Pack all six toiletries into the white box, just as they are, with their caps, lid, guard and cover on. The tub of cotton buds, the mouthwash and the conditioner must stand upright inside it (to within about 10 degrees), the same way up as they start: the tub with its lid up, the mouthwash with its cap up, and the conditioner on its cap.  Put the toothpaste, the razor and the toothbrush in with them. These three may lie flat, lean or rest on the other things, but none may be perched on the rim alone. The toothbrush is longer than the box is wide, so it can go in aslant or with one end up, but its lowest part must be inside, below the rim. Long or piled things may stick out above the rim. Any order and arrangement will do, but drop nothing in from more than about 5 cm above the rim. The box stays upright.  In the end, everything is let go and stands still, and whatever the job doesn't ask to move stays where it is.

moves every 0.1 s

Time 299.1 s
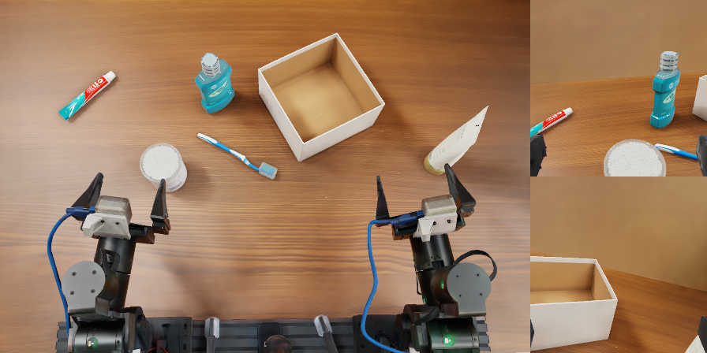C573 R559674306486497599597480513101 L444680304508505600600499492102

L500486500496501501500
L500471500492501501500
L501457503488502503500
L504448506488504504500
L505477509485505505500
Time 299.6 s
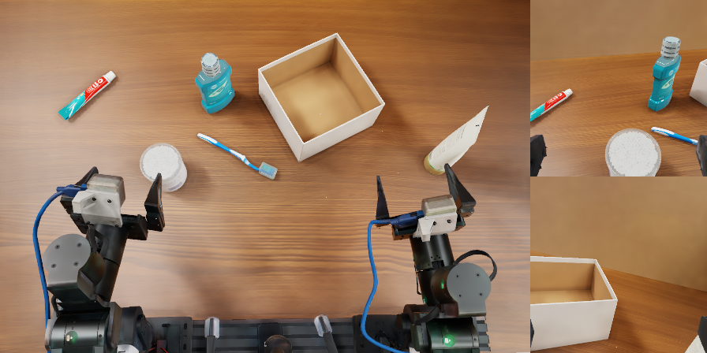C573 R559674306486497599597480513101 L443674305508528596600498492102

L507502510484506505500
L508521508482507505500
L508523508482507505500
L506506506491506504500
L505503506493505504500
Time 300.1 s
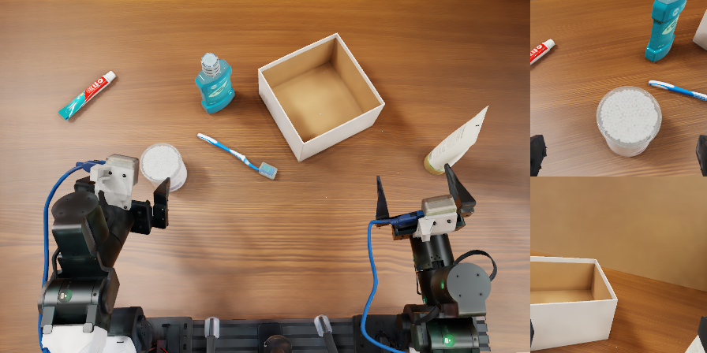C573 R559674306486497599597480513101 L444687307511555583599499487102

L505502506493505503500
L505506507492505503500
L503499506496504503500
L503496506498504503500
L502494507498504502500
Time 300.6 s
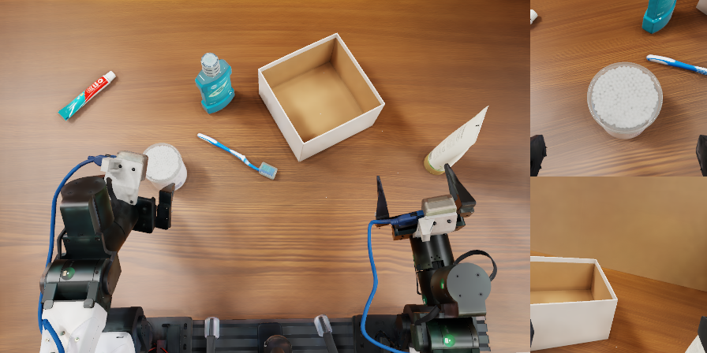C573 R559674306486497599597480513101 L445694307512567573599499484102

L502495507498504502500
L502495506499503502500
L503494506499503502500
L502493507500503502500
L502493507499503502500
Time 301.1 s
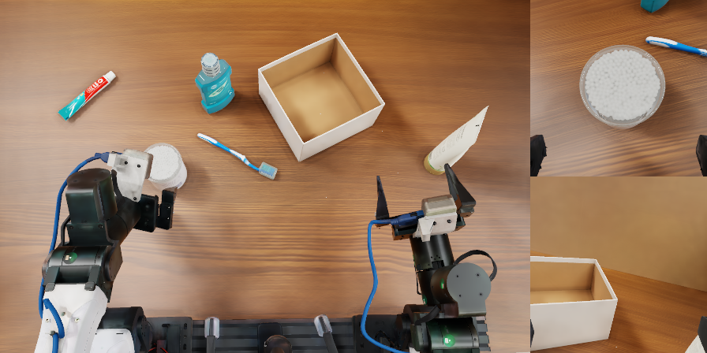C573 R559674306486497599597480513101 L445698307513574567598499483102

L501493507500503502500
L501489508502502501500
L501487508504502501500
L501485508504502501500
L501485508504502501500
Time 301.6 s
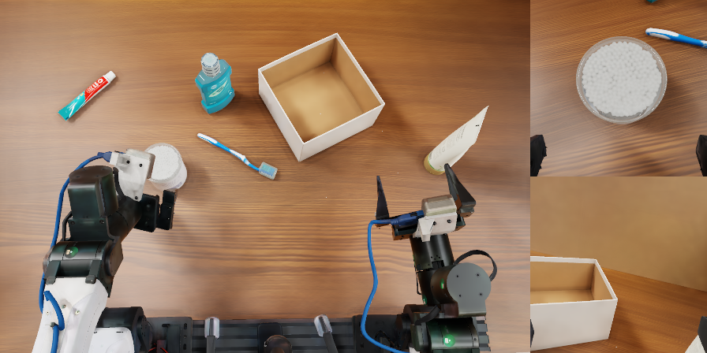C573 R559674306486497599597480513101 L445700307513576564598499482102

L501485508504502501500
L502486508504502501500
L502489506504501500500
L502494503
L501496502
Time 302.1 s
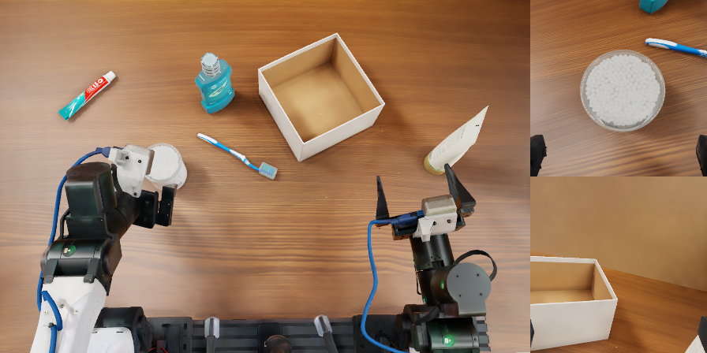C573 R559674306486497599597480513101 L446697308513574566598500481102

L501496502
L501496502
L501497501
L501498501
hold
hold
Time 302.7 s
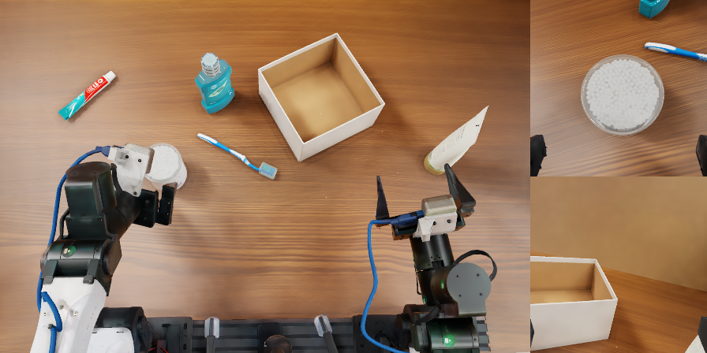C573 R559674306486497599597480513101 L446696309513573567598500481102

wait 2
L502507507
L505514515
L506525517496500500500
L504533514494499500500
L501533511494498501500
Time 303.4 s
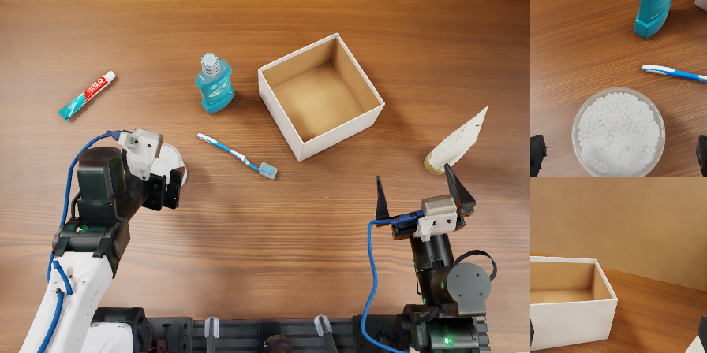C573 R559674306486497599597480513101 L449698318516569570597501477102

L500533507494497501500
L499533502493497501500
L497528496493497501500
L497527494493497501500
L497525495494497501500
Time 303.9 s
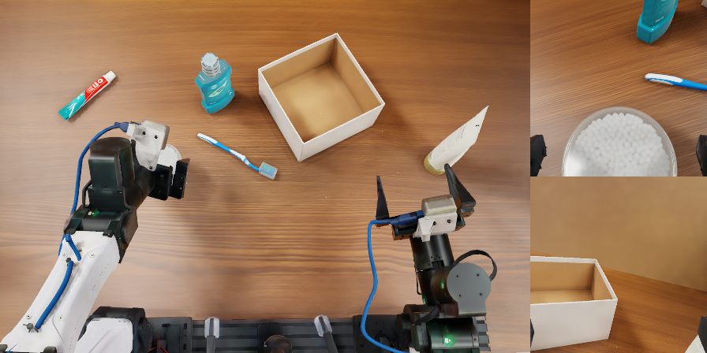C573 R559674306486497599597480513101 L450702323516569570597501477102

L497526495494497501500
L497526494493497500500
L497526494493497500500
L498526494494497501500
L498523494494497501500
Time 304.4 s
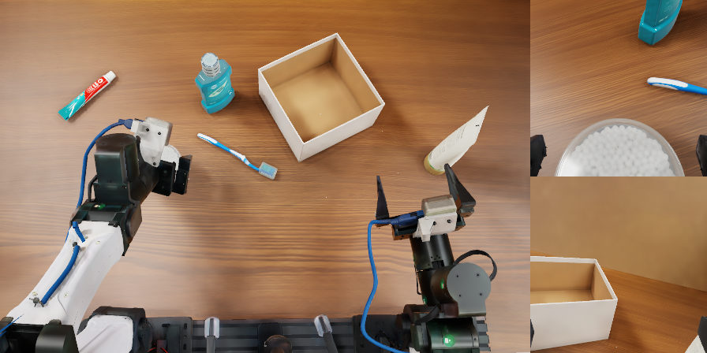C573 R559674306486497599597480513101 L450706326516570570597501478102

L497522491494497501500
L496520490494497501500
L496518489494497501500
L496518489494497501500
L495518489494497501500
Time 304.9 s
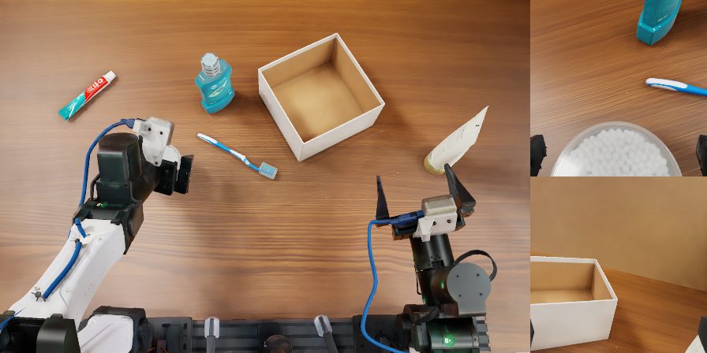C573 R559674306486497599597480513101 L451706326516570570597501478102

L495518489494497501500
L496515490495498500500
L497510494497499500500
L498505497
L499502499
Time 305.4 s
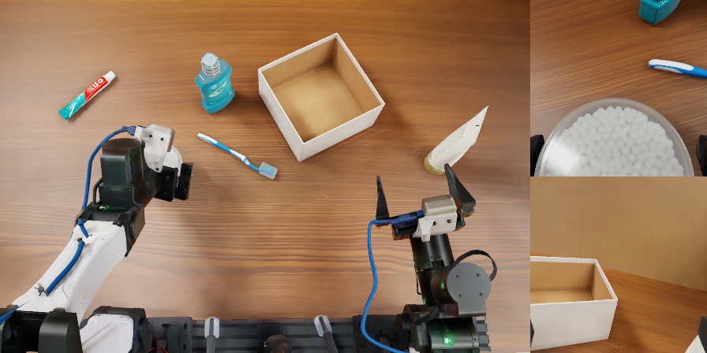C573 R559674306486497599597480513101 L450710323514573567598500479102

L499501499
hold
L500500500500500500460
L500499501500500500460
L500499501500500500460
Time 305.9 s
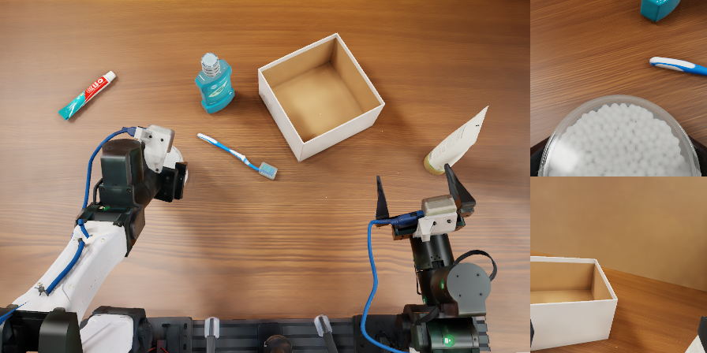C573 R559674306486497599597480513101 L450711323514573567598500479080

L500499501500500500460
L500499501500500500460
L500499501500500500460
L500478504500503500490
L501457507500506500490
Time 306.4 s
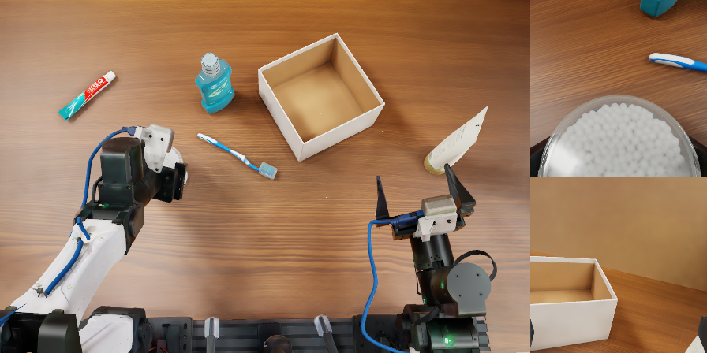C573 R559674306486497599597480513101 L450710321514577562598499479080

L505434512503510500490
L511414521510514499490
L511428522513512498490
L519438523512513498490
L528447520507514499490
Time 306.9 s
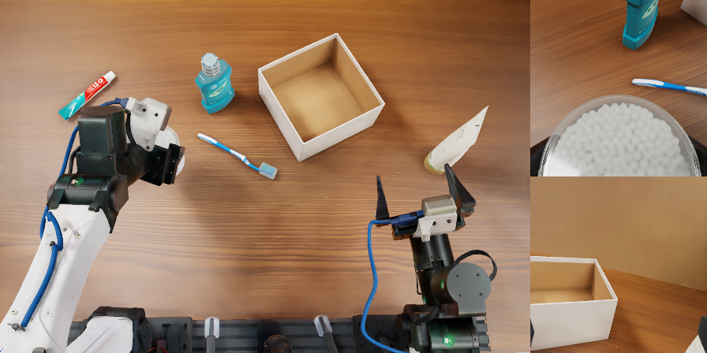C573 R559674306486497599597480513101 L452690325521577560595499469080

L535451525506515499490
L541457527507515499490
L541471524505513499490
L542478522504512499490
L541481523504512498490
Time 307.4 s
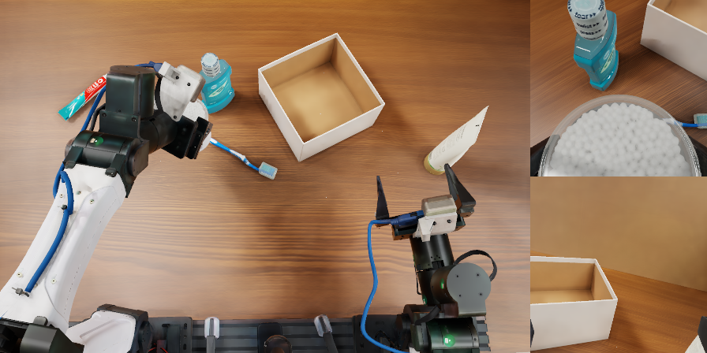C573 R559674306486497599597480513101 L467682334531576557589499454080

L541482523504511498490
L541482523505511498490
L543482523505511498490
L543481523505511498490
L543481524505511498490
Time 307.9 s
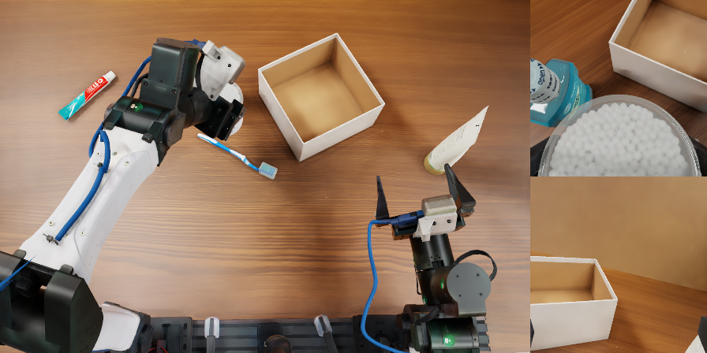C573 R559674306486497599597480513101 L482681343537576553582499443080

L543482523505511498490
L543483522504512498490
L544483521504513497490
L545483521504513497490
L545482520504513497490
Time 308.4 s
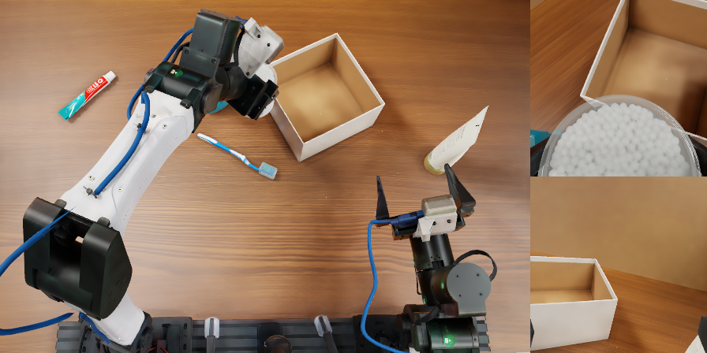C573 R559674306486497599597480513101 L497681352543576548575499434080

L546482519504513497490
L546482520505513497490
L546483519504513497490
L533485512504510497490
L531485511504510497490
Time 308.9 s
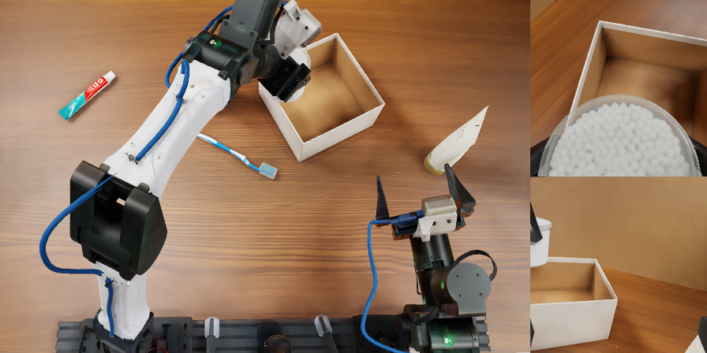C573 R559674306486497599597480513101 L511680359549576542567498426080

L529483511504510497490
L532482513505510497490
L525485506504508497490
L523486505504508497490
L520486505504507497490
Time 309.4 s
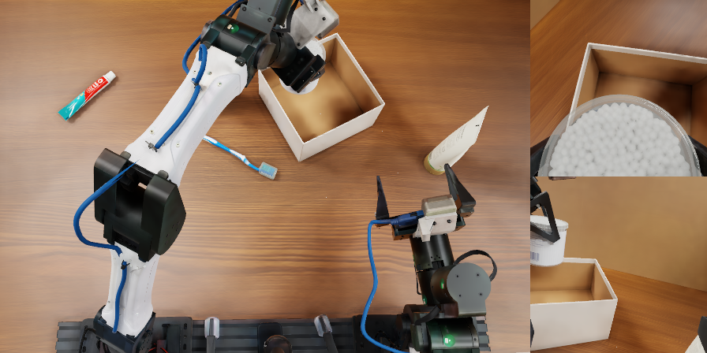C573 R559674306486497599597480513101 L518679363551576540563499422080

L521485506504507497490
L520487503503507497490
L520487503503507497490
L519487502503507497490
L518487503504506497490
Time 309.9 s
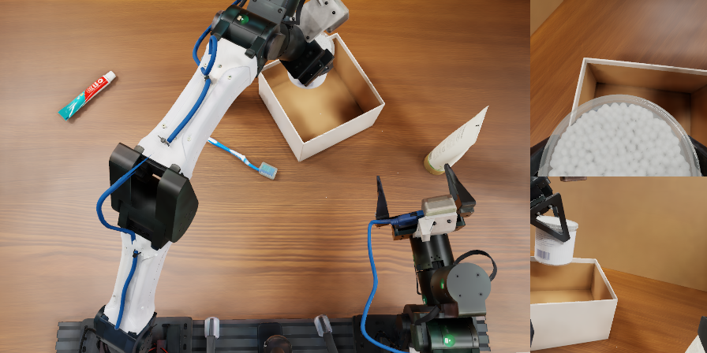C573 R559674306486497599597480513101 L522679365552576538560499420080

L517487502504506497490
L515487500503505497490
L513487499503505497490
L511487499503505497490
L510488498503505497490
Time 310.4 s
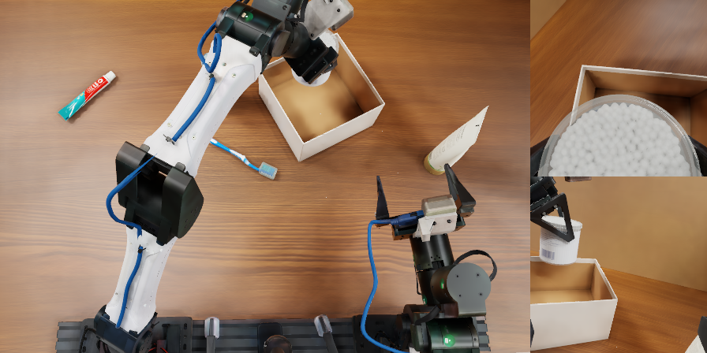C573 R559674306486497599597480513101 L523679366553576538559499419080

L510488498503504497490
L510489498503504497490
L509489499503504497490
L506491499502503498490
L503495500
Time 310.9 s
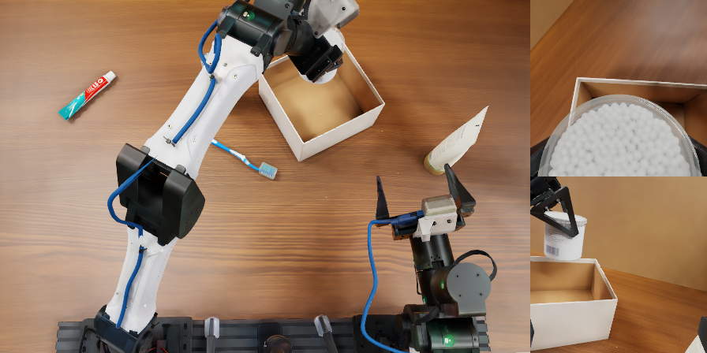C573 R559674306486497599597480513101 L526676366557573538556499417080

hold
L500503500
L499503500
hold
hold
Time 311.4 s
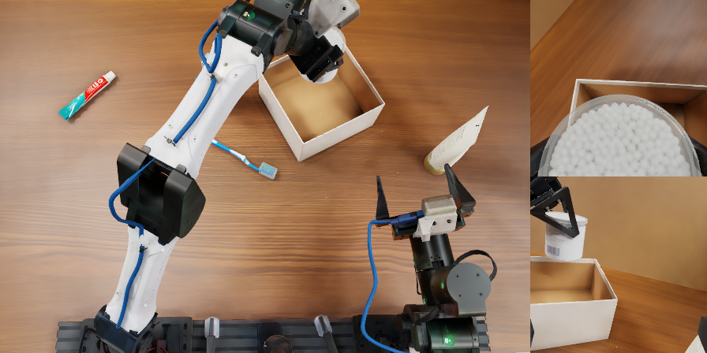C573 R559674306486497599597480513101 L526676366557573537555499417080

hold
L498508494
L497516489
L496526487
L496520488
L497512492503499498490
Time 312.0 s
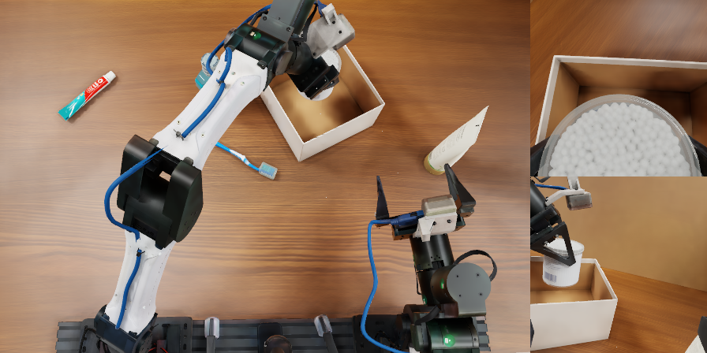C573 R559674306486497599597480513101 L526691364556575535555498416080

L496510494504498498490
L495512494503498499490
L495515494
L496514495
L496512496
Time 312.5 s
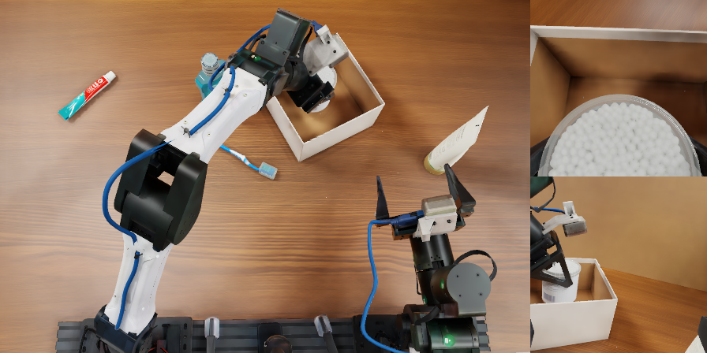C573 R559674306486497599597480513101 L526702363557574536555499416080

L496511496
L496510498
L497509499
L498509500
L498514499
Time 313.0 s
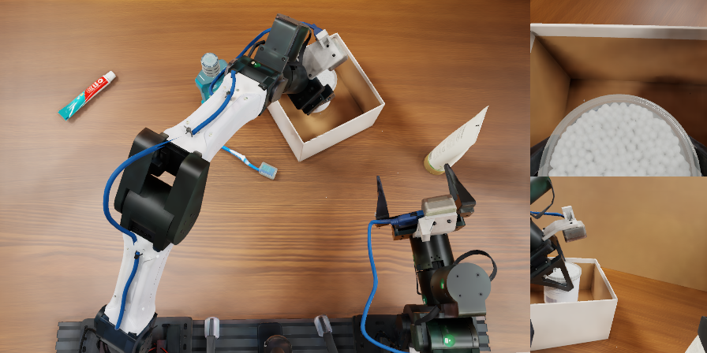C573 R559674306486497599597480513101 L527704364558572538555501416080

L497518499
L497521498497498502490
L497523498497498502490
L497519498498498502490
L497514498
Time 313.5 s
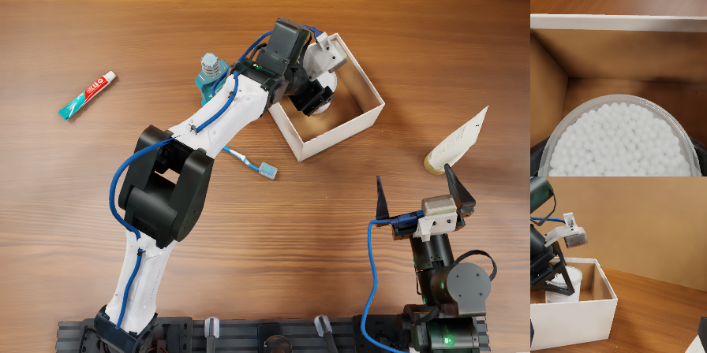C573 R559674306486497599597480513101 L527707365558572538555500416080

L496512497
L496512497
L496512497
L496512497498498501490
L497510497
L498507498
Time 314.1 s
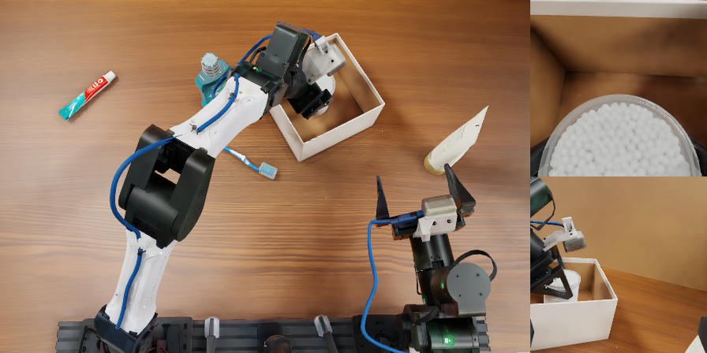C573 R559674306486497599597480513101 L527710364557573538555500417080

L499503499
hold
hold
hold
L500500500500500500514
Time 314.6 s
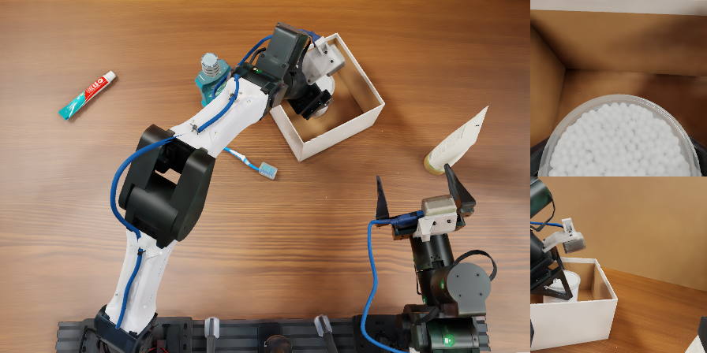C573 R559674306486497599597480513101 L527710364557573538556500417080

L499500500500500500514
L499500500500500500512
L499501499
hold
hold
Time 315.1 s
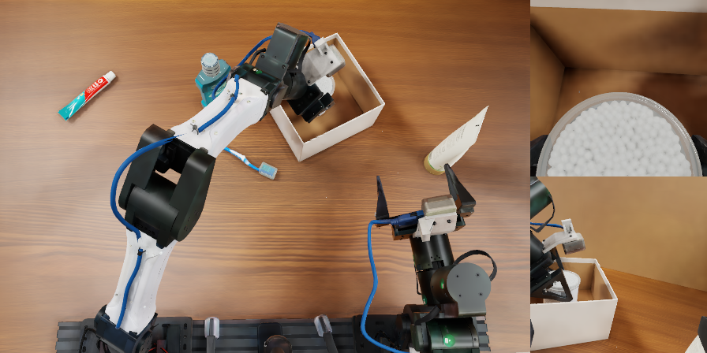C573 R559674306486497599597480513101 L526710364557573538556500417093

L501480503501498500500
L502460506501495499500
L495441500503490498500
L490421497508486495500
L481423487509486495500
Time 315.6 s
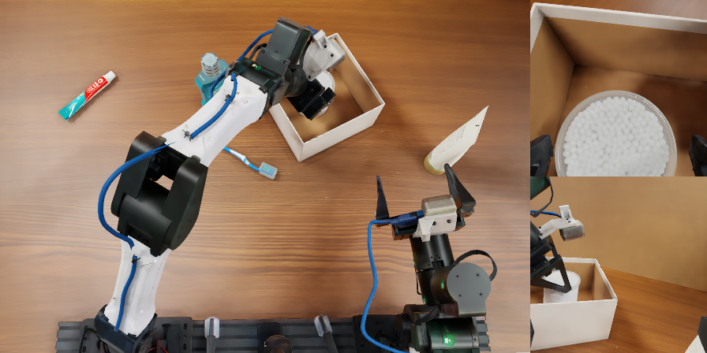C573 R559674306486497599597480513101 L524700361553574542563499422093

L475435481508486496500
L472457479506487497500
L470473477504487498500
L468478476503488498500
L466475478504488498500
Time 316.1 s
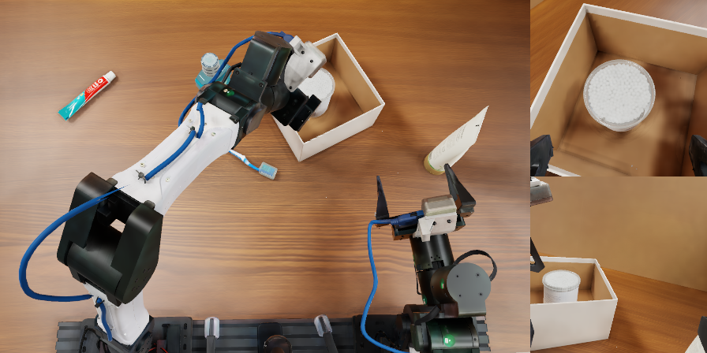C573 R559674306486497599597480513101 L513689351548571552574500432093

L463471482505488497500
L460471486506488497500
L456474491506488497500
L452477496505487497500
L451480501505487498500
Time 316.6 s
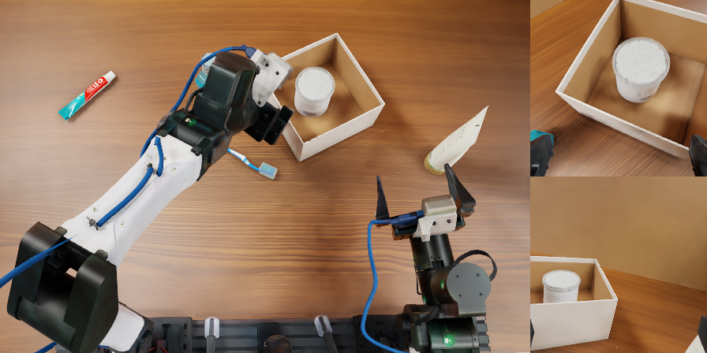C573 R559674306486497599597480513101 L499683344543567560581500442093

L452481504505488498500
L453482507505488498500
L453483509505488498500
L468485507504492498500
L470486506504493498500
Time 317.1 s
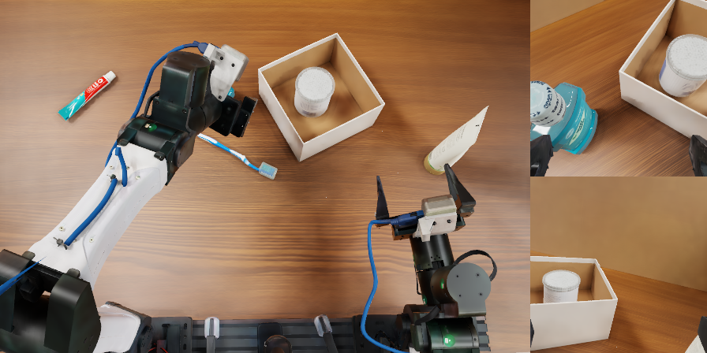C573 R559674306486497599597480513101 L483681346535565567589501454093

L472487506504494498500
L470486506504493498500
L480485503504496498500
L484486502504497498500
L485486502504497498500
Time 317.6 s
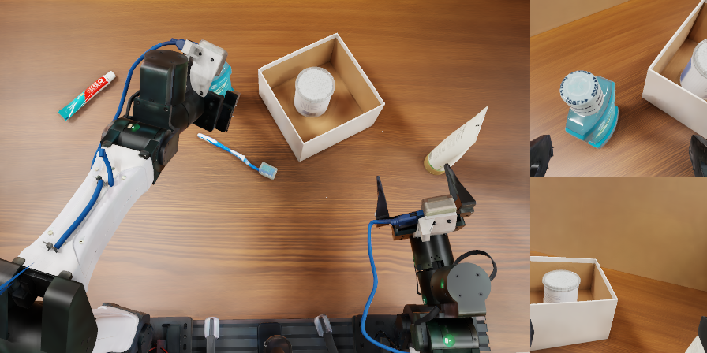C573 R559674306486497599597480513101 L475681348530564571592500460093

L483487502504497498500
L485487502504497499500
L486486502503498499500
L487487502503498499500
L486486502504498499500
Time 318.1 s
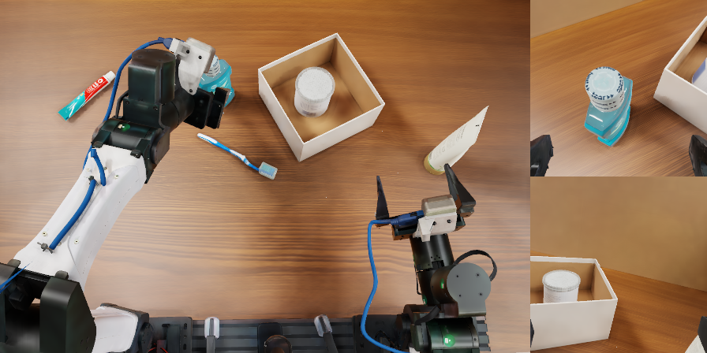C573 R559674306486497599597480513101 L471680349528563572593500464093

L487486501504498499500
L490486500504499499500
L493487500503500499500
L495488500503500499500
L496487500503500499500
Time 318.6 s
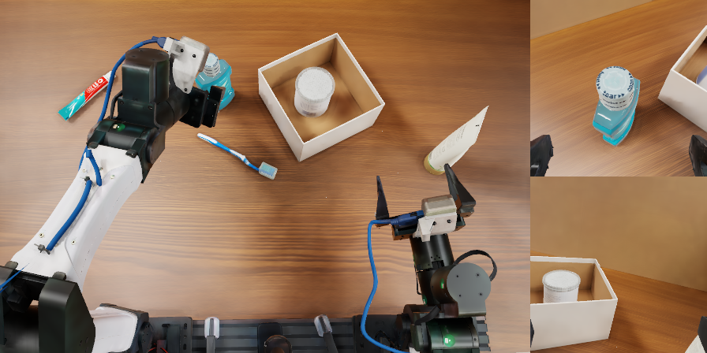C573 R559674306486497599597480513101 L469680350528563573594499465093

L495488500503500499500
L495488500503500499500
L496489500503500500500
L499492500
L500496500
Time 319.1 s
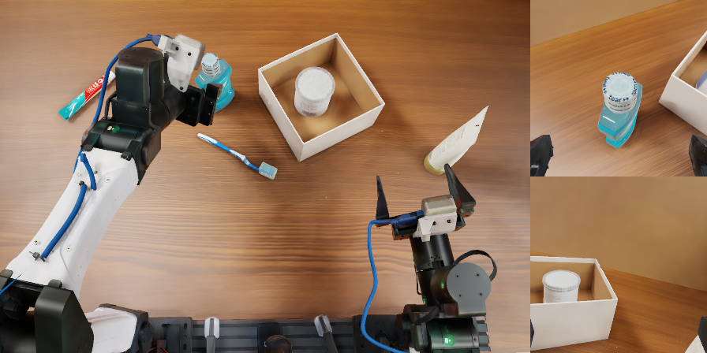C573 R559674306486497599597480513101 L468677349528561574594499465093

L500498500
hold
hold
hold
hold
hold
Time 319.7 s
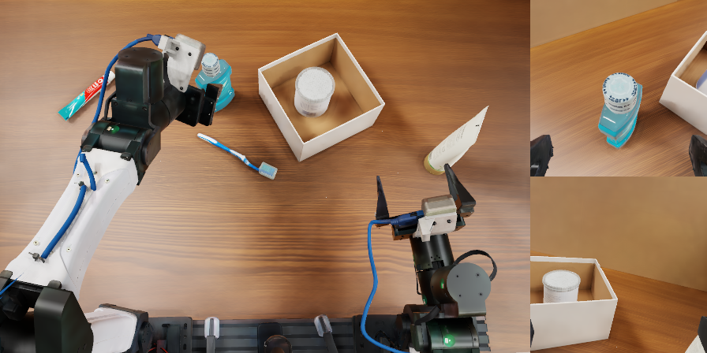C573 R559674306486497599597480513101 L468677349528561574594500465093

L503504509500500500475
L507509517500500500475
L510515524500500500488
L512520527
L509515520
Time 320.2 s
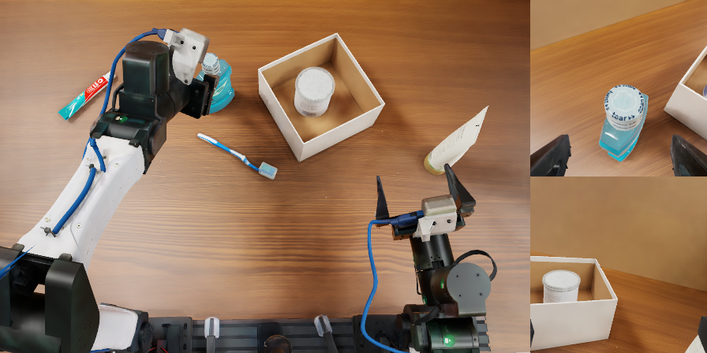C573 R559674306486497599597480513101 L469681355528561574594500465068

L509512519
L510509519
L511512520
L509512514
L508511513
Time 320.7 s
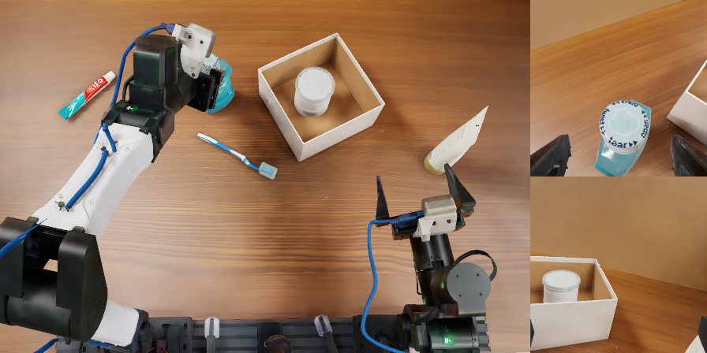C573 R559674306486497599597480513101 L471684359529561574593500464068

L507508513
L508508514
L508510513
L508510513
L508510513
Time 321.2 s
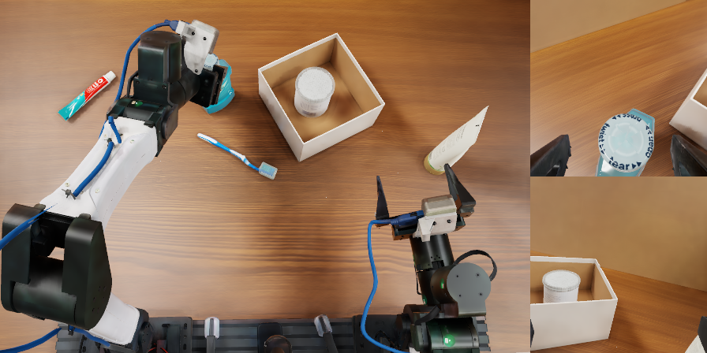C573 R559674306486497599597480513101 L472686362529561574593500464068

L508509512
L507508509
L506506507
L506505507
L506505507
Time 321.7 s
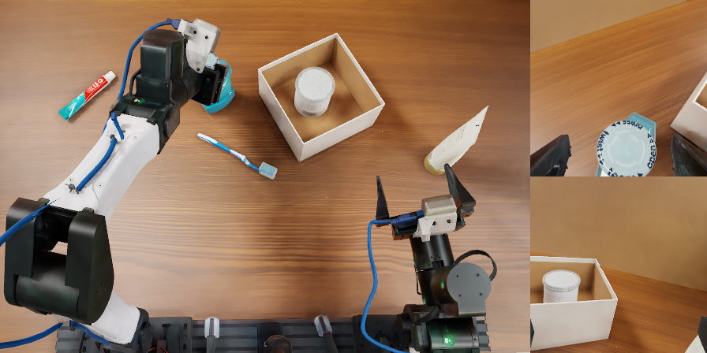C573 R559674306486497599597480513101 L473687364529560574593500464068

L506505506
L504506504
L502503503
L500501502
hold
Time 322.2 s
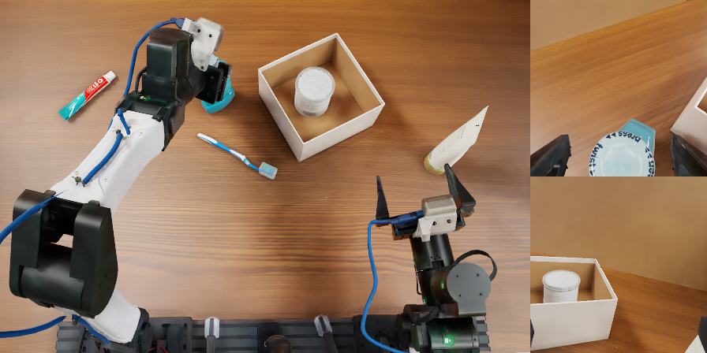C573 R559674306486497599597480513101 L474688365528561574594500465068

hold
hold
L501500500501500500460
L501500500501500500460
L500502499500500500460
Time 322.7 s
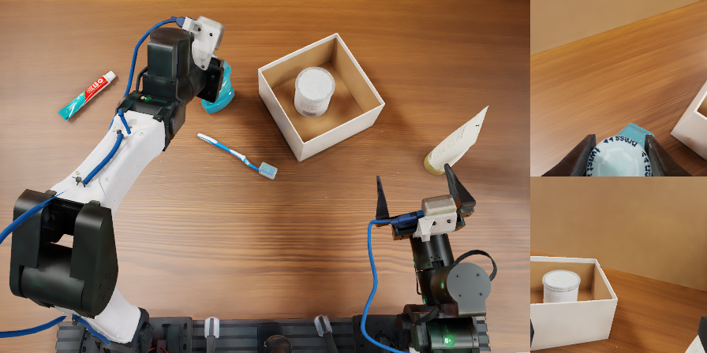C573 R559674306486497599597480513101 L474687366528560575594500465034

L499502498499500500466
L499502498499500500467
L499502498499500500467
L501481505
L502460511499501500490
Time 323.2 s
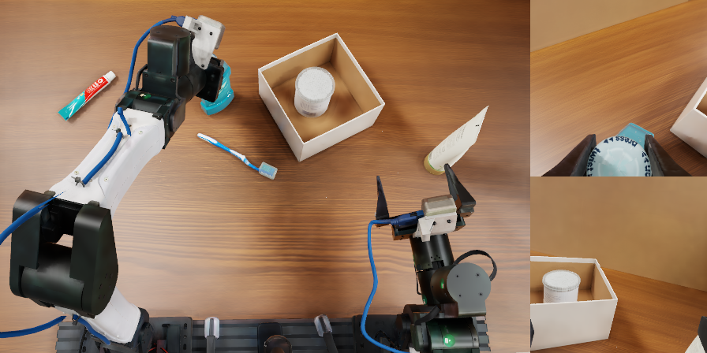C573 R559674306486497599597480513101 L474687365527564572594500465033

L503437512502503499490
L505415513507504498490
L505427510510504497490
L513427504510506497490
L520428494507507498490
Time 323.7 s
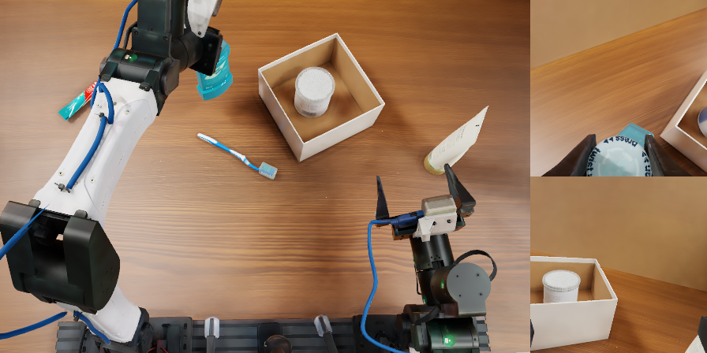C573 R559674306486497599597480513101 L475669367528567569593499464033

L530429491508507498490
L539435490511507497490
L528458491507505498490
L525470487505502498490
L527471487506501498490
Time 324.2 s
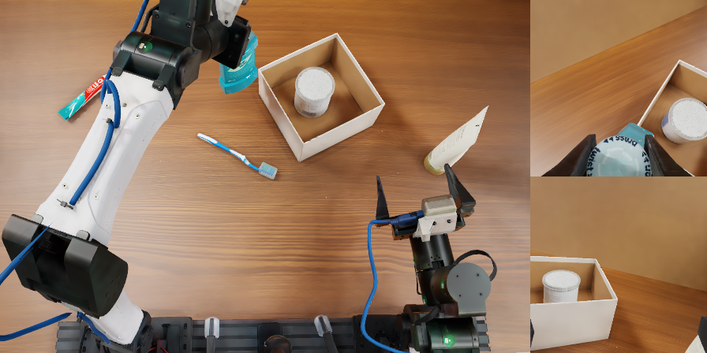C573 R559674306486497599597480513101 L488658362534565568590500456033

L532473485506501498490
L538473482506502497490
L537475482506501497490
L535476482506500497490
L533478483506500497490
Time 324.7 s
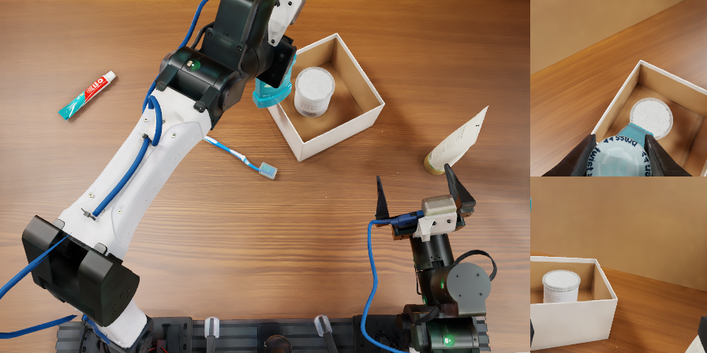C573 R559674306486497599597480513101 L506658354537565566587500451033

L533479484506500497490
L531480487506500497490
L527482490506499496490
L522483494505499496490
L512483498505498497490
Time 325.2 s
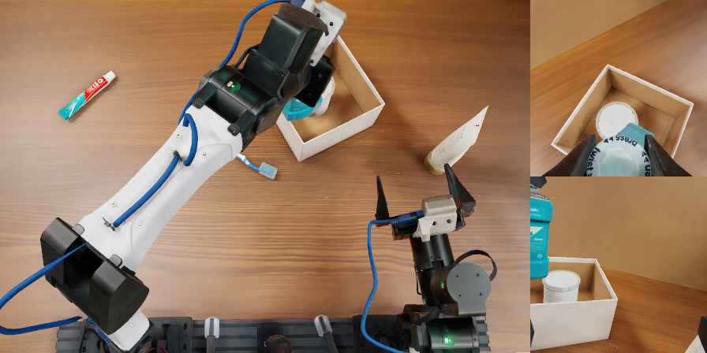C573 R559674306486497599597480513101 L519658348540564566586500448033

L510483499505498497490
L510481499505498497490
L511481499505499497490
L511480499505499497490
L509479500505499497490
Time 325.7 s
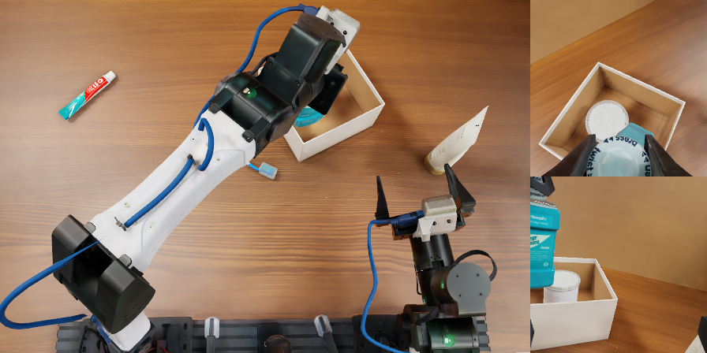C573 R559674306486497599597480513101 L523659346539564566586501448033

L508478500505499496490
L508478500505499496490
L509479500505499496490
L507479501505499497490
L504479502505499496490
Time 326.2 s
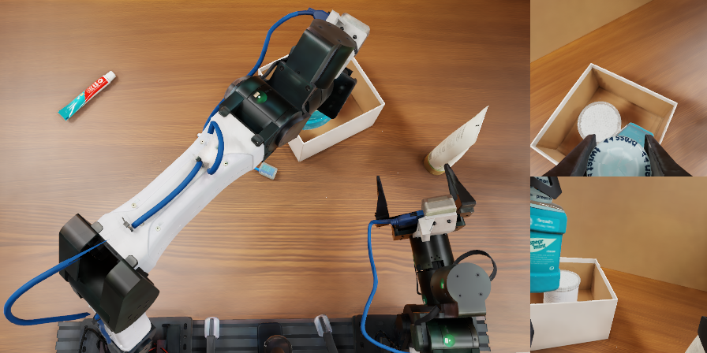C573 R559674306486497599597480513101 L526659344539564566585501448033

L501478504505499496490
L500478504505499496490
L500478504505499496490
L500478504505499497490
L500479503505499497490
L499484502504499498490
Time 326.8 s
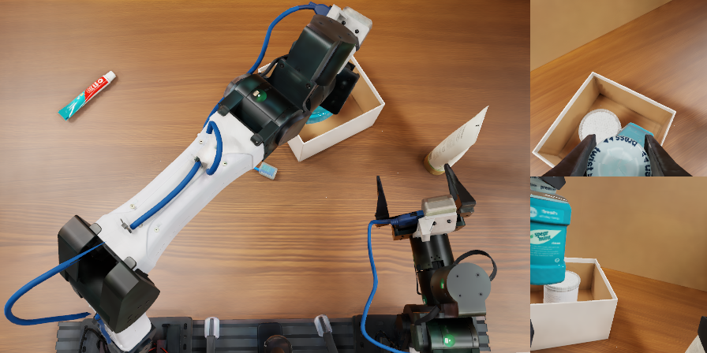C573 R559674306486497599597480513101 L526656345540561568586501449033

L499491500
L499493499
L499493499
L499494498
L499496498
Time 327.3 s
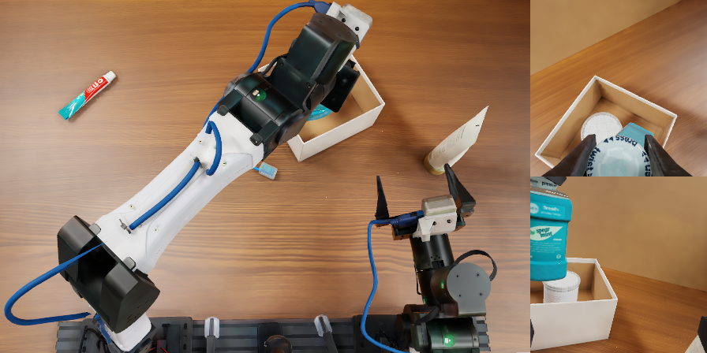C573 R559674306486497599597480513101 L526655346540560569586501449033

L499496498
L499496498
L499496498
L499496498
L499497498
L500498498
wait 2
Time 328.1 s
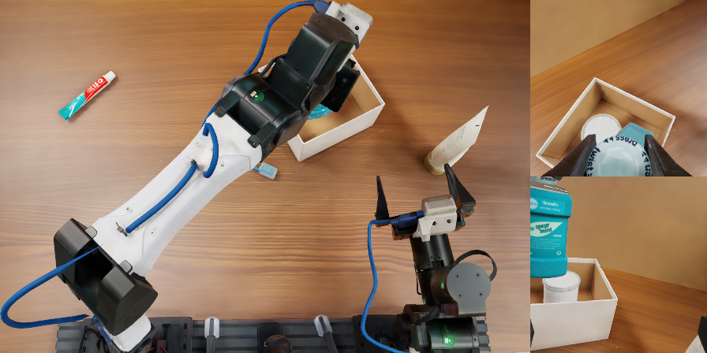C573 R559674306486497599597480513101 L526654345540560569586501449033

L500502500
L500502500
L500502500
L500502500
L500502501
L498510497
L496518493499500500490
L496531493
L497540494497500501490
L498547496496500502490
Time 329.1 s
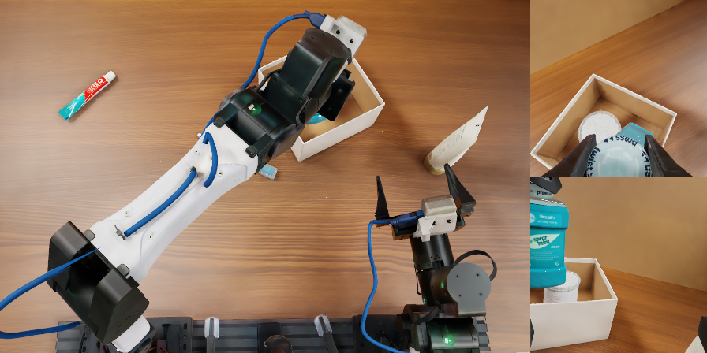C573 R559674306486497599597480513101 L525660344541558570586500449033

L498549496496500502490
L498547497497500502490
L498546497497500501490
L498544496497500501490
L497543496497500502490
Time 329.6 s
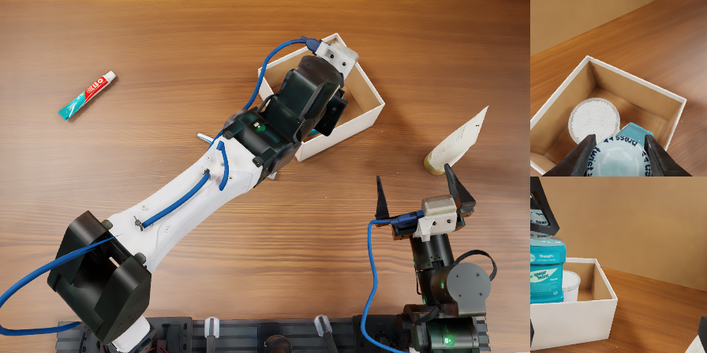C573 R559674306486497599597480513101 L525673344541558570586500449033

L497540496496500502490
L499537498496500502490
L500535500496500502490
L501535501496500502490
L500538500495500503490
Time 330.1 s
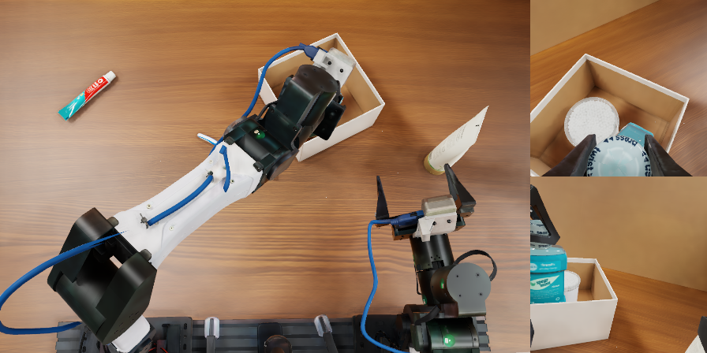C573 R559674306486497599597480513101 L526675344543556571586500449033

L500543500494500504490
L500545500494500505490
L500544500494500504490
L499541500494500504490
L498537499494500504490
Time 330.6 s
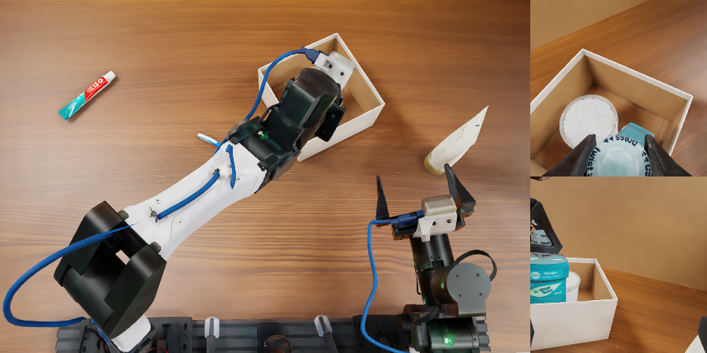C573 R559674306486497599597480513101 L527679345542556571586500449033

L498534498494500504490
L498533498495500504490
L498533498495500504490
L498533498495500504490
L498529498495500504490
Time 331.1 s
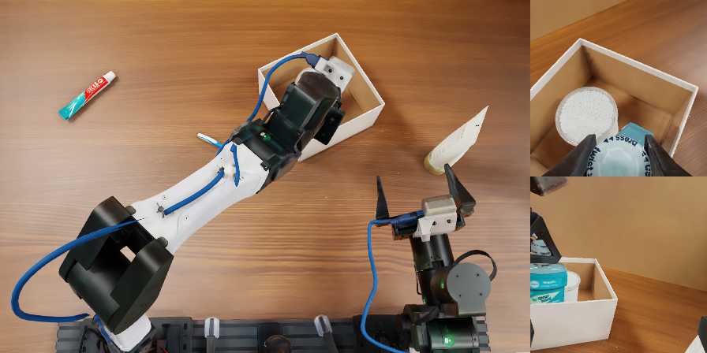C573 R559674306486497599597480513101 L526685345541559569586500449033

L498518499497500502490
L499505500
L499504499
L499504499
L499504499
L500504499
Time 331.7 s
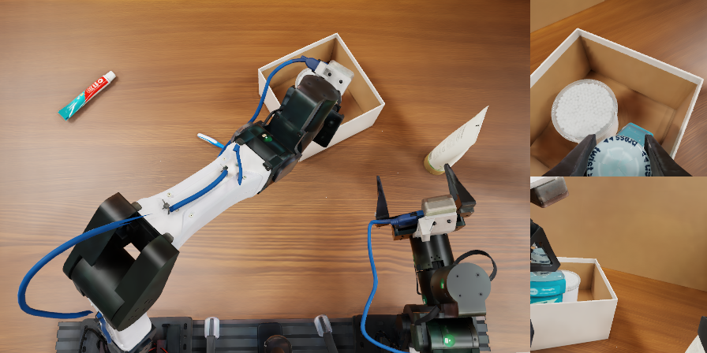C573 R559674306486497599597480513101 L526687345541560569586501449033

L500503499
L499503499
L499503499
L500503499
L500503499
L499503499
L499503499
L499503499
L499503499
L499503499
L499503499
L499503499
L499502499
R500500500500500500460 L500502499499500501520
R500500500500500500460 L499503499499500500520
R500500500500500500480 L499502500499500500517
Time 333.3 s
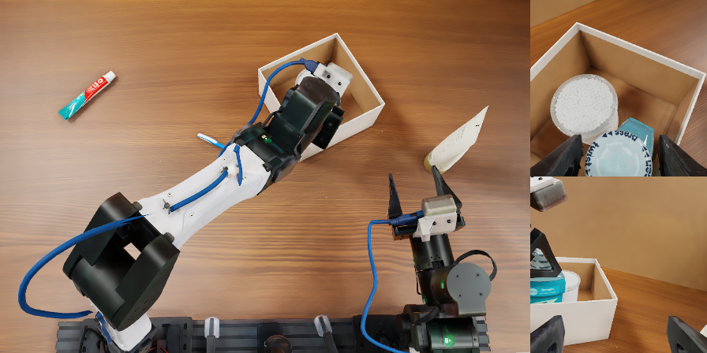C573 R559674306486497599597480513062 L526688344540561568586501449052

L501498501
L503495502
L503495502
L502495502
R500489500498501501500 L505475506500499500500
R501479500497502501500 L507455510498498500500
R502473501495505502500 L505439512500496498500
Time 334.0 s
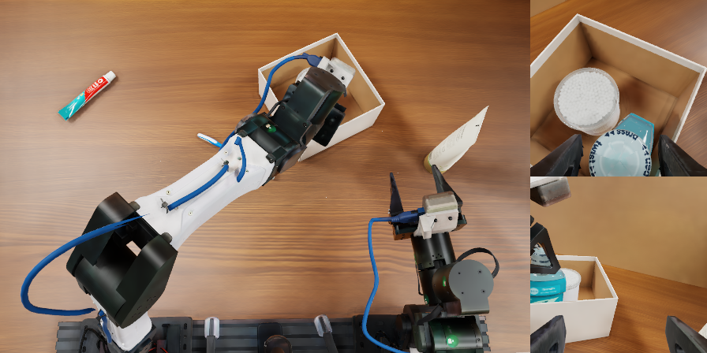C573 R558672306487501599597480513060 L526684344537567565587501450052

R504472501494507503500 L499436510501495497500
R506477502493509504500 L492444506500494498500
R512476503491511505500 L481453504500493499500
R514474504490513506500 L470458504500492499500
R512478503494510505500 L472469505501493499500
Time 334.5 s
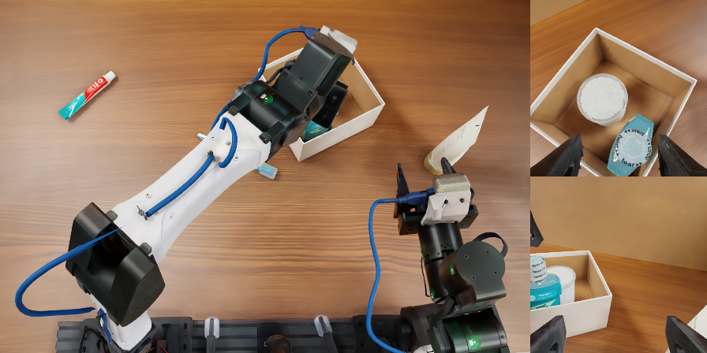C573 R560664307495514599599485507060 L521672344531573561589500455052

R514479504494510506500 L468469504503494497500
R517481505491511506500 L464468501504494496500
R520480509489512506500 L456475496502494497500
R525481510490513507500 L452487492500494499500
R527487511490513507500 L454499491498495501500
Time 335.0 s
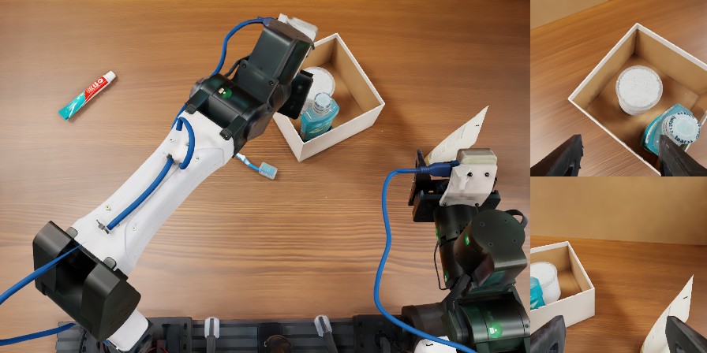C573 R567659309507530595599491495060 L506667344525574563593499463052

R525491511490512507500 L455504490497496501500
R522495511489510507500 L455504490497496501500
R521497511489509507500 L455502490498497501500
R521498511490509507500 L456501490499497501500
R520500511490508507500 L457502489499498502500
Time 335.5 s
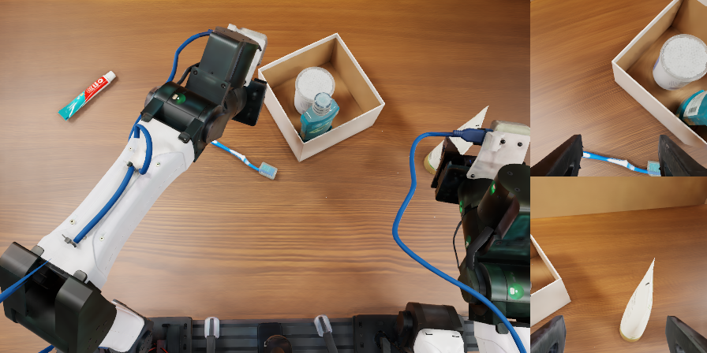C573 R577661312520548585598495480060 L488673342519579559596499471052

R519503511490509507500 L457503489498498502500
R518505511490509507500 L457503489498498502500
R512501508494506506500 L471499491
R510502506495506505500 L475499491500500501500
R508504505494506505500 L476499491500500501500
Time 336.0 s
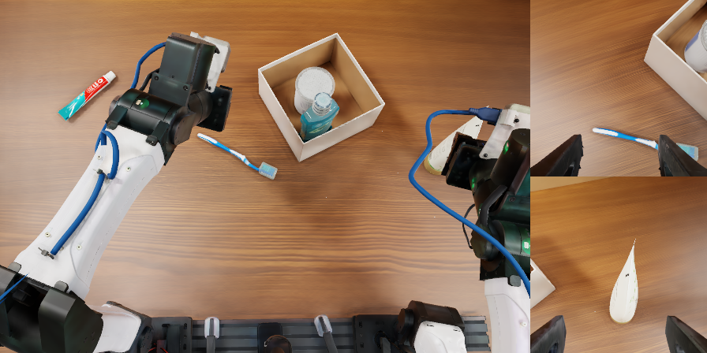C573 R583666315523563574596498472060 L475676339514582556597499476052

R509503505495507504500 L473500492500499502500
R508501504497506503500 L481497493
R506501502498506502500 L484497493501501501500
R506500502498506502500 L485497493
R506501502497506501500 L484497493501501501500
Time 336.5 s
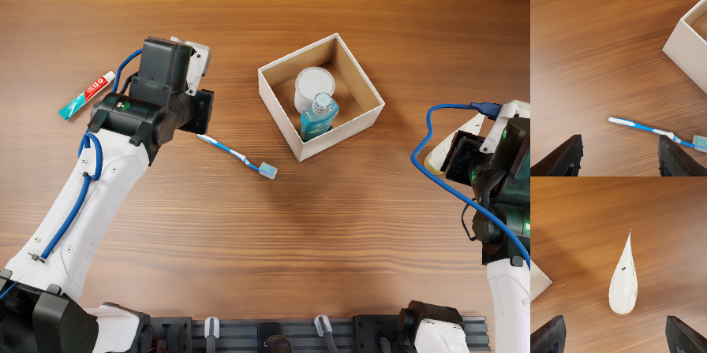C573 R584670316524569569594500467060 L467679338512583554598500479052

R506500502497505501500 L486496493501501501500
R505499502498505501500 L488496494
R504498503499504501500 L488496494501501501500
R504499502499504500500 L488496494
R504499502498504500500 L488496494501500501500
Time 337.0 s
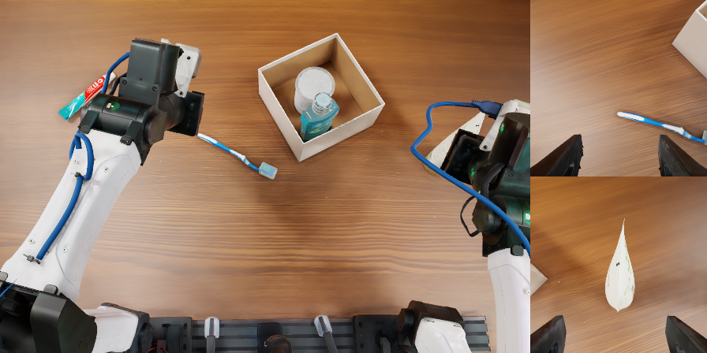C573 R585672316525572565593500464060 L464680338511584553598500480052

R504498502499504500500 L491495494
R504496503 L494494494
R503494502 L495494495
R503494502 L495494495
R502494503 L496494495
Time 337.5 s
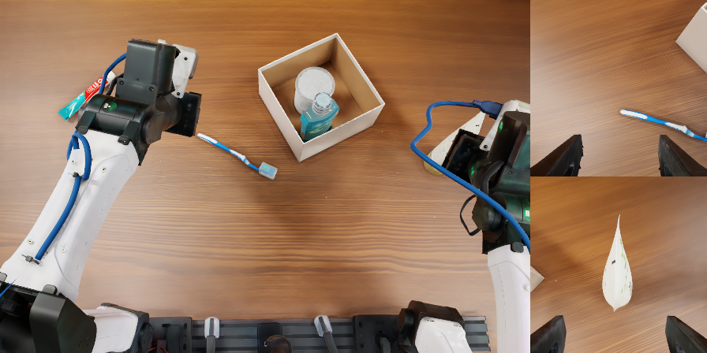C573 R585672316526573564592500462060 L462680337510585553598501480052

R502494502 L496493495
R502496502 L497494497
R501498501 L498497498
hold
hold
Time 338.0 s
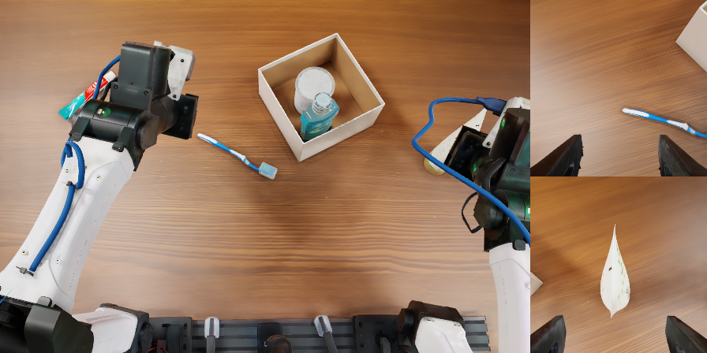C573 R586671316528572564592500460060 L462678336510584554598501479052

hold
hold
R501509509
R503518518500502500500
R503518515
R504525510497502501500
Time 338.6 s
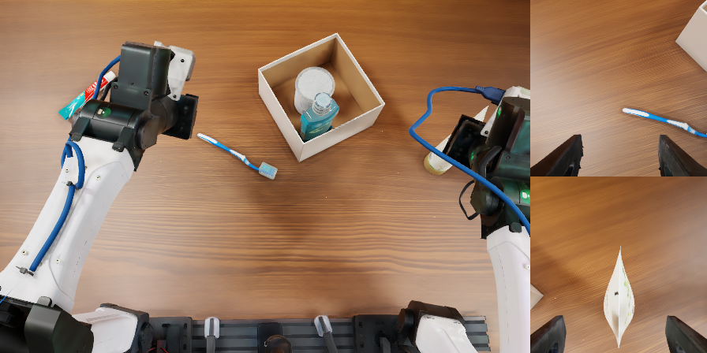C573 R587672322529570565591500459060 L462678336510584554598501479052

R505527509497503501500
R505529510496503501500
R504526503496502500500
R504522502497501500500
R504521502
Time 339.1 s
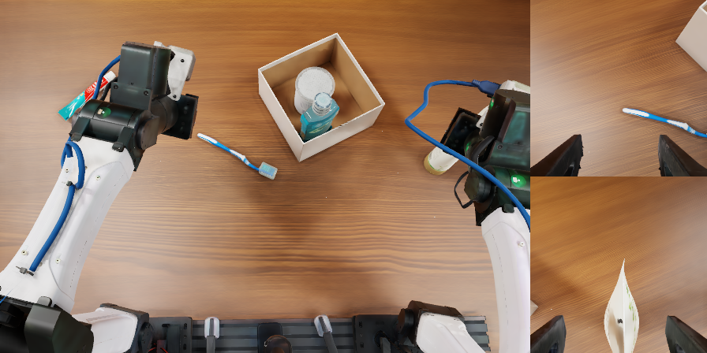C573 R588677327530570564590501457060 L462678336510584554598501479052

R505522502497501500500
R504523500496500501500
R504521500496500500500
R504521500497500500500
R504521499497500501500
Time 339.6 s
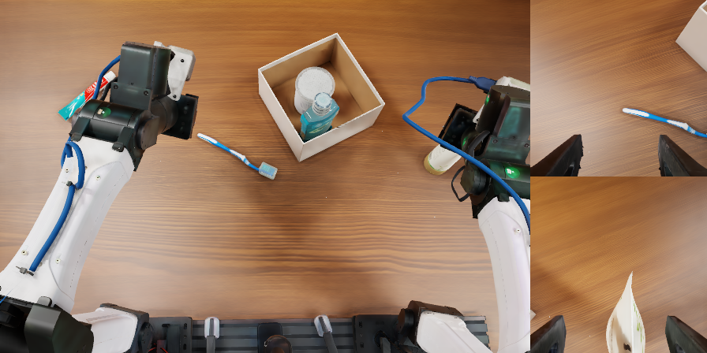C573 R589680330530570565590501457060 L462678336510584554598501479052

R504520497496500501500
R504517496496500501500
R504515496497500501500
R503513495
R503513495
R503513495
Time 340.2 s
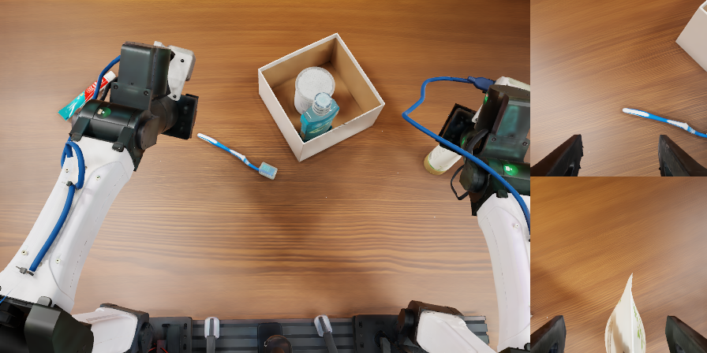C573 R589682330530571564590500457060 L462678336510584554598501479052

R503513495
R501511496
R500507498
R499503499
hold
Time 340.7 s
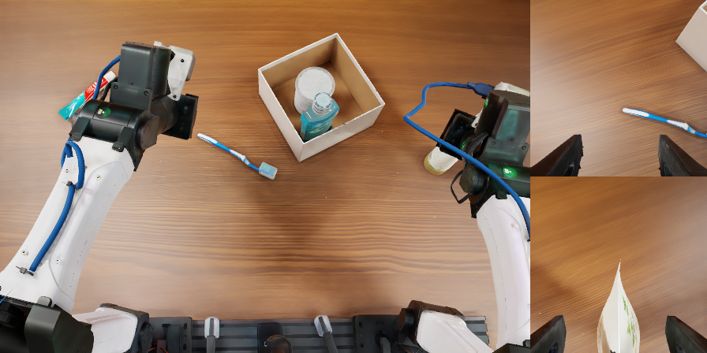C573 R590684329530572562590500457060 L462678336510584554598501479052

hold
hold
R500501500500500500460
R500501500500500500460
R500500500500500500461
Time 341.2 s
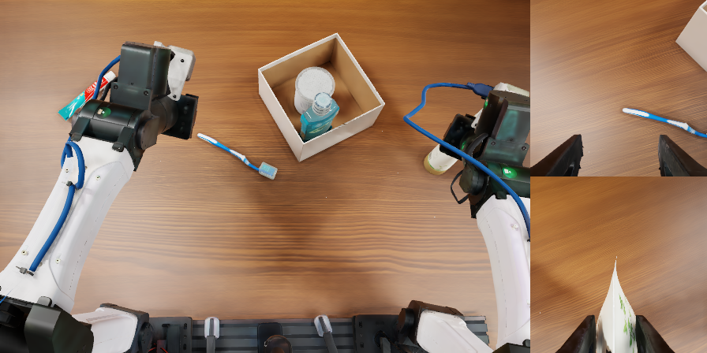C573 R590685329530572562590500457022 L462678336510584554598501479052

R500500500500500500477
R500500500500500500480
R500500500500500500480
R500500500500500500481
R501480505500498500490
R502461509500495499490
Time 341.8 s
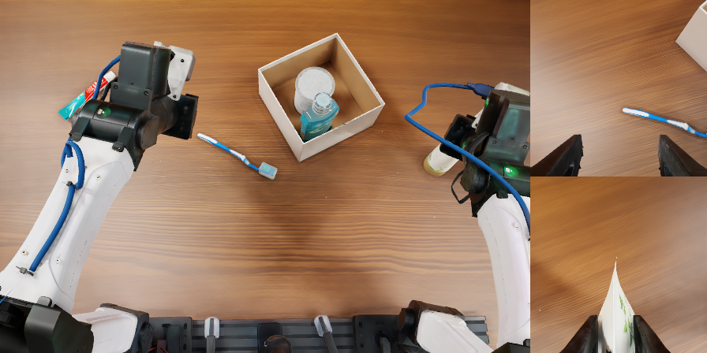C573 R590685328528575560591499458019 L462678336510584554598501479052

R499440512501490499490
R497420517507487498490
R497430517511490498490
R487437519510489498490
R477443518506488499490
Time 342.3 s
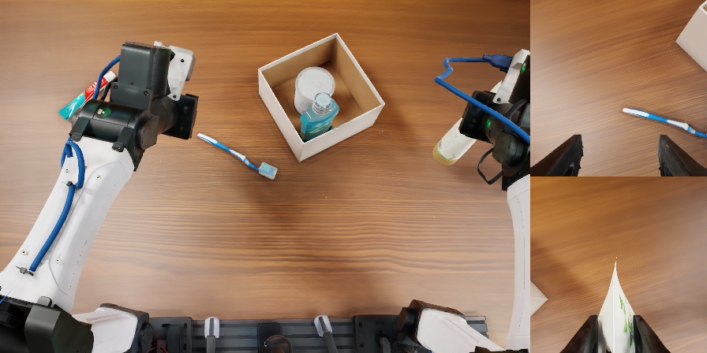C573 R589667331521577560595499469019 L462678336510584554598501479052

R470445523506487499490
R464448526509487499490
R461461523508488499490
R461470520506489499490
R461474520506490500490
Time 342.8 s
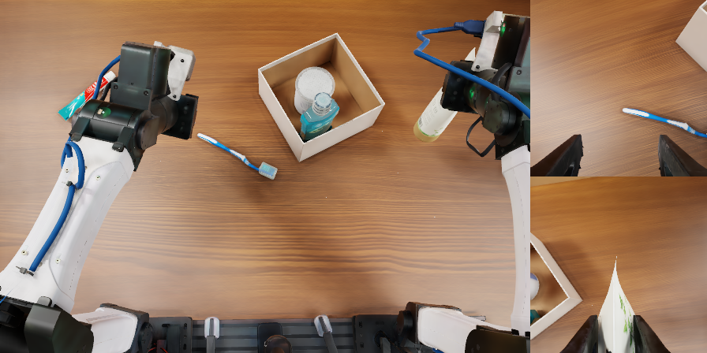C573 R575658339510576564599499485019 L462678336510584554598501479052

R462475520506491500490
R462475520506491500490
R462476520506492500490
R463476520507492500490
R463476519507493501490
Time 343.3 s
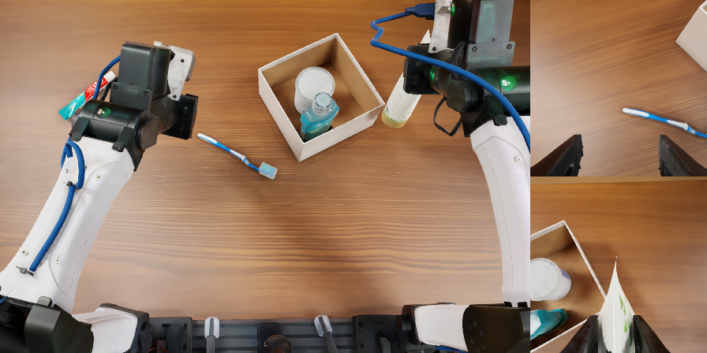C573 R560658347501577564600499500019 L462678336510584554598501479052

R475476514507496501490
R477475514507496501490
R478474514507496501490
R475475514507496501490
R481476509507497501490
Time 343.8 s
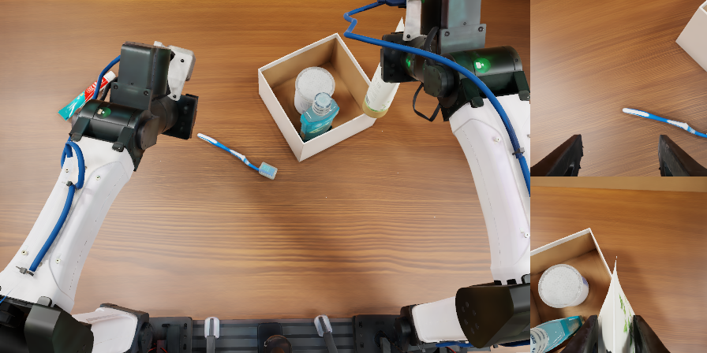C573 R551658351496577564600500507019 L462678336510584554598501479052

R484476508507498501490
R485475508507498501490
R484475509507498501490
R485476508507498501490
R486476507506498501490
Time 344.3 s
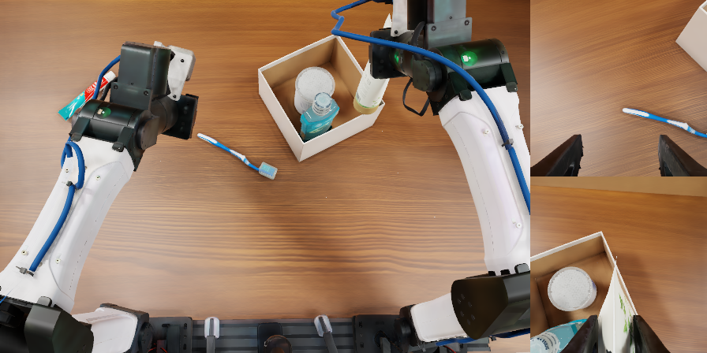C573 R548658353494577564600500510019 L462678336510584554598501479052

R486476507507498501490
R486475507507498501490
R487476506507498501490
R490475506507499501490
R492476504507499501490
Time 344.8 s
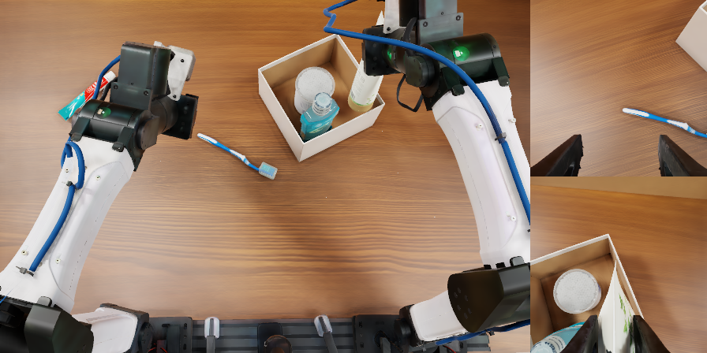C573 R545658354493577564599500512019 L462678336510584554598501479052

R493475504507499501490
R493476503507499501490
R493475504507499501490
R493476503507499501490
R494479503506500501490
R498488501503501500490
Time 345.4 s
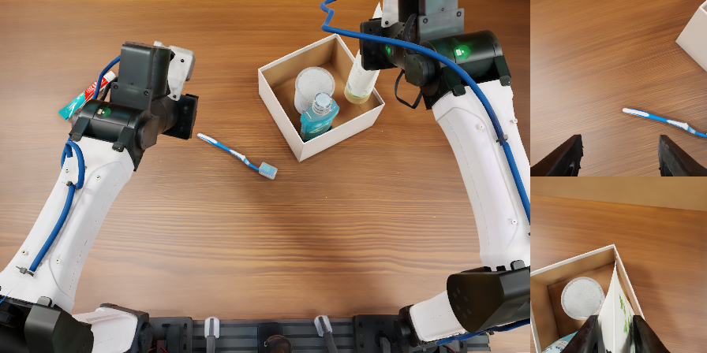C573 R543654355491574567599500513019 L462678336510584554598501479052

R500491501
R502495500
hold
hold
hold
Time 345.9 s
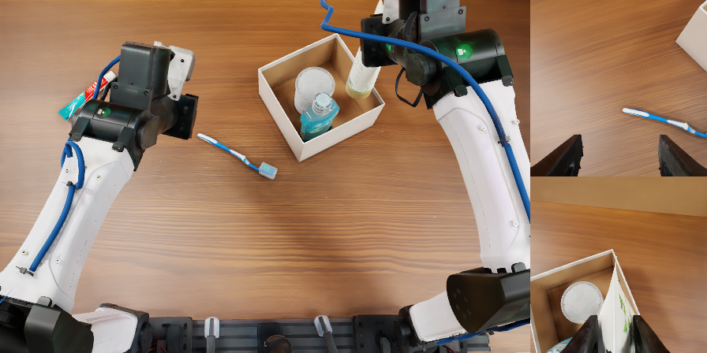C573 R543652356492573568599499512019 L462678336510584554598501479052

hold
hold
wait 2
R501509496
R502519492500499501490
R502533491
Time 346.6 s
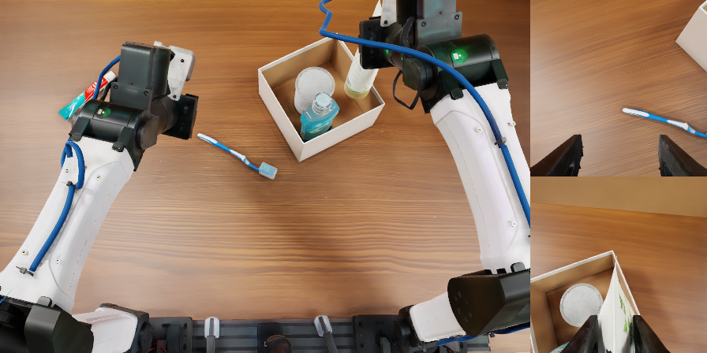C573 R543656356492572569599499512019 L462678336510584554598501479052

R503540489
R502540492
R502540492
R503537491
R503532491
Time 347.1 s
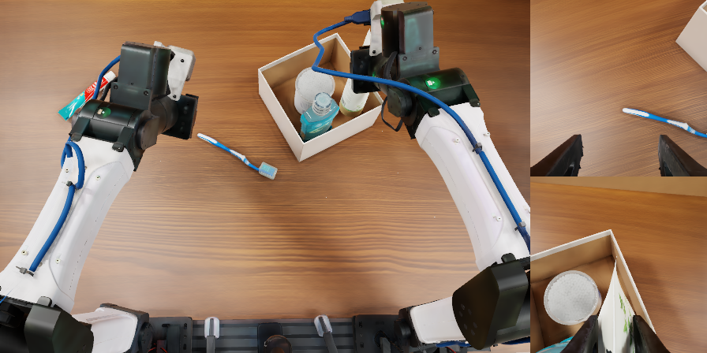C573 R543672355493573568599499512019 L462678336510584554598501479052

R503526491
R503514492
R502511493
R502510496
R502512496
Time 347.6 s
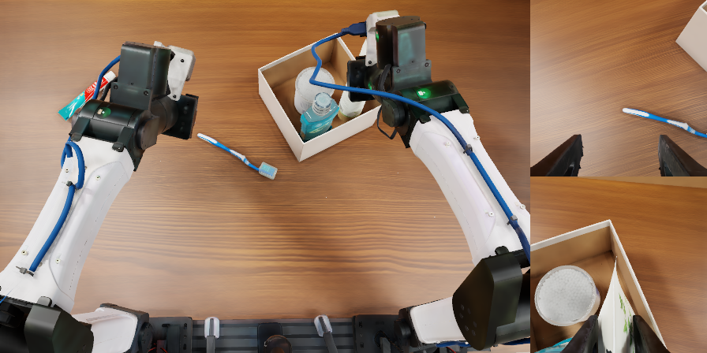C573 R543678356492573568599499512019 L462678336510584554598501479052

R502514495
R502515496
R502516496
R502518496
R502519496
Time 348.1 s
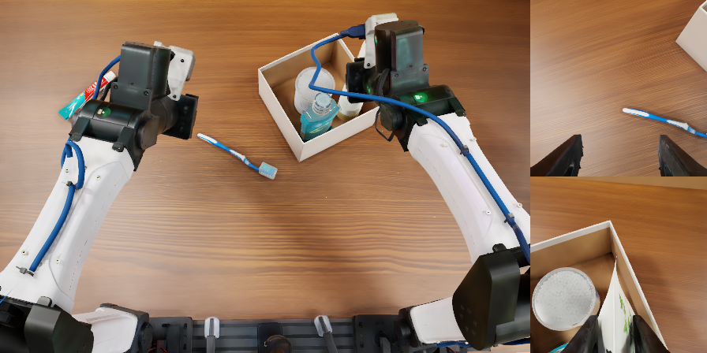C573 R543680356492571570599499512019 L462678336510584554598501479052

R502517496
R502516495
R502516495
R502516495
R502516495
R503516495
R502513496
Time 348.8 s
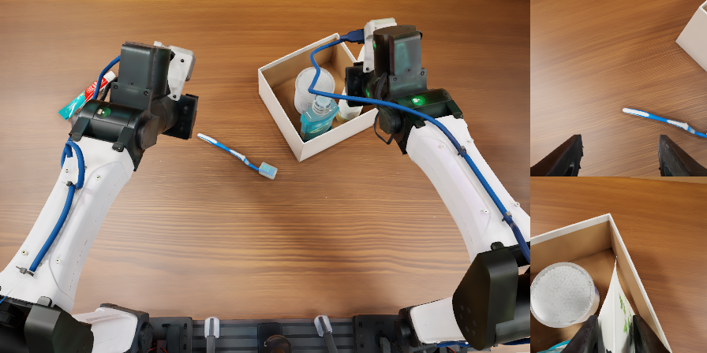C573 R543682355492572569599499512019 L462678336510584554598501479052

R500508498
R500504500
R501503500
R502502500
R502502500
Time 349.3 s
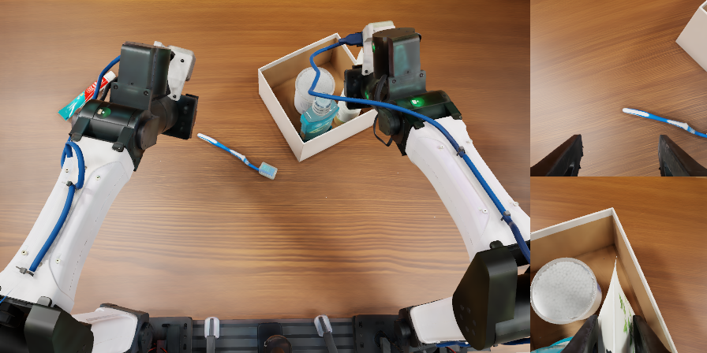C573 R543683355491573568599500513019 L462678336510584554598501479052

R502501500
R502501500
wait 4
R500500500501500500522
R500500500501500500522
R500500499500500500517
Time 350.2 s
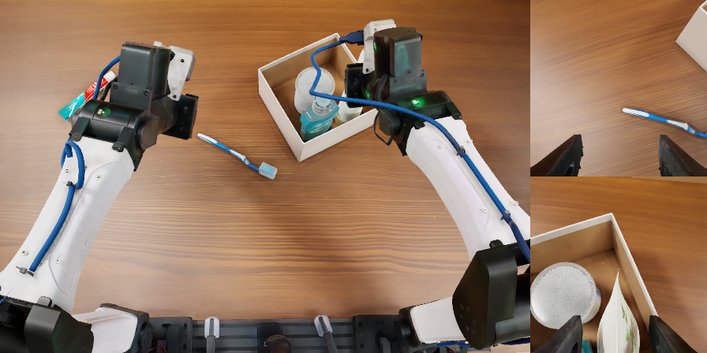C573 R543683356491571569599500513040 L462678336510584554598501479052

R501503497
R501503497
R501503497
R500488502498501500500 L492505505500502500500
R499473507498502500500 L484510509499505500500
R497467513502503501500 L486510508499505500500
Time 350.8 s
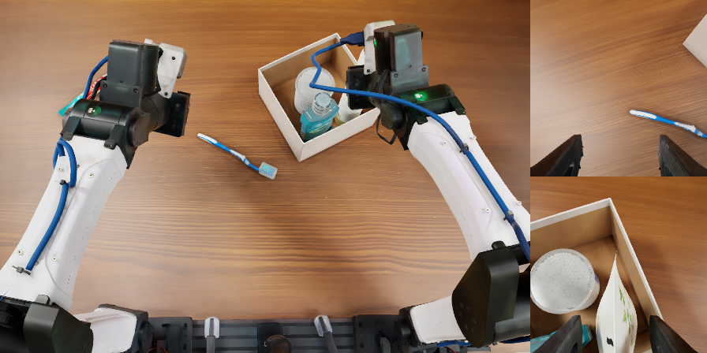C573 R543681354492575565599500513040 L457678338510583555598501480052

R499459514504505501500 L487516509498508501500
R502462506500506501500 L486522512497510501500
R502463508501507501500 L486524511497509501500
R509461507502508501500 L483526513497510501500
R518465502500509501500 L481526515497512500500
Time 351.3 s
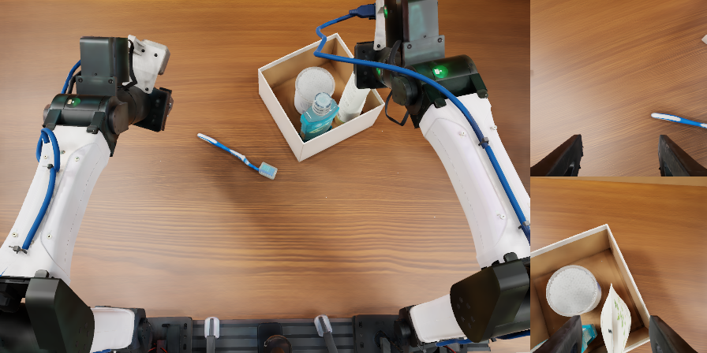C573 R545667354494577563600501508040 L449683342513583554597502474052

R526474499500509501500 L475528517496513500500
R531482500501509500500 L475526519497514500500
R531493495500508500500 L477519523500515500500
R529494493502507500500 L477514526502515500500
R528498489502506501500 L476514527503515500500
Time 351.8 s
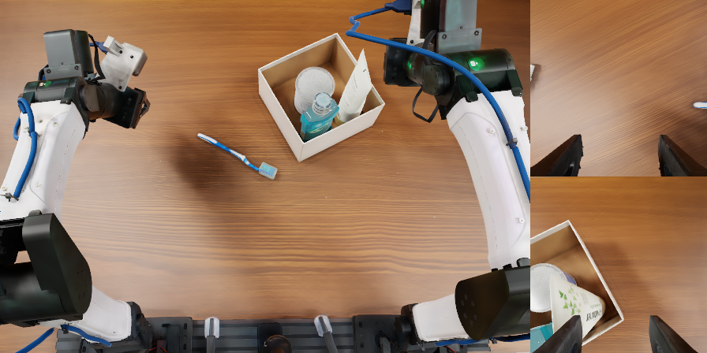C573 R558666351502579561600500497040 L436694347518587546593500464052

R528503487501505501500 L475516526502515500500
R527506488500505500500 L475517525502515500500
R525508488500504500500 L475517524502515500500
R524508489500503500500 L475518523501515499500
R524508489501503501500 L474519524501515499500
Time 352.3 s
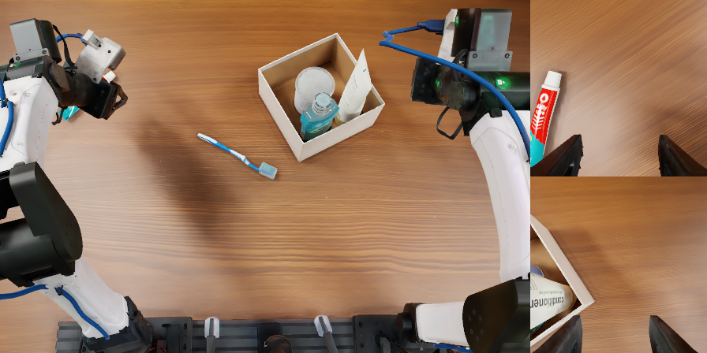C573 R570672346507582557599500488040 L423701355524587543588500452052

R524507489501503501500 L474520524501515499500
R524508488500503501500 L474520524502514500500
R522507490501503500500 L476519522502513500500
R518505492501502500500 L480517520502512499500
R514503493501501500500 L483515517502511499500
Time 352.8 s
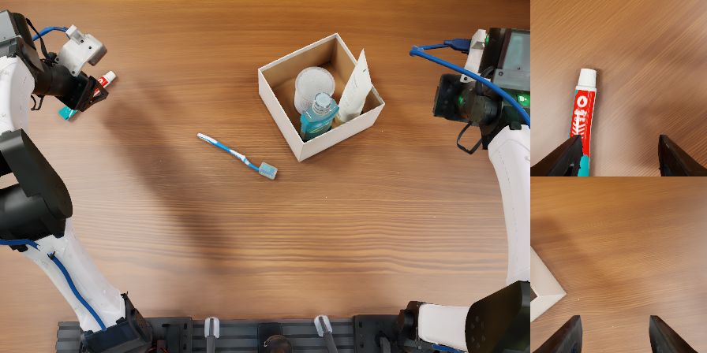C573 R581678341511583554598500481040 L411708362528588538581499442052

R508499496 L491511513502509499500
R506498497502500500500 L493510511502508499500
R505498498 L494509511501507498500
R506498498503501500500 L493511511501506498500
R506498498 L493512510501505498500
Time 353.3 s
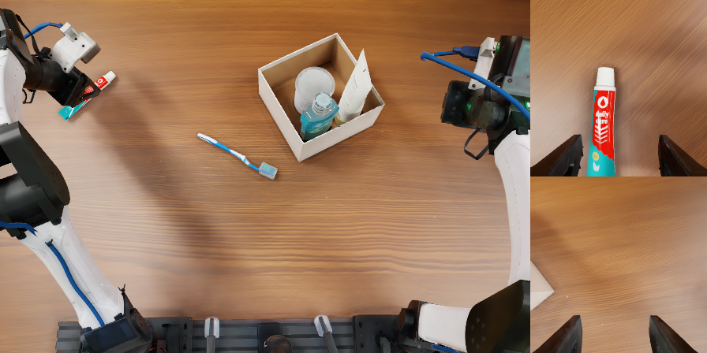C573 R585680339512584553598499479040 L407710365530588537577500437052

R505497498 L495512508501504498500
R505496499502500500500 L496510508501504498500
R504496499 L496510508500504498500
R503497499502500501500 L496510508500504498500
R502497500 L497510507501504498500
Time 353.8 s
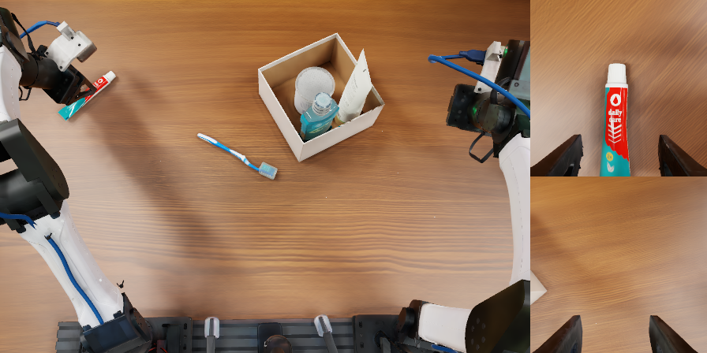C573 R587681338512584553598500478040 L405712367531588536576501435052

R500496501 L499509505501503497500
R499495501 L501508504500502497500
R498495501 L502507504500502497500
R499495501 L502508504500502497500
R499495501 L503508504500502497500
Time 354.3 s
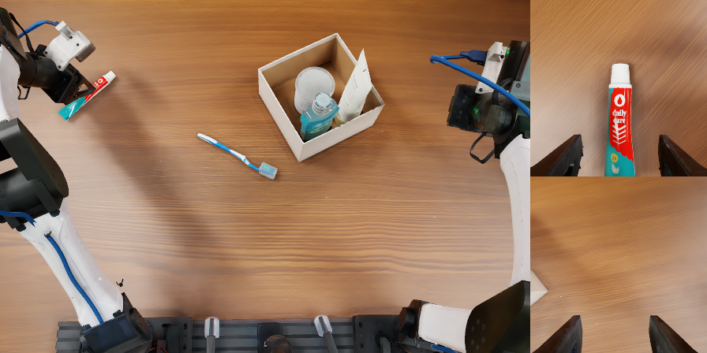C573 R587680338512584554598500478040 L404713367532588536575500434052

R499496501 L502508502
R500498501 L501504501
hold
L500498501
hold
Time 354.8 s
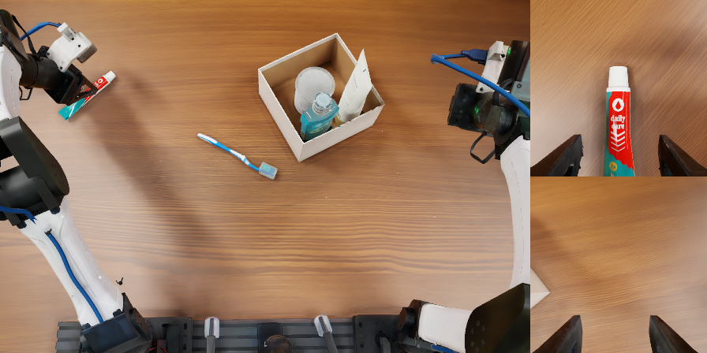C573 R587680338511583555598501479040 L405714368534587536574499433052

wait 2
L501503501
L502506501
L503509502
L504511502
L505513501499500501500
L507515499
L509517498
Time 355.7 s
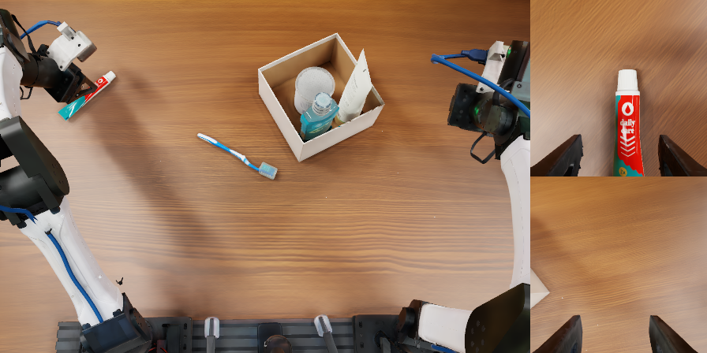C573 R587680338511583555598501479040 L404715370533586538574502433052

L509518497497500500500
L510519498497500500500
L511519498496500500500
L512518499496500500500
L513518499496500500500
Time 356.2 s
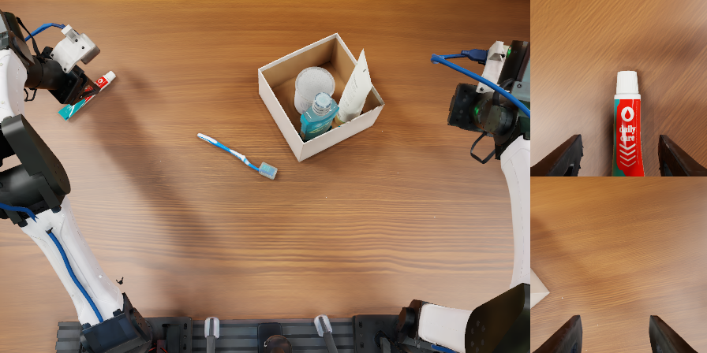C573 R587680338511583555598501479040 L405718370533586539574502432052

L512518500496500500500
L512519500496499500500
L511518500496499500500
L510518499496499500500
L509518497496499500500
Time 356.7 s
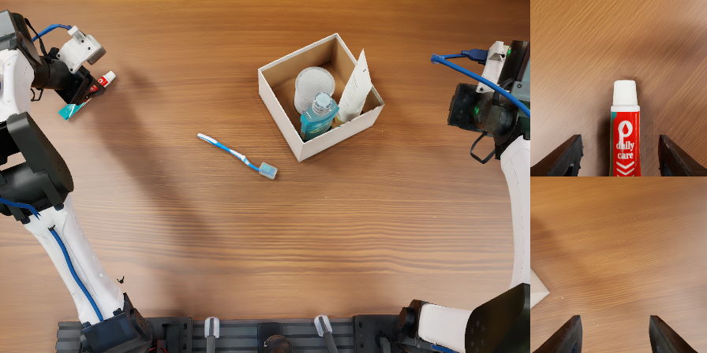C573 R587680338511583555598501479040 L406720372533586538574501432052

L507519497497499500500
L508520496496499500500
L508521495496499500500
L508520495496499500500
L508520494496500500500
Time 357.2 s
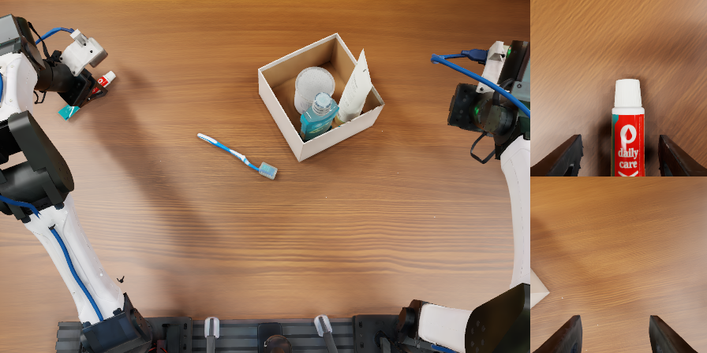C573 R587680338511583555598501479040 L406723372533586539574502433052

L508520495496500500500
L508520495496500500500
L508521495496500500500
L508523494496500500500
L508525493495500500500
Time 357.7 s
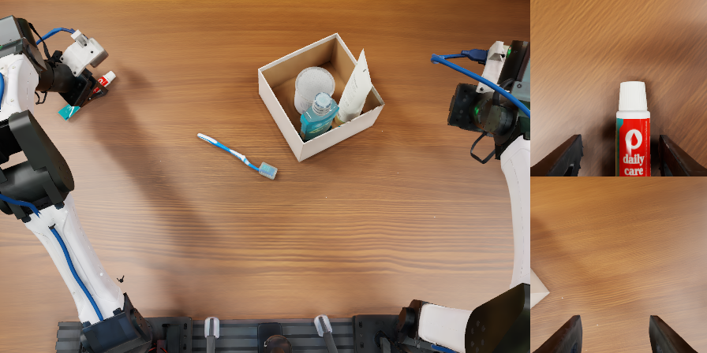C573 R587680338511583555598501479040 L406724373533585540574503432052

L509529491494500500500
L500500500500500500500
L500500500
hold
L502501501
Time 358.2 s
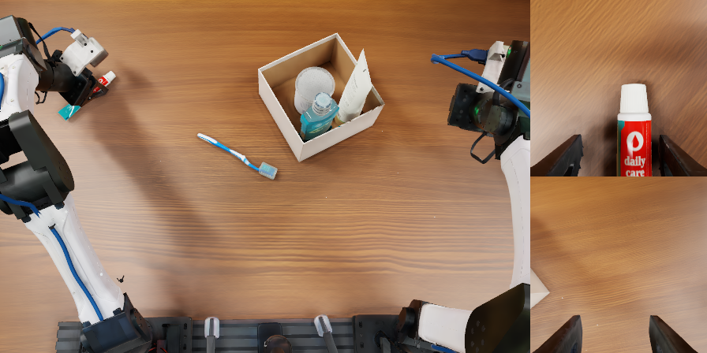C573 R587680338511583555598501479040 L406724373533585541574503432052

L502501501
L502502501
L502502501500500500460
L502501501500500500460
L502501500500500500469
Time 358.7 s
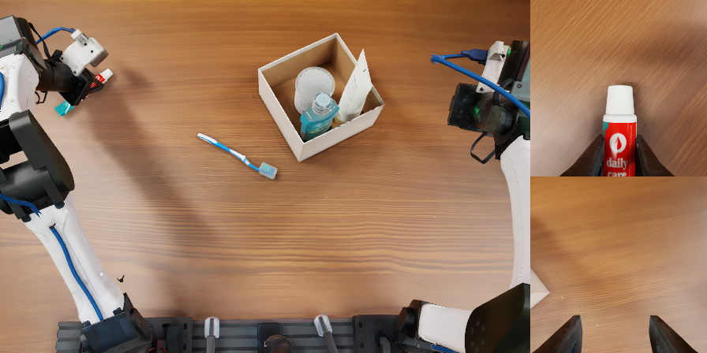C573 R587680338511583555598501479040 L406724373533585541574503432020

L501501500500500500480
L501501500500500500481
L500501500500500500481
L503480504501501499490
L507460509502502497490
L520446511506503495490
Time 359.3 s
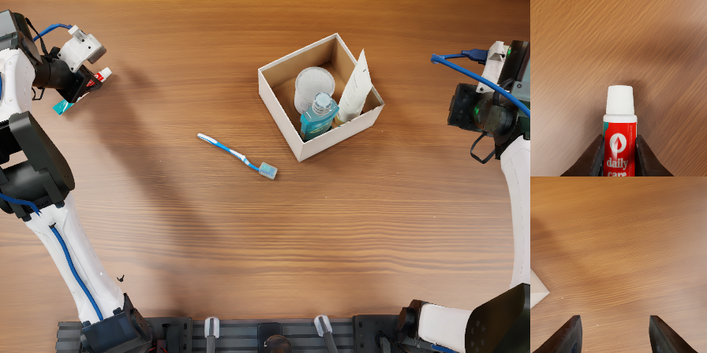C573 R587680338511583555598501479040 L407719373535585539573501432020

L533442513510504494490
L545449506508504492490
L548446504509504492490
L547449502509503493490
L545456501508502493490
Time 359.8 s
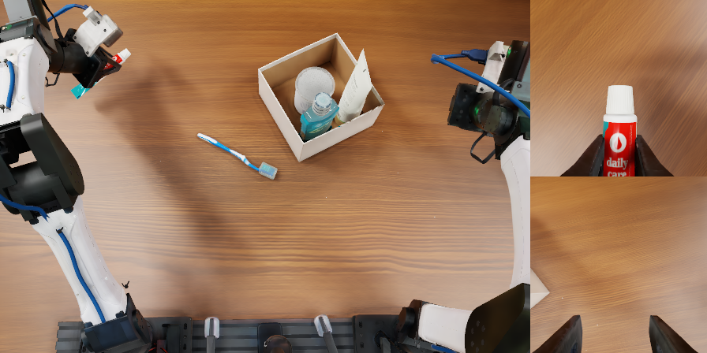C573 R587680338511583555598501479040 L422708377543579543569501428020

L546463499506502492490
L547466498506502492490
L548466497506502492490
L548464497506501492490
L548463496506501492490
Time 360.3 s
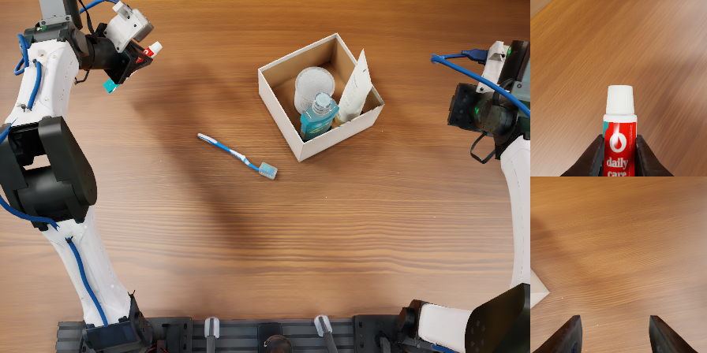C573 R587680338511583555598501479040 L440704378551573545567500425020

L547464496506501492490
L546465494505502492490
L546466494505502492490
L546466494505502492490
L546466493506502492490
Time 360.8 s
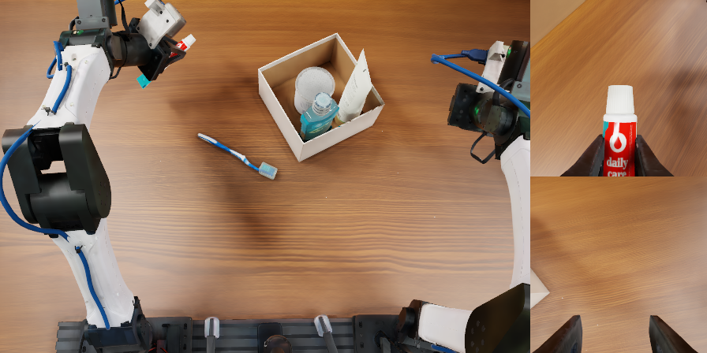C573 R587680338511583555598501479040 L458698378557567548564500423020

L546466493505501492490
L545466492505501492490
L545466492505502491490
L544467492504502491490
L544467492504502492490
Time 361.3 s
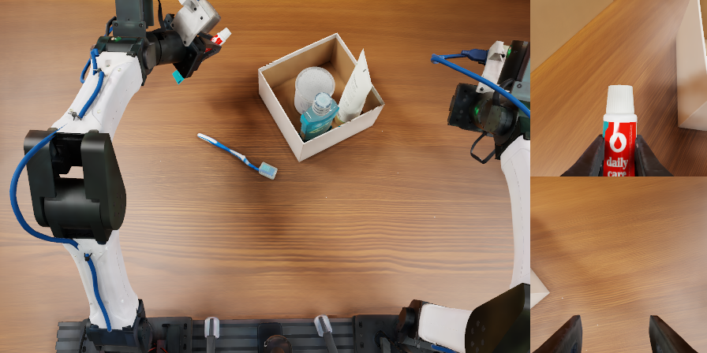C573 R587680338511583555598501479040 L476693378564559549561499421020

L544467492504501492490
L544466492505501492490
L543466492505501492490
L541467492504501493490
L540468492504500493490
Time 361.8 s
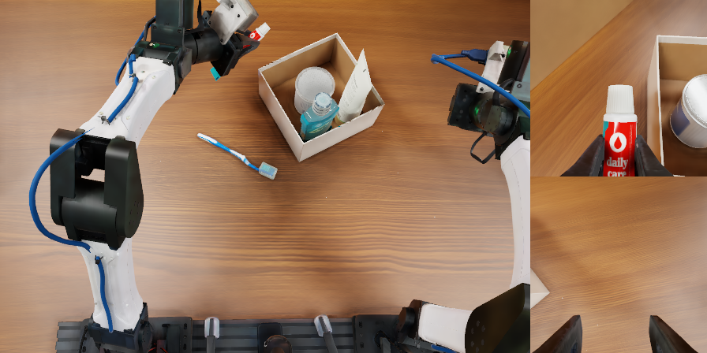C573 R587680338511583555598501479040 L495688377572550548557498418020

L540468494505500493490
L540469495505500493490
L536472495504499494490
L531474497504499495490
L525476499503498496490
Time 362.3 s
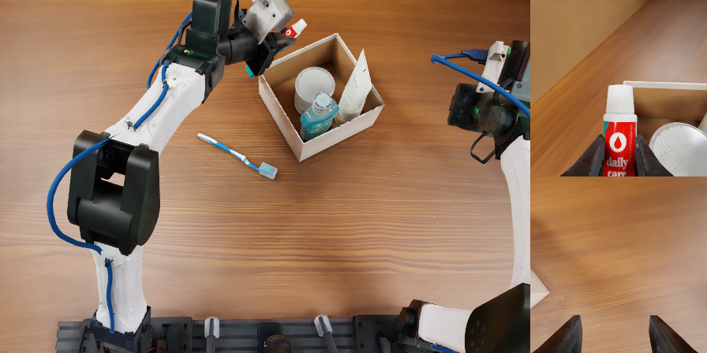C573 R587680338511583555598501479040 L511683375576543548554497416020

L515479502503498497490
L513478504504498497490
L512480505504498497490
L513482504504498497490
L513485503504499497490
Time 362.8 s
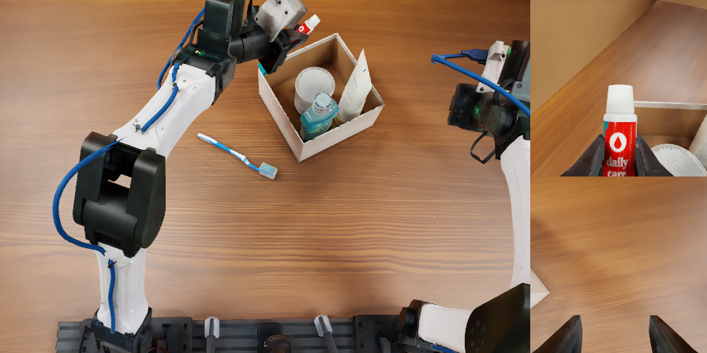C573 R587680338511583555598501479040 L516679375578540549554498416020

L512488503503499498490
L511489504502499498490
L511487504503498498490
L511486504503498498490
L508486503503498498490
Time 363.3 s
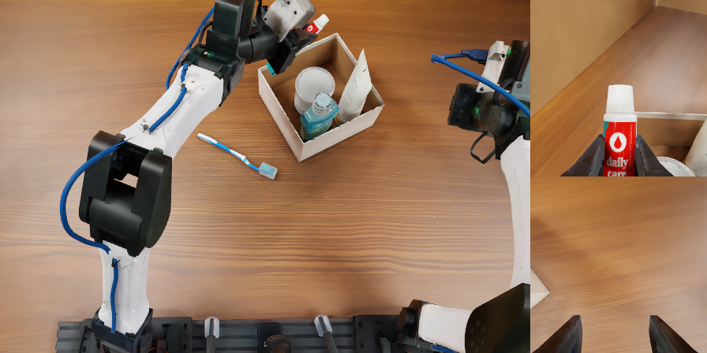C573 R587680338511583555598501479040 L520679375579538548553497415020

L505488504503498499490
L502489504503498499490
L501489504502498499490
L502489504
L502489504
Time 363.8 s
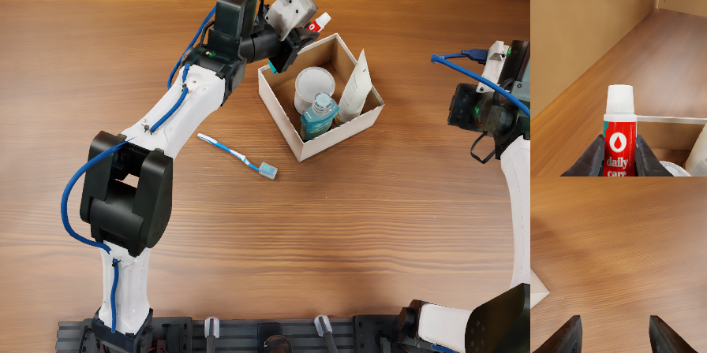C573 R587680338511583555598501479040 L521677375578537549554498416020

L502491503
L501494501
L501496500
L500496500
L500496500
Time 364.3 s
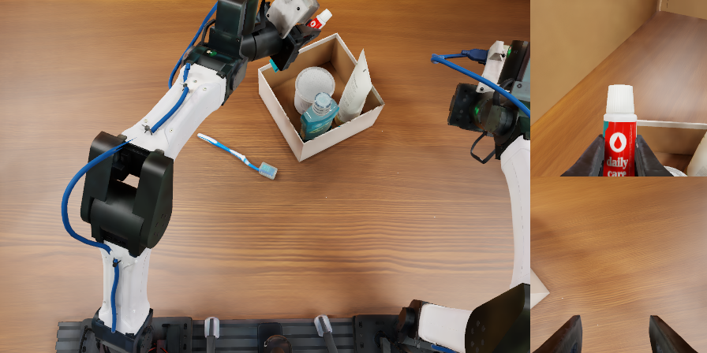C573 R587680338511583555598501479040 L521676376578537550555498416020

L500497500
L500497500
L500497500
L500498500
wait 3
L497506496
L494513493
L493525491
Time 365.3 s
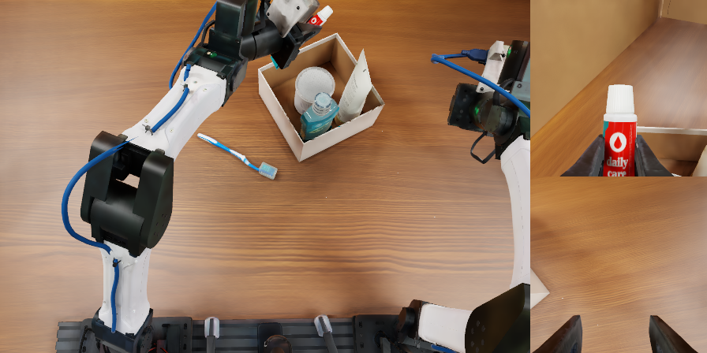C573 R587680338511583555598501479040 L521677376578534552555500416020

L492536490497501501490
L493534492
L495534493497501501490
L496537493496501502490
L497538495495501502490
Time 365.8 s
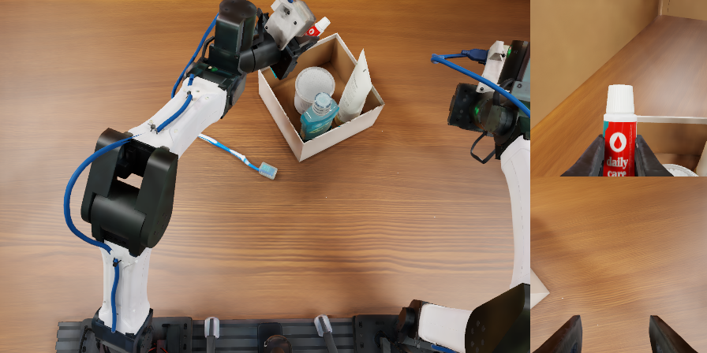C573 R587680338511583555598501479040 L521682375579532553555502416020

L497540496494501502490
L497538497494501502490
L497536496494501502490
L498533496495501502490
L498532497495501502490
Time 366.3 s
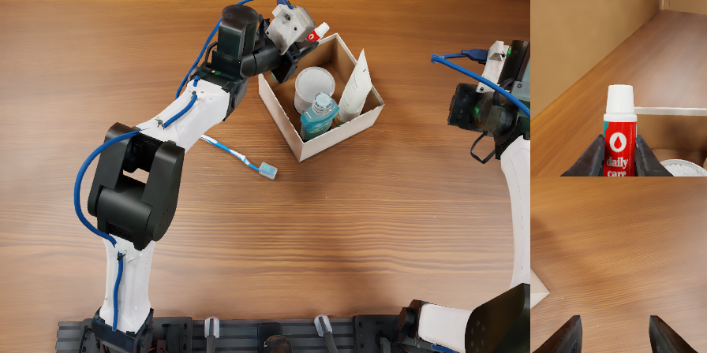C573 R587680338511583555598501479040 L521687376579532552555502416020

L497532497495501502490
L497529496495501502490
L496524496495501502490
L496520496496501502490
L496519496496501502490
L496519496496501502490
L496519496496501501490
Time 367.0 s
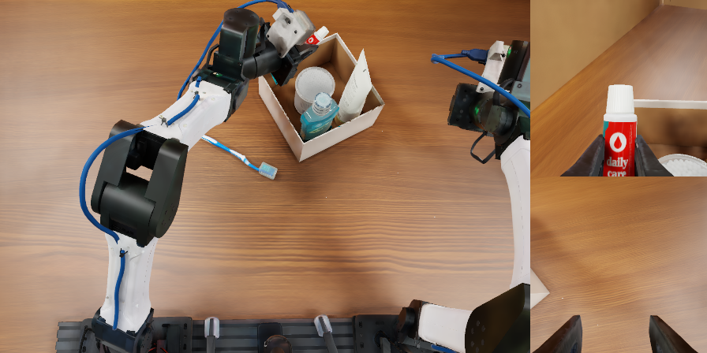C573 R587680338511583555598501479040 L522690377579533552555501416020

L497518495496501501490
L497515495497501501490
L498510497
L498504499
L498501500
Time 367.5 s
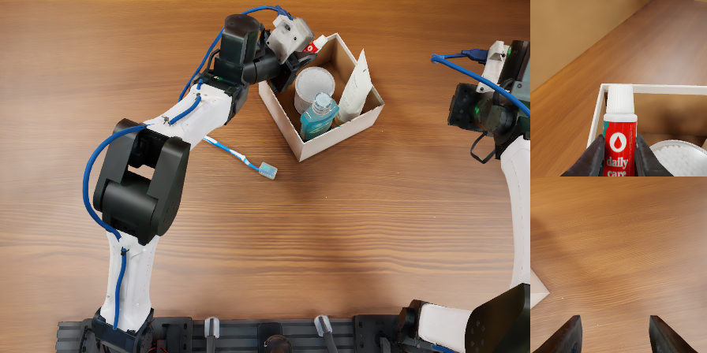C573 R587680338511583555598501479040 L521695375579536550554498416020

L498500501
L498499501
L499498502
L499499501
hold
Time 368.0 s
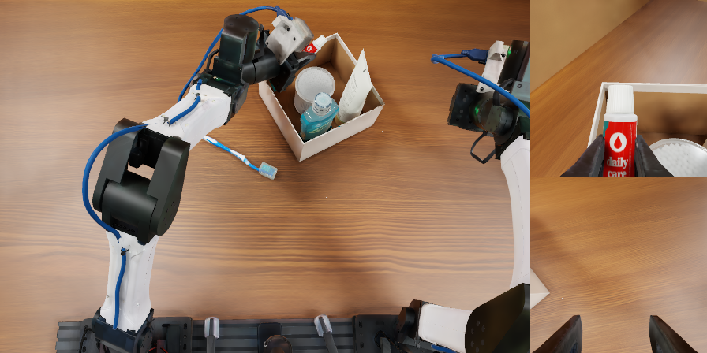C573 R587680338511583555598501479040 L521695375579536550554499416020

hold
hold
hold
L500499500500500500518
L500499501500500500518
L500499501500500500515
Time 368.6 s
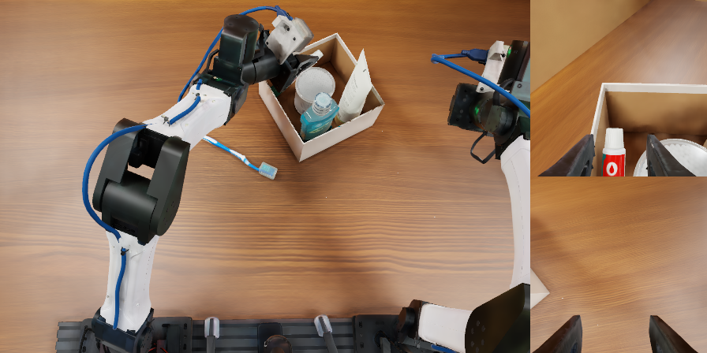C573 R587680338511583555598501479040 L521695375579536550554499416036

L500499501
hold
hold
L498478503499498501500
L497457506497496502500
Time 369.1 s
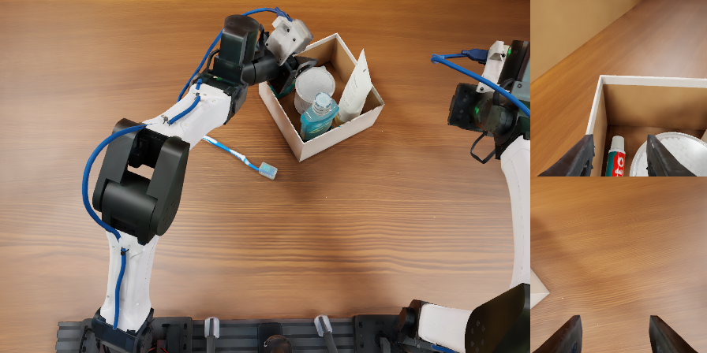C573 R587680338511583555598501479040 L521697374578541548554495416037

L486442505500494502500
L475428503505492500500
L464435498506492500500
L459449494505492500500
L458474488501493502500
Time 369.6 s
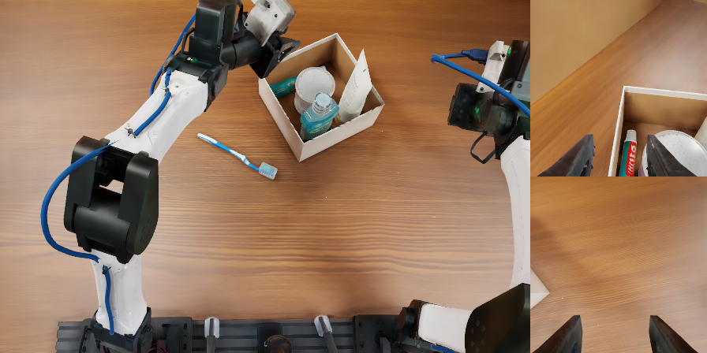C573 R587680338511583555598501479040 L509681374573542553561495421037

L459493485498493503500
L460498484497494503500
L460495483498494503500
L461491483500494502500
L462489483501495502500
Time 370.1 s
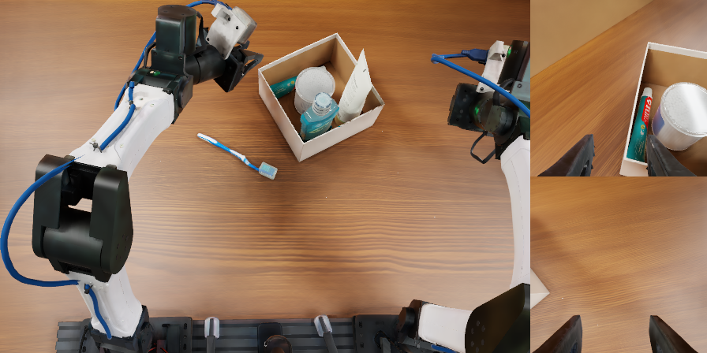C573 R587680338511583555598501479040 L492685368566549556568492427037

L462491483500495502500
L462493482499496502500
L463494482499496502500
L464494482499496502500
L464495482500496502500
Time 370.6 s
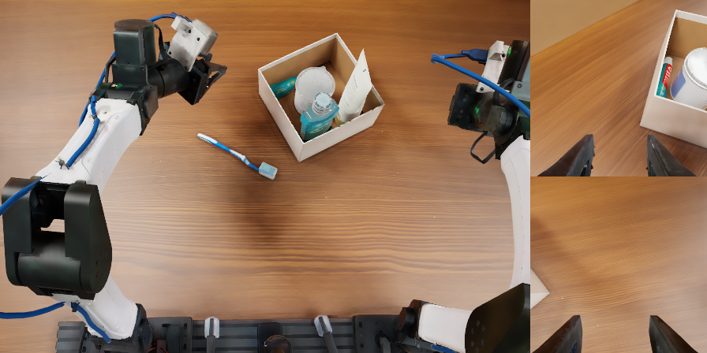C573 R587680338511583555598501479040 L474688363559555559574491434037

L464495481500497502500
L464496481499497503500
L465496481499497503500
L466495482500497503500
L465495482500497502500
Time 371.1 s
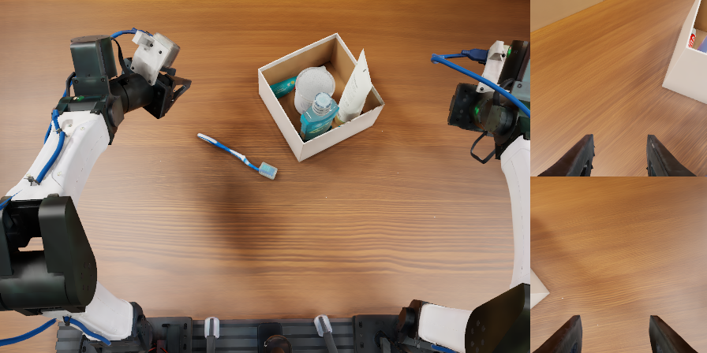C573 R587680338511583555598501479040 L457691357553560560580490440037

L465496482500497502500
L465497482500497503500
L466497482500498503500
L466497482500498503500
L466497482500498503500
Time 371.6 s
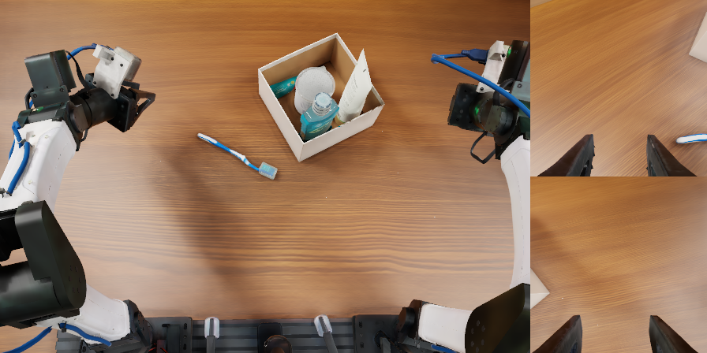C573 R587680338511583555598501479040 L440694351546565560584489447037

L466497482500497503500
L467497482500497503500
L467498482500498503500
L467498482500498503500
L466498484500498504500
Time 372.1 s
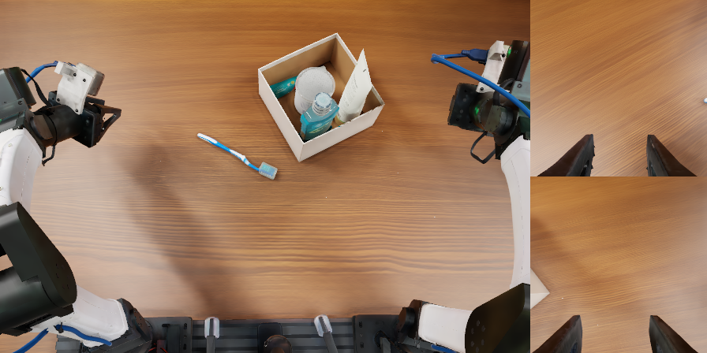C573 R587680338511583555598501479040 L424697344540569560588489455037

L465498486500498504500
L465499488500498504500
L463499490500498504500
L462500491500498504500
L461500491499497504500
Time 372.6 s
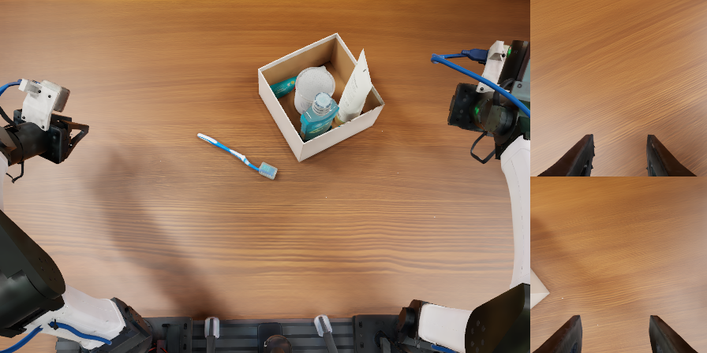C573 R587680338511583555598501479040 L408700336534573559592489461037

L461500492499497504500
L460501492499497505500
L460502491499497505500
L459503489498497505500
L459503489497497505500
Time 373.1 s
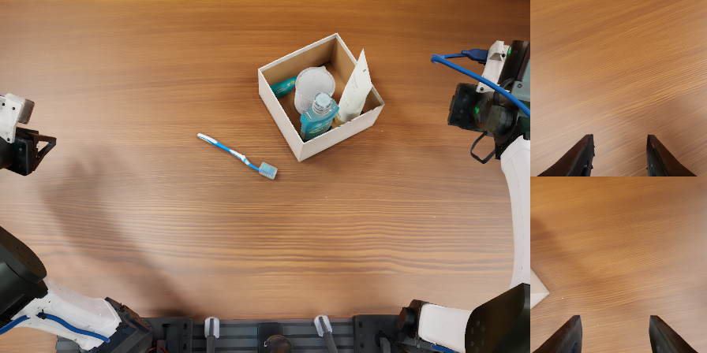C573 R587680338511583555598501479040 L392703331528576559594490468037

L458503490497497506500
L458504490497497506500
L458504489497496506500
L458504488497496505500
L458504488496496505500
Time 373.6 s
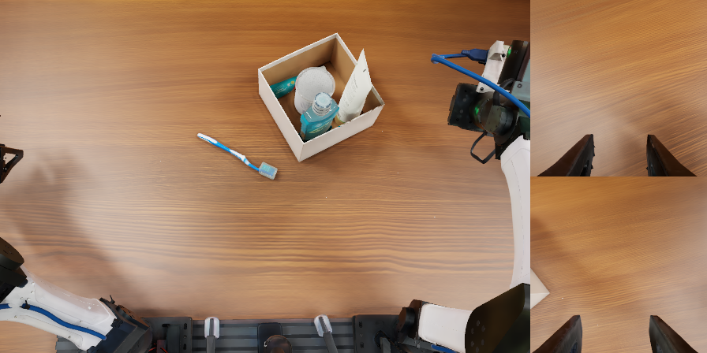C573 R587680338511583555598501479040 L375706325521580557597493475037

L458505488496496505500
L458505488496496505500
L458505487496496505500
L458505487496496505500
L458505487496496504500
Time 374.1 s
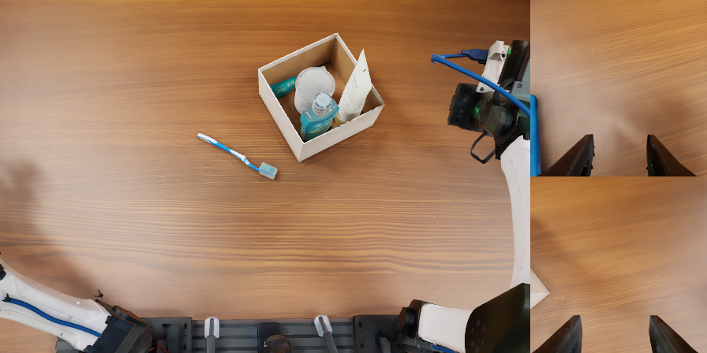C573 R587680338511583555598501479040 L358710320514583554598495483037

L472503492497498503500
L474502493497498503500
L476501494497498503500
L473501493497497504500
L481501493497498503500
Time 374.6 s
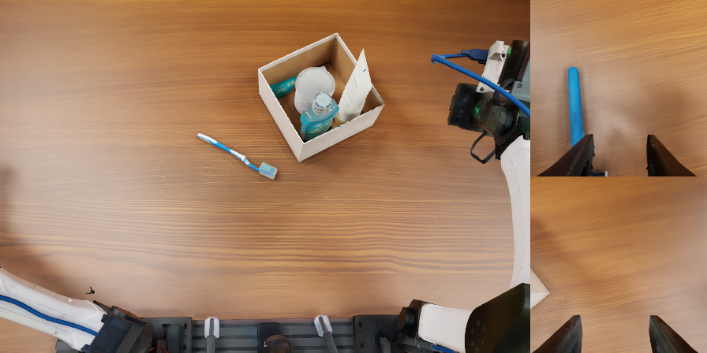C573 R587680338511583555598501479040 L348712316509585552599498487037

L484501495497498502500
L486500496498499502500
L485500496
L487500495498499501500
L488500497
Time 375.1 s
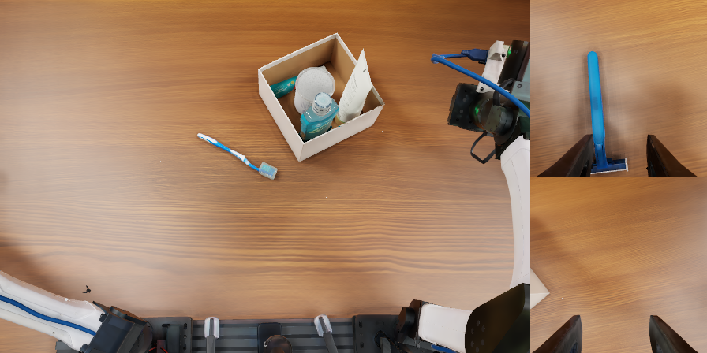C573 R587680338511583555598501479040 L343713314507586550599498488037

L489500498498499501500
L489500498
L489500497498498502500
L491499498
L494498499
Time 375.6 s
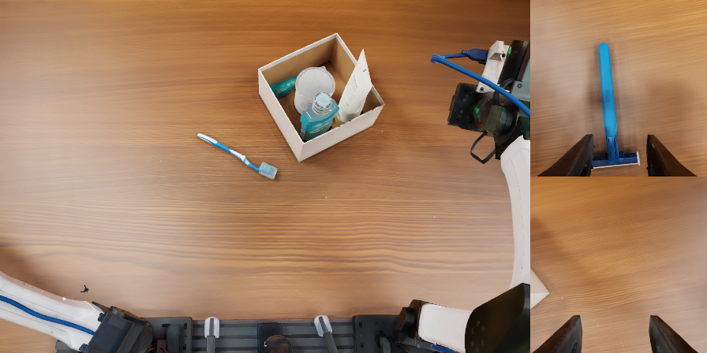C573 R587680338511583555598501479040 L340714313506587549599499489037

L495498500
L495498500
L495498501
L495498501
L497498500
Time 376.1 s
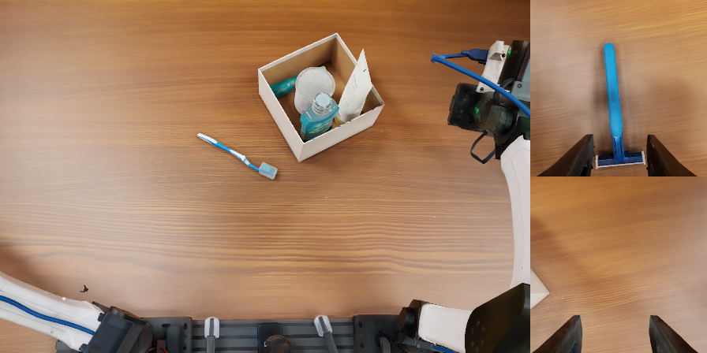C573 R587680338511583555598501479040 L339713313505587549599500489037

hold
hold
hold
hold
hold
L501503501500499499500
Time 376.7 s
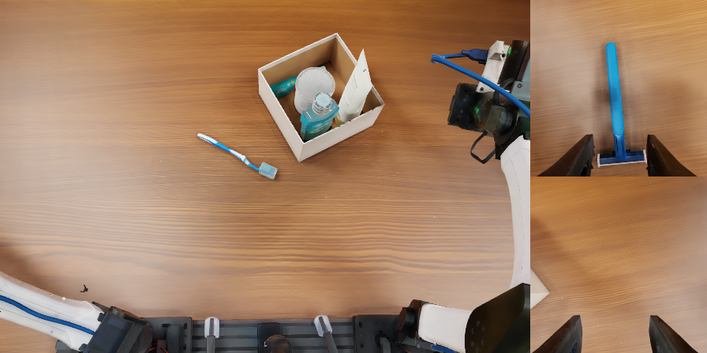C573 R587680338511583555598501479040 L339713313505587549599500490037

L501506503500498499500
L501508504500497499500
L502510505500496499500
L505512505500496498500
L509515504499496497500
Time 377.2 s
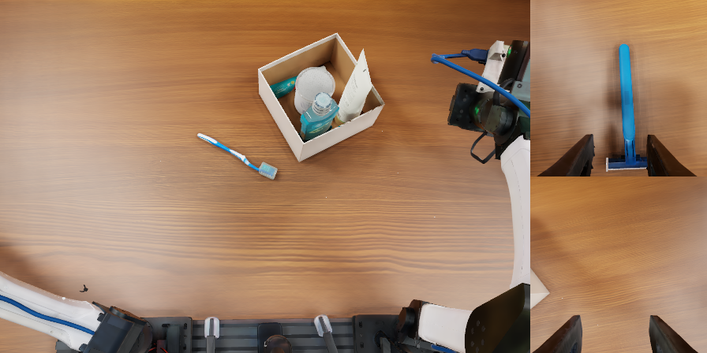C573 R587680338511583555598501479040 L337714314501587550600501495037

L510516504499497497500
L511515505499497497500
L511514506499498497500
L512514507499498497500
L512514508
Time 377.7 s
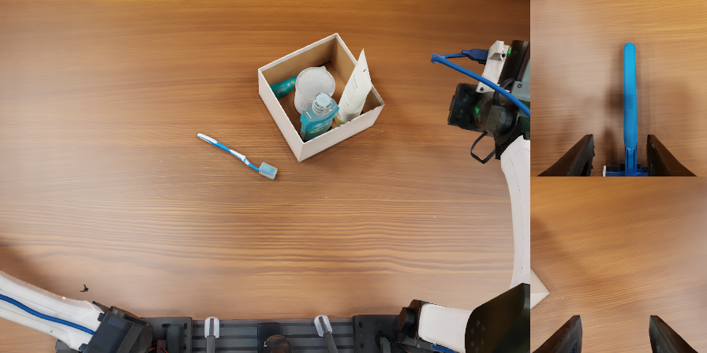C573 R587680338511583555598501479040 L337717315500587550600501500037

L512515508498500497500
L512515509
L511516509
L509514510
L508510508
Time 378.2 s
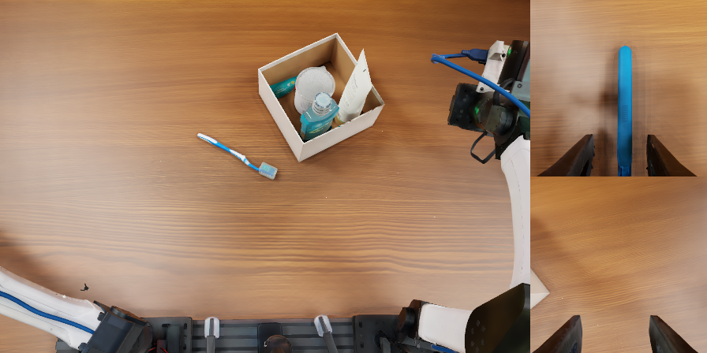C573 R587680338511583555598501479040 L338721317501587549600499501037

L508511506
L507512505
L508513505
L509515504
L511517503
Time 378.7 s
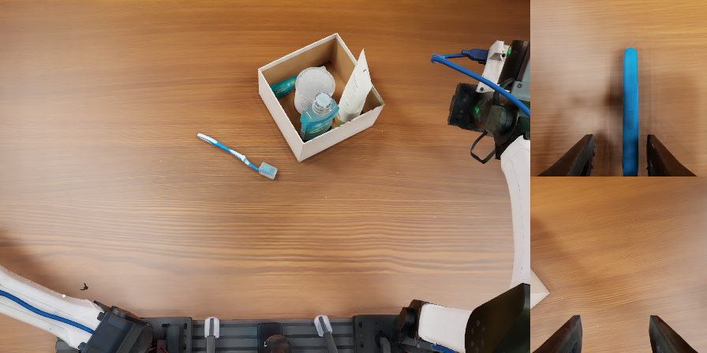C573 R587680338511583555598501479040 L337722318499587549600500501037

L512518503
L512518502
L512518503
L512517503
L512518502
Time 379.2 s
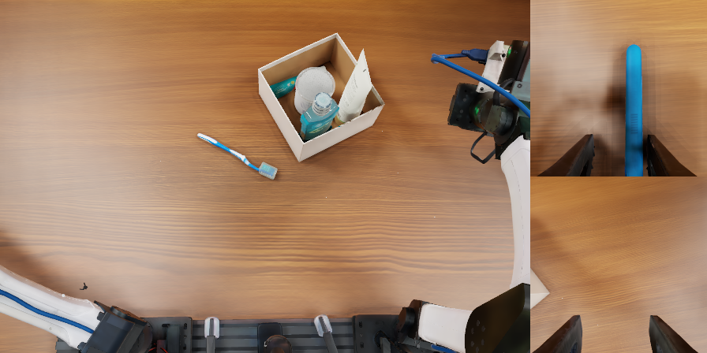C573 R587680338511583555598501479040 L336724318499587550600501501037

L513521501499502498500
L514523501498502497500
L500500500500500500500
L500500500
hold
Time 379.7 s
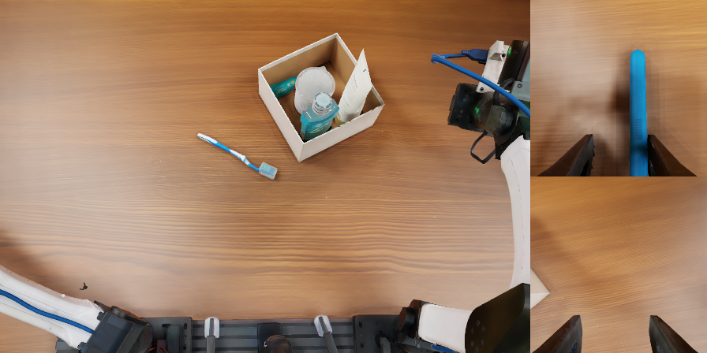C573 R587680338511583555598501479040 L336724319498586551600502501037

L501501503
L502500503
L502501503
L502500502501501500463
L501501501501501500463
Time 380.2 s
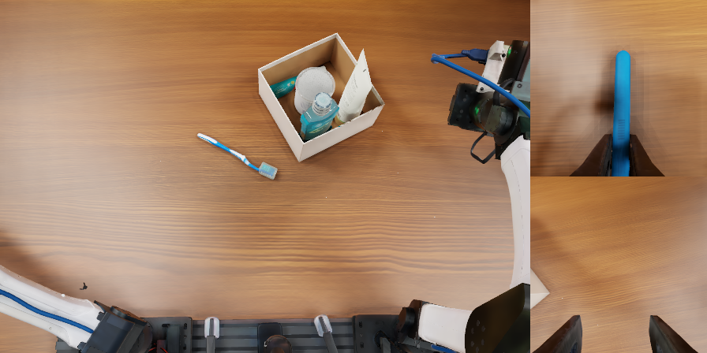C573 R587680338511583555598501479040 L336724319498586551600502501011

L501501501500501500487
L502501501500501500491
L501501501500500500491
L501501500500500500491
L502480504501503500491
L504459509502505499491
L514448514504508501491
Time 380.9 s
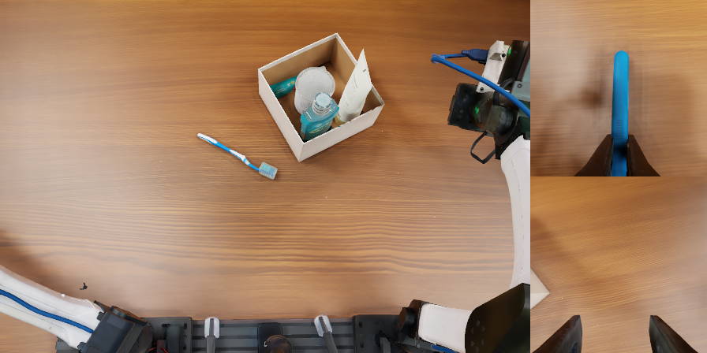C573 R587680338511583555598501479040 L337720319502587550600498500010

L524447519507510503491
L537453518507511502491
L541454517508511502491
L544462514508510501491
L547471512507509500491
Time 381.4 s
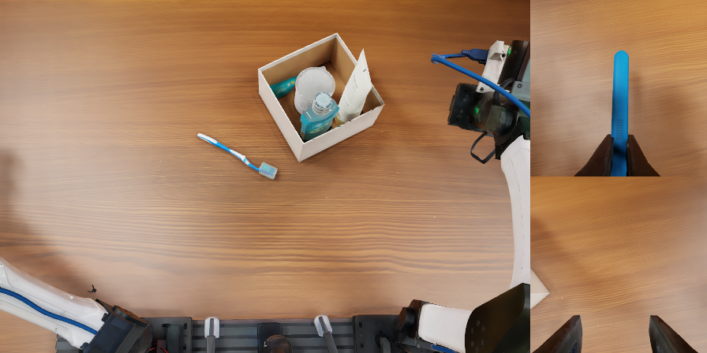C573 R587680338511583555598501479040 L350710324509584553599497489010

L548476513506509500491
L547477514506509500491
L546476514507509500491
L546476513507508500491
L546477512507508500491
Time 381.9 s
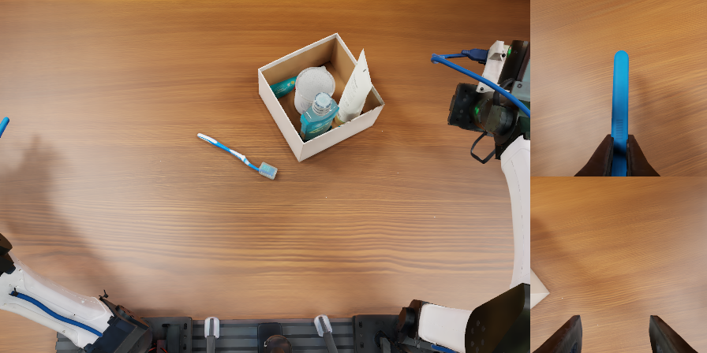C573 R587680338511583555598501479040 L368707329517582554597495477010

L546477512507507500491
L546478512507507499491
L547479511507507498491
L547479511506507498491
L548480510506507498491
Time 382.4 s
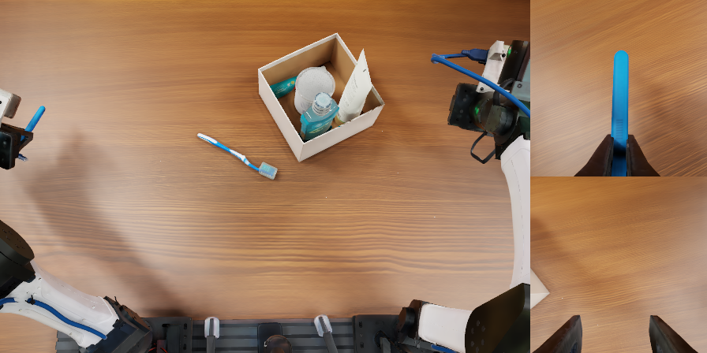C573 R587680338511583555598501479040 L385704335524580555594495466010

L547480510506506498491
L547480509506506497491
L547481509506506497491
L547481509506506497491
L548482508506506497491
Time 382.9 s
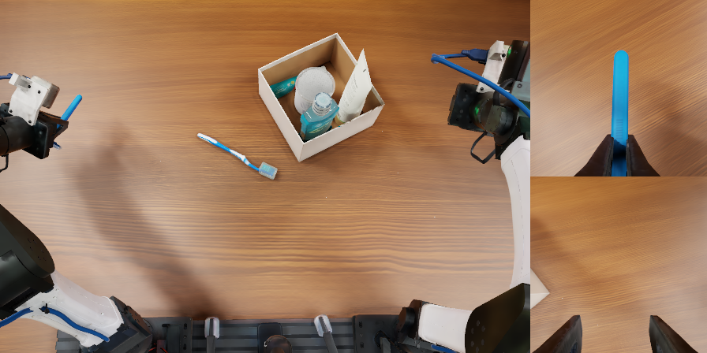C573 R587680338511583555598501479040 L403702340531577556590495457010

L548482508506506497491
L548482507505506496491
L548482506505506496491
L547483506505506496491
L547483506505506496491
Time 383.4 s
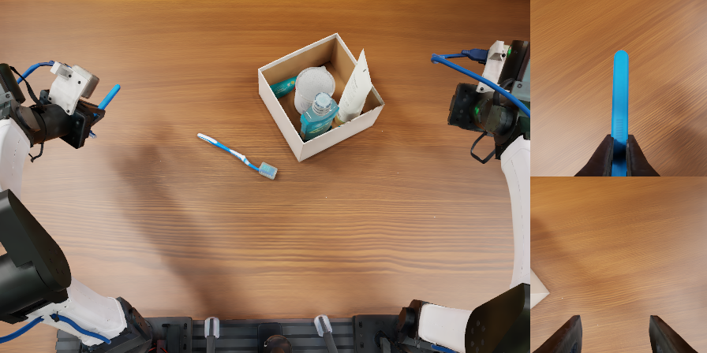C573 R587680338511583555598501479040 L421699345539574555585495448010

L547483505505506496491
L547483505505506496491
L547483504504506496491
L546484504504506496491
L546484504504506496491
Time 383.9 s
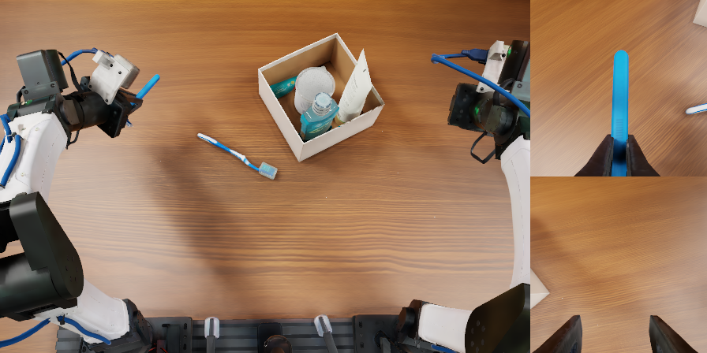C573 R587680338511583555598501479040 L439697349546570554579495439010

L545484504504506496491
L545484503504506496491
L544484504504506496491
L543485505504506497491
L543485507504506497491
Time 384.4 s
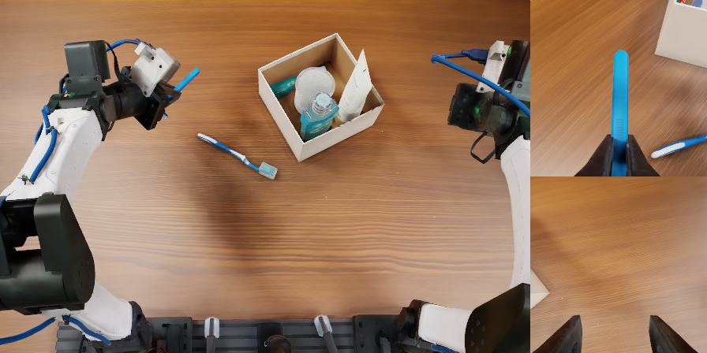C573 R587680338511583555598501479040 L458694352555567551572494430010

L542485509504505497491
L541486512504505497491
L541487513504505497491
L541488513504505497491
L541487513504505498491
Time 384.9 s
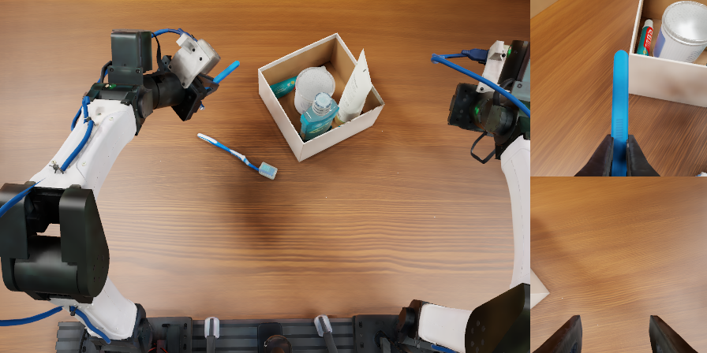C573 R587680338511583555598501479040 L476692356562563547564495423010

L541487513504505498491
L541486513504505498491
L541487513504505497491
L541487513504505497491
L541487513504505497491
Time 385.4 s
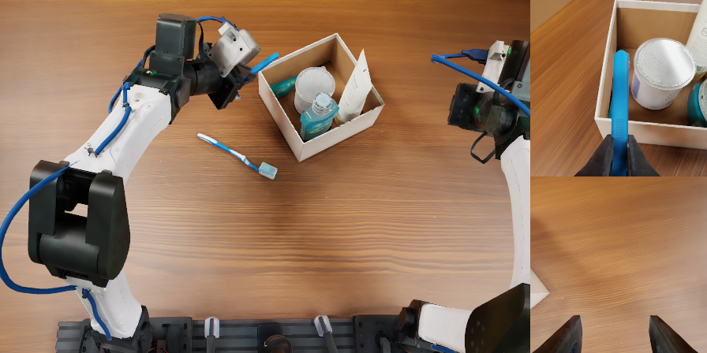C573 R587680338511583555598501479040 L494690360568560543556495417010

L541486513504505497491
L542486513505505497491
L542486513505505497491
L542486512504505497491
L527488509503503498491
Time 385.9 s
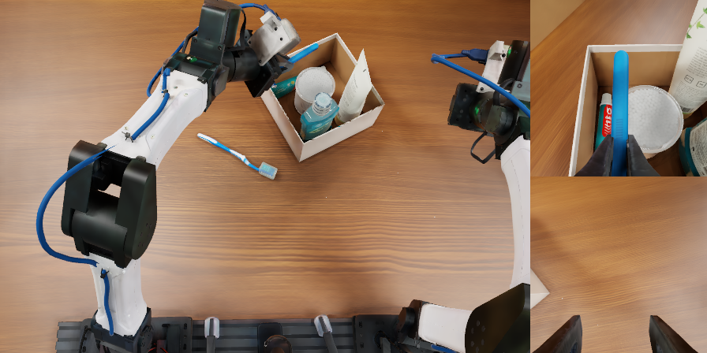C573 R587680338511583555598501479040 L512688364574556538548497412010

L524489508503503498491
L523490508503503498491
L526490507502503498491
L520493502
L516492502501502499491
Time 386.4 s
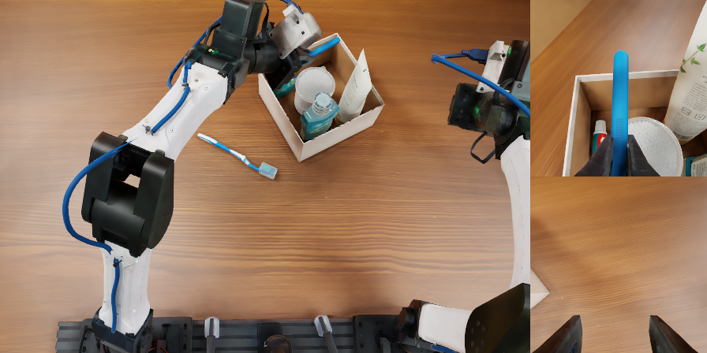C573 R587680338511583555598501479040 L520687367576554536544498410010

L514491503
L514491504502502499491
L514492502
L512493502
L511493502501502499491
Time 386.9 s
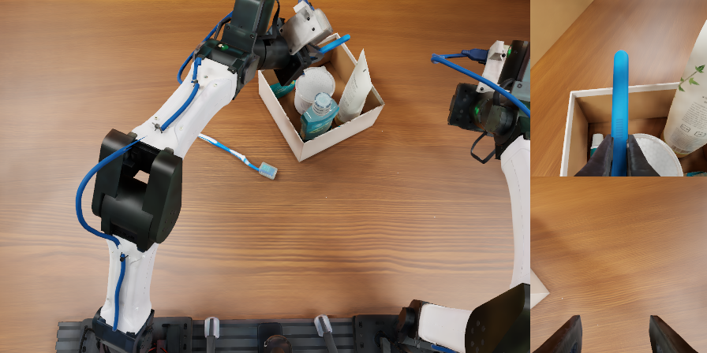C573 R587680338511583555598501479040 L525686368577553535542499409010

L511493502
L511493501
L509493500
L507493499
L504494500
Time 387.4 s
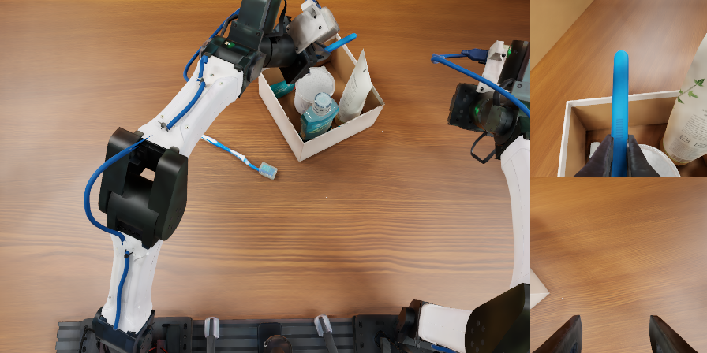C573 R587680338511583555598501479040 L527686369578553534541499409010

L503494500
L503494500
L503494500
L502495500
L501497500
hold
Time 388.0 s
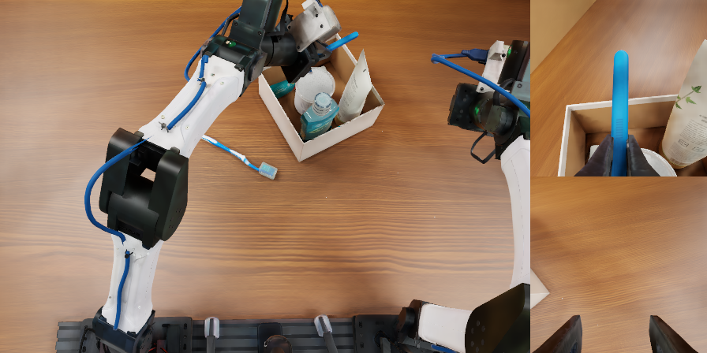C573 R587680338511583555598501479040 L528685369578552534541499409010

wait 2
L496506496501500499491
L494512493
L492516490
L493512492
L496504498
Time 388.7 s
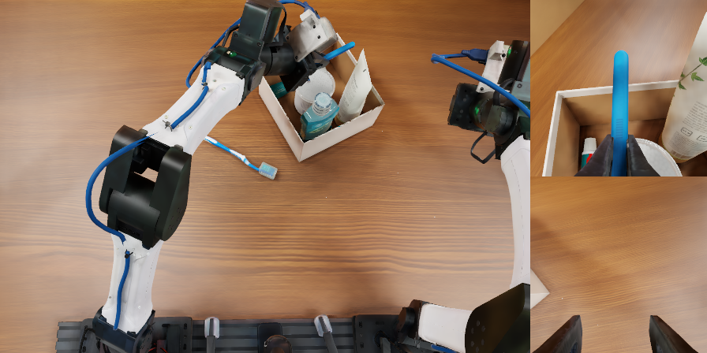C573 R587680338511583555598501479040 L527691368578552534541499409010

L496502500
L496507499
L497511499
L497515498
L497519498
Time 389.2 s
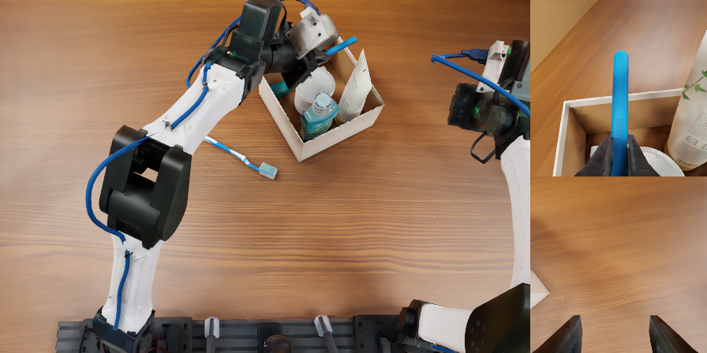C573 R587680338511583555598501479040 L528689369579549536541502409010

L496521498497501501491
L496521497496501501491
L496517496497501501491
L496513496
L496511496
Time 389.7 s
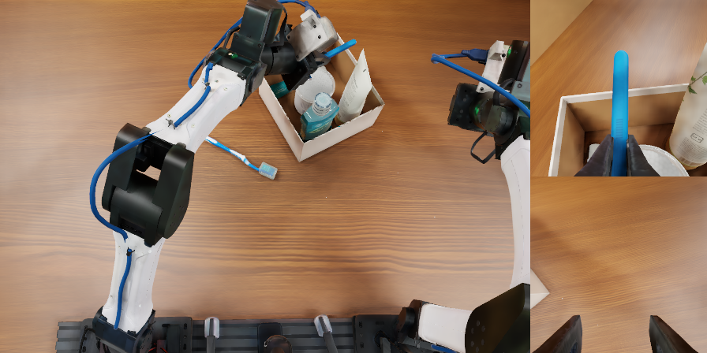C573 R587680338511583555598501479040 L528692370579550536541501409010

L496511496
L497510496
L498506497
L499503499
hold
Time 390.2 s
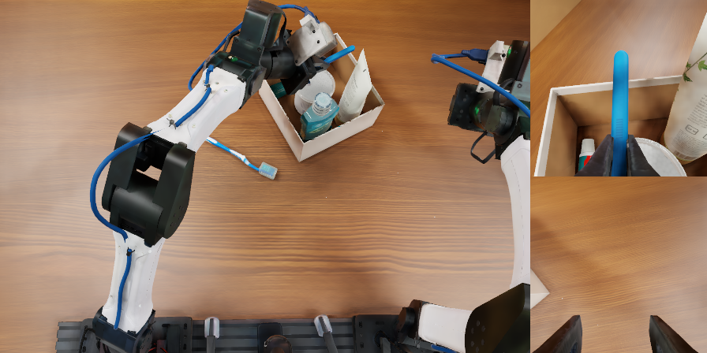C573 R587680338511583555598501479040 L528694368579551534540499408010

hold
L498501501
hold
hold
hold
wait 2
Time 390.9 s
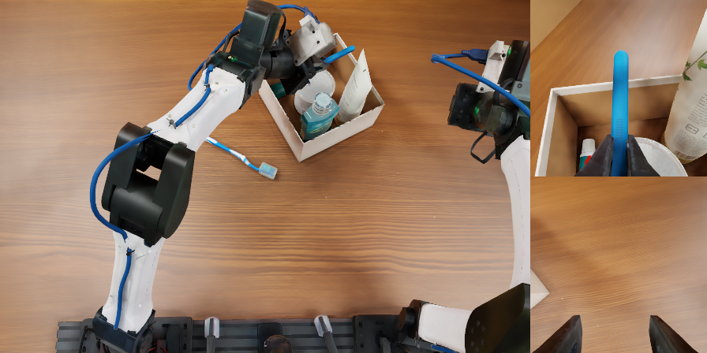C573 R587680338511583555598501479040 L528694368579551534539499408010

hold
hold
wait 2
L500500500500499500531
L500500500500499500531
L501500500499499500521
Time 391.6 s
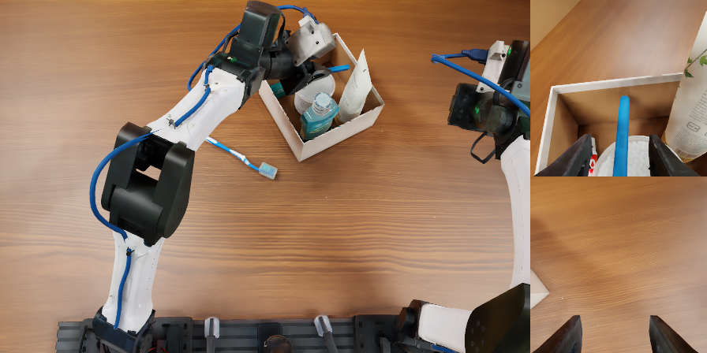C573 R587680338511583555598501479040 L528694368579551534540499408039

hold
hold
hold
L502485504497496500500
L504471508493492499500
L501460508491487498500
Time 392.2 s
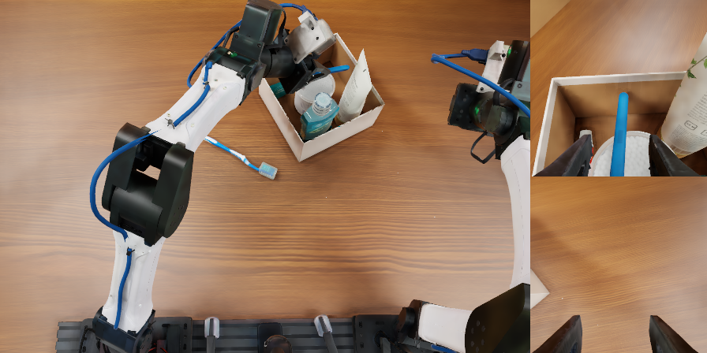C573 R587680338511583555598501479040 L527693368577555533544493410039

L498455506490483497500
L490461497487480498500
L487453493488479497500
L484446490491479496500
L481448487491479495500
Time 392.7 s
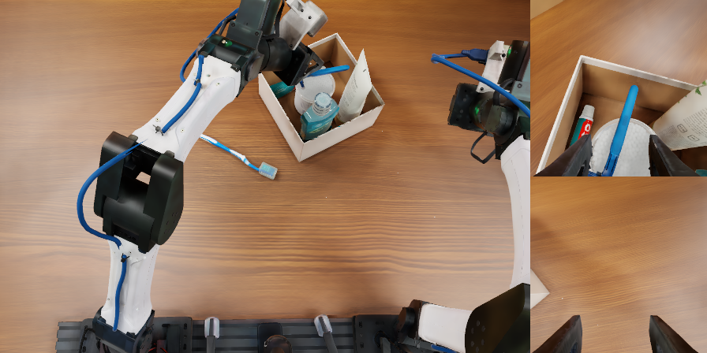C573 R587680338511583555598501479040 L521687367567563538564476427039

L477462483489478496500
L474478481486478497500
L473487481485478498500
L472488482485478498500
L470487483486477497500
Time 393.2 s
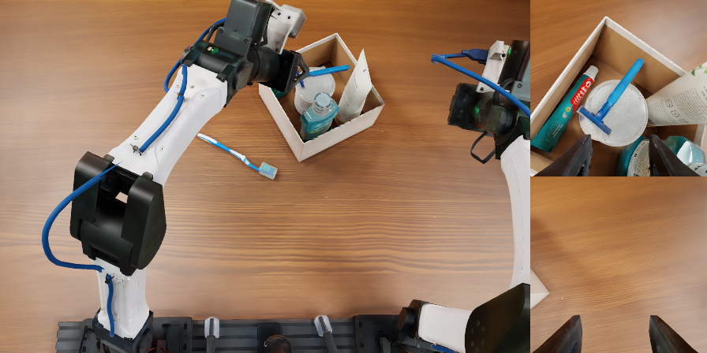C573 R587680338511583555598501479040 L513685359558572539579462452039

L468485484487477497500
L467486484487477498500
L468487484487477498500
L468489483487477498500
L468490483487477498500
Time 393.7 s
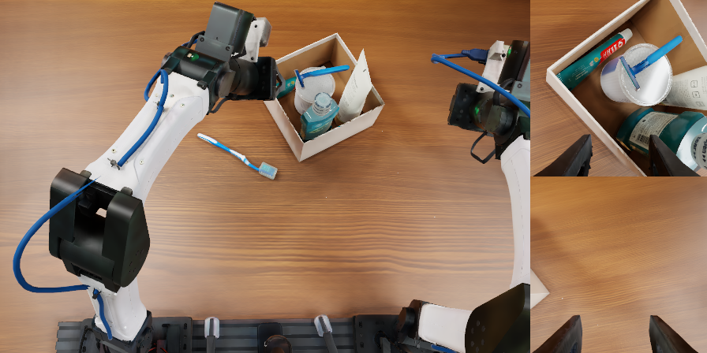C573 R587680338511583555598501479040 L501687351547580536588455485039

L468490483487477498500
L469490483487477498500
L469491482487477498500
L469491482488478498500
L470494482488478498500
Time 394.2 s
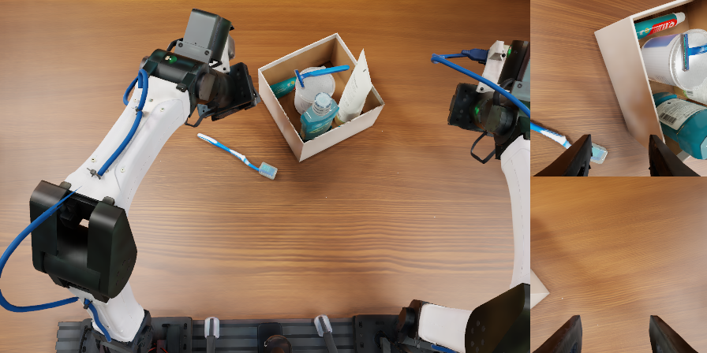C573 R587680338511583555598501479040 L490690344539588528587455520039

L471496483488478498500
L472501483487478499500
L474504483486478499500
L477508485486478499500
L479511487487478499500
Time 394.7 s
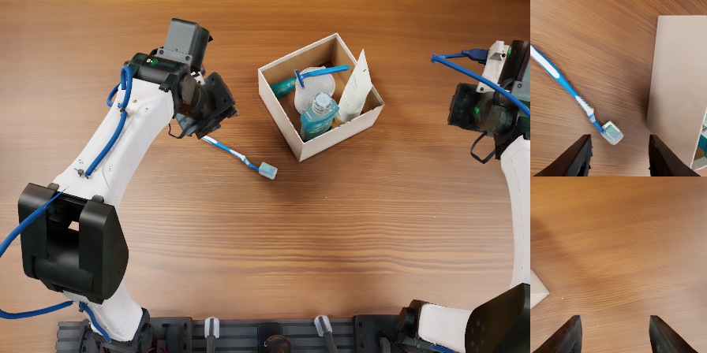C573 R587680338511583555598501479040 L480695338533592518577462551039

L483517488486478500500
L485522489485478500500
L490516492489484500500
L492520493488485501500
L494520494488486501500
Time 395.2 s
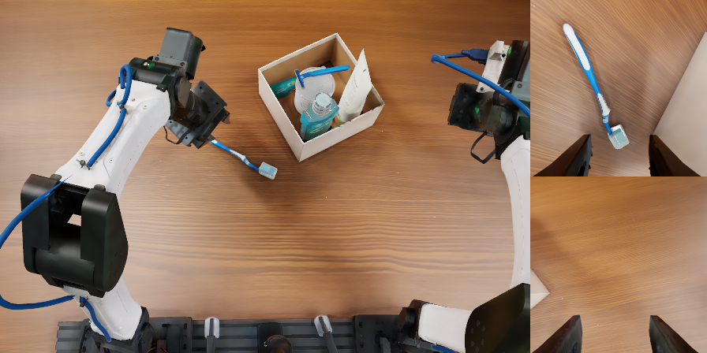C573 R587680338511583555598501479040 L477702335531594511563471572039

L494521494488486500500
L494514496491489500500
L495510496493491500500
L497510496493492500500
L498511496493492500500
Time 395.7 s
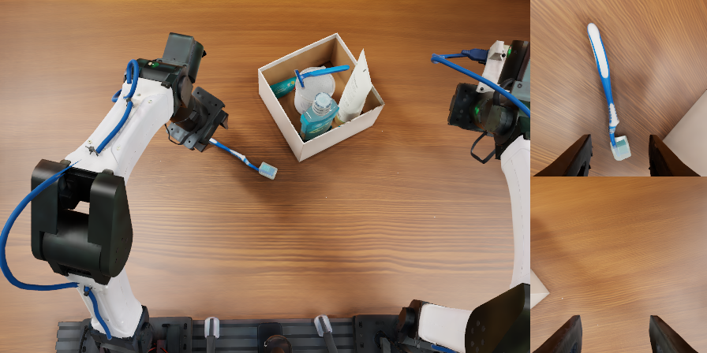C573 R587680338511583555598501479040 L476708334530595505554479581039

L498510496493493500500
L498508497494493500500
L498508497494493499500
L499506498495494499500
L499503498496495499500
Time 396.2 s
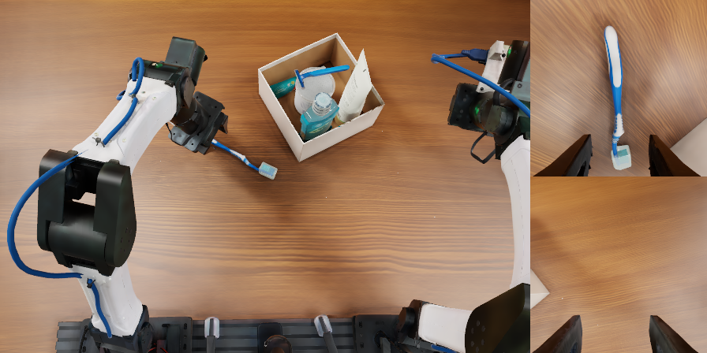C573 R587680338511583555598501479040 L476712334529596501548484586039

L499500498497497500500
L499499499
hold
L499498500
L499497501
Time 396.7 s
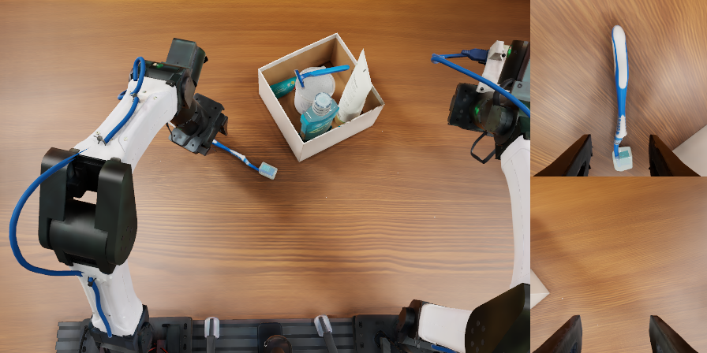C573 R587680338511583555598501479040 L476712333529596500546486587040

L500497502
L500496503
L501497503
L501498502
hold
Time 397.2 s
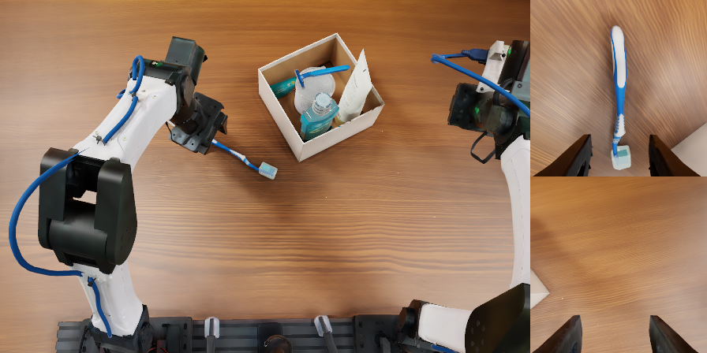C573 R587680338511583555598501479040 L476712333529596500546486588040

hold
L501502501
L501505500501499499500
L501508499
L501511498
L500513494
L500516492498499501500
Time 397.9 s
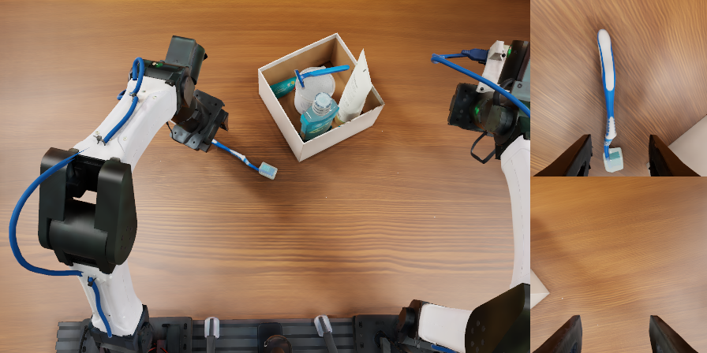C573 R587680338511583555598501479040 L476712335531595503545483588040

L501517491
L501518490497499501500
L502518490
L502517490
L503517490
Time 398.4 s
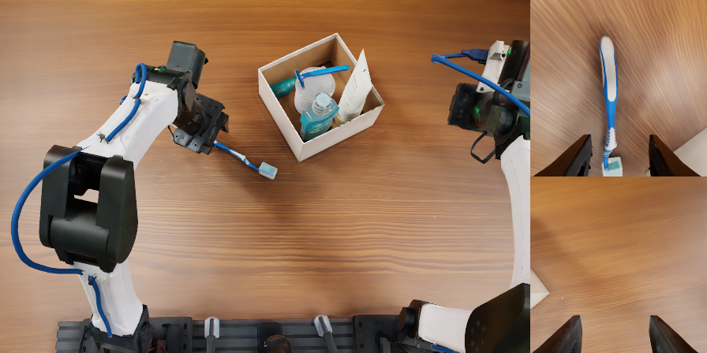C573 R587680338511583555598501479040 L476715335531595504543483589040

L504517491
L504518491
L505519489
L505517489
L505517489498501501500
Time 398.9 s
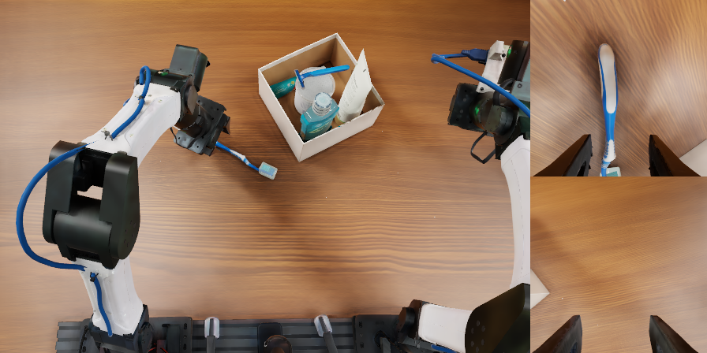C573 R587680338511583555598501479040 L477718336531595504542482589040

L504518489
L503518488497501502500
L503518488497502502500
L503518489497502502500
L502517489497502502500
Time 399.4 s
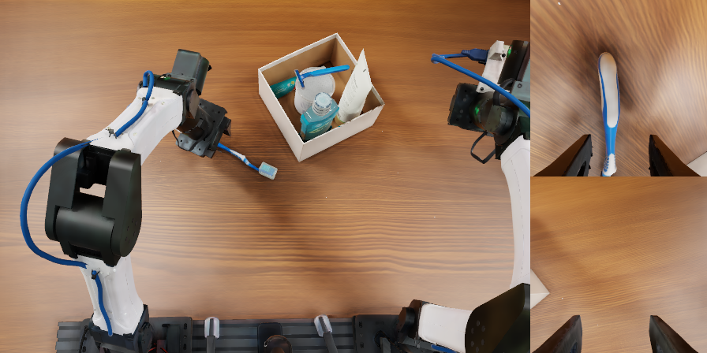C573 R587680338511583555598501479040 L477721336531595504542482589040

L502518489497502502500
L502518489498502501500
L502518489498502502500
L502518488497502502500
L502518489497502502500
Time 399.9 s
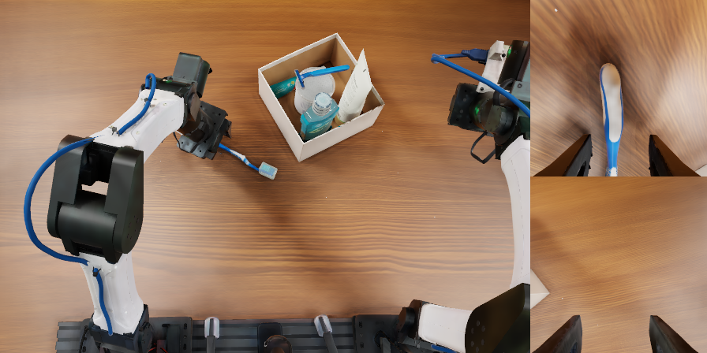C573 R587680338511583555598501479040 L477724336531595505542482589040

L500500500500500500500
hold
hold
L502500499
L502501499500501500460
L502501500500501500460
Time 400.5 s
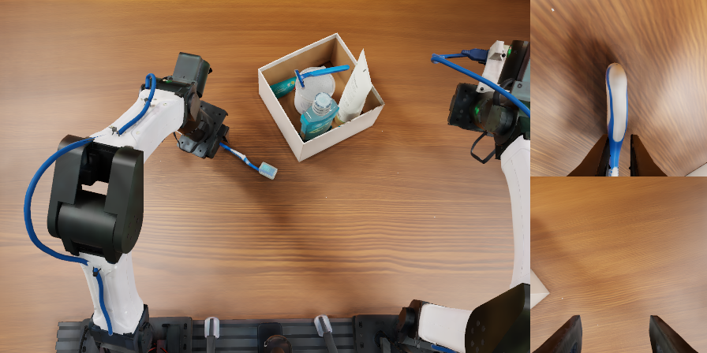C573 R587680338511583555598501479040 L477724336531595505542482589012

L502502499500501500485
L501503499500500500492
L500503499500500500492
L500503499500500500492
L501503499
L501503499
L502486503504503501492
L503469507507506503492
L504454508514510505492
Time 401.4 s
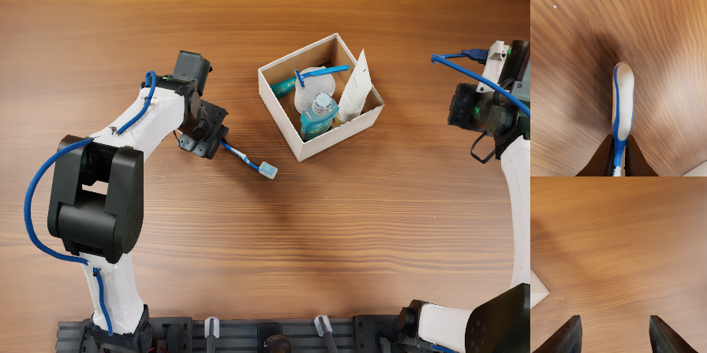C573 R587680338511583555598501479040 L478722336530595504543482588009

L504441511522514506492
L503435512526516507492
L501436511526517508492
L500442512525517509492
L500444515525518509492
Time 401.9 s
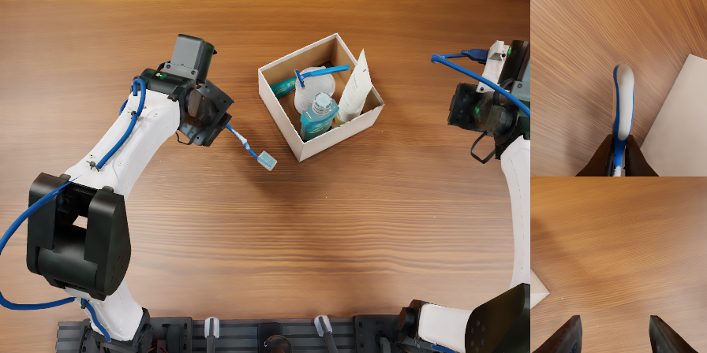C573 R587680338511583555598501479040 L480702340528593524559464572009

L501443521526518509492
L502442526527518509492
L504444530527518509492
L505447532527518509492
L508449534527518509492
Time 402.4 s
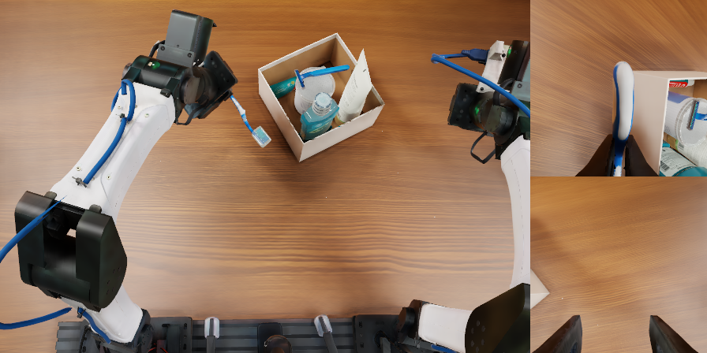C573 R587680338511583555598501479040 L481686351528585545574451546009

L510452534526518509492
L518457529525517510492
L524464525524517510492
L532473516522517511492
L535477511521516510492
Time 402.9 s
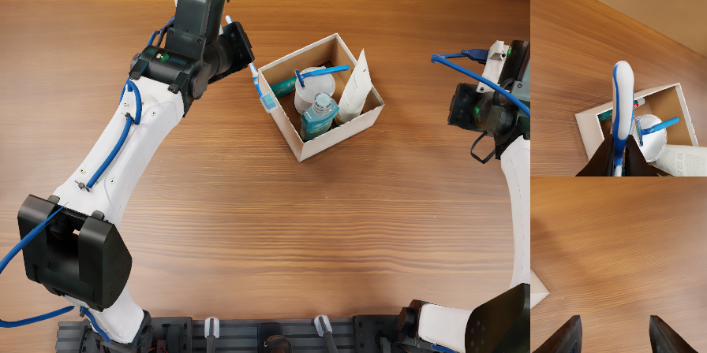C573 R587680338511583555598501479040 L491672362534570563584447513009

L535480504519514510492
L530484500517512509492
L524489498514510508492
L512496497509506507492
L508501496507505507492
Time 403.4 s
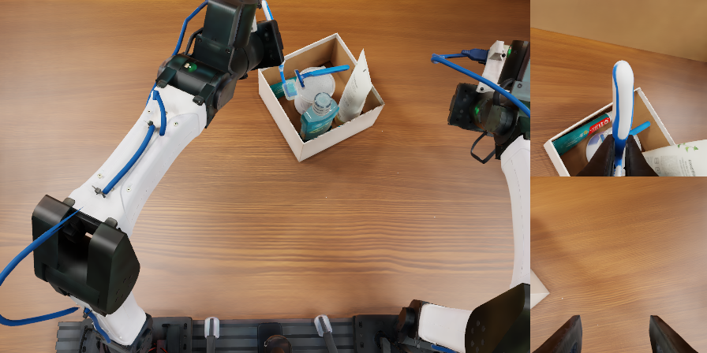C573 R587680338511583555598501479040 L503665364541558570587451490009

L508500496507504506492
L510499495507504506492
L510499494506504506492
L508499495506504505492
L506499496506503505492
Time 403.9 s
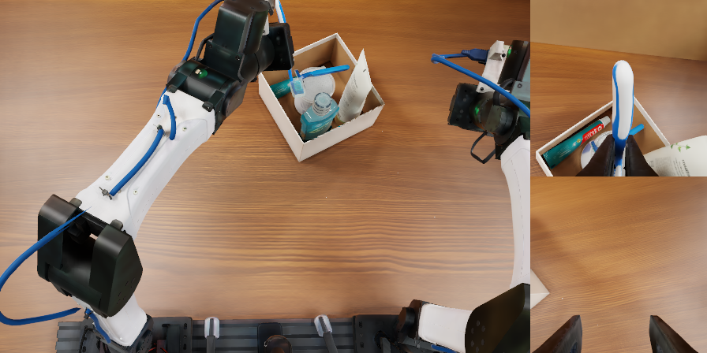C573 R587680338511583555598501479040 L507664363543554572587455483009

L506500496505503505492
L506500495505503505492
L504500496504502504492
L501502496503501504492
L499502497502501503492
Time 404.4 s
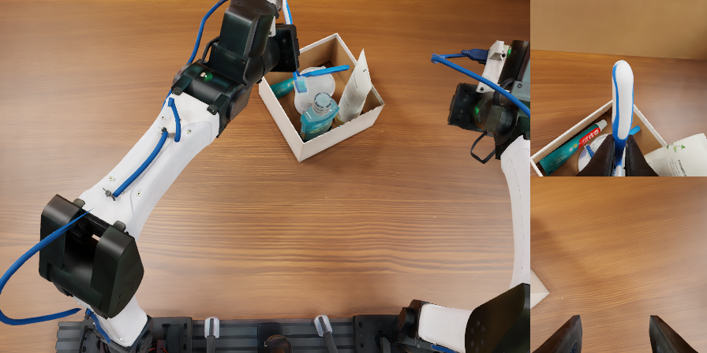C573 R587680338511583555598501479040 L509663363544552573588457479009

L499502497502501503492
L499502496502501503492
L499502496502501503492
L499500497
L499496498
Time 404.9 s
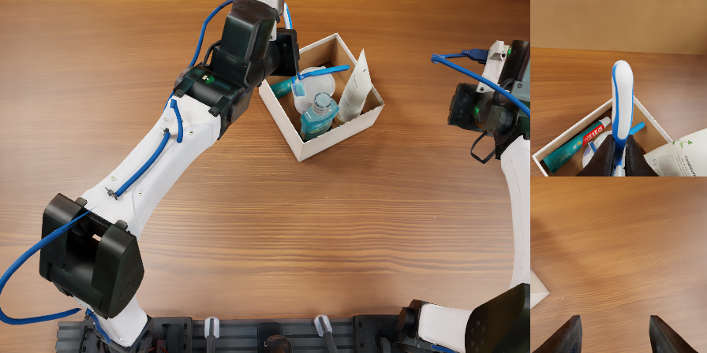C573 R587680338511583555598501479040 L509666363543553573589459478009

L499494499
L499494498
L500494498
L500494498
L500494499
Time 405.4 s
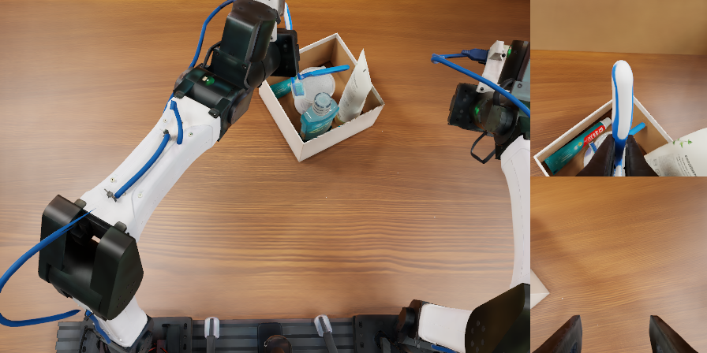C573 R587680338511583555598501479040 L509665362543553573589460477009

L499496500
hold
hold
hold
L498507497
L496515494500499499492
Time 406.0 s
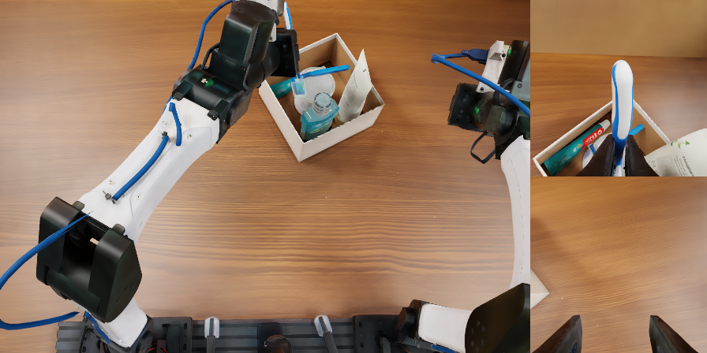C573 R587680338511583555598501479040 L509665362543551574588460476009

L496526494
L497533496497498500492
L498537498497498500492
L499538499497498500492
L499540500497499500492
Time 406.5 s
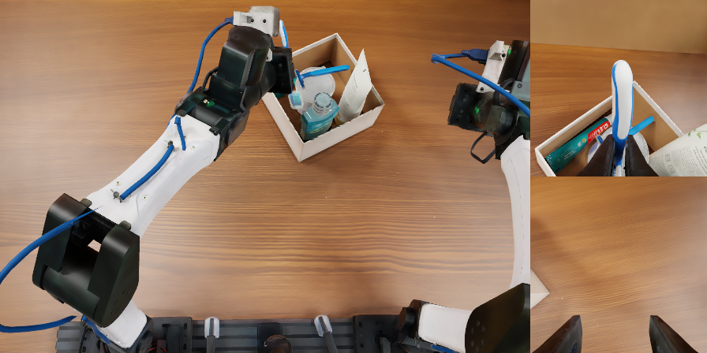C573 R587680338511583555598501479040 L508674360543549576588459476009

L500540500496499501492
L500541500495499501492
L501540502494499501492
L502539503494499502492
L502535504494499502492
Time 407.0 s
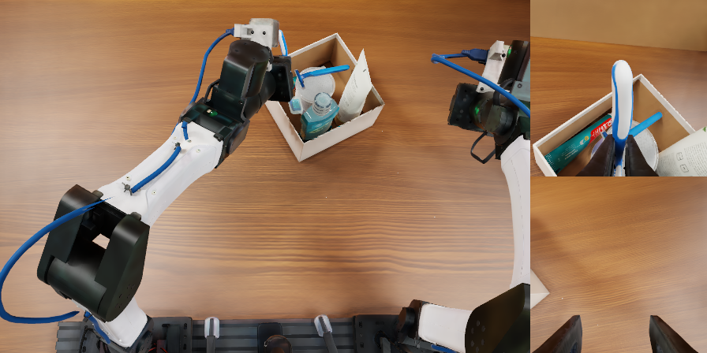C573 R587680338511583555598501479040 L508680361543548576588459476009

L502533504494499501492
L502532504495499501492
L502532503495499501492
L502533503494499502492
L501531502494499502492
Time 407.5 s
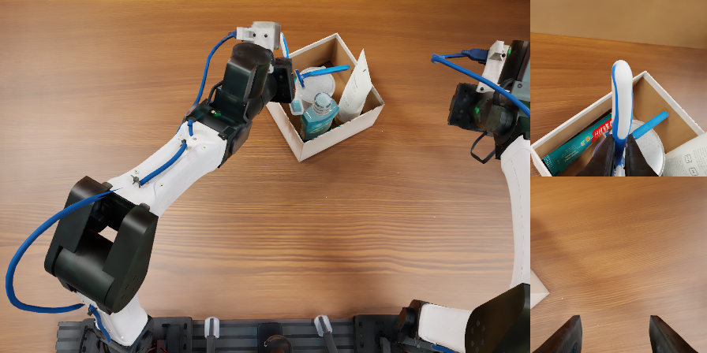C573 R587680338511583555598501479040 L509684362543549576588459476009

L501527502495499501492
L501523501495499501492
L500523500495499501492
L500523500495499501492
L500523500494499501492
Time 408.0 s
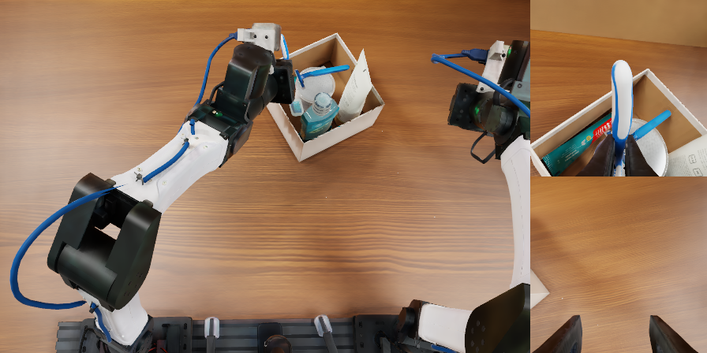C573 R587680338511583555598501479040 L509686362543549576588459477009

L500520500495499501492
L500512500497500501492
L500505500
hold
hold
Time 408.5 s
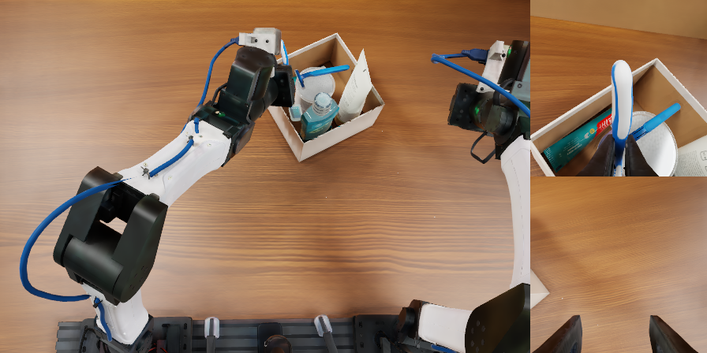C573 R587680338511583555598501479040 L509690362542552574589459478009

hold
hold
L500499500500500500518
L500499500500500499518
L500498501500500499513
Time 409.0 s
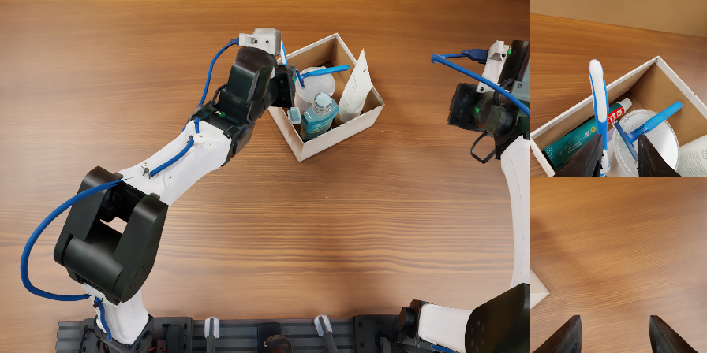C573 R587680338511583555598501479040 L509691362542553574589459479025

hold
hold
hold
L502484503
L503469506
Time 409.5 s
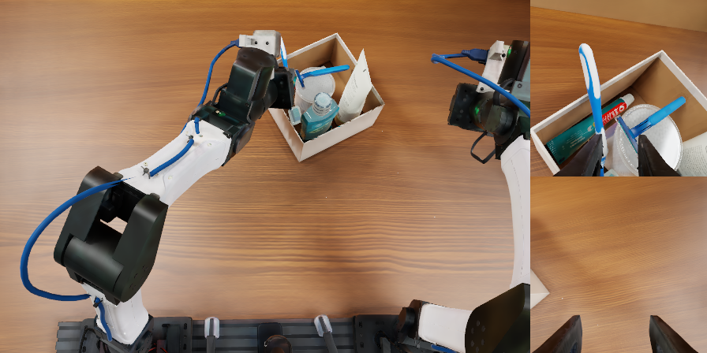C573 R587680338511583555598501479040 L508692361541556572589460480025

L500450500503500499500
L496435493506500497500
L488444479506500497500
L485449474509500496500
L482470468507500497500
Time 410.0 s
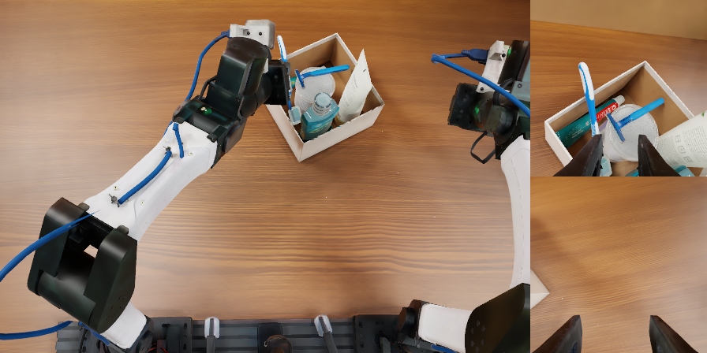C573 R587680338511583555598501479040 L505678355542555573589459480025

L483491469503500499500
L486499474
L491495484
L493490487504500498500
L493489488504500498500
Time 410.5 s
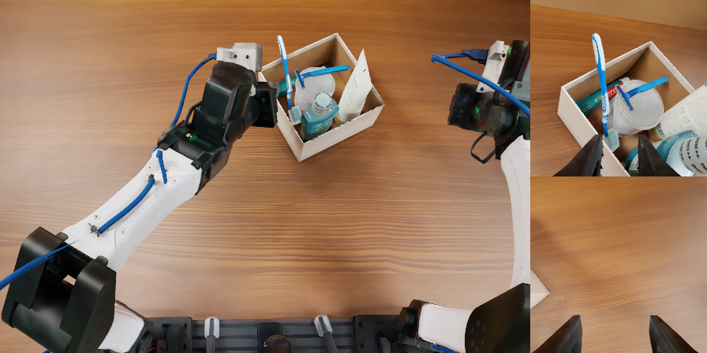C573 R587680338511583555598501479040 L501681347541556572589460480025

L492490486504500499500
L493489488504500499500
L494489490504500498500
L494489491504500498500
L494490490504500499500
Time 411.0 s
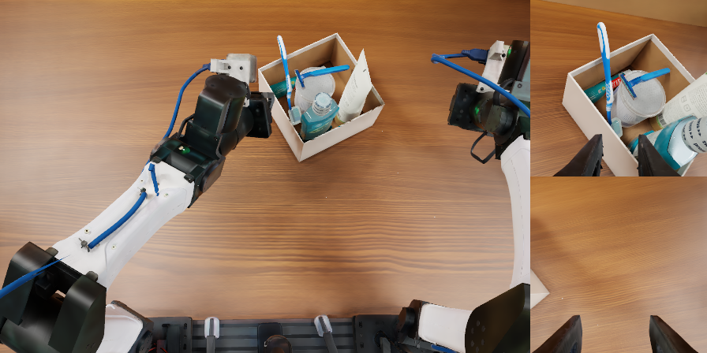C573 R587680338511583555598501479040 L498681343541556572589460480025

L494490490503501499500
L496489493504500499500
L497489495504500499500
L498490497503500499500
L498489498503500499500
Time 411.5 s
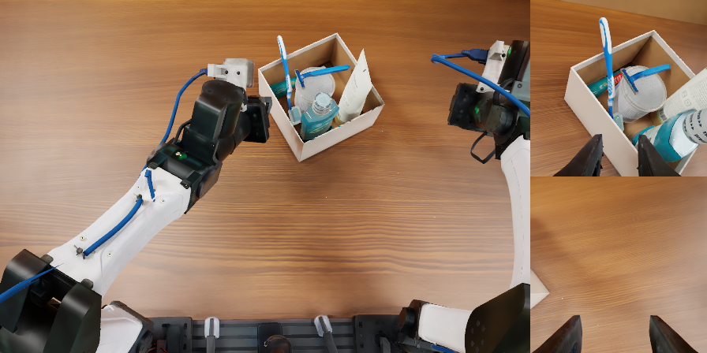C573 R587680338511583555598501479040 L498682341541556572589460480025

L498489498504500499500
L498488498504500499500
L498491498503500499500
L499495499
hold
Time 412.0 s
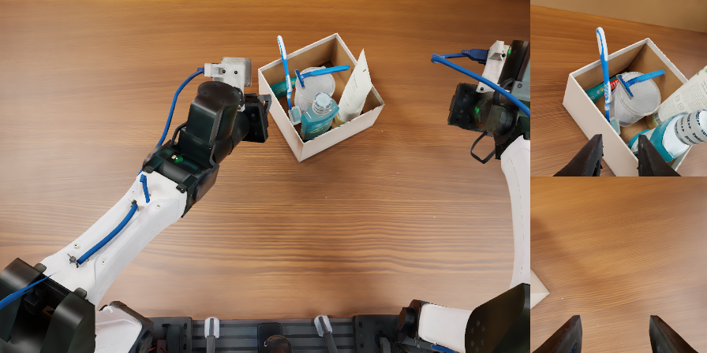C573 R587680338511583555598501479040 L497679341542553574589459479025

hold
hold
hold
hold
hold
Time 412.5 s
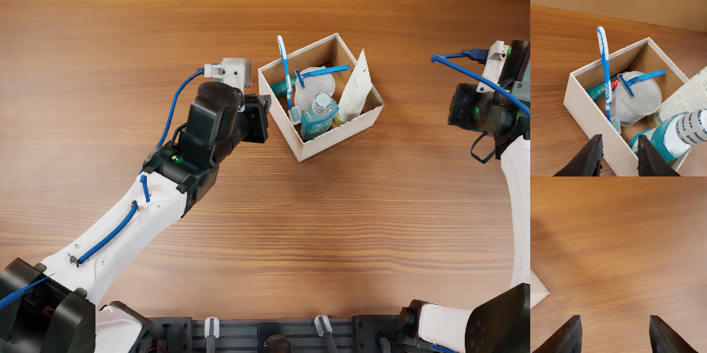C573 R587680338511583555598501479040 L497679341542553574589459479025

hold
hold
hold
hold
hold
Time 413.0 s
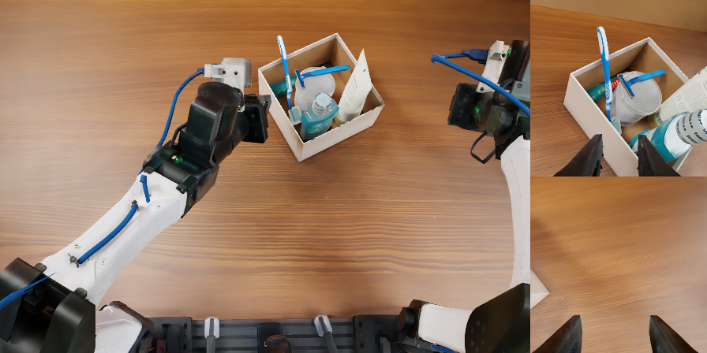C573 R587680338511583555598501479040 L497679341542553574589459479025

hold
hold
hold
hold
hold
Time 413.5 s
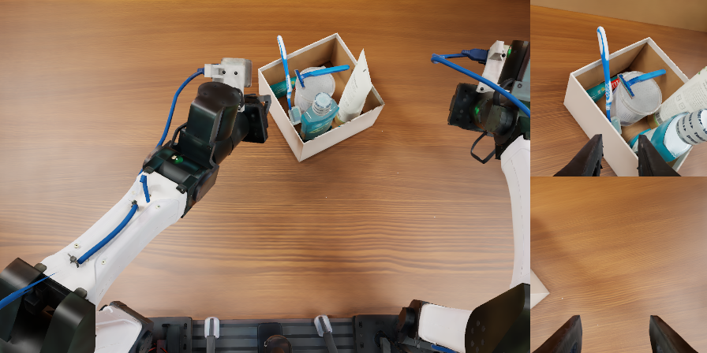C573 R587680338511583555598501479040 L497679341542553574589459479025

done
